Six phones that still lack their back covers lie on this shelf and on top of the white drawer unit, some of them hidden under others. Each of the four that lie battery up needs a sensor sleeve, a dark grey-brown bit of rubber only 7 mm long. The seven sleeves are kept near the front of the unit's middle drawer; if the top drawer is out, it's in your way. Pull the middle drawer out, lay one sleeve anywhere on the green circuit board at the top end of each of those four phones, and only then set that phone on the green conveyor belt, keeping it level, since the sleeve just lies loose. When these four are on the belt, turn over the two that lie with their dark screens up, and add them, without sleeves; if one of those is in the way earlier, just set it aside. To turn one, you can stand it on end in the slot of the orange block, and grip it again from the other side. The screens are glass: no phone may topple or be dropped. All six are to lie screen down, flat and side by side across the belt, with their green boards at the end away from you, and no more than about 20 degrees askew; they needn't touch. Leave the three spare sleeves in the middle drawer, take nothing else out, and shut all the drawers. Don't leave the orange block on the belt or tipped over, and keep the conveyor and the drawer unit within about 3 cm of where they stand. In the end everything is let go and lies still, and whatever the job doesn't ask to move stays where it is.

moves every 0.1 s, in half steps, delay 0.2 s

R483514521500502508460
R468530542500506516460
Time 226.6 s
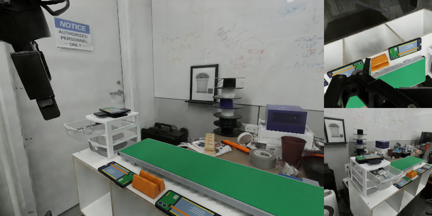C512 R455514320498595531442474577085e360441229

R453542561501508525460
R448548574500510529469
R449548579500510529478
R451548579500512529488
R454548578497512530500
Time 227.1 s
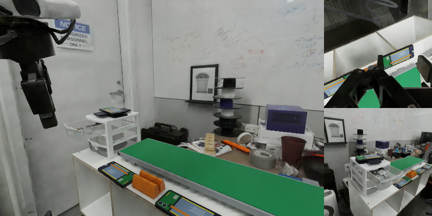C512 R447521328486594532448466578042e366438231

R454548578497512530500
R454548578498512528500
R456546578500514529500
R455544580500514529500
R457544580500512529500
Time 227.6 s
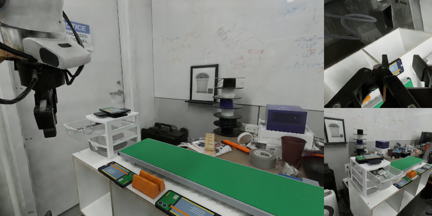C512 R436530341471590533459457580039e378431238

R457542580504512528500
R461542581506512526500
R461542581509512525500
R463544580513510523500
R463546580518508520500
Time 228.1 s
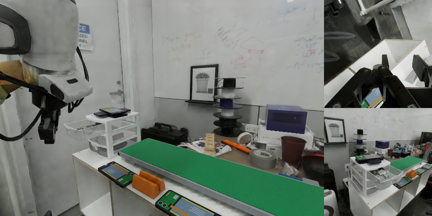C512 R426539355458582538473449582039e389426249

R465546580520508519500
R465548580525508516500
R467548581530510513500
R467550581537510508500
R470550579542512505500
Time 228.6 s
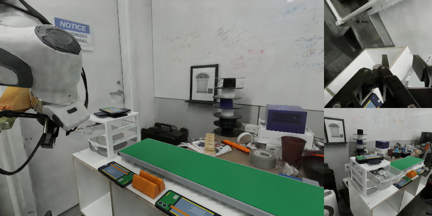C512 R415547368449569552487434574039e398424262

R472550576547512502500
R473548574549512499500
R475546574552512497500
R477546575554514498500
R493544585550512497500
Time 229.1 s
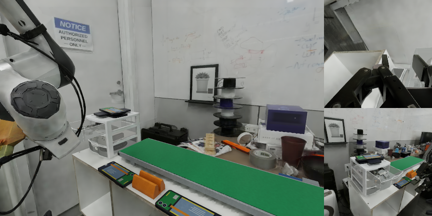C512 R406555381452547574495415552039e403425281

R509544594544512496500
R519540595536510494500
R536532594522506495500
R545524590511502496500
R539510570507500497500
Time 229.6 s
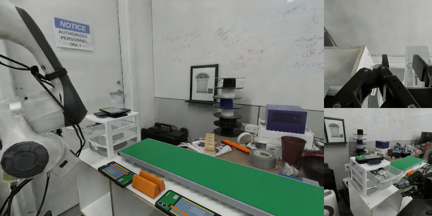C512 R405561394458525587499404527039e406431302

R541502565
R539498556
R539496552
R538496548
R531498536
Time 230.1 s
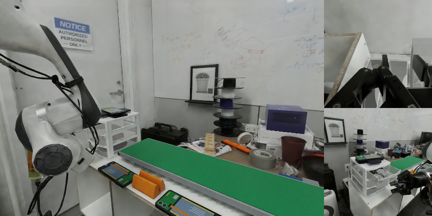C512 R411562405458524587495403524039e408436311

R528498531
R525498526
R525498526
R525498526
R525498526
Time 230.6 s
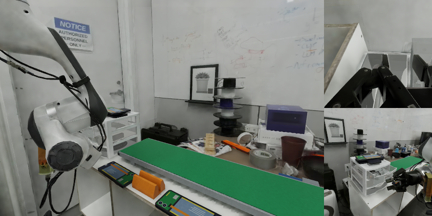C512 R414562409458523588496403524039e409438314

R525498524
R522498521
R519498517
R516498512
R514498509
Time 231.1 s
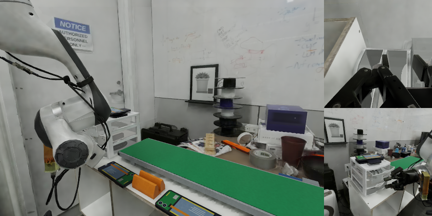C512 R416562412459523588496403523039e409439315

R513498507
R511500507
R507500506
R503500503
hold
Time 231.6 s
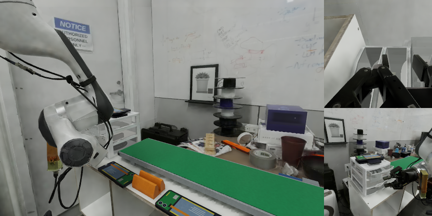C512 R418562413458523588497403524039e410439315

hold
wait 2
R506502508
R513502513
R515502514
R517502516
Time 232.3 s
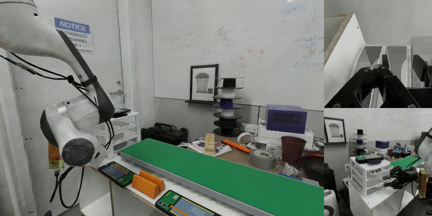C512 R419562414458523588498403524039e410440316

R515502516
R515502516
R515502516
R513502515
R513502513
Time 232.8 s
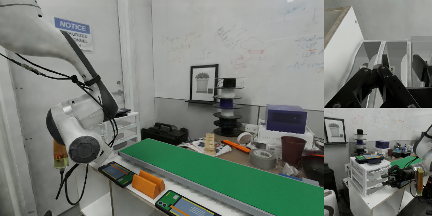C512 R421562416458523588497403524039e411441317

R510504510
R507504506
R503504503
hold
hold
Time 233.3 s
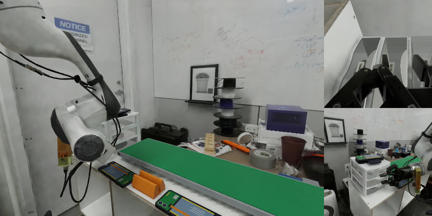C512 R423562418458523588497403524039e411442318

hold
R497502495
R494502490
R494502488
R492500488
R492500490
R492498490
R492498490
R492498490
R492498490
R492496492
R495494495
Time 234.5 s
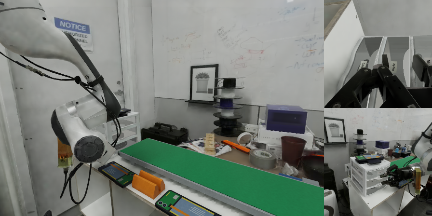C512 R423563417458524588498403525039e412442318

R497492497
R498490498
R498490498
R498492498
R498496498
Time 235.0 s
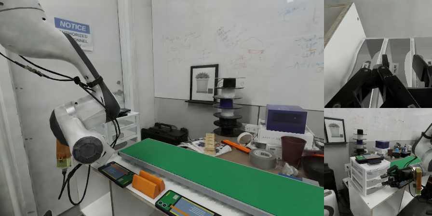C512 R422563417458524588498403525039e411442318

hold
hold
hold
hold
hold
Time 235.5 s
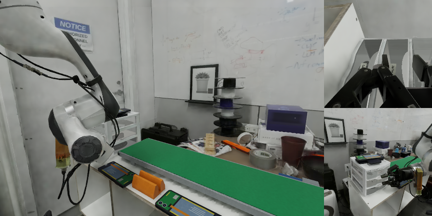C512 R422562416458523588497403525039e411441317

R500500502500500500460
R500500502500500500460
R502500502500500500463
R500502500500500500473
R500512498496500499483
R500518498496500499489
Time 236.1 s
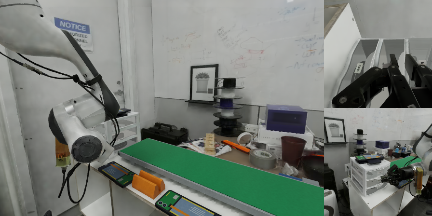C512 R422560417458522588498403523011e411441316

R500518498496500499489
R500518498496500499489
R500518498
R500518498
R500518498
R500518498
R497516493
R492516488
R481516473
R469516458
R451516436
R439516418
R432514411
R432514411
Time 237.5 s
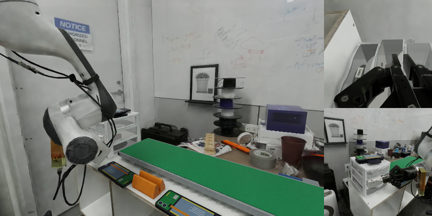C512 R418560412457521588498403523011e411439314

R447514428
R453514436
R459514446
R464514451
R469514456
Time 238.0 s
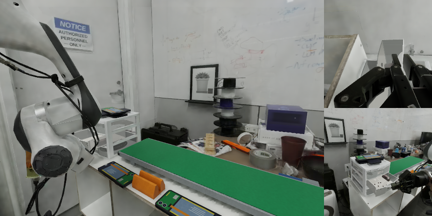C512 R409560400457521588498403523011e409435308

R472514461
R477514466
R478514470
R481514473
R483514474
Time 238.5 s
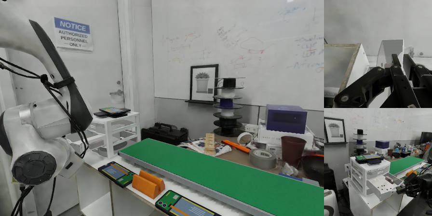C512 R405560395457521588498403523011e408433305

R485514476
R484514478
R489512483497504497490
R493512486
R494512490
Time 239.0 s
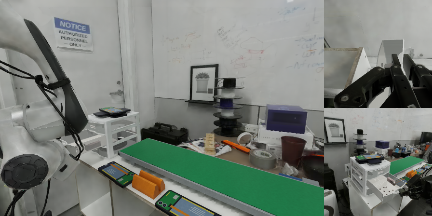C512 R402560392457522587498403523011e408432304

R496510491
R495510493
R497510493
R497510493
R497510493
R497510493
R497510493
R497510493
R497510493
R497510493
R497510493
R497510493497504497519
R497510493497504497519
R497510493497504497519
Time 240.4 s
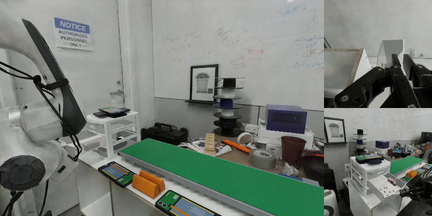C512 R402560392457522588498403523011e408432304

R498506498498504498510
R502498502
R502496502
R502496502
R502496502
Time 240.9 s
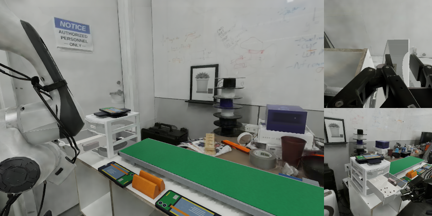C512 R402562391458524588497403525030e407431303

R502496502
R502496502
R502496502
R502496502
R491476484488496489500
R482456463476490480500
R485440466465486472500
R491422475462484469500
R500412492464484469500
R506402510467484472500
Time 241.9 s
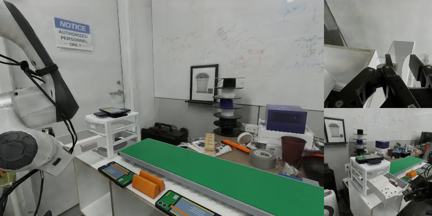C512 R400562386457545579481411540030e403427292

R513410525467484472488
R518424537467486472488
R520444546468486470491
R523464552466488470500
R526480555463488471500
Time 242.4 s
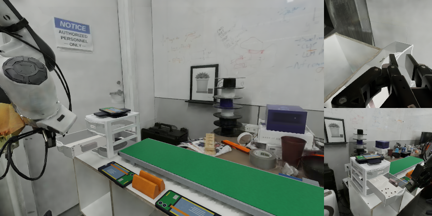C512 R403551387461571559456430556018e398423277

R527492560463488471500
R533500561462490471500
R539508562460490470500
R542510561460490470500
R540512556457490472500
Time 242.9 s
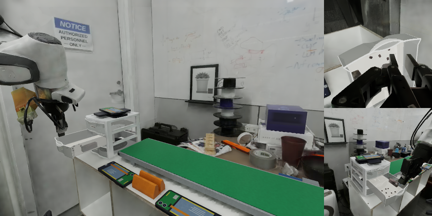C512 R407550395476590536435457563018e397424282

R543510553455490471500
R544508549457492474500
R540504540466496480500
R534508530474500486500
R530512519480502489500
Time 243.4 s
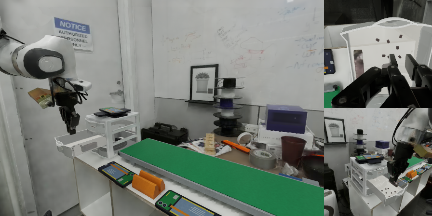C512 R412552404491599513423485562018e399427295

R524512512482504490500
R521508507484504490500
R519506506485504493500
R520504504485504493500
R520502504485504493500
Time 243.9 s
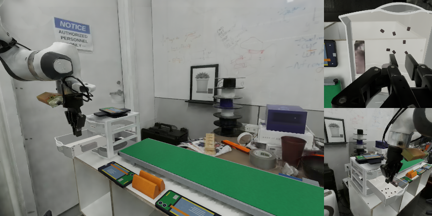C512 R414557407497600506421494561018e400430303

R518498502487504493500
R516492502491506494500
R516488500491506496500
R515486497493506496500
R515484495493506496500
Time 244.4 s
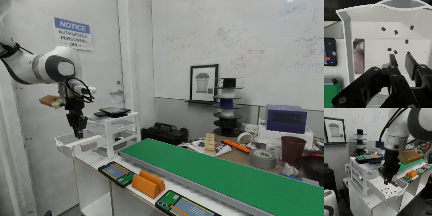C512 R415559408498600503420497560018e400432306

R515484495493506496500
R513486495493506496500
R512490494494504499500
R509496496
R505500495
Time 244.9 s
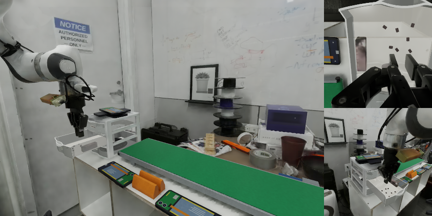C512 R416557408500600500421500561018e400432306

R501502496
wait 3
R469508501
R444512502
R442512501
R453510500
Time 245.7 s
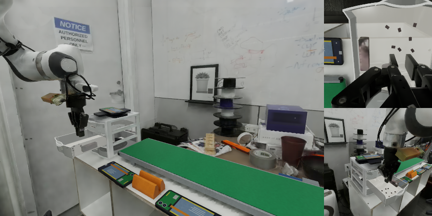C512 R415558408500600499422501562018e400432306

R469508499
R486514497
R495522497
R497534497
R496540501
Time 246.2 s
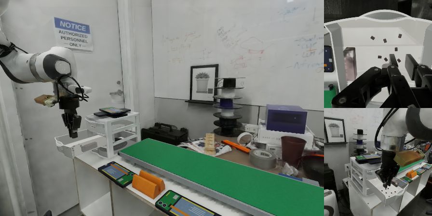C512 R409560408500600497421501562018e398433308

R496534501
R497530503506500499500
R497524503506500499500
R497522503506500499500
R498520502506500499500
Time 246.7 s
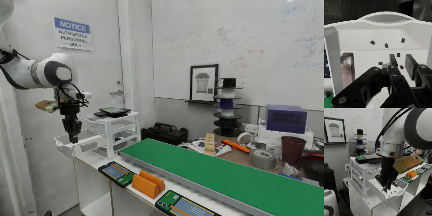C512 R409565407500600497421502562018e398434310

R498520502
R498522502
R498518502
R498514502
R498510502
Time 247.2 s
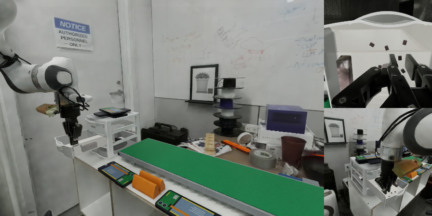C512 R409569407500600497421502562018e399435312

R498506502
R498504502
R498504502
R498504502
R496504499
R497504495
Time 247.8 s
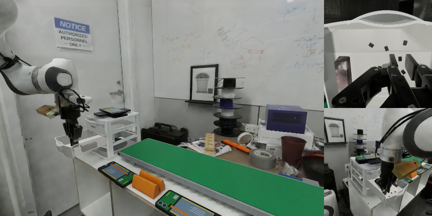C512 R409569408500600499421501562018e399436312

R495504493
R495504493
R495504493
R497504493
R497504495
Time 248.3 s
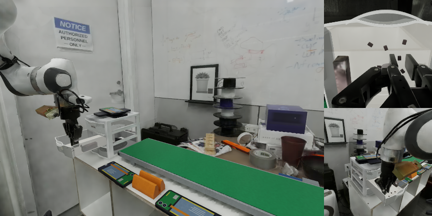C512 R409569408500600501421500562018e399435312

R499504496
R498504498
R498504498
R498504498498500500482
R498504498498500500482
R500504498498500500485
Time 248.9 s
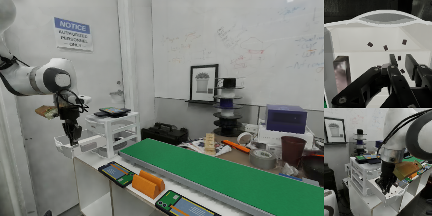C512 R408569408500600500421500562015e399435312

R507504495498500500495
R507504495
R507504495
R507504495
R507504495
R507504495
R507504495
R507504495
R507500495
R507496495
R507486495
R507476495
R507428495498484500496
R507380495498466500496
R507340506500452500496
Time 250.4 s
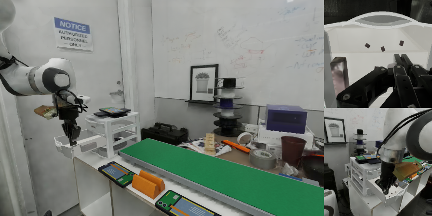C512 R407569407500600500421500561004e398434310

R506358512502460500496
R505354513502456502496
R511374525502450502496
R516382538502444502496
R524398557502440502496
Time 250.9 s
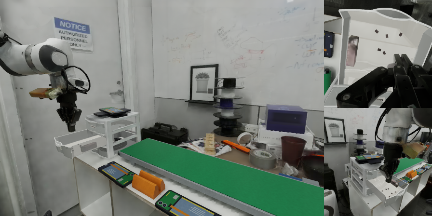C512 R409548407501600499408501540004e398430302

R529412570502438502496
R534432584500438502496
R537448597500438502496
R540462605500436502496
R541468610500436502496
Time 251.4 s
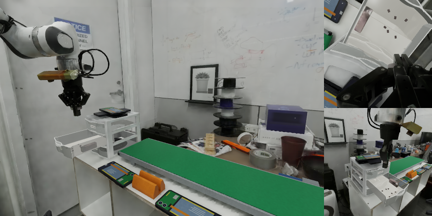C512 R415535416501600500400501506004e399431303

R542468612499436504496
R542464612499436504496
R542462614499436504496
R542460614500436502496
R540462614502438502496
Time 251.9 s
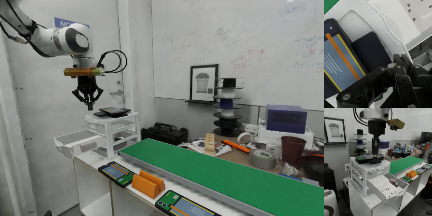C512 R423533431501600499405501469004e403439316

R535466606501442504496
R529470591501454504496
R523480579501460504496
R517488568503466505496
R510488556503472503496
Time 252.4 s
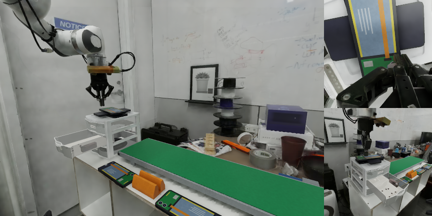C512 R430532444502600498418500442004e407449327

R505492542503480503496
R499490531503486503496
R495490523503490505496
R496488520503492503496
R496482520505492503496
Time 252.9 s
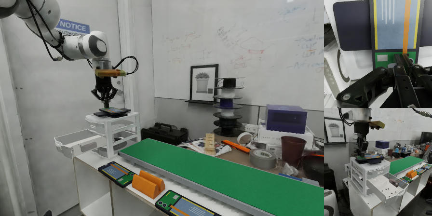C512 R432536449502600498423500436004e409456332

R496484520505492503496
R496490520505492503496
R496492520505492503496
R496494520505492503496
R496494520505492503496
R496494520505492503496
R496494520505492503496
R496494520505492503496
R496494520505492503496
R496492518503494503496
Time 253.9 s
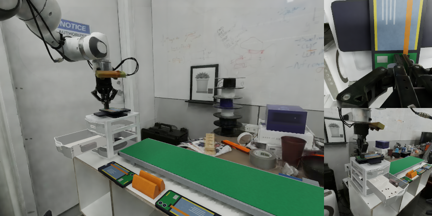C512 R432537449501600498424499435004e409456333

R497492514
R498494510
R499494504
R498494500
R498494498
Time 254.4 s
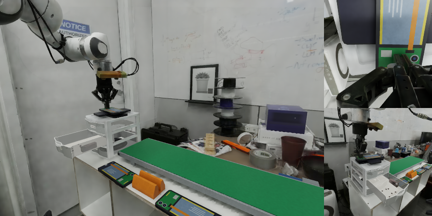C512 R432537451501600500426500433004e410458334

R497494495
R497496493
R497496493
R497496493
R499496494
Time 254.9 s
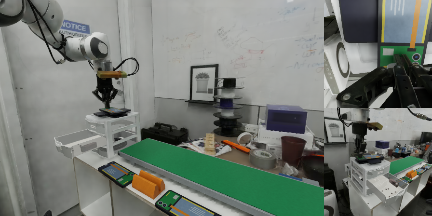C512 R431537452500600500426500433004e410458334

R499496496
R501498496
R501498496
hold
hold
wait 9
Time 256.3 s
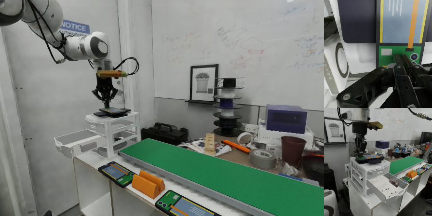C512 R431536451500600499426500433004e410458334

R498500498500502500540
R498498498500500500540
R498496498500500500540
R498492500500500498540
R517498479500500498540
R533502462500500500540
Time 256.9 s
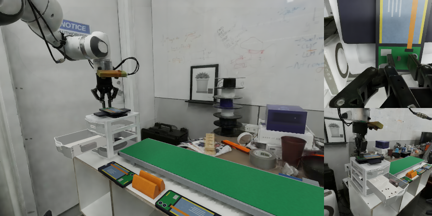C512 R431536451500600499426500433034e410457333

R535504463500500500540
R537506463504500499532
R532506468504500499523
R525508471504500499513
R520506474
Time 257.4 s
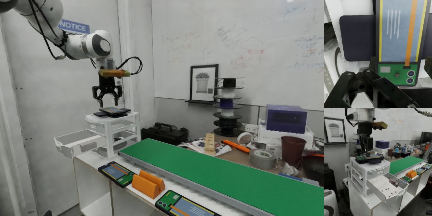C512 R438536444500600498426498433080e411453330

R514504485
R510508492
R506512499506500499500
R505516503506500499500
R503518507506500499500
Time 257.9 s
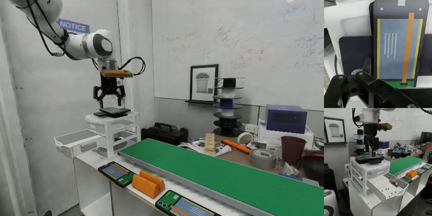C512 R441537439500600497425498433085e412450326

R502520509
R502516511
R502512511
R501508513
R501506513
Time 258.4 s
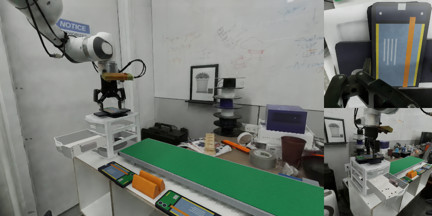C512 R441540438500600497425498434085e412449326

R501502515
R501502515
R501500515
R501500515
R502502511
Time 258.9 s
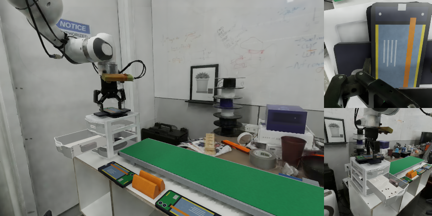C512 R441541438500600498425498434085e412449326

R501502506
R499502504
hold
hold
hold
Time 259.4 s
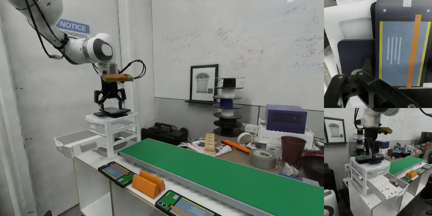C512 R442541440500600500425500433085e412449326

R498500500500500500460
R498500500500500500460
R498500500500500500460
R498500500500500500460
R498500500500500500460
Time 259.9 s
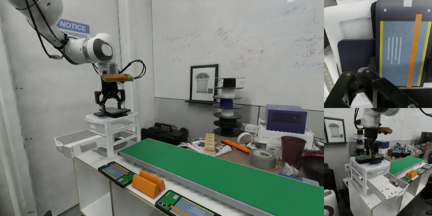C512 R441541440500600500425500433072e412449326

R500500500500500500460
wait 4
R500496500
R500492500
R500482500
R500472500
R526462485498514500490
R550454470498528500490
R570462452498542502490
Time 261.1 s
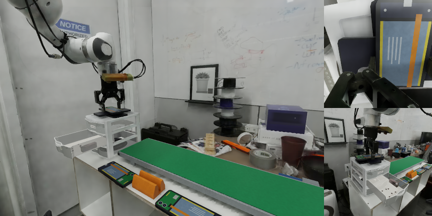C512 R441539440500600501425501434072e413448325

R581474443496550501490
R582484437496554501490
R578492436496556501490
R573494439496558501490
R573494443498558500490
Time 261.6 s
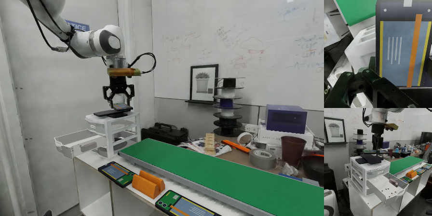C512 R457535432500600501410501456072e416446321

R572494445498558500490
R574494447498558500490
R573502451500558500490
R570512454500560500490
R560534462500562498490
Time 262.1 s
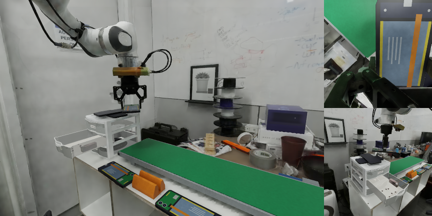C512 R472536421500600499401500488072e418444317

R550550468500562498490
R534570479500560498490
R523582489500556500490
R515592499500552500490
R511598505498548498490
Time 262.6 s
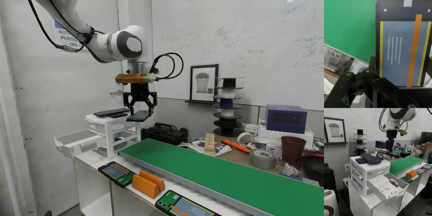C512 R482545414499600500403499523072e421444317

R508598508498546498490
R506594510498544498490
R506584512498540498490
R505572513499534496490
R505558513499530496490
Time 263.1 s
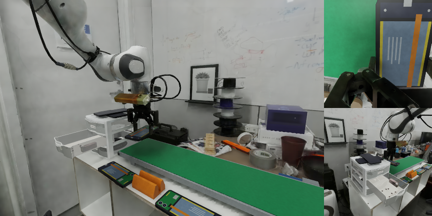C512 R482564412498600500412498548072e423449321

R505546513499524496490
R506528512499518496490
R506514512499512496490
R506512512498508498490
R506516512498506498490
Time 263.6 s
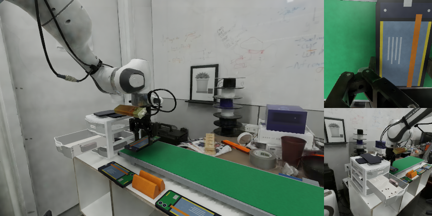C512 R482572413499600500418499558072e424452324

R506520512497506497490
R506524512497506495490
R508520512499506496490
R508520512499506496490
R508520512499506496490
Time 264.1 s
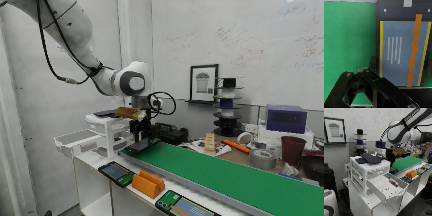C512 R482575413498600500419499558072e424453325

R506516512498506498490
R506514510497506497490
R506510510497504497490
R508506512499504496490
R508504512499504496490
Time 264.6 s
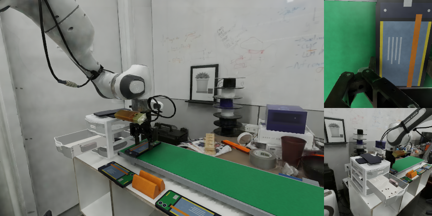C512 R482577412498600500419499558072e424455325

R508502512499504496490
R506502512498504498490
R506502512
R506502512
R504502509
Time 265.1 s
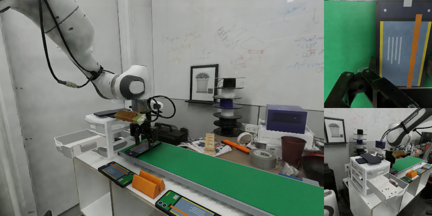C512 R482578413499600500419499559072e424455326

R503502507
hold
hold
hold
R499500496
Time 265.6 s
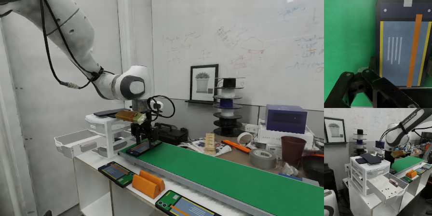C512 R483578415500600500420500560072e424456327

R499500496
R499500496
R499500496
R499500496
R499500496
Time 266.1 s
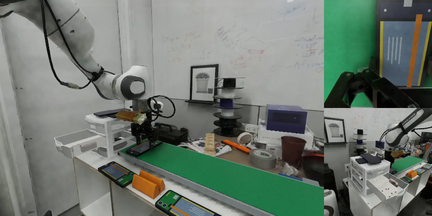C512 R483578414500600500420500560072e424456327

R499500496
R499500496498500500514
R499500496498500500512
R498494498498500500512
R500490500500500500507
R502474502
R502460502
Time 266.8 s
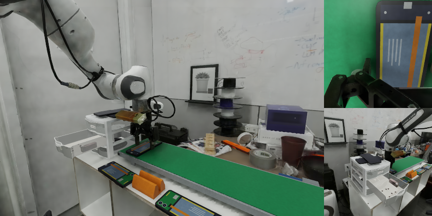C512 R483578414499600499420500560084e424456327

R502412502500500498460
R500370500500500498460
R482338496500500498460
R467326490501500496460
R434346483501500496460
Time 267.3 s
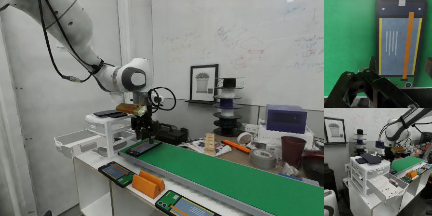C512 R483565415498600499420499560061e422452324

R407372477499500496467
R396412470499502496476
R395440466497502493486
R400458463497500493500
R404466462
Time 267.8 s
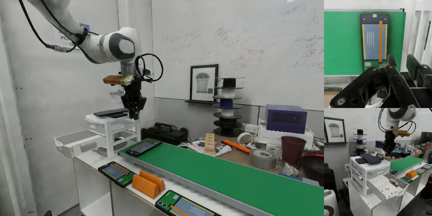C512 R469541415498600500421498561017e415441315

R404468462
R404468462
R402472463
R402476463501502496500
R401480465
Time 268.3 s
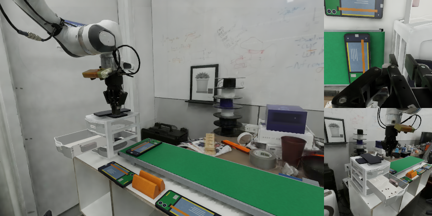C512 R451536413498600499420499561017e408434308

R403486466501502494500
R403490466502500492500
R403494468504500493500
R404500470504500493500
R406504472506500493500
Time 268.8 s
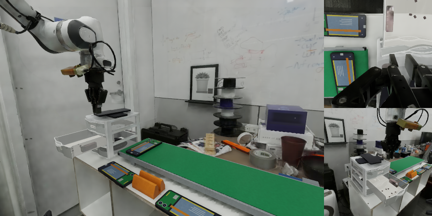C512 R432534409497600497421500561017e403430301

R409508475506500493500
R413518476508500494500
R415528479508500494500
R419536479508500492500
R437554481508500494500
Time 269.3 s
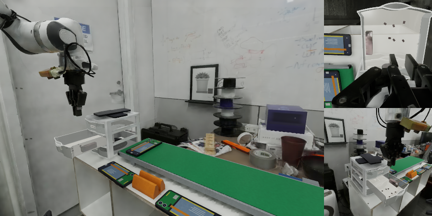C512 R413536406497600496421500562017e399428298

R456566484508500494500
R474568488508500494500
R485564493506500493500
R492556498506498493500
R495546503508498494500
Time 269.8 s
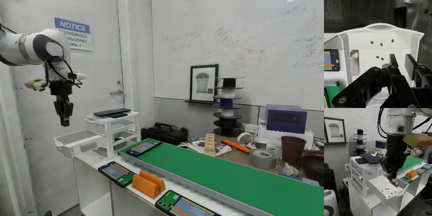C512 R404547403497600497422500562017e397428298

R497538503508498494500
R497530503507498495500
R497526503507498495500
R497524503507498495500
R498522502505498495500
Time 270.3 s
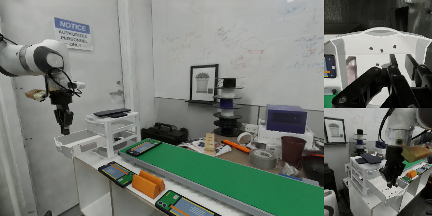C512 R404554403498600497422500562017e397430302

R498520502505498495500
R497516503507498495500
R497514503507498495500
R497510503507498495500
R498506502507498495500
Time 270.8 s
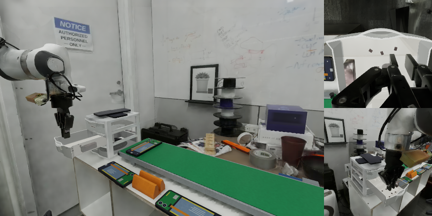C512 R404557403498600497422500562017e397430303

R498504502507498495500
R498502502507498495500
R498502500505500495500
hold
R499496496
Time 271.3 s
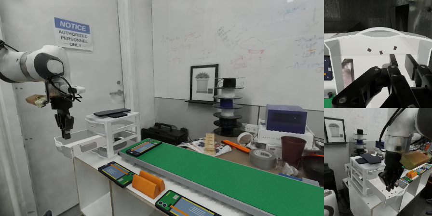C512 R403559404499600499422500562017e397431303

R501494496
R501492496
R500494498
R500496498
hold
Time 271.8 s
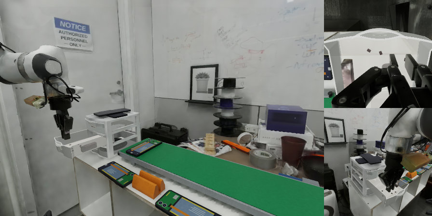C512 R403558404500600500422500562017e397430303

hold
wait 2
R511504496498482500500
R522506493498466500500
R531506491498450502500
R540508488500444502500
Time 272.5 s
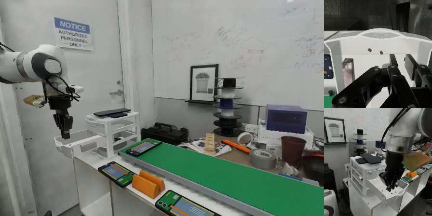C512 R404558403501600500419501558017e397430302

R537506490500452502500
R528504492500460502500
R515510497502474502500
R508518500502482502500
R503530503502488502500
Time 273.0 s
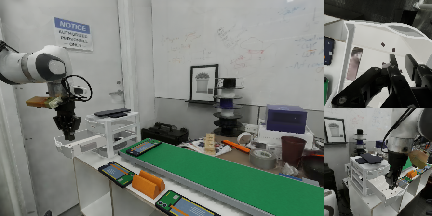C512 R409559401501600499407501536017e398430302

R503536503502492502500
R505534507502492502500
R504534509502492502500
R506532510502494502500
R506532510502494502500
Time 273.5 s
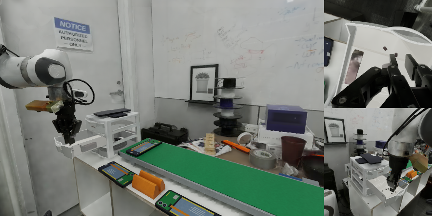C512 R409563400501600499406501534017e399431303

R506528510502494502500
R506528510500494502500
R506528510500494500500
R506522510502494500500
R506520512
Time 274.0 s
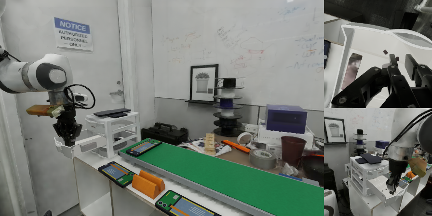C512 R409567400501600499406501534017e399432305

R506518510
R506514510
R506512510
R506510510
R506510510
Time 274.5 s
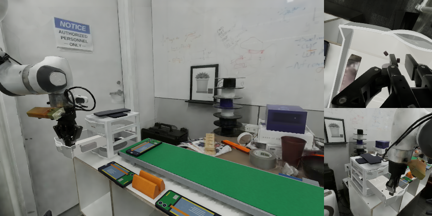C512 R409568400501600499406501533017e399432306

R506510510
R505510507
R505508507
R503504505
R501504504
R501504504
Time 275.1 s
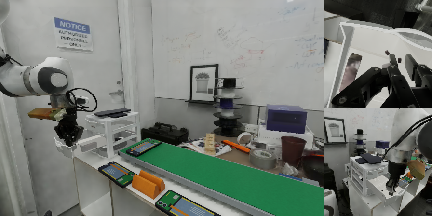C512 R410569401501600500405501531017e400433307

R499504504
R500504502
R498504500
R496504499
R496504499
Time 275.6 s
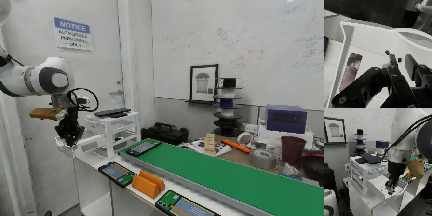C512 R410569402501600500405500531017e400433307

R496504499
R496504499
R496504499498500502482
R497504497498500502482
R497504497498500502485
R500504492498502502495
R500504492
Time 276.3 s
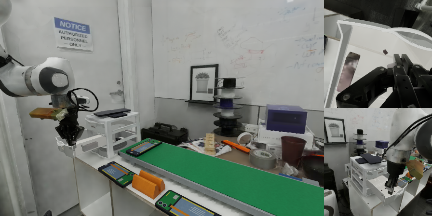C512 R410569402501600501405500531004e400433307

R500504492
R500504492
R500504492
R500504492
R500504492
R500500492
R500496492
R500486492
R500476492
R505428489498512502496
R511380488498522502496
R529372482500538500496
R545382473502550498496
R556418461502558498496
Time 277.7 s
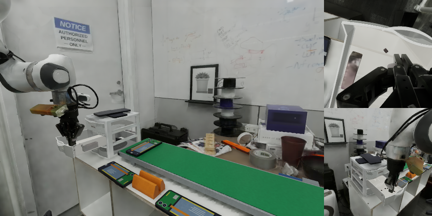C512 R411562402500600498407500537004e400432305

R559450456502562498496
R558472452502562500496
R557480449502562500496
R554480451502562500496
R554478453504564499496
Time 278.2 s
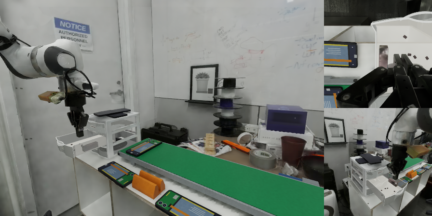C512 R424555398500600498425501566004e401429299

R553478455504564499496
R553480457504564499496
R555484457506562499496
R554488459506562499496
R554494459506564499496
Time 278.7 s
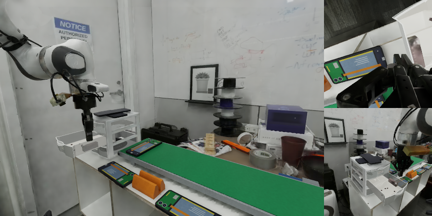C512 R436557391500600496454503589004e403429297

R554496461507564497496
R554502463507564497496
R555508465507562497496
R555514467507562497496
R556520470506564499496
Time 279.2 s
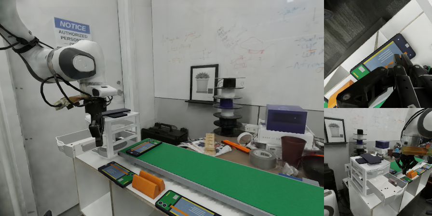C512 R448560384500600497490503599004e406429297

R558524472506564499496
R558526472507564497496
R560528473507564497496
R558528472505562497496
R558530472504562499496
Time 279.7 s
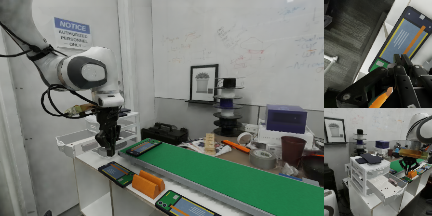C512 R460568378499600498527503596004e410431300

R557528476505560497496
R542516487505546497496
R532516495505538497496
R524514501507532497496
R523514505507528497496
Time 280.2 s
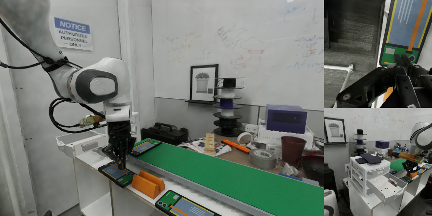C512 R470576371499600497554503584004e414434304

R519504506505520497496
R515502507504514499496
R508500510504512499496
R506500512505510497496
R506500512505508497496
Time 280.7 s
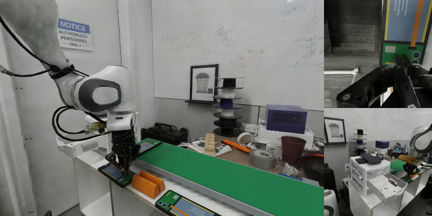C512 R472581370499600497561503579004e416436307

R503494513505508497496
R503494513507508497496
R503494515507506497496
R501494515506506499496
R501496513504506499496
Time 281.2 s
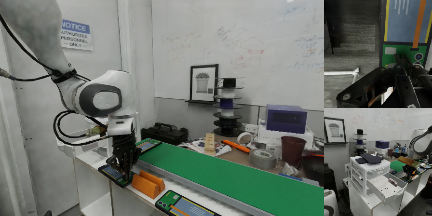C512 R472584370499600497562502578004e417437309

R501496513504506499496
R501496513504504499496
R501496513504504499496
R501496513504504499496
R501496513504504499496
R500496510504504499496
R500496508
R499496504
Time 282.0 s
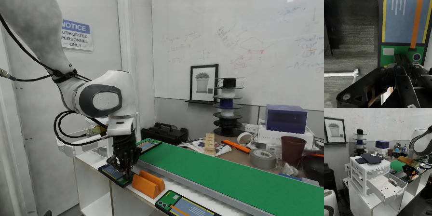C512 R473584371499600499563501578004e417437309

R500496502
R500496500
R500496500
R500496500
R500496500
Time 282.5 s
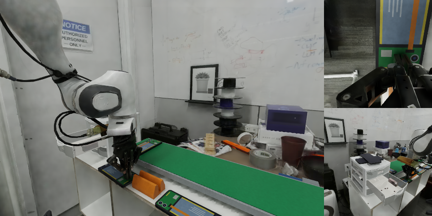C512 R473584372500600500564500577004e417438309

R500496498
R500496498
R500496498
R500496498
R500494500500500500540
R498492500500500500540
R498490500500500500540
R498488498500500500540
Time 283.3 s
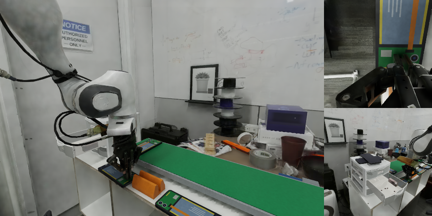C512 R473584372500600500564500577015e417438309

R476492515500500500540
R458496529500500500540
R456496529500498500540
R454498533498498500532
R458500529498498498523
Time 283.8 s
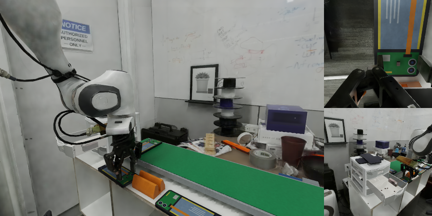C512 R469583375499600500564500577062e416437310

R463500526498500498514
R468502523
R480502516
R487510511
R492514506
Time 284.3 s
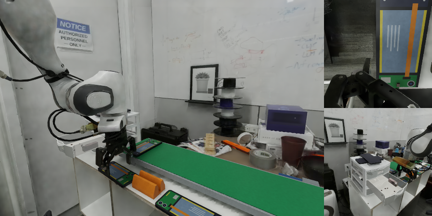C512 R462583380499600501565500576085e414438311

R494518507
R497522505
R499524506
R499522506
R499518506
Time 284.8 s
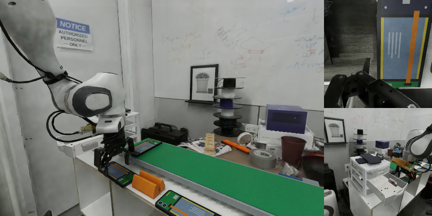C512 R461585381499600500565500576085e414438312

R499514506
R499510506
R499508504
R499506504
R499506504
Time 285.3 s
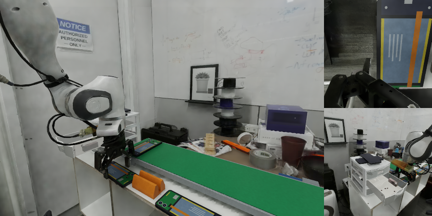C512 R461587381500600500564500576085e414439314

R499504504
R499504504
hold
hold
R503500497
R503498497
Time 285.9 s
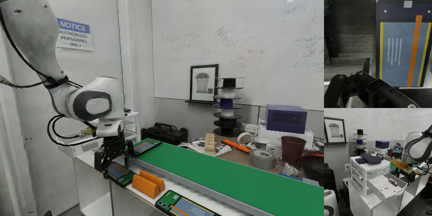C512 R461588382500600500564500577085e414440314

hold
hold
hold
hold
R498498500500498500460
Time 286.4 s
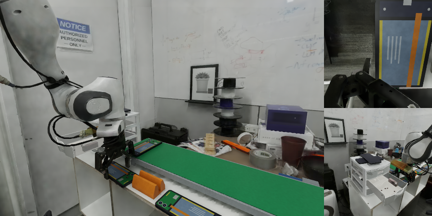C512 R461588382500600500564500577085e414440315

R498498498500498500460
R500498498500498500460
R500500498500500502460
R500500498500500502460
R500500498500500502460
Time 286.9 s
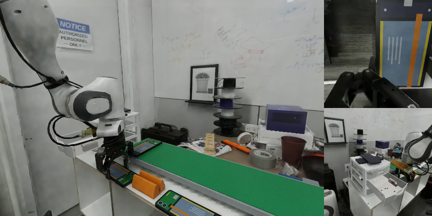C512 R461588382500600500564500577072e414440314

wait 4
R500496498
R498492498
R498482498
R498472498
R507424497500490500490
R515378497500480500490
R541376493500464500490
R562394488500452500490
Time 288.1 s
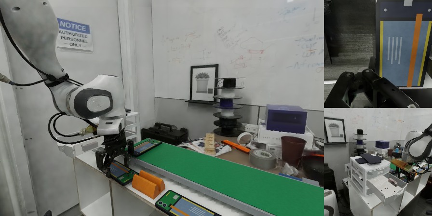C512 R462583382500600500562500578072e414438312

R580434481500446500490
R593470478498442498490
R597492481497440497490
R596502485495440497490
R596506493495440497490
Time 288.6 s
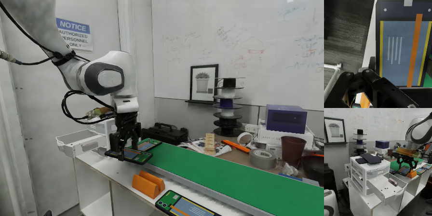C512 R476569379499600502536498593072e415435305

R597506497496438499490
R598506500496438499490
R600506500496438499490
R602504501496440499490
R602504501496440499490
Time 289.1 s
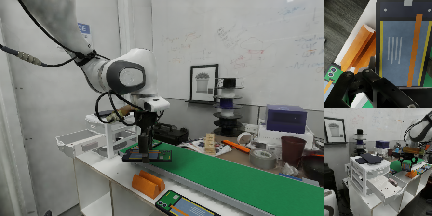C512 R494569376500600501499499600072e423438306

R602506501496440499490
R602506501497438497490
R604506501497438497490
R604506501496438499490
R604506501496440499490
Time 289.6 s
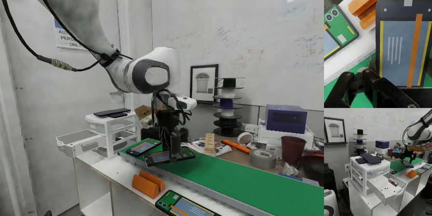C512 R513569374500600501463499593072e432444308

R606506502496440499490
R604508501497442497490
R596510503497446497490
R579510506498456500490
R564518508498464500490
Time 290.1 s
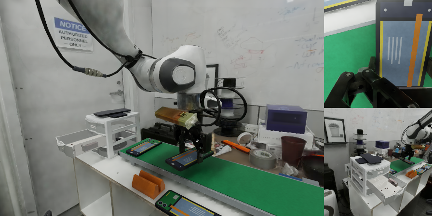C512 R530569372500600501433499574072e441452309

R551524510496470499490
R539524509497478497490
R526526510497486497490
R516526510497490497490
R512524509497494497490
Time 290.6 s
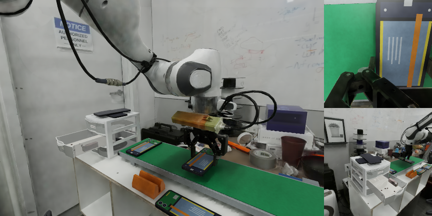C512 R538572371499600501422499563072e447458309

R511522507498494498490
R513514507498496498490
R513514507499496496490
R515516507499496496490
R512516509499496496490
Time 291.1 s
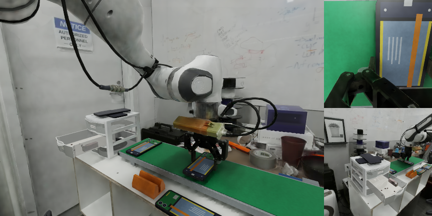C512 R538576371498600500421498562072e449461310

R514514509499496496490
R514510509499496494490
R514506509499496494490
R514504509501496494490
R514504509501496494490
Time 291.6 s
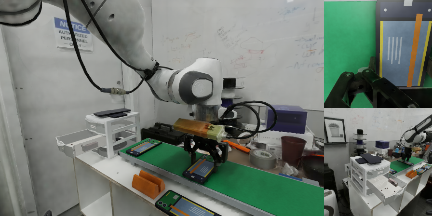C512 R538577371498600500421498562072e449462310

R514504509501496494490
R513504507
R509504506
R505502503
hold
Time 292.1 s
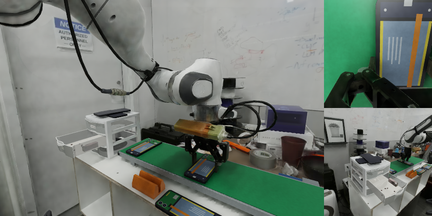C512 R539578372500600500420500560072e449462310

hold
hold
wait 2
R498500500498500500514
R498498500498500500512
R498494500500500500512
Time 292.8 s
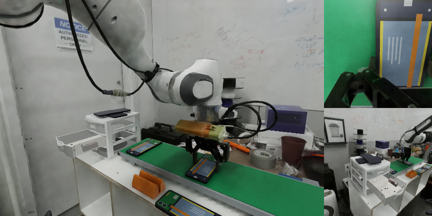C512 R540578372500600500420500560072e450463310

R498490500500500500507
R496476499
R495462497
R461434501498502502460
R427410506497504503460
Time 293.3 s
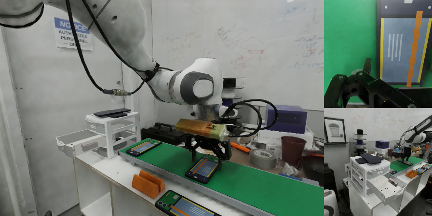C512 R541576373502600501420501560084e449461310

R396418507497506505460
R376434505495506505460
R367456498495508505460
R366472492495508505467
R371478489495510503476
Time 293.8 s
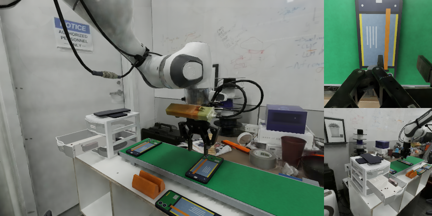C512 R530564379501600502420500560042e442453309

R377478489496510501486
R381478491498510500500
R383476492498510498500
R383476492498510498500
R383476492498510500500
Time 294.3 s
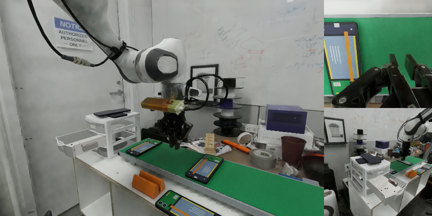C512 R511561382500600501422499562017e433444307

R383476492498510500500
R385478492498510500500
R387478493498510498500
R387478493498510498500
R389478491500510498500
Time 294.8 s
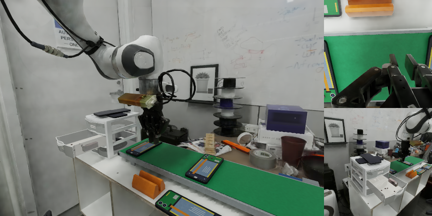C512 R492557386499600500423500564017e424438304

R389478491500510498500
R390480489500510498500
R392480490498510500500
R392480490498510500500
R394480490498510500500
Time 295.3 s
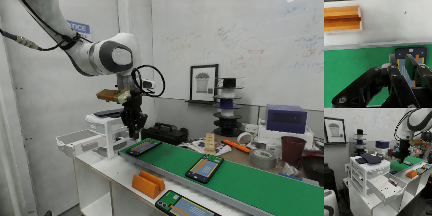C512 R473554390500600500425500566017e416433301

R394480490498510498500
R394480488498510498500
R394480488498510500500
R396480489498510500500
R396480489498512500500
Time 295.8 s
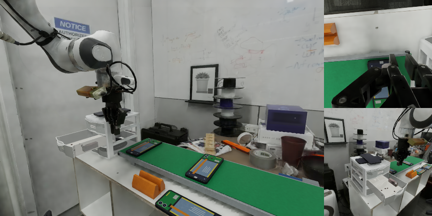C512 R455551394500600500426500568017e410430298

R396480487498512500500
R397480485498510500500
R397484485496510499500
R399486483496510499500
R399488483496512501500
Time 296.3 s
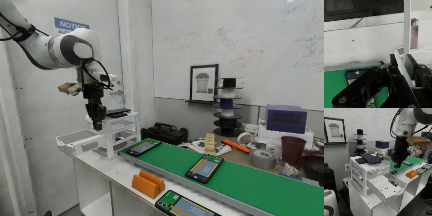C512 R436547398500600502428499570017e405428296

R408508481494512501500
R419522479494510501500
R433534479494510501500
R447536480496510499500
R463534483498508500500
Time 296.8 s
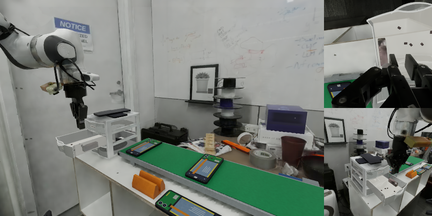C512 R420548400500600501430499572017e401428295

R477536484498508500500
R489536485498508500500
R495534485498506500500
R495534485498506498500
R497532485498506498500
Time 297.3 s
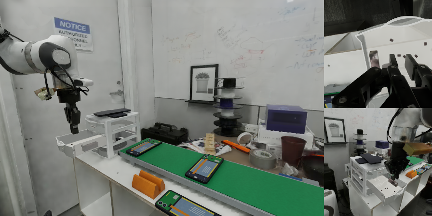C512 R415552400499600500431499573017e401428297

R496530483498506500500
R496528483498506500500
R496524483498506500500
R496518483498506500500
R498514483498506498500
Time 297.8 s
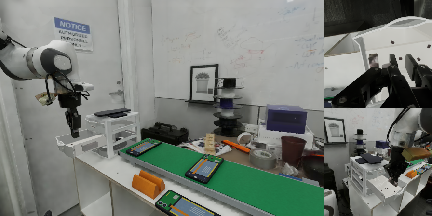C512 R415556400499600500431500573017e402429299

R498510483500506498500
R498508483500506498500
R496508483498506500500
R498506483
R499502487
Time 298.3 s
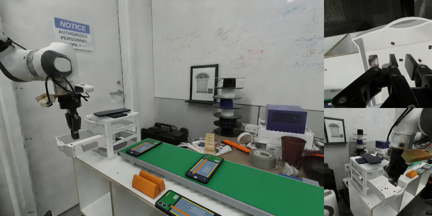C512 R415558400500600500432500574017e402429300

R500498492
R501496496
R500494498
R500494498
hold
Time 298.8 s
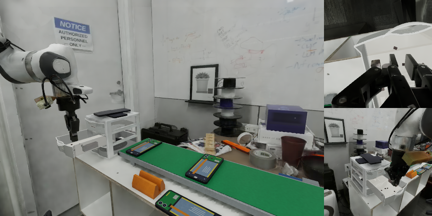C512 R415558398500600499433501575017e402429299

hold
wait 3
R498514500
R496528499
R498540500
R499546504
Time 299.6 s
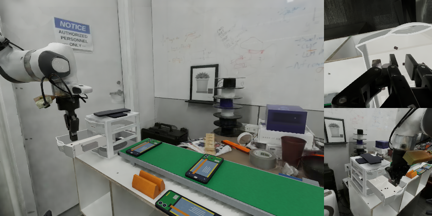C512 R415558397500600499433501575017e401429299

R501540506
R502538509
R502534511
R502532511
R500528510
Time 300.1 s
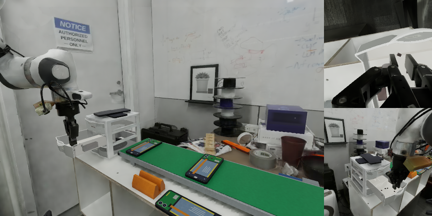C512 R414564397500600499433501575017e402430301

R500528510
R500528510
R502526509
R502522509
R502518509
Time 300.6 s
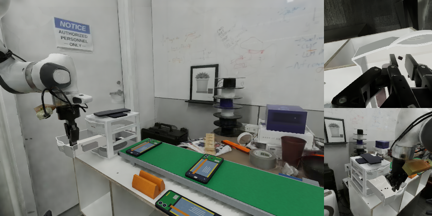C512 R414567397500600499433501574017e403431303

R502514509
R500512510
R500510508
R500506508
R501502506
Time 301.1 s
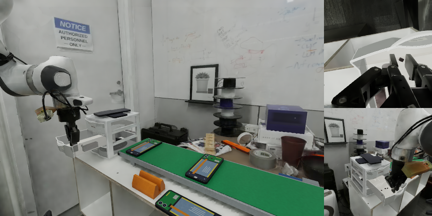C512 R414569397500600499433501575017e403432304

R501502506
R501504506
R501502504
hold
hold
hold
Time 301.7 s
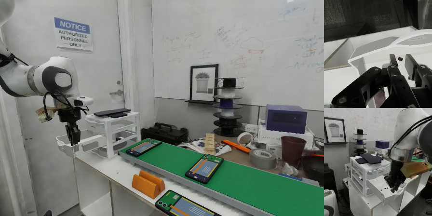C512 R415569398500600500433500575017e404432305

R498502498
R498502498
R498502498
R498502498
R498502498
R498502498
R498502498500500500482
R498502498500500500482
R498504498500500500485
R501504494500500500493
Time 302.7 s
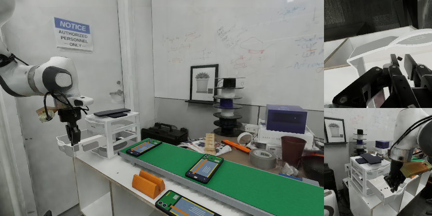C512 R414569399500600500433500574007e403432305

R501504494500500500493
R501504494500500500493
R501504494
R501502494
R501504494
R501502494
R501498494
R501494494
R501486494
R501476494
R503426495500492500493
R504378493500484500493
R522362483500472500493
R538362470504464501493
R556398453503458503493
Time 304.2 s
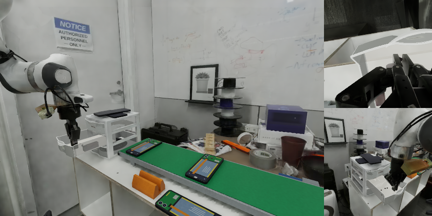C512 R415562398501600498430502571007e403431302

R567434439503458503493
R569462430503458505493
R568480427503460505493
R565486431503460505493
R564488437505460503493
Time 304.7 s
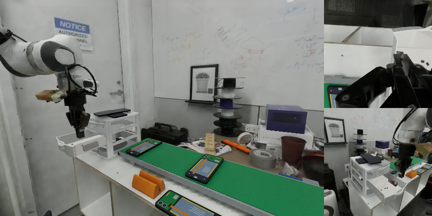C512 R429554389501600497415503552007e402427292

R565488441507460504493
R566488443510460502493
R568488444510460502493
R570488446512458503493
R571490449512458503493
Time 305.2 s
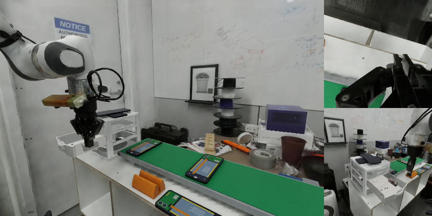C512 R442558376500600495405502531007e404426289

R571490450510458500493
R572492453510458500493
R574492455510456500493
R573492459510458500493
R576496464510456500493
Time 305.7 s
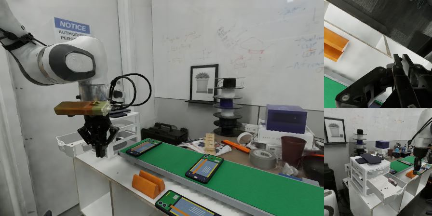C512 R457561365500600495400500507007e406426287

R579500467510454500493
R582506472510452500493
R586508474508452500493
R591508480508452500493
R595508487508450500493
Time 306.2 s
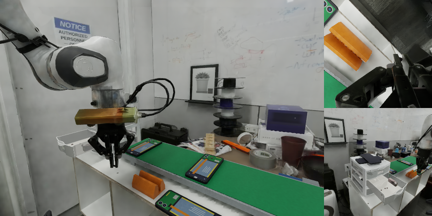C512 R471565355500600496402499481007e411427287

R600508492510448500493
R601508496510448500493
R605510499508448500493
R607510500508446500493
R606512502508446500493
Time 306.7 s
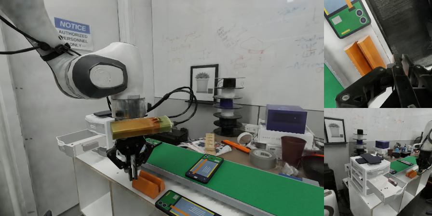C512 R486570348499600496412498452007e418430291

R604512503510448500493
R582502510511462498493
R571506514511468498493
R559506520509470498493
R553506520511472498493
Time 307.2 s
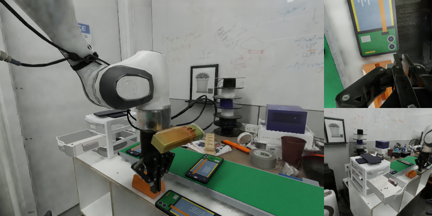C512 R501576344499600496428496430007e427435295

R548504521511476498493
R540504521511484498493
R530502523511490498493
R523498526511494498493
R519496527511494496493
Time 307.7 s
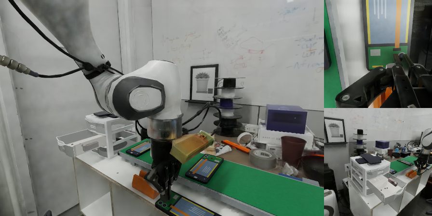C512 R506581343499600495437495423007e432439298

R519488527511496496493
R519488525511496496493
R519492525511496496493
R517494524511496498493
R517496522511496498493
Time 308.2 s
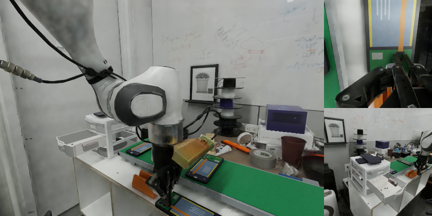C512 R506584343499600495437496422007e433440299

R517496522511496498493
R517496522509496498493
R517496522509496498493
R517496522509496498493
R517496522509496498493
R517496522509496498493
R517496522509496498493
R517496522509496498493
R517496522509496498493
R517496522509496498493
R517496522509496498493
R517496522509496498493
R517496522509496498493
R517492524509496498493
R517486526511496496493
R517490526511496496493
R515494526511496496493
R515496524509496498493
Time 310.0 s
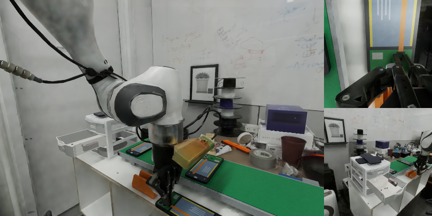C512 R506584344499600496438496422007e433440299

R513498523509496498493
R513498523509496498493
R513498523509496498493
R513498523509496498493
R513498523509496498493
R513498523509496498493
R513498523509496498493
R513498523509496498493
R513498523509496498493
R513498523509496498493
R513498523509496498493
R513498523509496498493
R513498523509496498493
R513498523509496498493
R515492526509496498493
R516486528511496498493
R516492528511496498493
R516496528511496498493
R517498526509496498493
R517500526509496498493
R517498526509496498493
R515498526509496498493
R515498524509496498493
R515498524509496498493
R515498524509496498493
R515498524509496498493
R515498524509496498493
R515498524509496498493
R515498524509496498493
R515498524509496498493
R515498524509496498493
R515498524509496498493
R515498524509496498493
R516492528509498498493
R518488531511498498493
R518492531511498498493
R516496528509498498493
R517498526509498498493
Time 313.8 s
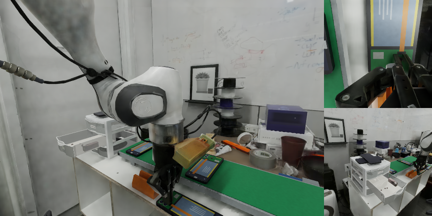C512 R507584345500600497438497422007e434440299

R515500526509498498493
R515500526509498498493
R515498526509498498493
R515498526509498498493
R515498526509498498493
R515498526509498498493
R515498526509498498493
R515498526509498498493
R515498526509498498493
R515498526509498498493
R515498526509498498493
R515498526509498498493
R515498526509498498493
R515498526509498498493
R515498526509498498540
R515496526509498498540
R515494526509498498540
R513492523509498498540
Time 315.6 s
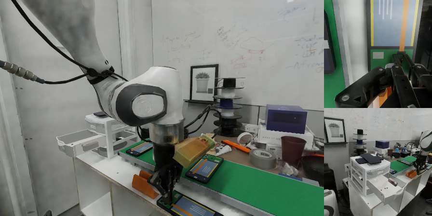C512 R507584345500600497438497422018e434441299

R535492508509498498540
R555492494509498498540
R557490494509496498538
R561488491511496498529
R559486493511496498520
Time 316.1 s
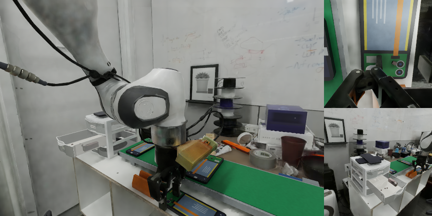C512 R510585343500600496437497422064e436442299

R556482498511496498511
R551480503511496496500
R539478511509496498500
R529482515509496498500
R527484518509496498500
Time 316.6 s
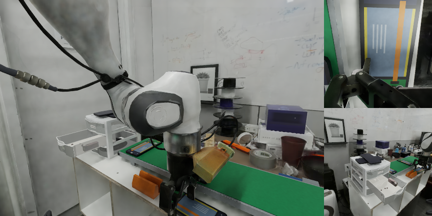C512 R517587337500600497437497422084e439444298

R525488516509496498500
R523494516509496498500
R521500515509496498500
R521502517509496498500
R519504517509498498500
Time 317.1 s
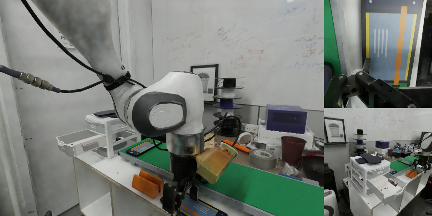C512 R518587338500600497438498422085e440444298

R519506517509498498500
R519506517509498498500
R519506517509498498500
R519506517508498500500
R519506517508496500500
R519506517508496500500
R517506514508496500500
R517504514508498500500
R517504516508498500500
R517504514508498500500
R517504514508498500500
R517504514508498500500
R517504514508498500500
R517504514508496500500
R519460517507500497494
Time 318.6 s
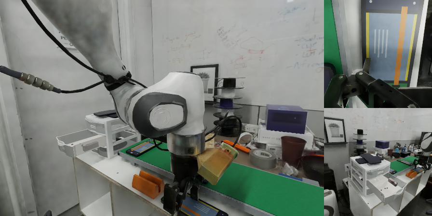C512 R519587338500600498438498422085e440444298

R523416517507502497494
R526434520506502499500
R524456520506504499500
R520480519506504499500
R519496517506504499500
R520500519506502499500
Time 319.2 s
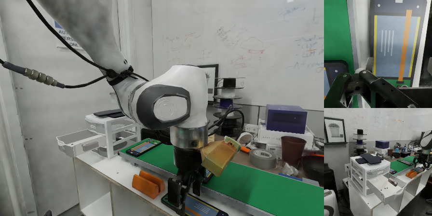C512 R521584339501600498437499422078e440444298

R522496519506502499500
R524490522509502498500
R522492521509502498500
R518498519509502498500
R518502519509502498500
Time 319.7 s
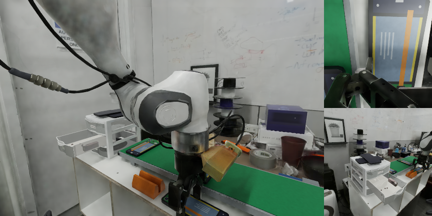C512 R521587339500600497437498422079e441446299

R518504519509502498500
R518508519509502498500
R518508519509502498500
R518508519507502497500
R518508519507502497500
R518508519507502497500
R518508519507502497500
R516508518507502497500
R516508518507502497500
R516508518507502497500
R516508518507502497500
R516508518507502497500
R516508518507502497500
R516508518507502497500
R516508518507502497500
R520496519507502497500
R522484521507502497500
R522490521507502497500
R520496519507502497500
R518500519507502497500
R518504519507502497500
R518508519507502497500
R518508519507502497500
R518508519507502497500
R518508519507502497500
R518508519507502497500
R518508519507502497500
R518508519507502497500
R518508519507502497500
R518508519507502497500
R518508519507502497500
R518508519507502497500
R516508518507502497500
R516508518507502497500
R516508518507502497500
R518496519506502499500
R520484519507502497500
R520490519506502499500
R520496519506502499500
R520500519506502499500
R520504519506502499500
R520508519506502499500
R520508519506502499500
R520508519506502499500
R520508519506502499500
R520508519506502499500
R520508519506502499500
R520508519506502499500
R520508519506502499500
R520508519506502499500
R520508519506502499500
R520508519506502499500
R520508519506502499500
R520508519506502499500
R520508519506502499500
R520496519506502499500
R520484519506502499500
R520490519506502499500
R520496521506502499500
R520500521506502499500
R520504521506502499500
R520508521506502499500
R520508521506502499500
R520508521506502499500
R520508521506502499500
R520508521506502499500
R520508521506502499500
R520508521506502499500
R520508521506502499500
R520508521506502499500
R520508521506502499500
R520508521506502499500
R520508521506502499500
R520508521506502499500
R520508521506502499500
R515508514506502499500
R511508507506502499500
R508508502506502499500
R505508497506502499500
R501508494507502497500
R498508489507502497500
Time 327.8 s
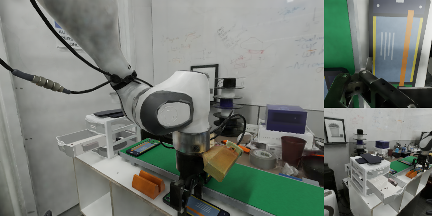C512 R522587339500600498437499422079e442446299

R495508487506502499500
R493508484
R492508482
R488508479
R488508479
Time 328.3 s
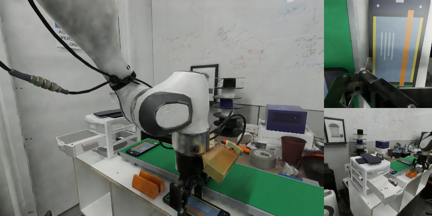C512 R522587339501600499437500423079e442446298

R488508479
R489500483
R489490485
R492480490504500501506
R495468495504500501506
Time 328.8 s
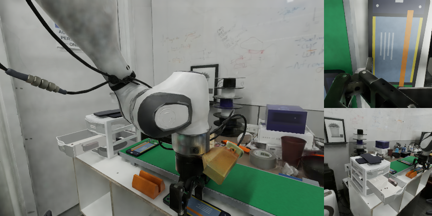C512 R522587338502600499436500423079e442446298

R500464502
R508458510
R508458512
R508458512
R508460512
R508460512
R508460512
R506462510
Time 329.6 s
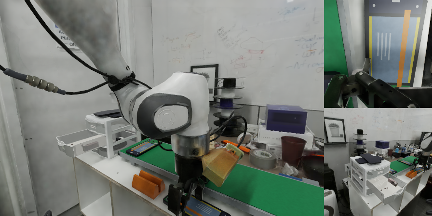C512 R522587338501600499436500423085e441445297

R503472507
R501486504
R501496504
R497504503
R498508502
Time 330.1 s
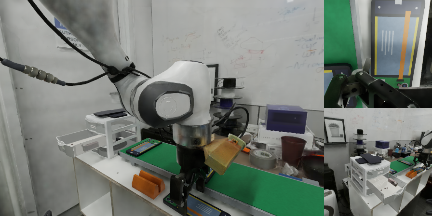C512 R523581339502600500436501423084e440443296

R498508500
R498508500
R498508500
R498508500
R500506500
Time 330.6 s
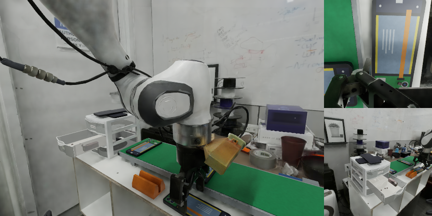C512 R522581339501600501436501423084e440443296

R502504498
R504502499
R504500499
R506500499
R506500501
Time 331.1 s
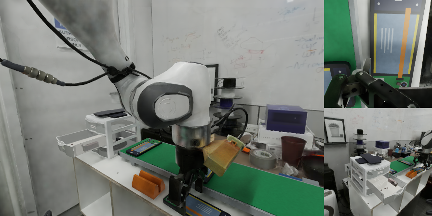C512 R522582339501600501436501423084e440443296

R504500501
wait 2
R505512495
R506524491
R504530491
R502534492
R497530495
R497522497
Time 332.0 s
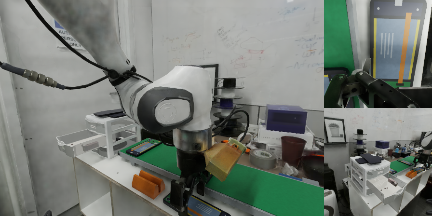C512 R523585338502600501436502423084e441444296

R493512494
R488506489
R483506484
R478506479
R475506474
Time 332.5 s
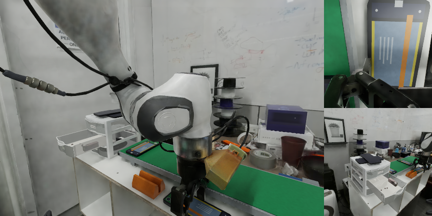C512 R523588337502600501436503423085e442446297

R470504469
R468504468
R466504468499500506500
R467504472499500506500
R468504476499500506500
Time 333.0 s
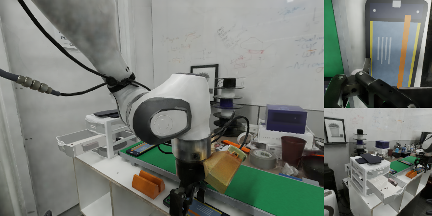C512 R522588335503600502436504423085e442445296

R473498484497500505500
R477490491
R487478501
R493466511
R496466516
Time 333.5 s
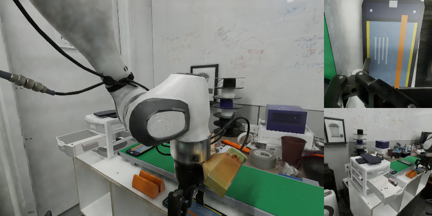C512 R522588334503600502436504423085e441444295

R500468518
R500474518497500505500
R498480516497500505500
R495484511497502505500
R494488509497502505500
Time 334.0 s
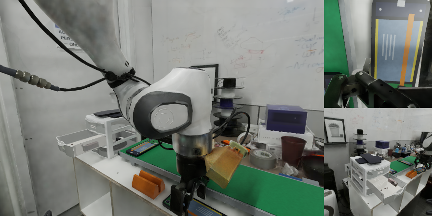C512 R523585336503600503437504423085e441444295

R491490504495502505500
R491490504495502505500
R491492504495502505500
R491492504495502505500
R493492503495502505500
R496494501
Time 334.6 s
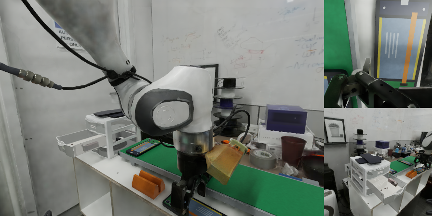C512 R523584337502600502437503422085e441444295

R498496498
R501498494
R501500494
R501500494
hold
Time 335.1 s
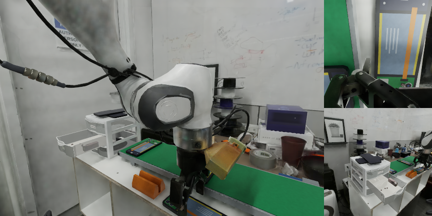C512 R522583338500600501436501423085e441444296

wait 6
R508502492
R516506483500502500500
R521508480
R520508482500504500500
R517514489
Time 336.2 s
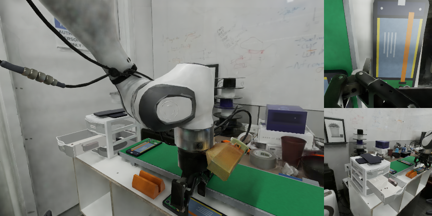C512 R524583336501600500435500424085e441444296

R513522497
R510524500
R510528502
R512528503
R513526505
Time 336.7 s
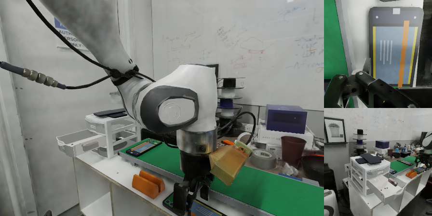C512 R524584334500600499435500424085e441444296

R513524505
R515518506
R515516506
R515512506
R515512506
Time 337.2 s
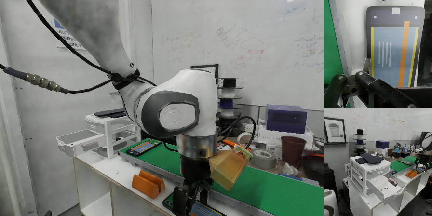C512 R524586334500600498435498424085e443446296

R515512506
R513512505
R509510506
R505506505
R499504504
R497504503
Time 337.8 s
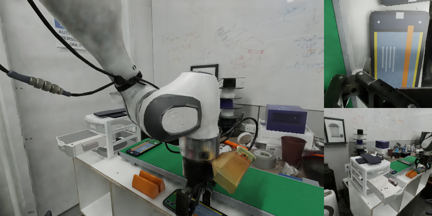C512 R526587334501600500434500425085e444447296

R497502503
hold
R500496500
R500496500
R500496500
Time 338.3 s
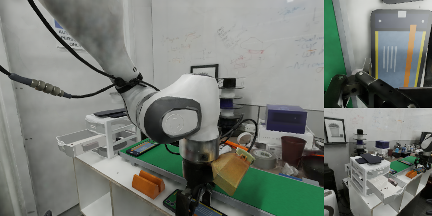C512 R526588334501600500434501425085e444447296

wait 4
R498498500500498502460
R498498500500498502460
R498498500500498502460
R496500499500500502460
R496500499500500502460
R497500497500500502460
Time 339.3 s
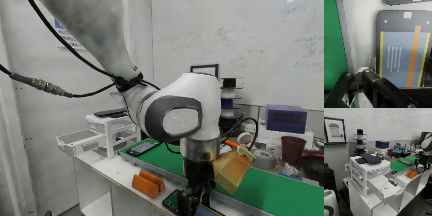C512 R526588335501600500435501424072e444447296

R497500497
R497500497
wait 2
R498496500
R498492500
R498482500
R498472500
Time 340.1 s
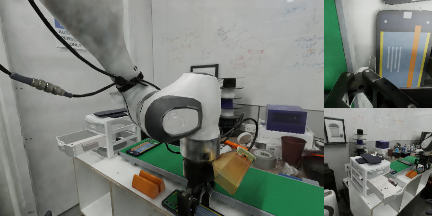C512 R526588334500600500435500424072e444446296

R503424503500514500490
R507378504500526498490
R520380513500542498490
R527400516499554496490
R532440522498560498490
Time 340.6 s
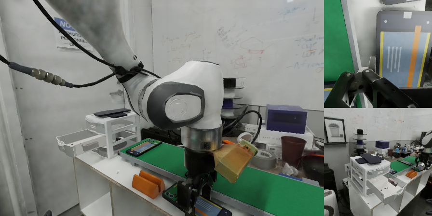C512 R527577335499600501429500430072e442444295

R537476527497562497490
R542496532496562499490
R548506533496562499490
R554508535496562499490
R558508536497562497490
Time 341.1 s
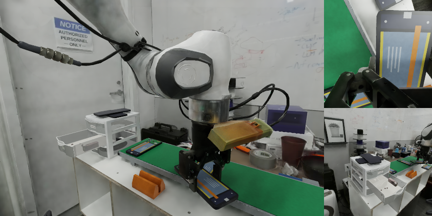C512 R532568339499600502409500459072e439442295

R559508536495562497490
R559506536495562497490
R559506536495562497490
R559504536495562497490
R559504536495562497490
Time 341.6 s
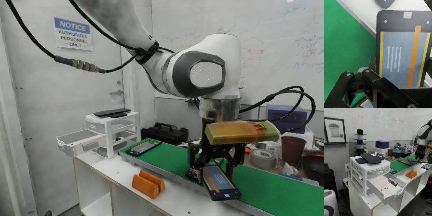C512 R539569345499600502400499494072e444448300

R561504537495562497490
R561504537495564497490
R561506537493564496490
R561508537493562496490
R561510539493562496490
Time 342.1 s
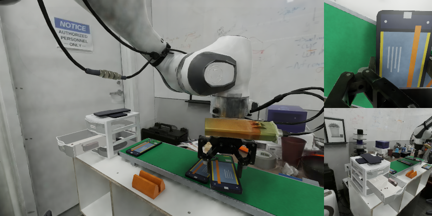C512 R547569350498600502405497531072e448455304

R554520533493552496490
R547528527493542496490
R537526519493528494490
R528526513493518494490
R521524509493512494490
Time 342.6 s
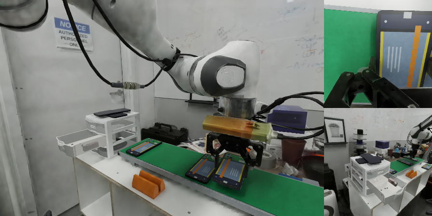C512 R554572355497600502417497556072e452463308

R517520506495508495490
R517520506495508495490
R517514506495508495490
R518514504495508493490
R518516504495506493490
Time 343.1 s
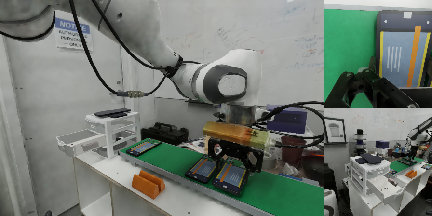C512 R554575355497600502418496558072e453466309

R520516504495506493490
R520514504495506493490
R521510505496506491490
R521506505496506491490
R521504505496506491490
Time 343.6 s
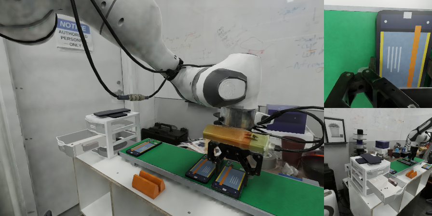C512 R553578355496600501419496558072e454468310

R521504505496506491490
R521504505496506491490
R517504506495506493490
R511504505495504495490
R507502504
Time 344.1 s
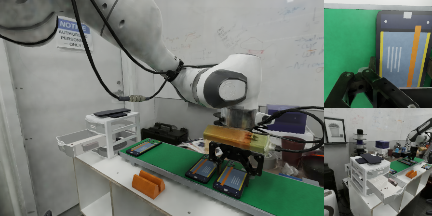C512 R555578355498600501420498559072e454468310

R504500499
R503500497
R501500494
R501500494
R499500496
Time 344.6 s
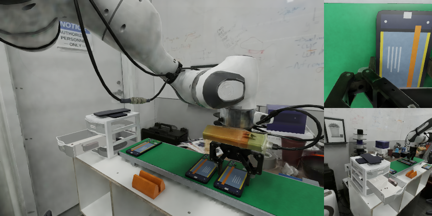C512 R556578356500600500420500560072e454470311

hold
hold
hold
R498498500502500500514
R498496500502500500512
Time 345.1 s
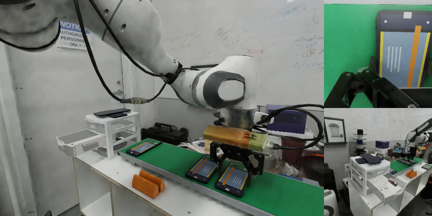C512 R556578356500600499420501560072e454470311

R498492500502500500512
R498488500502500500506
R498472500
R496458499
R462432504502500500460
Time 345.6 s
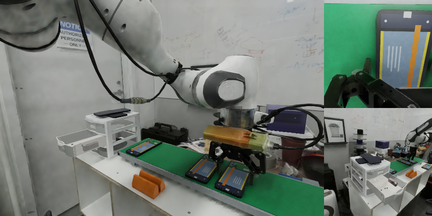C512 R557578356500600499420501560084e453468311

R424410507502502502460
R391422510499502504460
R370440511499502506460
R363460506499502506460
R364476502499502504467
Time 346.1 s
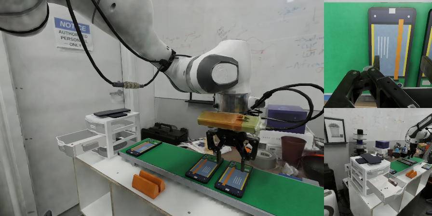C512 R550566360502600500421501561052e448460310

R369482497500502502476
R372484495502502502486
R374482496
R374480496
R374480496
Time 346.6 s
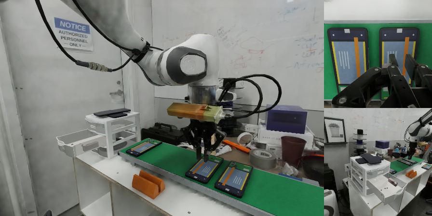C512 R531563364500600499421501562017e436448309

R373480498
R375480500502502500500
R377480501
R377480501
R377480501
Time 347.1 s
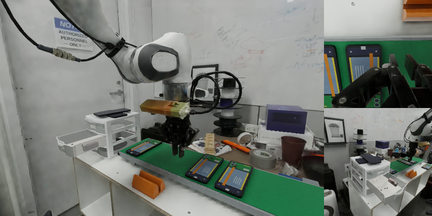C512 R513561367500600499422501562017e427440305

R378480503502502500500
R380480505
R379480507
R381480510502502502500
R383482510
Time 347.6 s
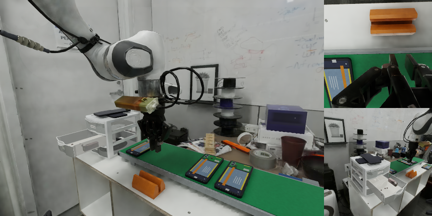C512 R494558371501600499423501563017e418434301

R385482511
R387482511502502500500
R388482514
R388482515
R390482516
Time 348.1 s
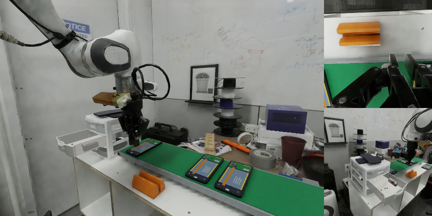C512 R476555377501600499423501564017e412430297

R392484516502502500500
R394484517
R396484517
R398484518
R399484518502502502500
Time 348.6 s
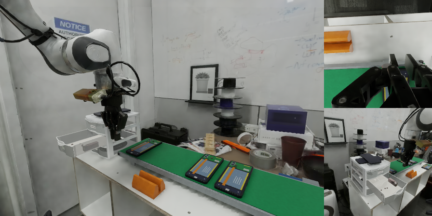C512 R458552385501600500424501565017e407428295

R401484519
R401484521
R401484521
R402482523498502502500
R406480526
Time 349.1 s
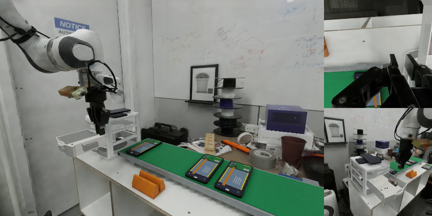C512 R442550393501600502425500566017e404428294

R407480528
R411480531
R411484531493502503500
R412488533493502503500
R414492536493502503500
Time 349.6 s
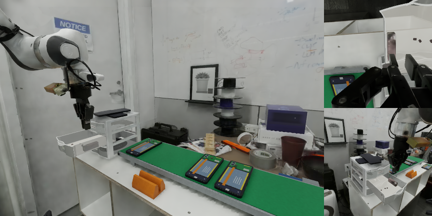C512 R425546401501600503426499567017e400428296

R413504538494502501500
R415514540494502501500
R420520535492502500500
R441520526492502500500
R464532512492500500500
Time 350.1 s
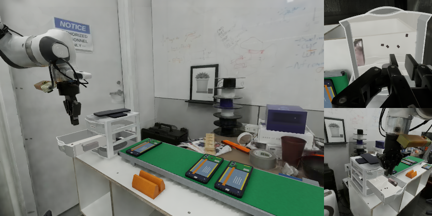C512 R409546410501600503427498568017e398429300

R481538502494500501500
R491542496494500501500
R492540498
R492536500
R490530500
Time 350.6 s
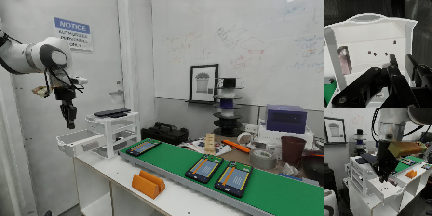C512 R405552412501600501427500569017e397431305

R490526500
R490524500
R488524499
R488522497
R488516497
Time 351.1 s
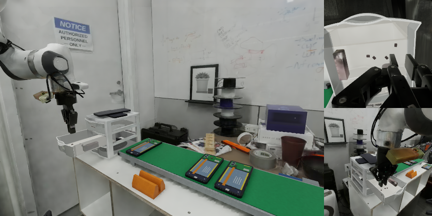C512 R405556413501600501427500569017e398433308

R491512496
R491506496
R491504496
R491504496
R491504496
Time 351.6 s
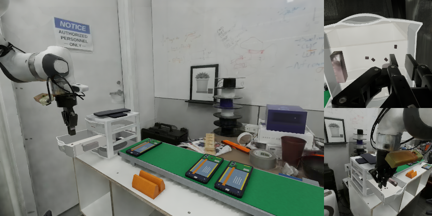C512 R404558413501600500427500569017e398433309

R493504496
R495504495
R497504495
R499502496
R501502496
hold
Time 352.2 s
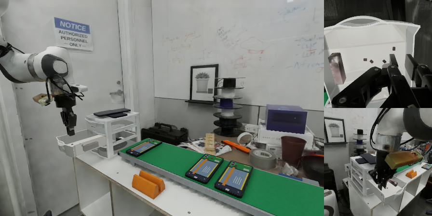C512 R403558413501600500427500568017e398434309

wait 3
R499512496
R499524494
R499536496
R500540498
R500534502
R499530504
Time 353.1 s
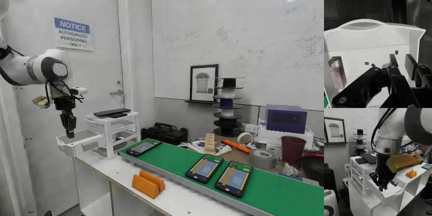C512 R403562412501600500427501568017e398434310

R501524504
R501520504
R501518504
R501518504
R501518504
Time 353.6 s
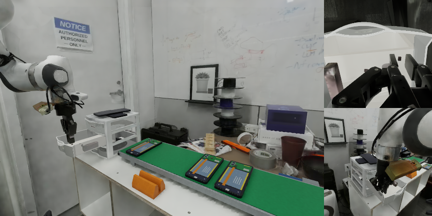C512 R403567411501600499427501568017e398436312

R501518504
R501520504
R502520502
R502520502
R500520502
R500520502
R500520502
R500520502
R500520502
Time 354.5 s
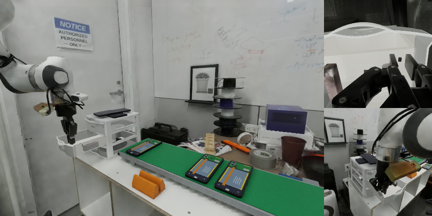C512 R403567412501600500427500568017e398436312

R500520500
R500520500
R498520500
R498520500
R498520500
R498520500
R498502500
R498482500
R498458500
R498432500
R498434500
R498442498
R497460495
R497474493
R497480493
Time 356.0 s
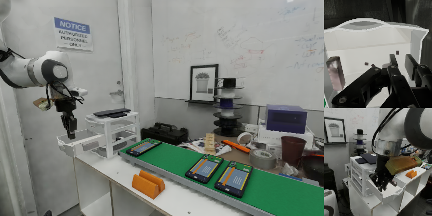C512 R403561413501600502427500568017e398434310

R497482495
R498486498
R498490500
hold
hold
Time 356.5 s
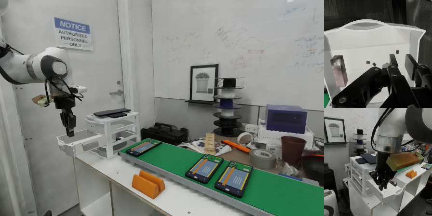C512 R403558412501600500427501568017e397433309

hold
hold
hold
hold
hold
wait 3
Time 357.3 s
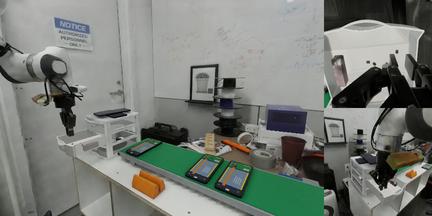C512 R403558412501600500427501569017e397433309

R501514506
R500526510
R500538510
R499544512
R501538515
R502534517
R502528517
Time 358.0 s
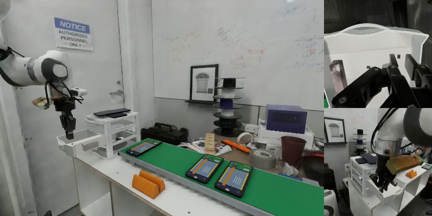C512 R403563411500600498427502568017e398435311

R502524517
R502522517
R503522515
R503524515
R505520515
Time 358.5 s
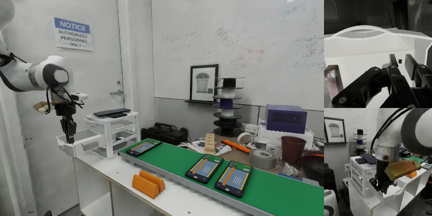C512 R402567411500600498427502568017e398436313

R503522513
R503522513
R503522513
R503522513
R503522513
R502522511
R500522508
R498522508
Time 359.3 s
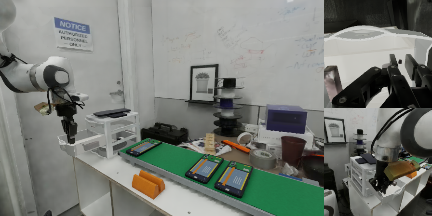C512 R403567412500600499427501569017e398436313

R498522508
R498522508
R498522508
R498522508
R498522508
R498522508
R498522508
R498504508
R498484508
R499460506
R499434506
R499436504
R498446500
R497464495
R497480493
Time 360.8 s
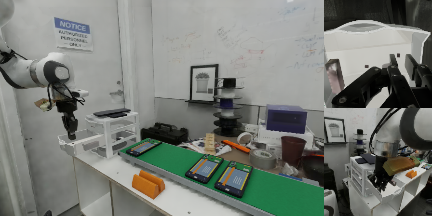C512 R403561414500600500427500569017e398435312

R497486493
R498488491
R499488494
R499488496
R501492496
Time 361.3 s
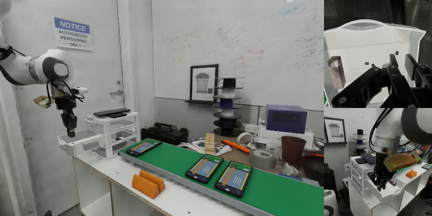C512 R403560414500600500427500569017e398434310

R500496498
hold
hold
R500504498
R500504498
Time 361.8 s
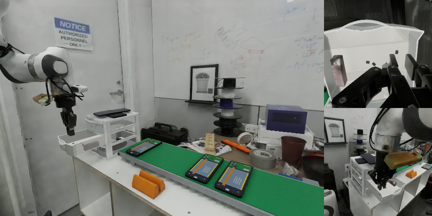C512 R403559413500600500427501569017e398434310

R500504498
R500504498
R500504498
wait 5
R500512508
R501522515
R500534516
R500542516
R500536516
R502534517
R502528517
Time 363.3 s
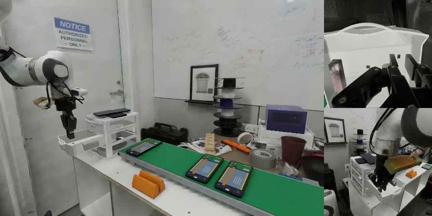C512 R403563413500600499427501569017e398435312

R502524517
R503522515
R503522515
R503522515
R503520515
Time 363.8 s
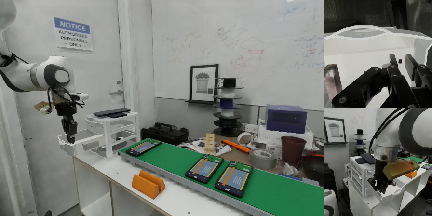C512 R402567413500600499427501568017e398437314

R503522515
R503522515
R503522513
R503522513
R503522513
R500522510
R500522508
R498522508
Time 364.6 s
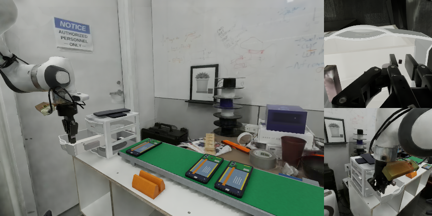C512 R403567414500600500427500569017e398436314

R498522508
R498522508
R498522508
R498522508
R498522508
R498522508
R498522508
R498502508
R498484508
R498458508
R498434508
R499436506
R497446503
R496462499
R497476497
R497484497
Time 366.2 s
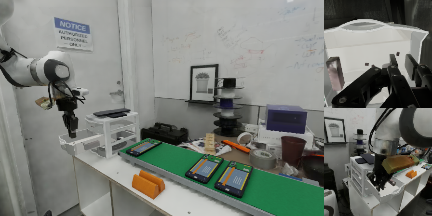C512 R403561415500600501427500569017e398435312

R498486498
R500490500
R502494500
hold
hold
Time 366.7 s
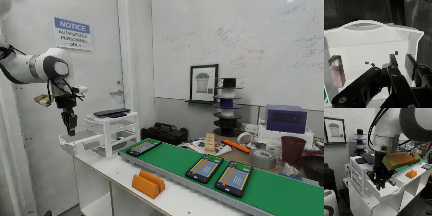C512 R403559415500600500427500568017e398435311

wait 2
R503504507
R505506513
R505514513
R506524512
R506538510
R506546512
R505542513
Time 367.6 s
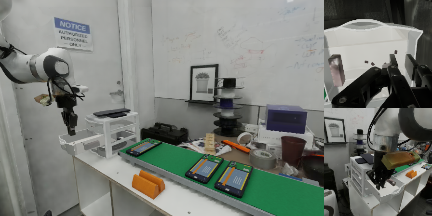C512 R403559415500600499427501568017e398435312

R506540518
R506536518
R506534518
R506530518
R506530518
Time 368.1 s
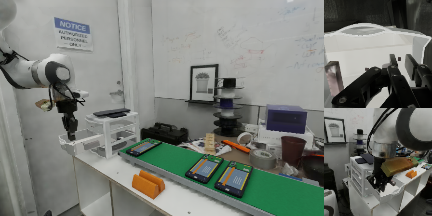C512 R403565414500600498427502568017e398437314

R508530518
R508528518
R506524518
R507522516
R507522516
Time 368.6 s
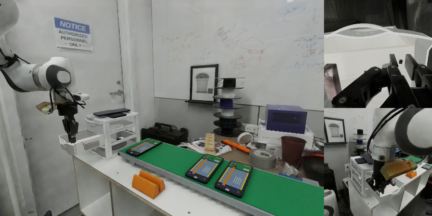C512 R403567414500600498427502568017e398438315

R507522516
R507522516
R507522516
R503522513
R500522508
R499522506
R497522505
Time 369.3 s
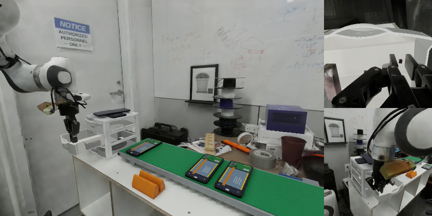C512 R404567416501600500427501569017e398438316

R497522503
R497522503
R497522503
R497522503
R497522503
R497522503
R497522503
R497504503500500502494
R497486503500500502494
R509476477500498502500
R521468452500494502500
R531460425500492502500
R527464416500492502500
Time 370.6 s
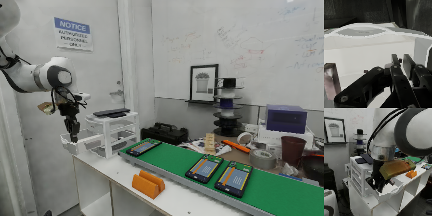C512 R405567416501600500427500568012e398437314

R519468416
R500476426
R488482438
R479486446
R476486453
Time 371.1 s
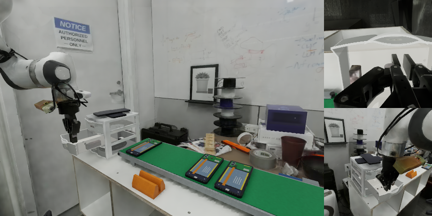C512 R409564405501600499424501565012e399433308

R474486459
R475486464
R479486466
R479486466
R482486471
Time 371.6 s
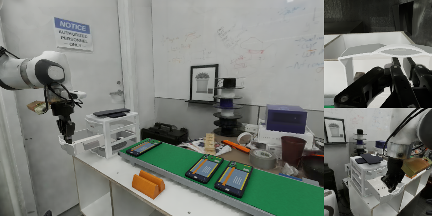C512 R406564401501600499423501564012e398431304

R485488476
R494482507502490500500
R503478531502478500500
R504478538502476500500
R508482545500476502500
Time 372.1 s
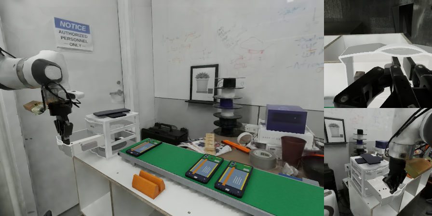C512 R405563401501600500421501561012e398431304

R511488543496476501500
R513490542496478501500
R512492538496480501500
R512492529496484501500
R509492523496486501500
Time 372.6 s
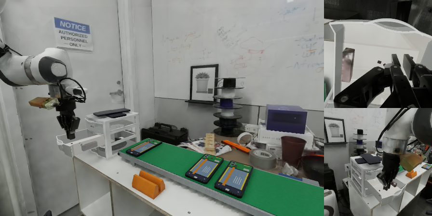C512 R407560409501600502413500549012e399432307

R508492518496488501500
R506492518496488501500
R507492516496488501500
R507490516496488501500
R506492512496492501500
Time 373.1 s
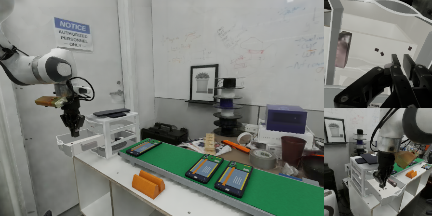C512 R408560414500600501409500542012e399434310

R503492505496494501500
R502494500
R501494496
R501492496
R501492496
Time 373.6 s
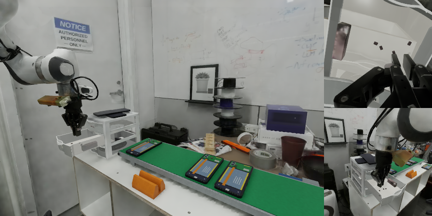C512 R408560416500600501408500539012e400435311

R503492497
R502496498
hold
hold
hold
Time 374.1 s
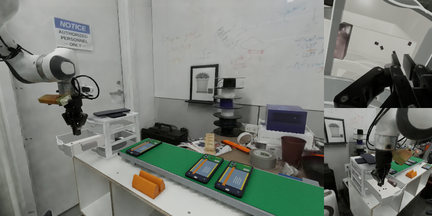C512 R409559415500600500408500538012e400435312

hold
R500510498
R502522498
R502534498
R502540498
R502534502
R503532507
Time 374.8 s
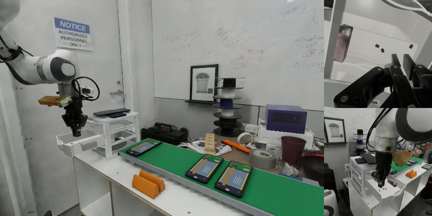C512 R409562414500600498408501538012e401436313

R503528507
R503526507506500499500
R503522507506500499500
R501522506
R501522504
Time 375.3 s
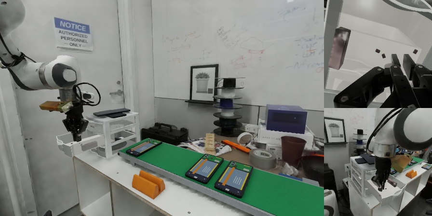C512 R409567414500600497407501538012e401438315

R501520504
R502516502
R502512502
R502508502
R503506503
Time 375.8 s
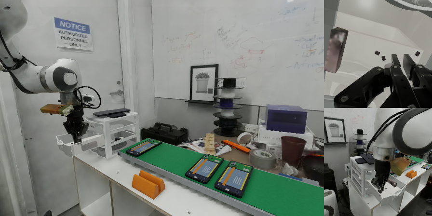C512 R409569414500600497407501538012e401439317

R503504503
R503504503
R502506500
R500504498
R499504496
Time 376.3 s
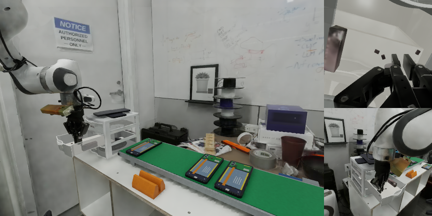C512 R409569415500600499407500538012e401439317

R499504494
R497504493
R497504493
R497504493
R499504494
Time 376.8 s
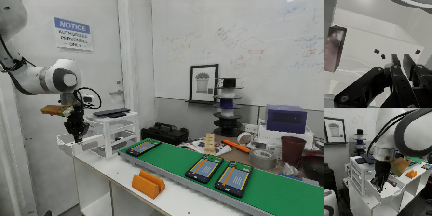C512 R409569416500600501407500538012e401439316

R499504494
R499504494498500500488
R499504494498500500488
R499504494498502500491
R501504494498502500495
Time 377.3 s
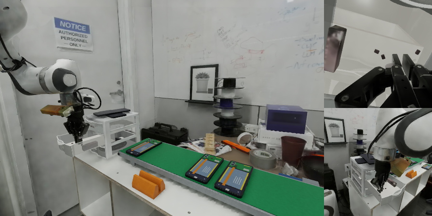C512 R409569415500600501407500538005e401438316

R501504496498502500495
R501504496498502500495
R501504496
R501504496
R501504496
R501504496
R501504496
R501504496
R501504496
R501504496
R501504496
R501504496
R501504496
R501504496
R501504496
R501504496
R501504496
R501504496
R501504496
R501500496
R501496496
R501486496
R501476496
R503428495498506500495
R503378495498512500495
R524368485500520498495
R541372474502526498495
R556394463502530498495
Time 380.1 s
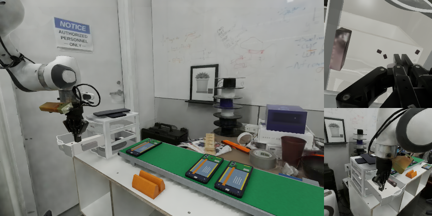C512 R410562414501600499408501540005e401436312

R565432449502532500495
R568458444502532500495
R571474442502532502495
R570480444502530500495
R571482450504530501495
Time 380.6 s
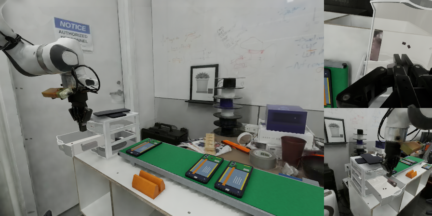C512 R423552404503600499416503554005e401430302

R570484454506530499495
R571484457508530500495
R573484457509530498495
R573484457507530497495
R575484458507530497495
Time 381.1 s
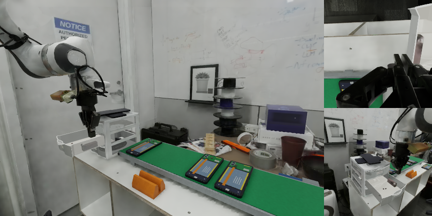C512 R438555393503600498426504567005e404429297

R577484458507530497495
R579484459507528495495
R580484457507528495495
R582486457507528495495
R581486459508528494495
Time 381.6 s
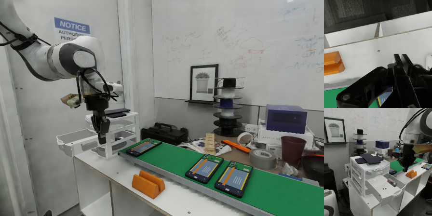C512 R452557382503600497438504578005e406428294

R583486459506528493495
R583484459506528493495
R583484459505528495495
R585486460505530495495
R587486460506530493495
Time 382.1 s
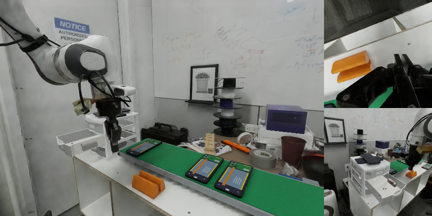C512 R466559371504600497451504587005e409428291

R587488460506528493495
R589492461506528493495
R591494461506528493495
R592496464503528495495
R592498464503528495495
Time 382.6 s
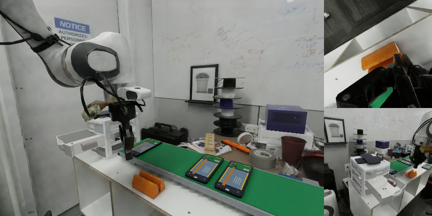C512 R481561360505600498466504594005e412428290

R596498466503530495495
R599498469503530495495
R603496472503530495495
R602496474505530495495
R604498475505530495495
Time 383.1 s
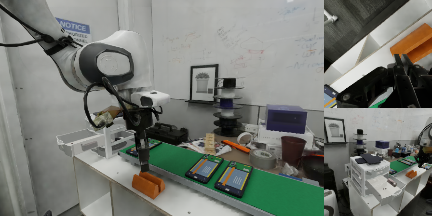C512 R494563348507600496481505598005e416429290

R604498475505530495495
R607498473505530495495
R607500473505530495495
R607500473503530495495
R607500471503530495495
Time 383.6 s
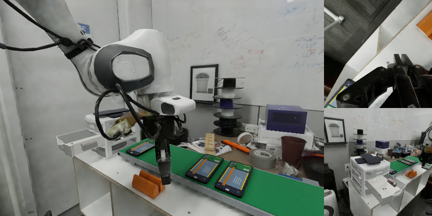C512 R509565337508600496497504600005e421431292

R609500473503530495495
R609500472505530495495
R611500472505528495495
R609502470505528495496
R609502470503528495496
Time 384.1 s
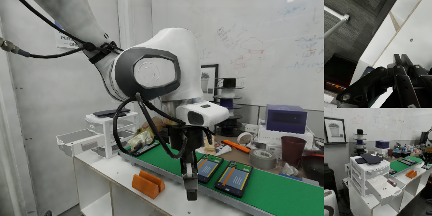C512 R524568327509599495513504599005e428435295

R609502470503528495496
R609502470503528495496
R609502470505530497496
R609502470505530497496
R608502469504530499496
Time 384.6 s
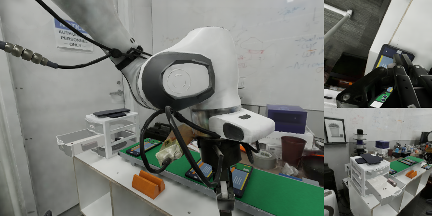C512 R539570316511599493528503596005e436441297

R608502469504530499496
R608504469504530499496
R608504469504528499496
R601510472504526499496
R593514480504524499496
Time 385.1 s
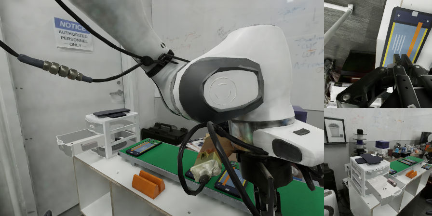C512 R554573305512599492544502590005e445448297

R581516488504522501496
R571514496504520501496
R563508504504516501496
R549508511506512499496
R537510517506508499496
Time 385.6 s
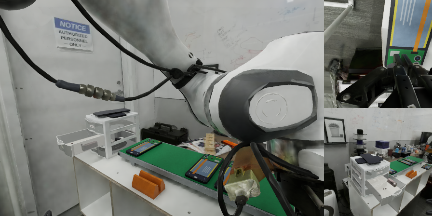C512 R565578298512599490553502585005e452456298

R528510521506506501496
R526508522506506501496
R526502522506506499496
R526502522508506500496
R526502522508504500496
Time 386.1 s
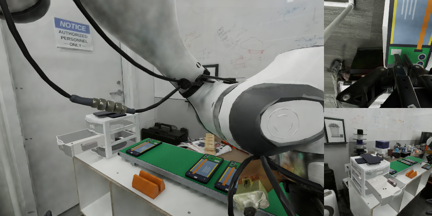C512 R566581297511599489554503584004e455460298

R528500523509504498496
R527500525509504498496
R527496525509504498496
R529492527509504498496
R529490525509504498496
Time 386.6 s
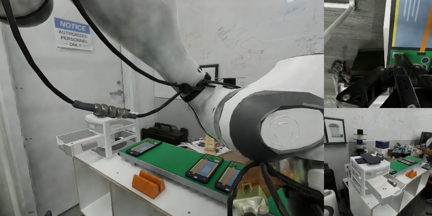C512 R566583297510599489555504584004e456461298

R529490525509504498496
R527490525509504498496
R524492520507502497496
R515492514
R506496508
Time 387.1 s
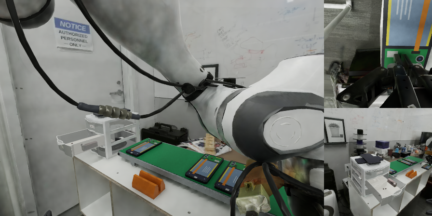C512 R568583299512599492556501583004e456462298

R501498504
hold
hold
hold
hold
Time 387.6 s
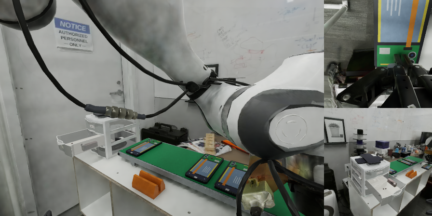C512 R570582300512599493556500583004e457463298

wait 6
R498498500500500500540
R496496499500500500540
R498494500500500500540
R498490500500500500540
R475496513500500500540
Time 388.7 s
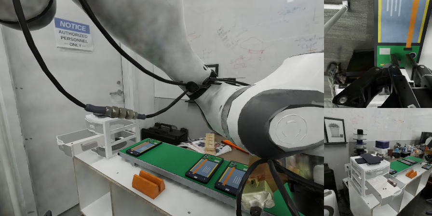C512 R570582300511599493556500583025e457463298

R455500525500500500540
R453500526500500500540
R448498529498500500532
R451494526498500498523
R452494520499500496513
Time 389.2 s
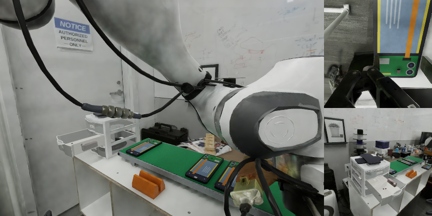C512 R565584304509599493556501583071e456462299

R456492513
R466490505
R474494498
R480498496
R482500496
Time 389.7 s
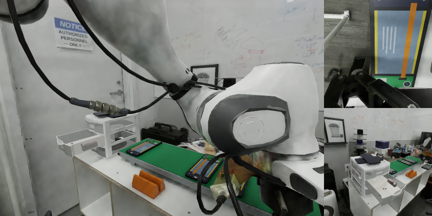C512 R559585308509599493556501583085e453459301

R486504497
R490506498
R492506498
R494506499
R496506499
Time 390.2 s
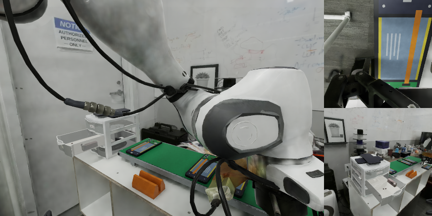C512 R558587308509599493556501583085e453459301

R498504502
hold
hold
hold
hold
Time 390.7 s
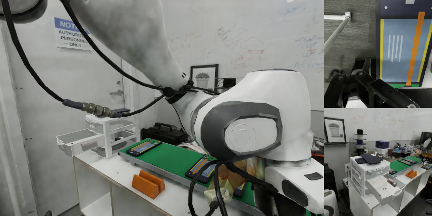C512 R558587308509599493556501583085e453459301

hold
R498496498
R499494496
R499494496
R499494496
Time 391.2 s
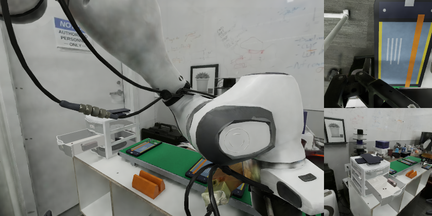C512 R557588308511599493556500583085e452459302

R499494496
R498494498
R496496499
R496498499
hold
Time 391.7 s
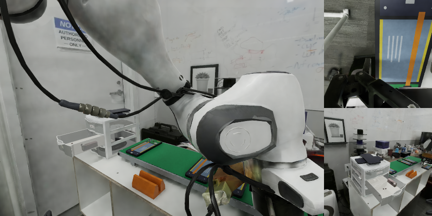C512 R558588308512599492556500583085e452459302

hold
hold
hold
hold
R500500500500500500460
R500500500500500500460
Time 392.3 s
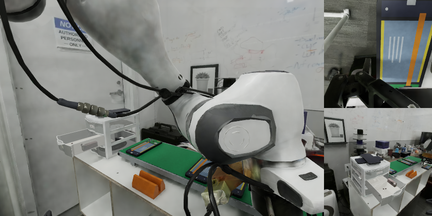C512 R557588308511599492556500583085e452458302

R500500500500500500460
R500500500500500500460
R500500500500500500460
R500500500500500500460
hold
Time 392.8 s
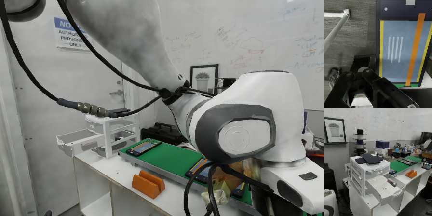C512 R557588308511599492556500583072e452458302

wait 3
R500496500
R500492500
R500482500
R500472500
R501426504500488502490
R502384511500474502490
R507386524502460502490
R510406535503448503490
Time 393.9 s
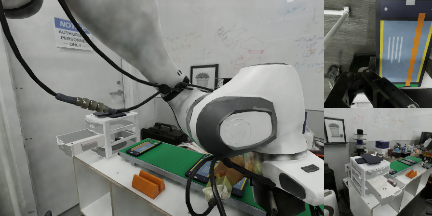C512 R558581308513599491553501585072e450456301

R513444542503442505490
R518478549501440504490
R527498551501438504490
R536504551501438504490
R542506549501438504490
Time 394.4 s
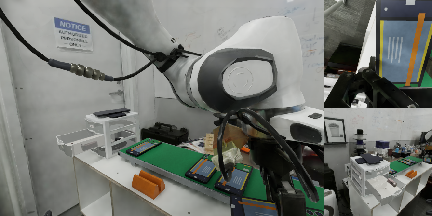C512 R560568315515599496523500597072e447450298

R549506548500438502490
R550508550500438502490
R552510553502438502490
R551510555502438502490
R552510553502438502490
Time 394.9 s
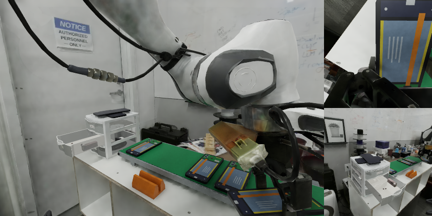C512 R564568325514599501487501599072e450453297

R552510551502438502490
R552510553502438502490
R554510553502438502490
R554510553502438500490
R553512555504438501490
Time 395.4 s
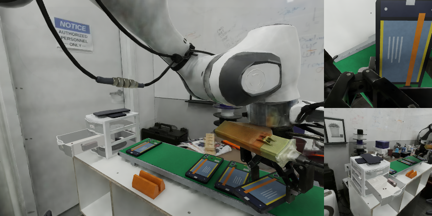C512 R568568334512599505452501588072e455459297

R553514555504438501490
R549524546504446501490
R545532537504456501490
R538532523504470501490
R532534513504482501490
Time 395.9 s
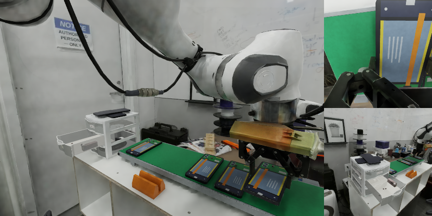C512 R573569343510599509426501567072e460466297

R527530508504488501490
R523528505504492501490
R520526504504492501490
R520520504504494501490
R520520504504494501490
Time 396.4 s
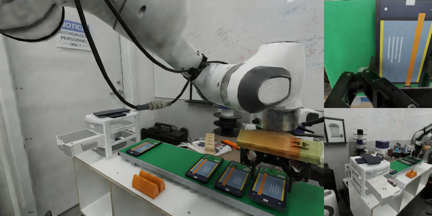C512 R575574344509599509422502563072e462472298

R519520506506494501490
R520520504506494501490
R520518504506494501490
R520514504504494499490
R517510506504494499490
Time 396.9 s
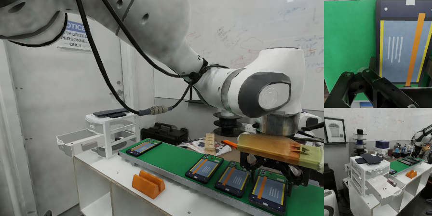C512 R575576344508599508422501563072e463473298

R517508506504494499490
R517508506506494499490
R519508506506494499490
R517506506504496499490
R514504503
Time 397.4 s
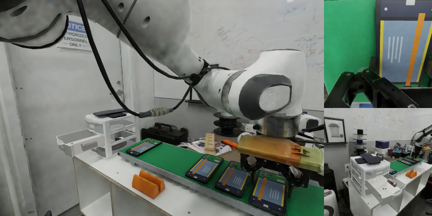C512 R575577344508599509421501561072e463474298

R507502504
R501502504
R497502503
R495502503
R496502501
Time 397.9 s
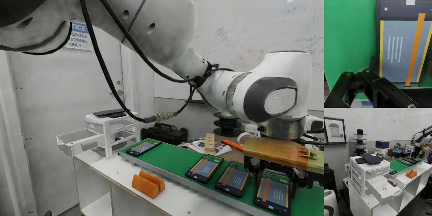C512 R578578344509599510420501561072e464477297

R496502501
R496500501
R496502501
R496500501
hold
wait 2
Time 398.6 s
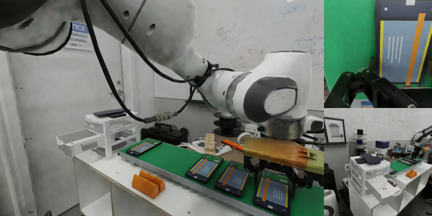C512 R577578344509599511421500561072e465477297

R498500500500500500514
R498498500500500500513
R498494500500500500513
R498488500500500500507
R500474500
R500458498
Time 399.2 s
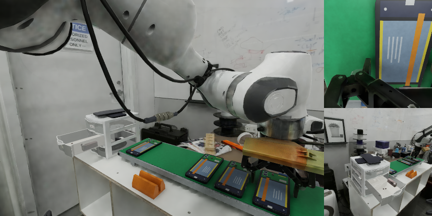C512 R577578345508599511421500561085e464476297

R471452500498488500487
R441450499498476502487
R415454497496468501490
R393464492496464501500
R384472486494462499500
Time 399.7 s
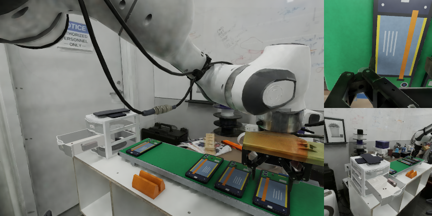C512 R574573346507599512415499553071e462472296

R387480482495464497500
R386484480493462496500
R384486480493460496500
R389486481493462494500
R391486481494460492500
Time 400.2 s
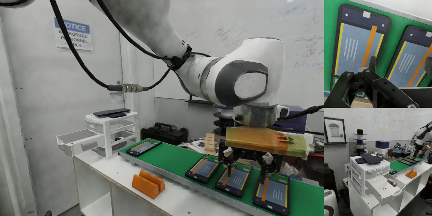C512 R556571347501599512405497532072e455458295

R389484481494460492500
R389484483494456492500
R388484487494454492500
R390484489494452492500
R389484491494452490500
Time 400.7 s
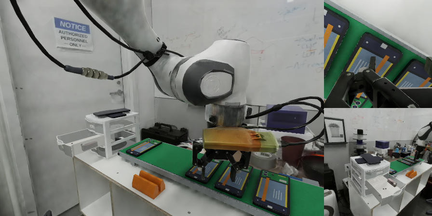C512 R537571348497600510400497506072e447448292

R392484496494448490500
R394484498494446490500
R398484506494444488500
R402484508494444488500
R409486512494442488500
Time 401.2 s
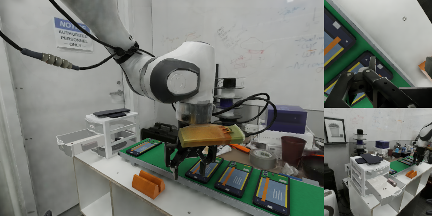C512 R519571352495600506404497474072e440441291

R414486515496442489500
R420486519497442487500
R424488520497442487500
R447488508497460487500
R454492506498464489500
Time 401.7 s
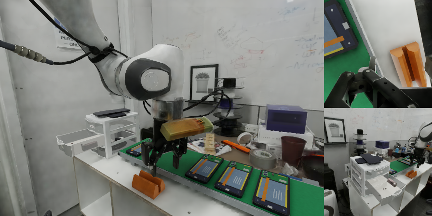C512 R502570358495600502419497441072e434437292

R460494503498466489500
R462498504498466489500
R471496502498472489500
R478504499500480490500
R487506495500486490500
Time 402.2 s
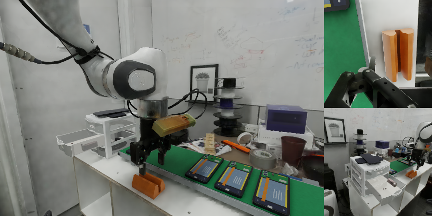C512 R494571362496600500433497425072e431436292

R494510492502490490500
R495512493502492492500
R497514495502494492500
R497518497502494492500
R498520500502494492500
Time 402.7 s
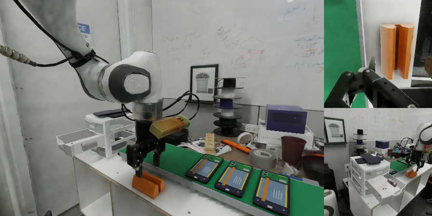C512 R492573362496600499437497422072e431436293

R498516500502494492500
R500508498502494492500
R502504498502496492500
R503500497502496492500
R503500497502496492500
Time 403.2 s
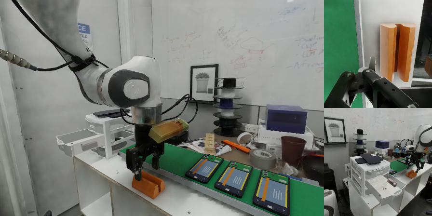C512 R491576362496600499439497421072e432437294

R503500497502496492500
R501498496499498494500
R499498496
R499494496
R499494496
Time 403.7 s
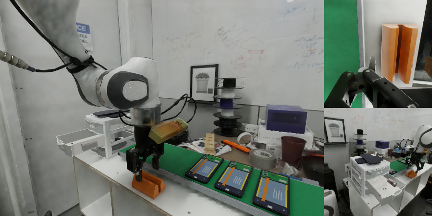C512 R492577362499600500441499419072e432437294

R499492496
R498494498
R498496498
hold
hold
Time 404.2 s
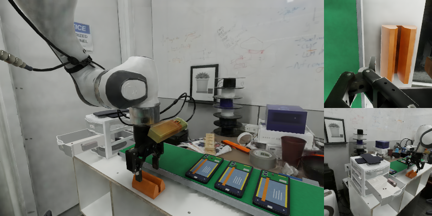C512 R492576362500600500440500420072e431436293

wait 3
R500518500
R500530498
R502532500
R503538505
R505538507
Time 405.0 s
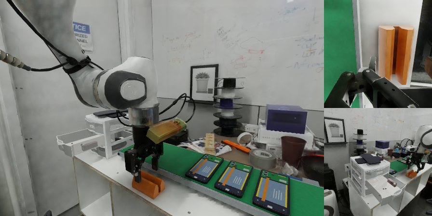C512 R491577360500600499440499420072e431437294

R504538509
R504536509
R504530509
R506528510
R506528510
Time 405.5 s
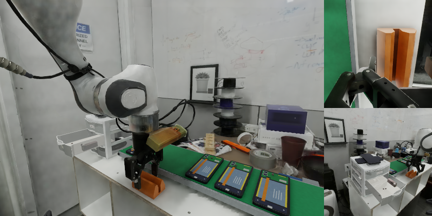C512 R491582360500600499440499420072e433438295

R506524510
R506522510
R506518512
R506516512
R508514512
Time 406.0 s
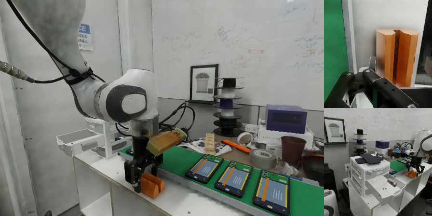C512 R491584360500600499440499420072e434439296

R508512510
R508512510
R508512510
R508510510
R506508508
R506504508
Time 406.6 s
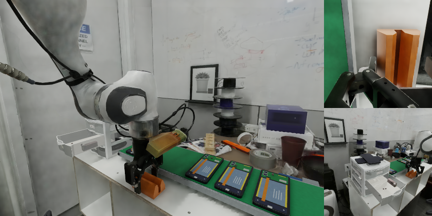C512 R491585360500600499440499420072e435440296

R505502505
hold
hold
hold
R498498498
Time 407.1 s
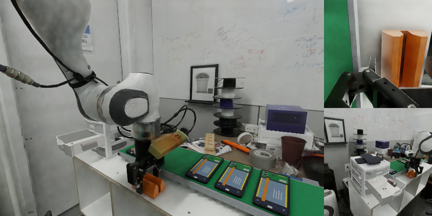C512 R492586361500600500440500420072e436441297

R497498497
R497498497
R497498497
R497498497
R497498497
R497498497500500500460
R497498497500500500460
R497498497500500500460
R497498497500500500460
R498498498500500500460
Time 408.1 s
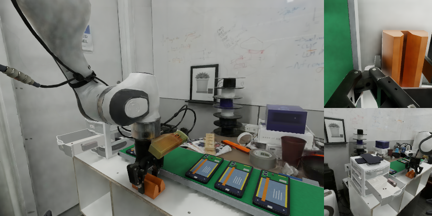C512 R492586361500600500440500420057e436441297

R498498498500500500460
R498498498500500500460
R498498498
R498498498
R498498498
R498498498
R498494498
R498490498
R498488498500518500490
R500488500500534500490
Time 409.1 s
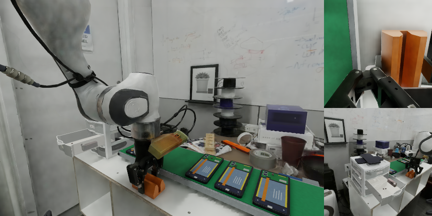C512 R492586361500600499440499420057e436441297

R502488500500548498490
R503488503502554498490
R503488505502556500490
R503488507502558498490
R505488507502558498490
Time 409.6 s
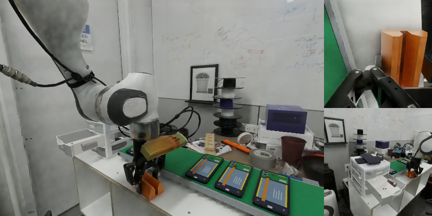C512 R491586360500600499421499439057e435440297

R504488509502558498490
R504488509504558499490
R504488509504560499490
R505488507504560499490
R504488509504558499490
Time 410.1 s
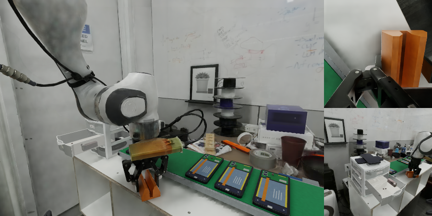C512 R491586360500600498404499471057e433440299

R504488509502558498490
R504488509502558498490
R504488509502558498490
R504488509504558499490
R504490509504556499490
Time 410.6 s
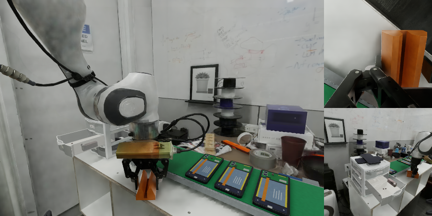C512 R491586360500600498400500508057e432440301

R506492510504554499490
R506496510502536498490
R504498509502522498490
R504498511504510499490
R504498509504506499490
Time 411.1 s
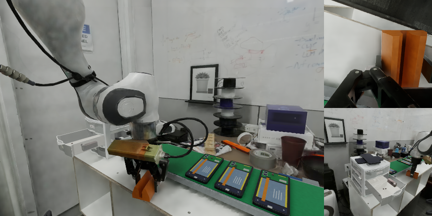C512 R491586360500600498406500535057e431440302

R504498509504504499490
R504498509
R504498509
R504500509
R503500507
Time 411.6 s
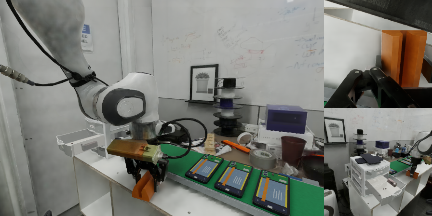C512 R491586360500600499407500537057e431440302

R503500505
hold
hold
hold
hold
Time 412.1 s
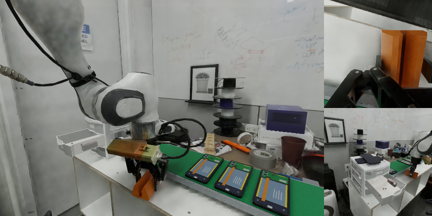C512 R491586361500600500407500538057e430440302

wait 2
R502500502500500500528
R502500502500500500528
R502494502500500500528
R500492500500500502521
R497480497498500502511
R495466495
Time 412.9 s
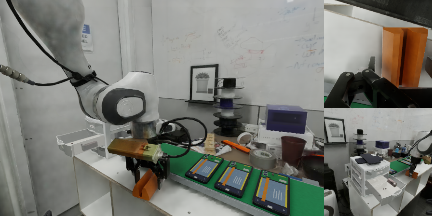C512 R492585362501600501407501538082e430439302

R481422492
R469384491
R441390491497504503460
R414412491497506503460
R392444486497510503460
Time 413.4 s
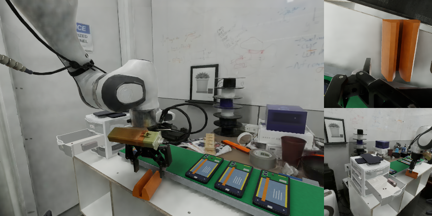C512 R492572364502600501407501537081e425435298

R379474483495512505460
R377488482495514505460
R379492483495514505460
R383492484495514503460
R387490484496514501468
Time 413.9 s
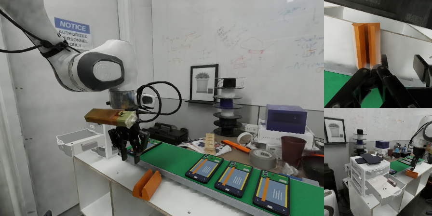C512 R474565366501600501409500541032e414429291

R389490485496514501478
R391490485498514502488
R391492483498514500500
R393492484498514500500
R392492486498514500500
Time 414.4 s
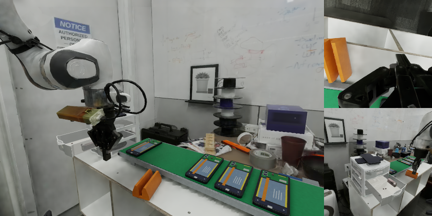C512 R455563367500600501411499546000e406426287

R394492488498514500500
R396492489498514500500
R396494489498514500500
R398494489498514500500
R398494489497514497500
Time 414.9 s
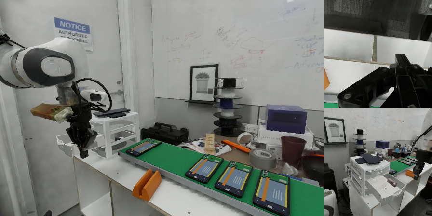C512 R436561369499600501414499551000e400424282

R401496494497514497500
R403498501497514497500
R406500505496514499500
R412506517496514499500
R420510529496516499500
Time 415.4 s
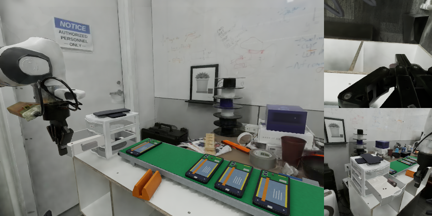C512 R417560372500600501417499556000e395424280

R426512538496516499500
R449514534496512501500
R461520538496510501500
R471522538494508499500
R473522539494508499500
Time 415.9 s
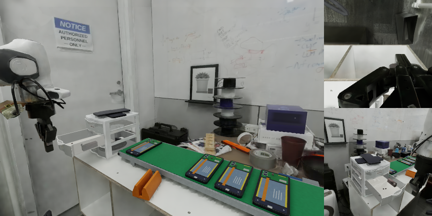C512 R403560378499600502421498561000e394424283

R473522537494508499500
R477522530494506499500
R482520525495506497500
R487518520495506497500
R488516516495506497500
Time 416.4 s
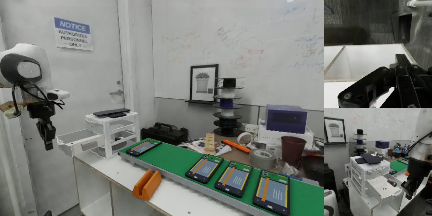C512 R399561385499600502422498563000e396425289

R491514510495504497500
R491514510495504497500
R490514510495504497500
R492514508495504497500
R493512503495502497500
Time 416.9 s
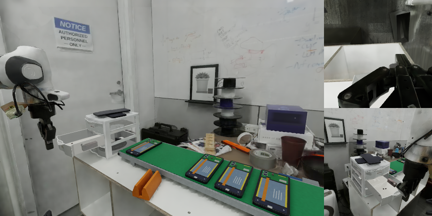C512 R397562388499600502423498564000e397426292

R498512500495502497500
R498510498495502497500
R501510496495502497500
R501510496495502497500
R499510496
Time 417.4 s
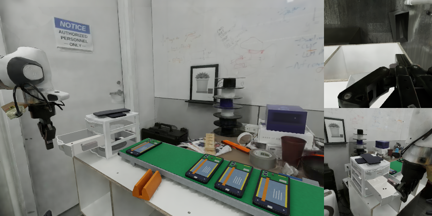C512 R396563389499600502423498564000e397427293

R501506496
R503502497
R504500499
R504498499
R504498499
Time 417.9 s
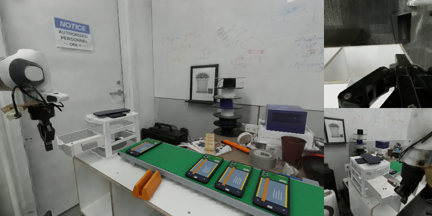C512 R396564389500600499424500565000e397427295

hold
R509500506
R515500516
R532502538510500492500
R547504556520500484500
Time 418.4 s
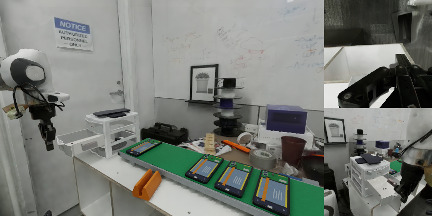C512 R397564389501600500424501565000e398427295

R556506570530500478500
R556510576534500477500
R556510578536500477500
R552510579536500477500
R530508558526500485500
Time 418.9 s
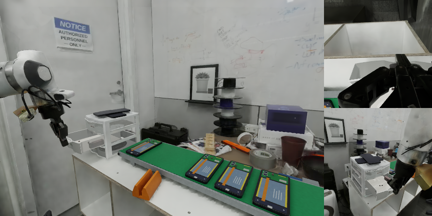C512 R408564400516598514424503565000e400429298

R522506554523498489500
R520502556523498489500
R520502556523498489500
R509502543518498494500
R502502535515496497500
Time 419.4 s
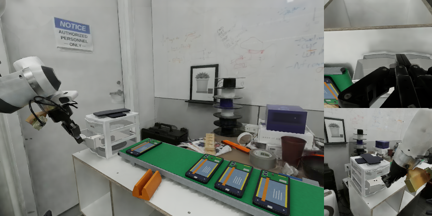C512 R417565409529592528425503566000e403431303

R497502530513496497500
R497502530510496500500
R495502530508496502500
R496500528505496503500
R494500525505494505500
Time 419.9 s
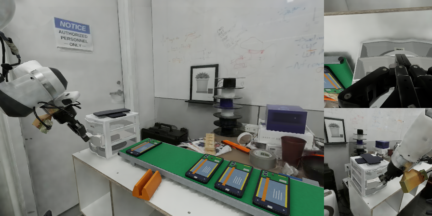C512 R421565413533589533426503567000e403433306

R492500525505494505500
R492502525503494505500
R491502523503494505500
R492502519503494505500
R489502514503492505500
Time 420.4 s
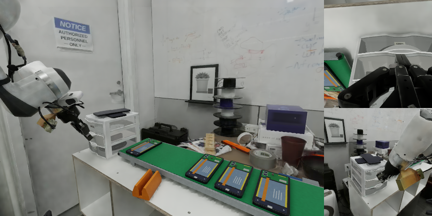C512 R423565416533588533426502568000e404434308

R489500512503492505500
R489500512503492505500
R489498512503492505500
R489498512503492505500
R490498510502494502500
R492498508
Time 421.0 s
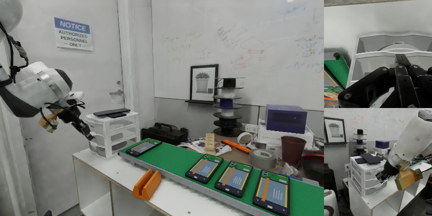C512 R422565417532588535426501567000e404434309

R492496506
R495498505
R498498502
hold
hold
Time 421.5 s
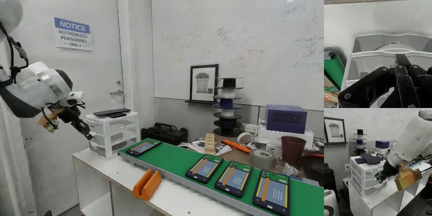C512 R421565418531588535424500565000e404434309

hold
R503500503
R505500505
R505500505
R505500505
R497500493
R488500483
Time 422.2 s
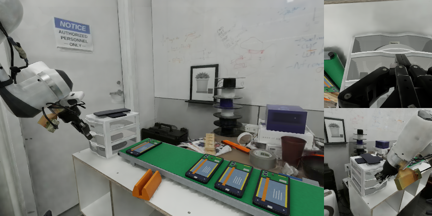C512 R421565418531588535424500565000e404434309

R483492476
R478486468
R482458469
R487432466
R496422470
R504422472
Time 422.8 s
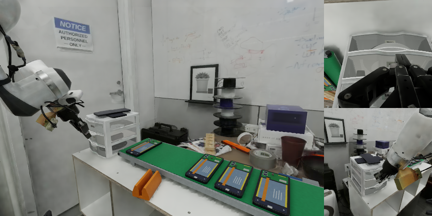C512 R419562419529588537424498565000e403433307

R511450472495502497500
R513480470493502496500
R513498470492502498500
R517502477495502497500
R520502482495502497500
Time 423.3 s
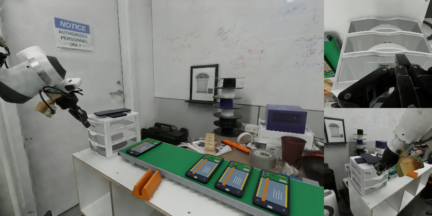C512 R419552421529588538423498564000e401430302

R522502483495504497500
R524502485495504497500
R522502486495504497500
R520502486497504497500
R517502488
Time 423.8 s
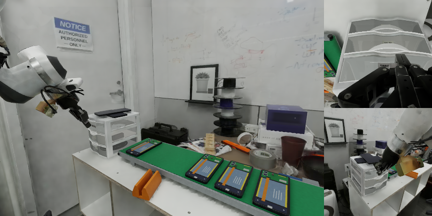C512 R420552421529588537423498564000e401430302

R515500487
R515500487
R515500487
R515500487
R510500490
R504498493
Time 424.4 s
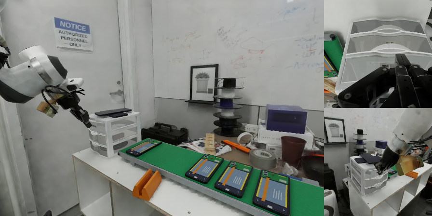C512 R422552420530588536424499565000e402430302

R499498496
R497498497
R497498497
R497498497
R497498497
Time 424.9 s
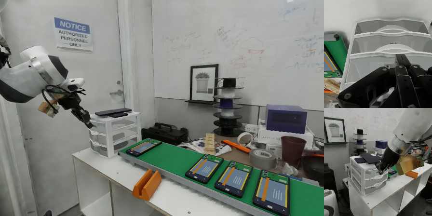C512 R423552419531588535425500566000e402430302

R497498497
R496498499
R497498497
R497498497
hold
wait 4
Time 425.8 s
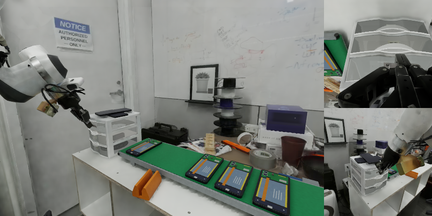C512 R423551419531588536424500565000e402430301

R498504500
R498504500
R490504491
R484504482
R472496469
R462488459
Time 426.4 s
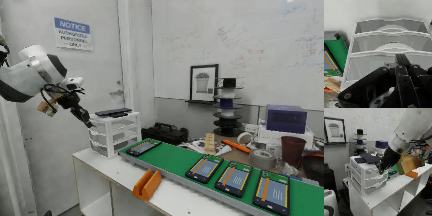C512 R422551418531588536425500566000e401429300

R488454491503502497540
R519426525508506492540
R550412559511510488540
R568412581513512487540
R581420596514514485540
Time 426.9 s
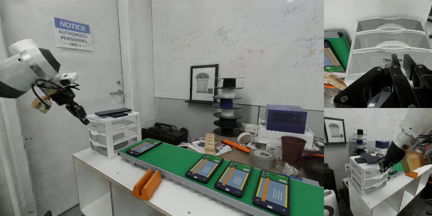C512 R422542418534586538426500567021e400428296

R585430605514514483540
R570462596511512486540
R551494581509508490535
R536518566504506493526
R527526553501504496517
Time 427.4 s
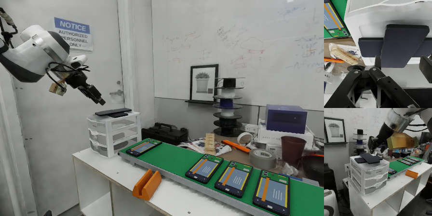C512 R435527432545577544431499572068e401429298

R520522548501504496507
R517518543
R516516538501502496500
R514516536
R514516536501502496500
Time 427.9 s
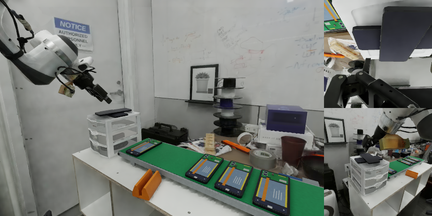C512 R439528437548576545433499574085e403431303

R511516533
R506516528
R503516523
R501516521
R502516519
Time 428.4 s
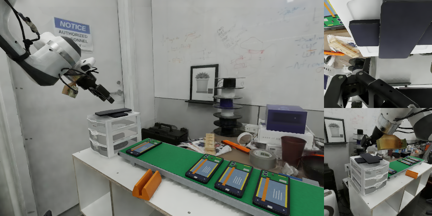C512 R441528439549575545433499574085e403432305

R502516519
R500514516
R501510513
R501506506
hold
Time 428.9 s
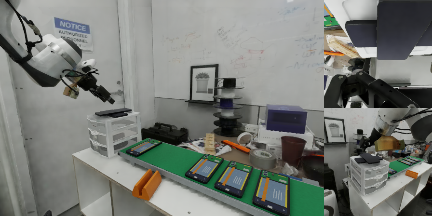C512 R441530441549575545433500574085e403433307

hold
R501496496
R499496496
R499496496
R499498496
R499498496
R499498496
R499498496
R499498496
R506514501
R511528505
R514538509
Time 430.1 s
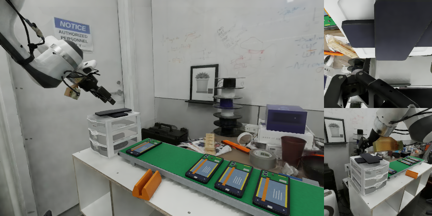C512 R441530442550575545433500574085e404434308

R512540511
R511538517
R509532523
R508528527
R508526528
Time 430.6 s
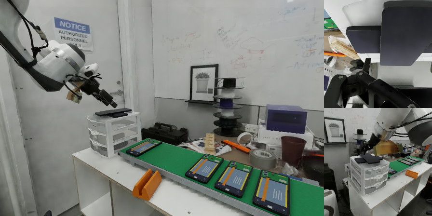C512 R444535441551575543434502575085e404435310

R504528526
R501530525503496503500
R499524522503496503500
R498520520503496503500
R498518520503496503500
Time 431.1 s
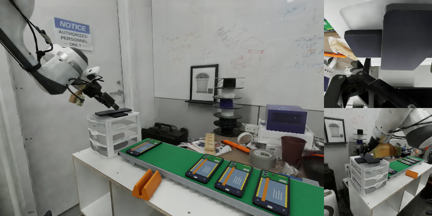C512 R445538442551574543434502575085e405436312

R496514520503496503500
R496514520503496505500
R496512520503496505500
R496512518503496505500
R496512518503496505500
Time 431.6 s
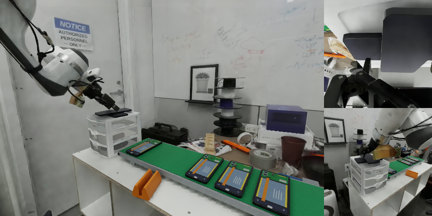C512 R445539442552574543434502575085e405437313

R496512518503496505500
R499512514
R500508510
R501504506
hold
hold
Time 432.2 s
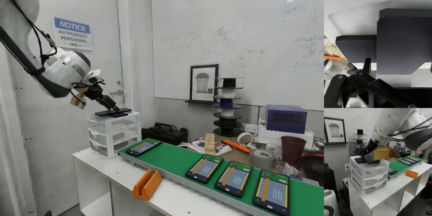C512 R445540444549575545433500574085e406438314

hold
hold
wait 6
R498500498500500500460
R498500498500500500460
R498500498500500500460
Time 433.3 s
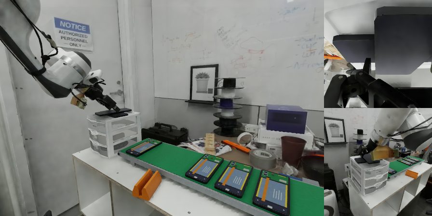C512 R445540445549574545433500574082e406438315

R499500496500500500460
R499500496500500500460
R499500496500500500460
hold
hold
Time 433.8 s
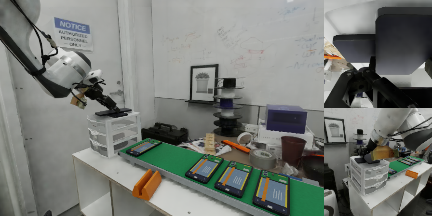C512 R445540445549574545433500574072e406438315

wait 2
R499496496
R498492498
R500482498
R500472500
R513436478493508511490
R525406454487516520490
R539416429481522529490
R545438412478524532490
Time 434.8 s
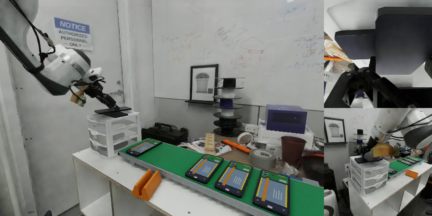C512 R446535443547578542437496577072e406436311

R543474401476524535490
R541498401475524539490
R538508404475524539490
R537506408476524542490
R536506412478524542490
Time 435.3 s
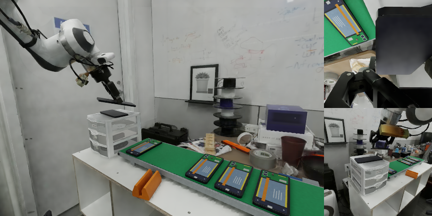C512 R456528427533591524454493589072e407431302

R535502418480524543490
R534502422482524543490
R535502426483524545490
R537504428485522546490
R539506429487522546490
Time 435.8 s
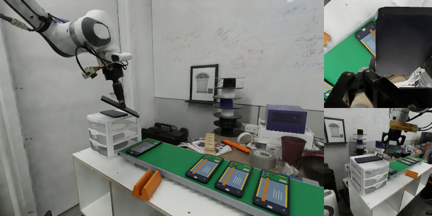C512 R464531409510599509475494597072e410430298

R540512433491522547490
R539518437493522548490
R539524439495522548490
R540526441497522549490
R540528443501522549490
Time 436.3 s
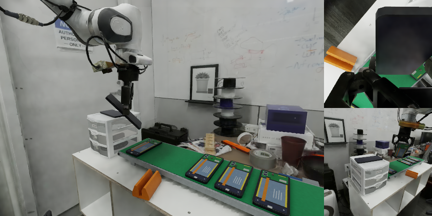C512 R473534392483599504495495600072e416431296

R541528446503522548490
R541528448503522548490
R541528448505522548490
R540528450506522546490
R543530448508522547490
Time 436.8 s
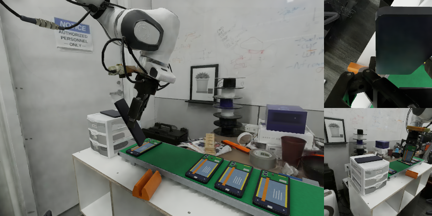C512 R480541377458590511515495599072e425435296

R542530450508522547490
R540528458509518543490
R533520473508514535490
R525522487506508526490
R516522500506504520490
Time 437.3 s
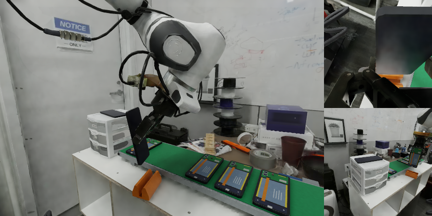C512 R488548363440577522533498594072e436440295

R511520507506502518490
R511518507505500515490
R511514505505500513490
R511510505506500512490
R511508505506500512490
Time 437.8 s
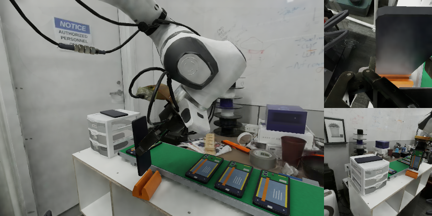C512 R489554361435572525537501593072e441444295

R511506505506500512490
R511506505506498512490
R511504505506498512490
R508498508506498510490
R508494510506498508490
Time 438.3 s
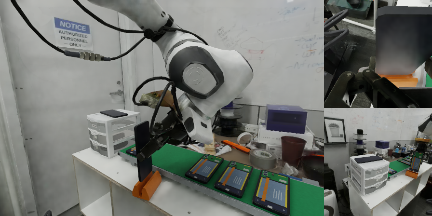C512 R490557359434570527539502592072e444446296

R506492512506496508490
R506490512505496505490
R506490512505496505490
R506494510505498505490
R505496507
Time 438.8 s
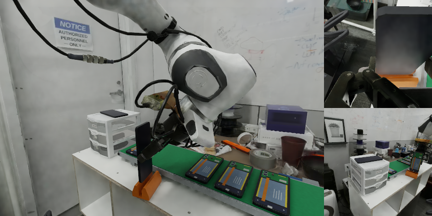C512 R491556360432568527539501592072e445448296

R503500503
hold
hold
hold
hold
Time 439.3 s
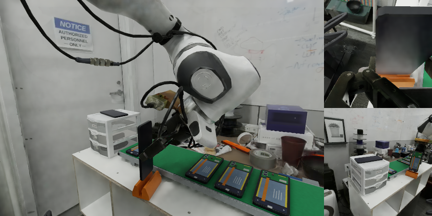C512 R491556361431566528538500593072e447449296

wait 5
R498506500498498498490
R498516502
R498524502
R498534502
R498540502
R500544502
R501546504
R503542505
R503536505
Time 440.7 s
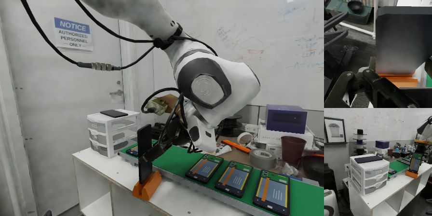C512 R491560360430566528537501593072e448451297

R503534507
R503532507
R503530507
R503528507
R503528507
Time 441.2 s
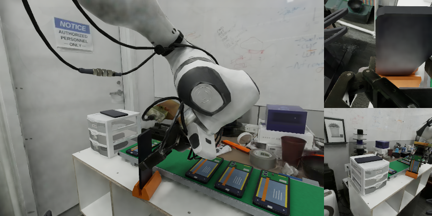C512 R491563360430566527537501593072e449452298

R502526509
R502524509
R502522509
R502518509
R502518509
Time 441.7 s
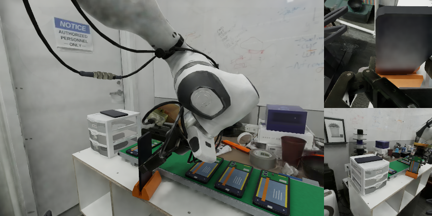C512 R491565360430566527537501593072e449453298

R501514506
R499510504
R500504500
hold
hold
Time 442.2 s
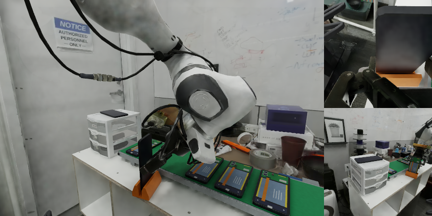C512 R491567361431567527537500593072e449453299

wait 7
R500502498500500500514
R500502498500500500513
R500502498500500500513
R498500498500500500507
R498494500
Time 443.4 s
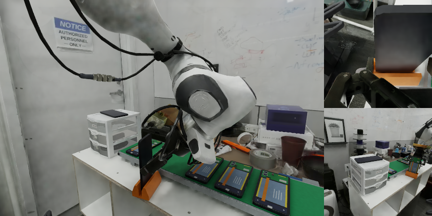C512 R491568361432568527537500593085e449453299

R498492500
R498492502
R498492500
R498492500
R498492500
R498494500
R518476492494500488500
R541460483489500477500
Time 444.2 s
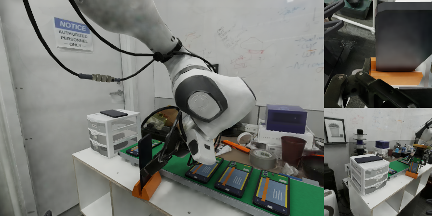C512 R491568361432568528537500593085e448452298

R544440479482500461500
R535428479476500451500
R516420485473502447500
R500418490473502447500
R492420488474504445500
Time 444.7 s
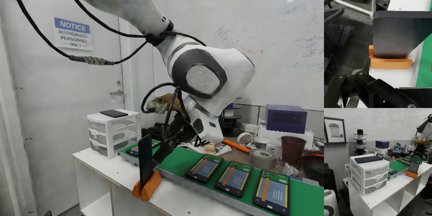C512 R499557359447582522536498593085e441445296

R493424484474504445500
R492432482476506445500
R491436484476506445500
R482452490478506446500
R475464494480506444500
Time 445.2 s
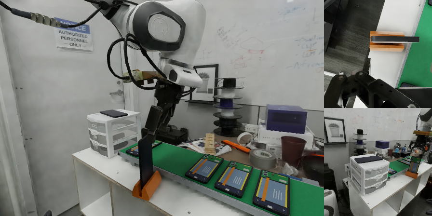C512 R499542360478597508535500594085e423432291

R465482502480504444500
R455494506480504444500
R450500513482504445500
R449502515484502445500
R455502516484502445500
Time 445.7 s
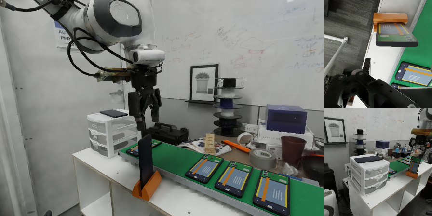C512 R493537360513599492536502593085e410426285

R460504515485502447500
R472516514485502447500
R481526512485502447500
R495542505483502447500
R503556503481502447500
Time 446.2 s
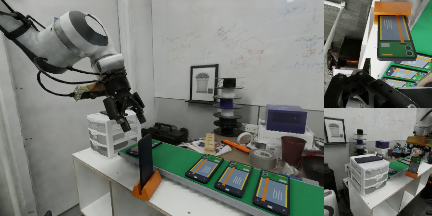C512 R485539363546587481536501593085e405425285

R511566505481502447500
R514572509481502447500
R513554515486502462500
R512550519490500465500
R517538522489500467500
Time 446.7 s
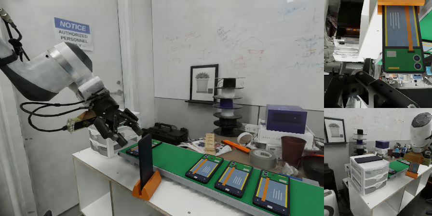C512 R485550360570565471537502593085e407428294

R519534523492500465500
R515530524494500474500
R513530525495500476500
R513524525495498478500
R513522525494498480500
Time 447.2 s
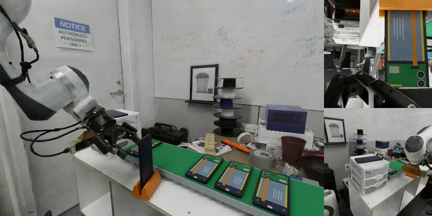C512 R486556359580551467538501593085e410433304

R511524525494498480500
R511524525496498481500
R511526523496498481500
R509522523497498485500
R509516523498498489500
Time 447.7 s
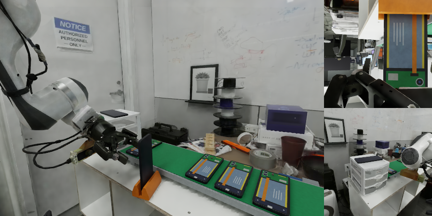C512 R486559360584541465538501593085e412437310

R509510523500498492500
R511504523501498494500
R510502521501498494500
R510502521
R507506516
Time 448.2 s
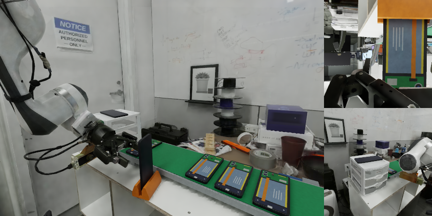C512 R486560360586538465537501593085e412439314

R504506511
R503506507
hold
hold
hold
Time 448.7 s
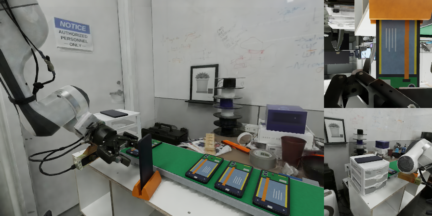C512 R487561363587536466537500593085e413440316

R500496498
R498496498
R498496498
R498496498
R498496498
R498496498
R498496498
R508506494
R512514491
R517520489
R517528489
R514532491
R510532494
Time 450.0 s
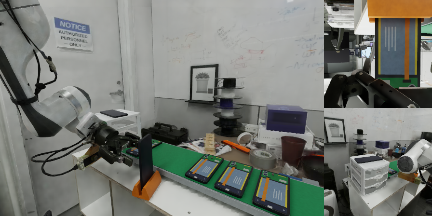C512 R490561362587535465537500593085e413441316

R512532494503500507500
R513530495503500507500
R515530495503500507500
R515528497503500505500
R513526497503500505500
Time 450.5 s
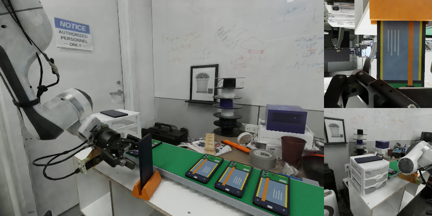C512 R491562360587535465537500593085e414442317

R510526500503500505500
R508526502503500507500
R505524503503500507500
R505524503503500507500
R505524503503500507500
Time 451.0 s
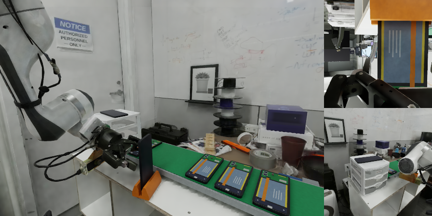C512 R492563360587535465537501593085e414442317

R505524503503500507500
R506520501
R505514503
R501508504
R499502506
R497500503
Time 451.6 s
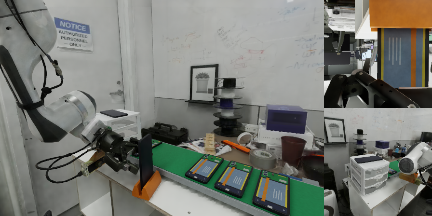C512 R493566360586537465538501593085e415443317

R498498502
hold
hold
R500496498
hold
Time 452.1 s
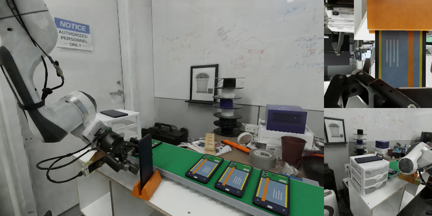C512 R493566360586538465537500593085e416443318

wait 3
R498496498500500498460
R498496498500500498460
R498496498500500498460
R498496498500500498460
R498496498500500498460
R500496498500500498460
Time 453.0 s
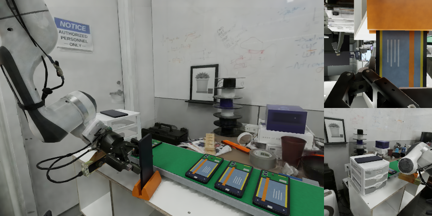C512 R493566360586538465537500593072e416443317

hold
R498496498
R498498498
hold
R498494498
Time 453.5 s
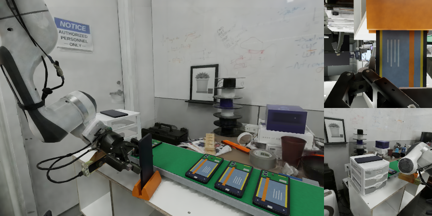C512 R493566360586537465537500593072e416443317

R498490498
R498482498
R500474498
R498462498
R499452496
R497442495
R495434495
R497422505492490519490
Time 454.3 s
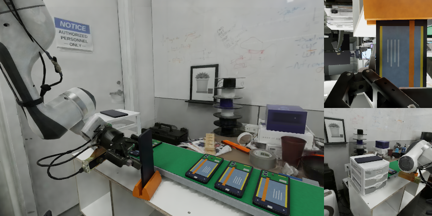C512 R494561361587536466537497593072e414440314

R498414516486482534490
R499444524485476546490
R500472527486472552490
R500502527485470556490
R499522531485470556490
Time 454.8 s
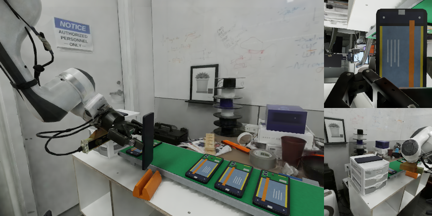C512 R495548366584546472527508596072e412434305

R498530534485470556490
R501530541486470554490
R505526548486468552490
R510524554488468553490
R514524556488468553490
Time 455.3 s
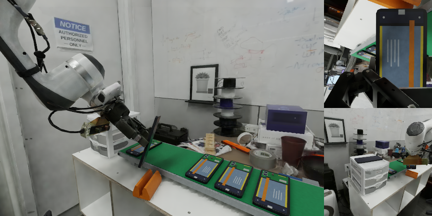C512 R495553370569569480505523597072e413431299

R515528561490466553490
R516532563490466551490
R515534567490466551490
R515534567490466551490
R517534571490466551490
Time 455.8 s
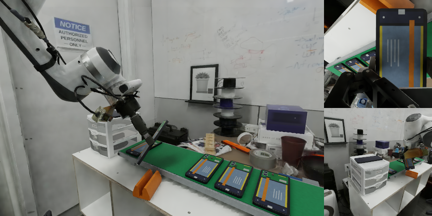C512 R496556375548586483480530593072e418433300

R519532568491466549490
R520532566488468551490
R518532566488468551490
R517532568490468551490
R517532568490468551490
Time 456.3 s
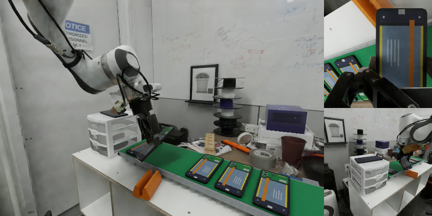C512 R497560382523596482454527584072e427440305

R517532568492470554490
R519534570492470554490
R518534572492470554490
R518538574494470554490
R518542574493470556490
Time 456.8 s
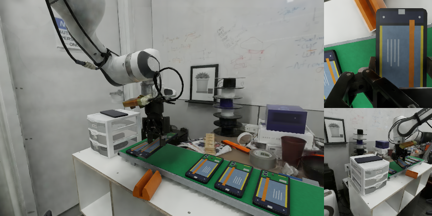C512 R498564389498597475432517572072e438454313

R516548565498478545490
R517550559501484531490
R515546551504492519490
R505540542506494512490
R500532537506496508490
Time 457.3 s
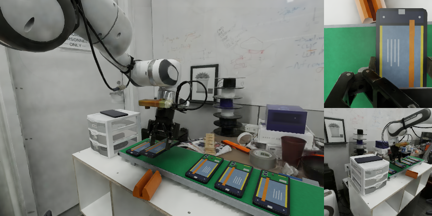C512 R500571394480592467421505562072e447474322

R495524530505498505490
R496514526505498505490
R495514523505498505490
R495518521505498505490
R496516520505498505490
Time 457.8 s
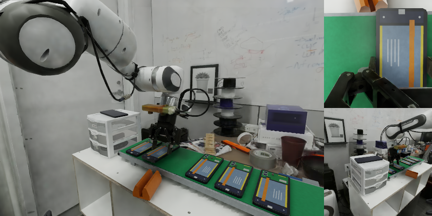C512 R501575396479592468421503562072e448480324

R496516520505498505490
R495514521505498503490
R497512522505498503490
R497510522505498503490
R497510522505498503490
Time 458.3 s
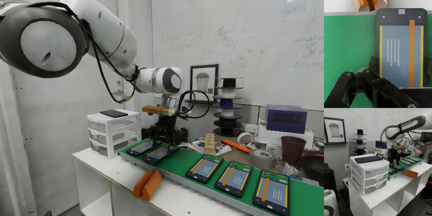C512 R501576396478592468421503562072e448482325

R497510522505498503490
R497510522505498503490
R500508518
R501506513
R503504507
hold
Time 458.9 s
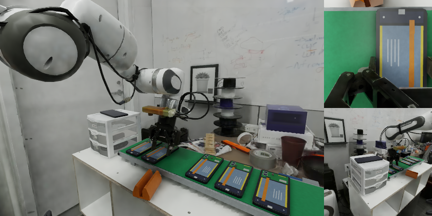C512 R500577398477592470421500561072e448483325

hold
R501502496
R501502496
R499502496
R499502496
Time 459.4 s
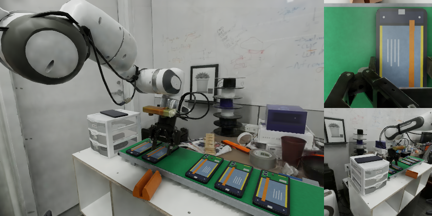C512 R500577399477593470421500561072e448484326

R499502496
R499502496
R499502496
R499502496
R499500496500500500514
R499498496500500500513
R499492496500500500513
R500488498500500500507
R498470500
R498454502
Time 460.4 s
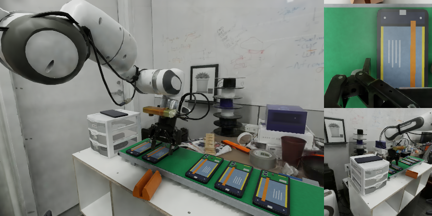C512 R501577398477592469421500561085e448484326

R498406502505512497500
R498360502510526492500
R488334506511542486500
R477328501510550482500
R457356509507554479500
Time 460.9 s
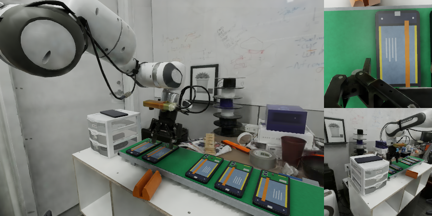C512 R502565401477594476426499567085e446477324

R441392515503556476500
R427430524499556475500
R419452531498556473500
R416466536496556470500
R413468540496556470500
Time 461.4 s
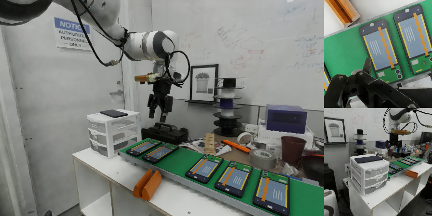C512 R494544406482597485452504587085e440460319

R415466538498556471500
R419464539499556469500
R424462536499556469500
R426462536499556469500
R430462537499556467500
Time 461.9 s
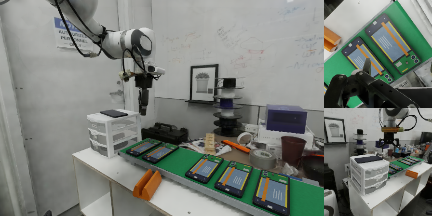C512 R479540417492599488484511598085e429453320

R431464540499556467500
R431464542499554467500
R431464544499554467500
R432462546499554467500
R434460548497554467500
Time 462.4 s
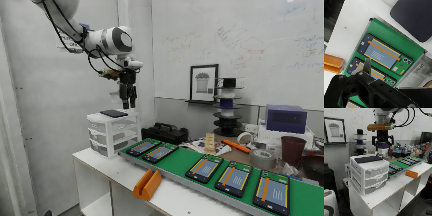C512 R464536426504599486519513597085e420451324

R435460551497556469500
R438464556499556469500
R461476544499540477500
R467482544499536479500
R473484539499536479500
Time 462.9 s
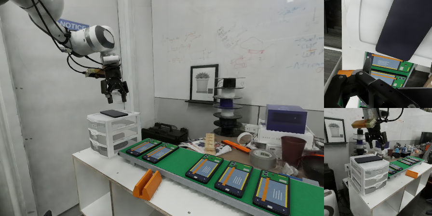C512 R450530434516597482550508586085e412454330

R475484539501536480500
R478486534502528482500
R483496531501522486500
R490504524501518488500
R496508520500516490500
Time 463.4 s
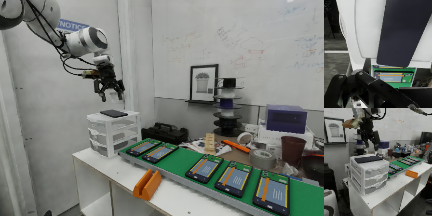C512 R444529438520595477564505577085e408461336

R496510518502514490500
R496508516502512490500
R495504513502512490500
R493502513502512490500
R495500511502510490500
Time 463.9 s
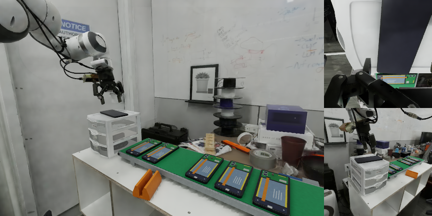C512 R442533441521595476568503573085e406466340

R498496510502508492500
R501494506501506494500
R503490507501506494500
R503488505501506494500
R501488504501506494500
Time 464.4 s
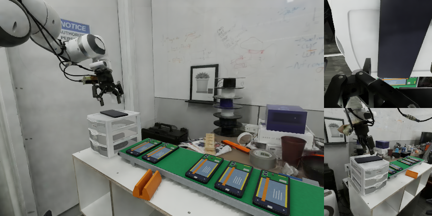C512 R441534441522594476570502572085e406468341

R501490504501506494500
R499492504501504496500
R499496504
hold
hold
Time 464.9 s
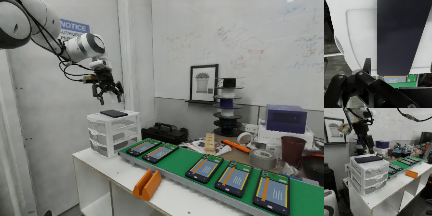C512 R442532442524594476571500570085e406469341

hold
hold
R503518497
R506532493
R510542492
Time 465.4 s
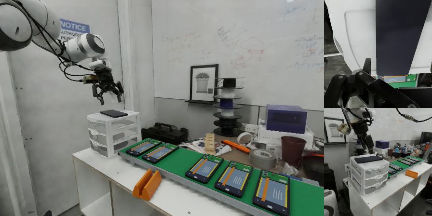C512 R442533442524594475572500570085e406470342

R512544492
R512538492
R510532492
R508526492
R508520492
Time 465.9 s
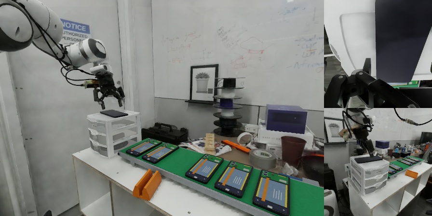C512 R443539441524594474572501570085e406470342

R506518491
R504518491
R504512493
R504508493
R504506493
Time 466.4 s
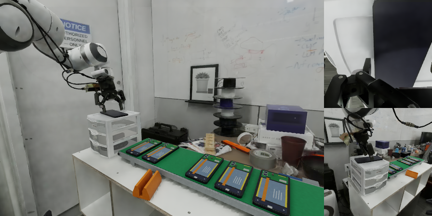C512 R443543441524594474572501570085e406470342

R504504493
R504502493
R504502493
R504500493
R504500493
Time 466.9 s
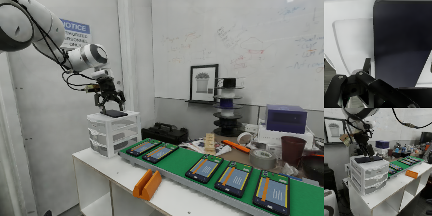C512 R443544441524594474572501570085e407469341

R503502486
R500508482
R496514481
R495520485
R494518490
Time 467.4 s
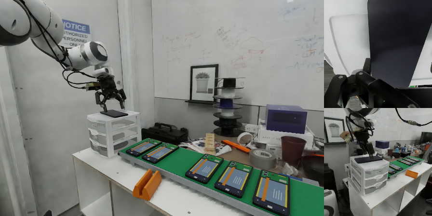C512 R444542441524594477571499570085e407467340

R497512497
R498504502
R499498504
R499498504
R499498504
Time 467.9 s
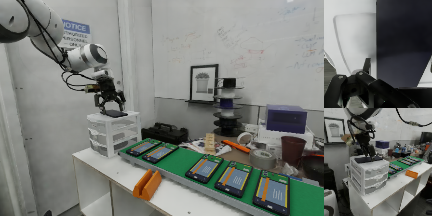C512 R444544440524594476571500570085e407466339

R499498504
R499498504
R501498504
R501498504
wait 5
R500504500
R500504500498498500460
R500504500498498500460
R500504500498498500460
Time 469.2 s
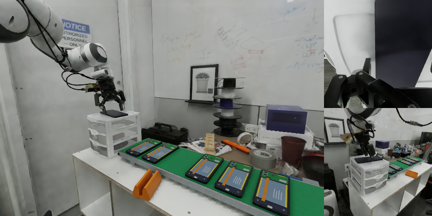C512 R444543440524594476571500570082e407466339

R500502500498498500460
R500502500498498500460
R500502500498498500460
hold
hold
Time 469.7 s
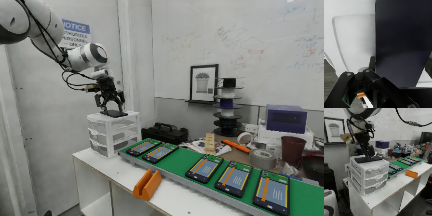C512 R444544440524594476572500570072e407466340

hold
hold
R498498498
R498494498
R498484498
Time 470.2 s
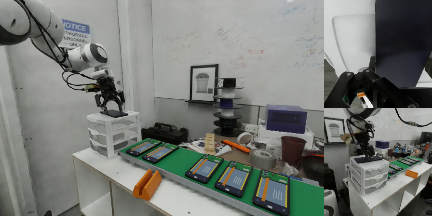C512 R444544441524594476571500570072e407467340

R500474498
R517448469509496512490
R538422443520494527490
R549432419526492539490
R555448396529492544490
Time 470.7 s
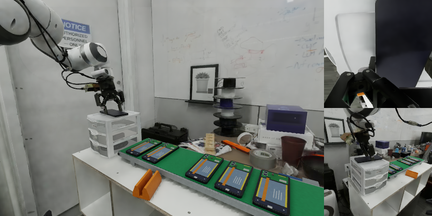C512 R445541440521595477569502572072e409463337

R546474381529492544490
R532496378529492542490
R521508380530492540490
R518510383530492540490
R519508388530494538490
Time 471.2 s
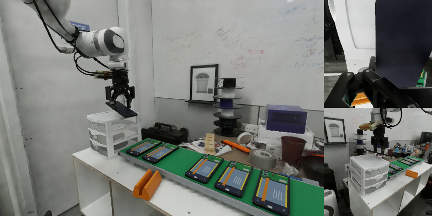C512 R458537426494600494563509577072e418447321

R523504390530494538490
R526502393531494536490
R528502396529496535490
R529502400529496535490
R529502402529496535490
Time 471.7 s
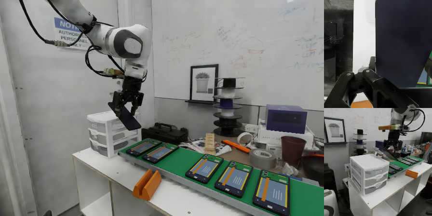C512 R466541409467594509555511583072e424440309

R527502401526494537490
R527500401526494537490
R528502406526494539490
R531506411526496541490
R534508413526496541490
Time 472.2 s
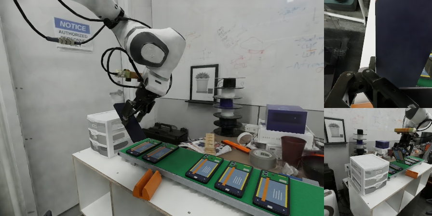C512 R474543392445580522547509588072e433441301

R541508417526496541490
R546508422526494541490
R548508425526494541490
R549510429524494538490
R547510437521496535490
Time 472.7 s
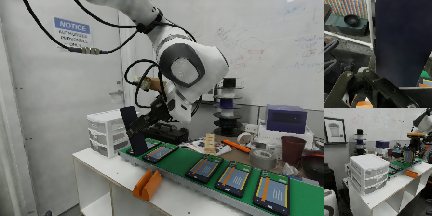C512 R481546375425559530540505592072e445448297

R540506452516498528490
R530510466511498523490
R524510477508498518490
R519510482505498515490
R516508485503500513490
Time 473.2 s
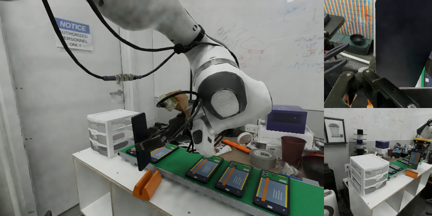C512 R488551364415541533536501593072e457461294

R516504485504502511490
R514502485502502509490
R513496489501502506490
R510496492499504506490
R507498495
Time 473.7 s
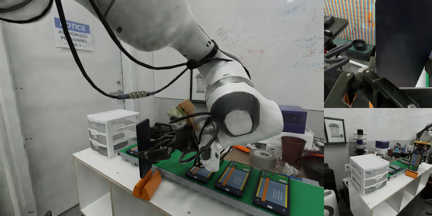C512 R490555362412535532534499594072e461468294

R503500497
R503498497
R503494497
R503490497
R503488497
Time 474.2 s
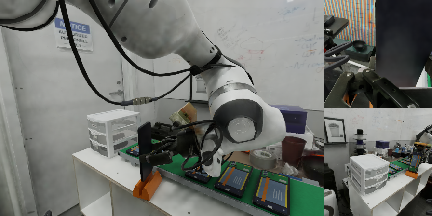C512 R490557362412534532534499594072e463470294

R503486497
R503486497
R500486498
R498488500
R498490502
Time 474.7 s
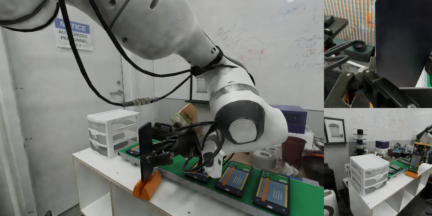C512 R491556361412533533535499594072e463470294

R496494501
R496496501
R496500499
R495502497
R495502497
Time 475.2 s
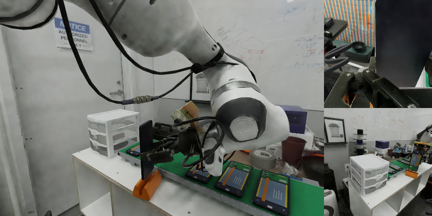C512 R491555362412533533536501593072e463469293

R497502497
hold
hold
hold
hold
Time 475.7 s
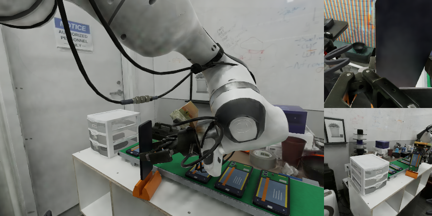C512 R490555361412533533536501593072e463469293

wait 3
R500512500
R500520500
R500528502
R502536502
R503540503
R503544503
R503544503
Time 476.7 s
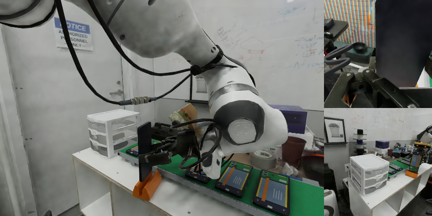C512 R490557361412533534536502593072e463469293

R505544503503498497490
R505538503505498495490
R505536503505496495490
R505536503503496497490
R503532505
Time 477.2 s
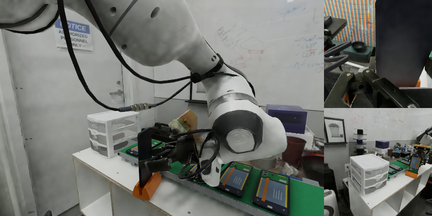C512 R490561361412533534537502593072e464471293

R503534505
R505534505503496497490
R505532505503496497490
R505528505503496495490
R505524505503496495490
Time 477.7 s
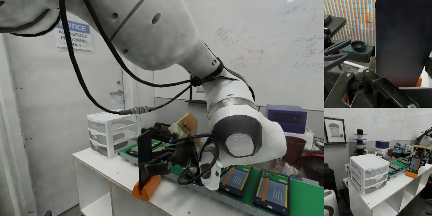C512 R489563361412533535538503593072e464472294

R505522505503496497490
R505522505503496497490
R505520505503496497490
R505520505503496497490
R505514503
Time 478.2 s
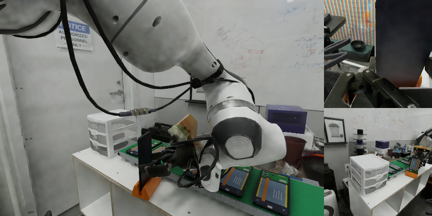C512 R489564361412533535538502593072e464473294

R506508501
R504504499
R505502497
R501502496
R501502496
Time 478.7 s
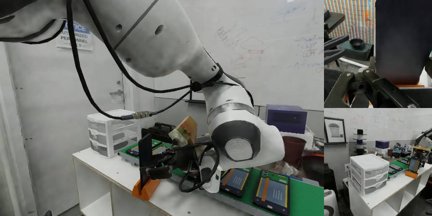C512 R490566362412534534536500593072e465474294

R501502496
R501502496
R501502496
R501502496
R501502496
R501502496
R501502496500500500514
R498502498500500500513
R498502498500500500513
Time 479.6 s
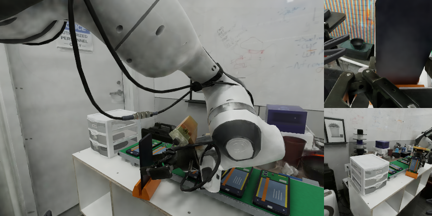C512 R490566362412534534536500593072e465475295

R498500500500500500507
R497494505
R496492509
R498492508
R496492507
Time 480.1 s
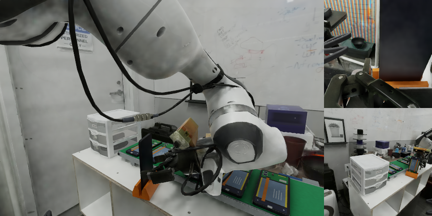C512 R490567360412534533536501593085e465475295

R497492503
R498494502
R500494502
R520476492495502487500
R543458483490502473500
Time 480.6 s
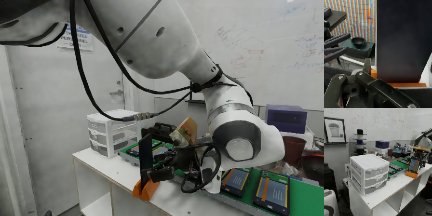C512 R490567361412534533535501594085e464474295

R545440482485502460500
R535426481479502450500
R514422485475502447500
R494424488474502445500
R482428488473502447500
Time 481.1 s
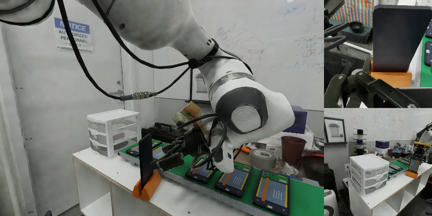C512 R499557360422555531535497594085e458463294

R477432483473504447500
R478436479473506447500
R479440477475508447500
R474450478475508447500
R468462480477506448500
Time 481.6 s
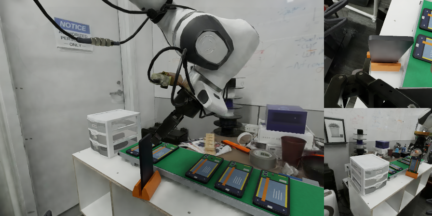C512 R500543361446582520533499594085e440443294

R456480486478506446500
R448492492479506446500
R442502495479506446500
R438506494479506446500
R440506494481506447500
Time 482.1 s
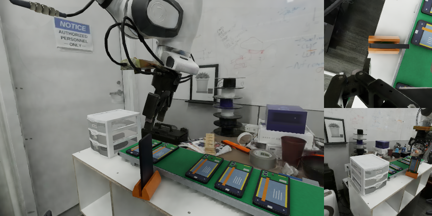C512 R496537363478597507534500594085e421431289

R439506496483504447500
R446510494483504447500
R452516493483504447500
R465530490485504447500
R477542491485504449500
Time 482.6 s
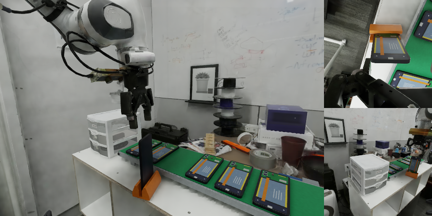C512 R487538365513599493534502594085e409426285

R489556487485504449500
R494564488485502449500
R499572494485502449500
R498578498486502452500
R498560500491502469500
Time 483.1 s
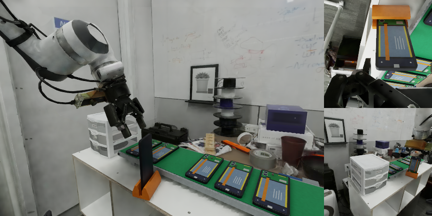C512 R486545363547586481535501594085e407426287

R498554498490502471500
R503544495488502471500
R505538495489502469500
R500534498491502477500
R500530500492502482500
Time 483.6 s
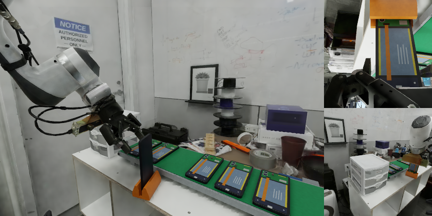C512 R486555363565572476535500594085e411429295

R503526503494502482500
R505524503494502482500
R503526503494502482500
R503528503493502484500
R502528502493502484500
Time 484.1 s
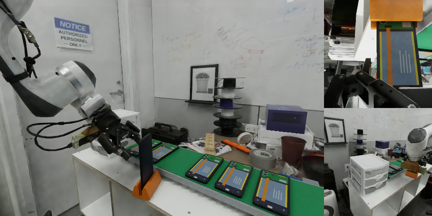C512 R487558363573563473535499594085e413432300

R502524502494502488500
R502518502495502493500
R502512502
R502506500
R500506500
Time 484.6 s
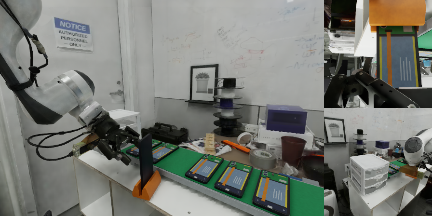C512 R487561363576558471536500593085e414434305

R500506500
R498508500
R500506500
R500504500
hold
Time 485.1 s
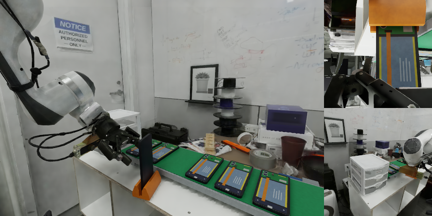C512 R487562363577557470536500593085e414435306

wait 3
R507508495
R514516493
R518522492
R521526490
R522524493
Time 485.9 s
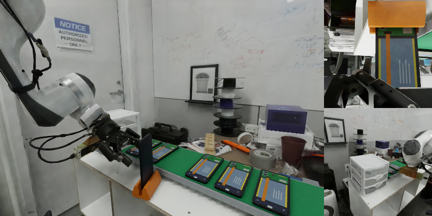C512 R488563363577556470536500593085e415436307

R517520496
R517518496
R517516496
R518516494
R517514496503498505500
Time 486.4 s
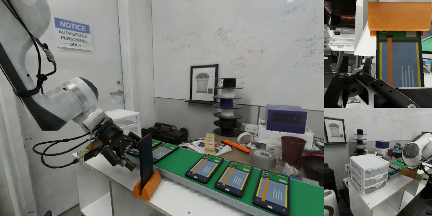C512 R490565362578555470536500593085e417437308

R515514497503498505500
R511512498505498505500
R506512499505500507500
R504512499505500507500
R504512499505500507500
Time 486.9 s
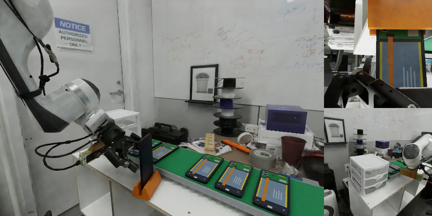C512 R492566361578554470536500593085e417437308

R504512499505500507500
R502510498
R502506498
hold
hold
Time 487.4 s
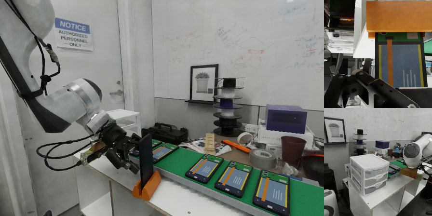C512 R493567361577557471536499593085e418437308

hold
hold
R498498500498498500460
R498498500498498500460
R498498500498498500460
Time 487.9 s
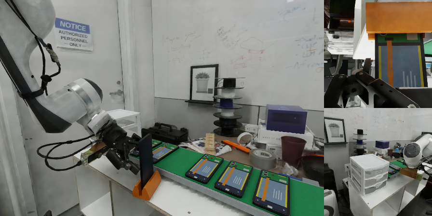C512 R493567361576558471536499593082e418437308

R498498500498498500460
R498498498498498500460
R498498498498498500460
hold
hold
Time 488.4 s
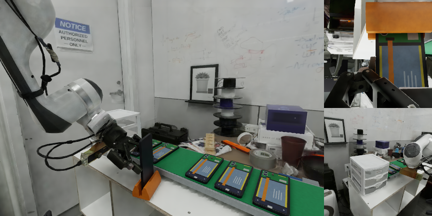C512 R493567361577557471536499593072e418437308

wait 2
R497494497
R497490497
R497482497
R497472497
R498460498
R498446498
R497434497
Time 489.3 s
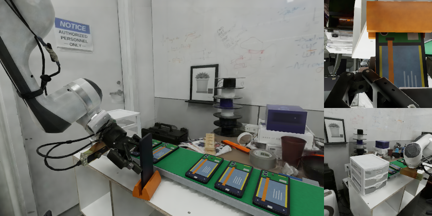C512 R493566361577557472534500594072e418437307

R495426495
R498410498511516507490
R502398500522528513490
R507420504531536517490
R516446510535540518490
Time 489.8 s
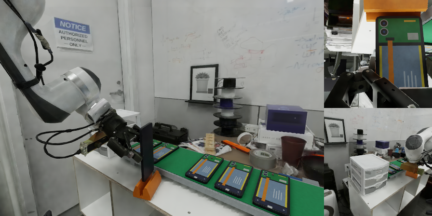C512 R493556362574560471538498592072e415433302

R520480513536542521490
R521502515538542523490
R522512519538542523490
R524514522538542523490
R525514526538544521490
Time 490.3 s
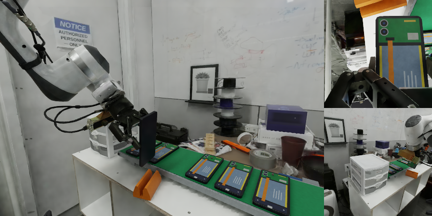C512 R495550363559575469560485578072e413430296

R524516528538544521490
R524516530538544521490
R524516530538546521490
R526516531538546521490
R526516531541546520490
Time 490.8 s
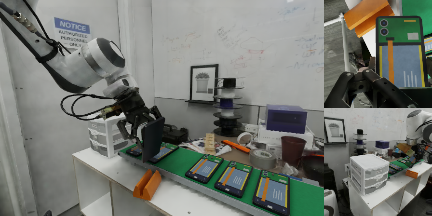C512 R497552365541588475579479557072e417431296

R525516532541546520490
R526516531539546519490
R525516532539548519490
R527516533539548519490
R529516535539548519490
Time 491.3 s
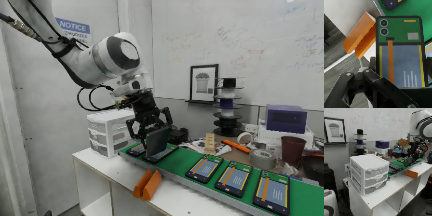C512 R501554368524596489593480530072e420432295

R529516535539548517490
R530518538539546517490
R530518540541546518490
R529520542542546516490
R530520540540546513490
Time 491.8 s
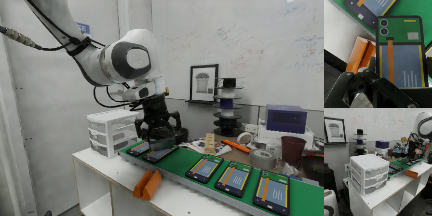C512 R505557372514599508599486500072e425434295

R532522540541546511490
R532524540541546509490
R537528543540546503490
R541530546539546499490
R544534549538546496490
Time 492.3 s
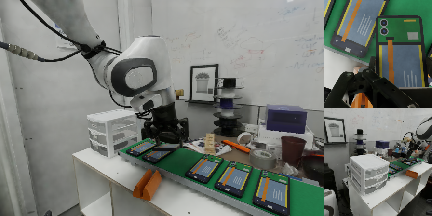C512 R512561379515594529595494471072e430437296

R546536551538546494490
R543542547534542495490
R538544539530538496490
R534542532525532499490
R528530529520526502490
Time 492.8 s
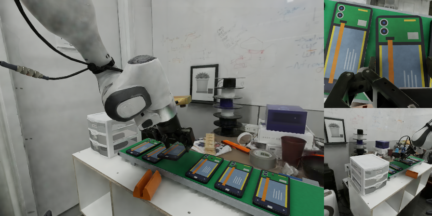C512 R519567386530585542586495449072e437443299

R525524524516520504490
R520520521511516505490
R516518520511512507490
R512518519509512506490
R512512517509512506490
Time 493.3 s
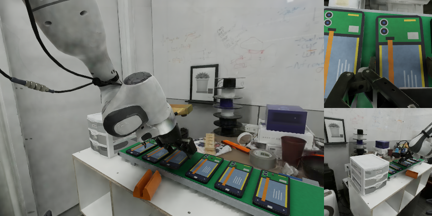C512 R521573387535583544582496443072e443448301

R513512515509510506490
R511514517509510506490
R511514515507510506490
R511512515507510506490
R511508515507508506490
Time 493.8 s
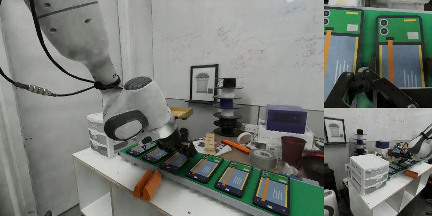C512 R521576387535582545582497443072e445450301

R511504515507508506490
R511504515507508506490
R511502515507508506490
R509502514507508506490
R509504512505508505490
R506504510505506505490
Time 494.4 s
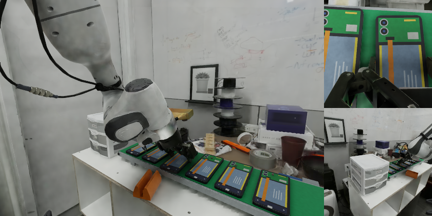C512 R522576388535582545581498442072e446451302

R501502506503504503490
hold
hold
hold
hold
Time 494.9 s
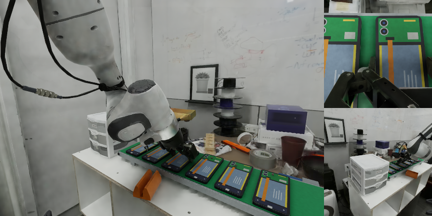C512 R523576389535582546580500439072e447453302

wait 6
R498500498498500500514
R498498498498500500513
R498494498498500500513
R498490498498500500507
R499474496
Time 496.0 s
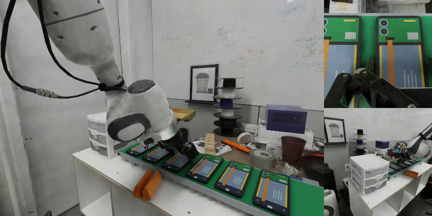C512 R523577390535582546580501439085e447452302

R501460496
R494412488
R486372480
R477352474
R471348467
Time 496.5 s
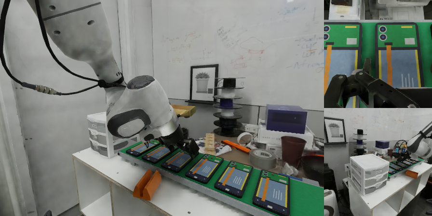C512 R524569390536581547579500439085e443448301

R470392469
R472440471
R477480476497500505500
R484502480497500505500
R489506485
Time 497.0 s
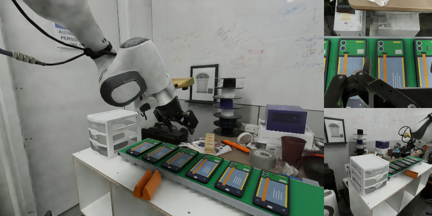C512 R521550388536580547580499439085e431438297

R494500490
R495496493
R497492495
R497492497
R496494499
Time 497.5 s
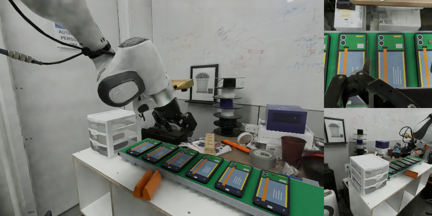C512 R521551386535582546579500439085e430437296

hold
hold
hold
hold
hold
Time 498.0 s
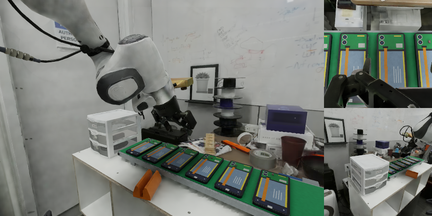C512 R520550386534582546580501439085e429436295

hold
hold
hold
hold
hold
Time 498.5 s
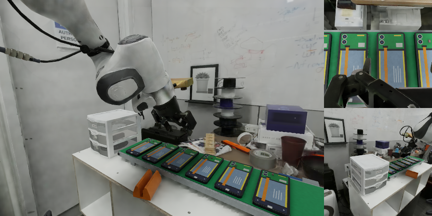C512 R520550386534582546580501439085e429436295

hold
hold
hold
hold
hold
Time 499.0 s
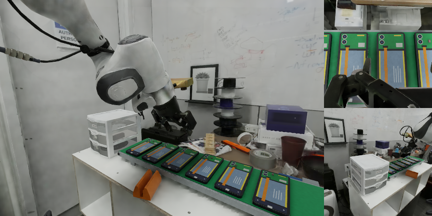C512 R520550386534582546580501439085e429436295

done
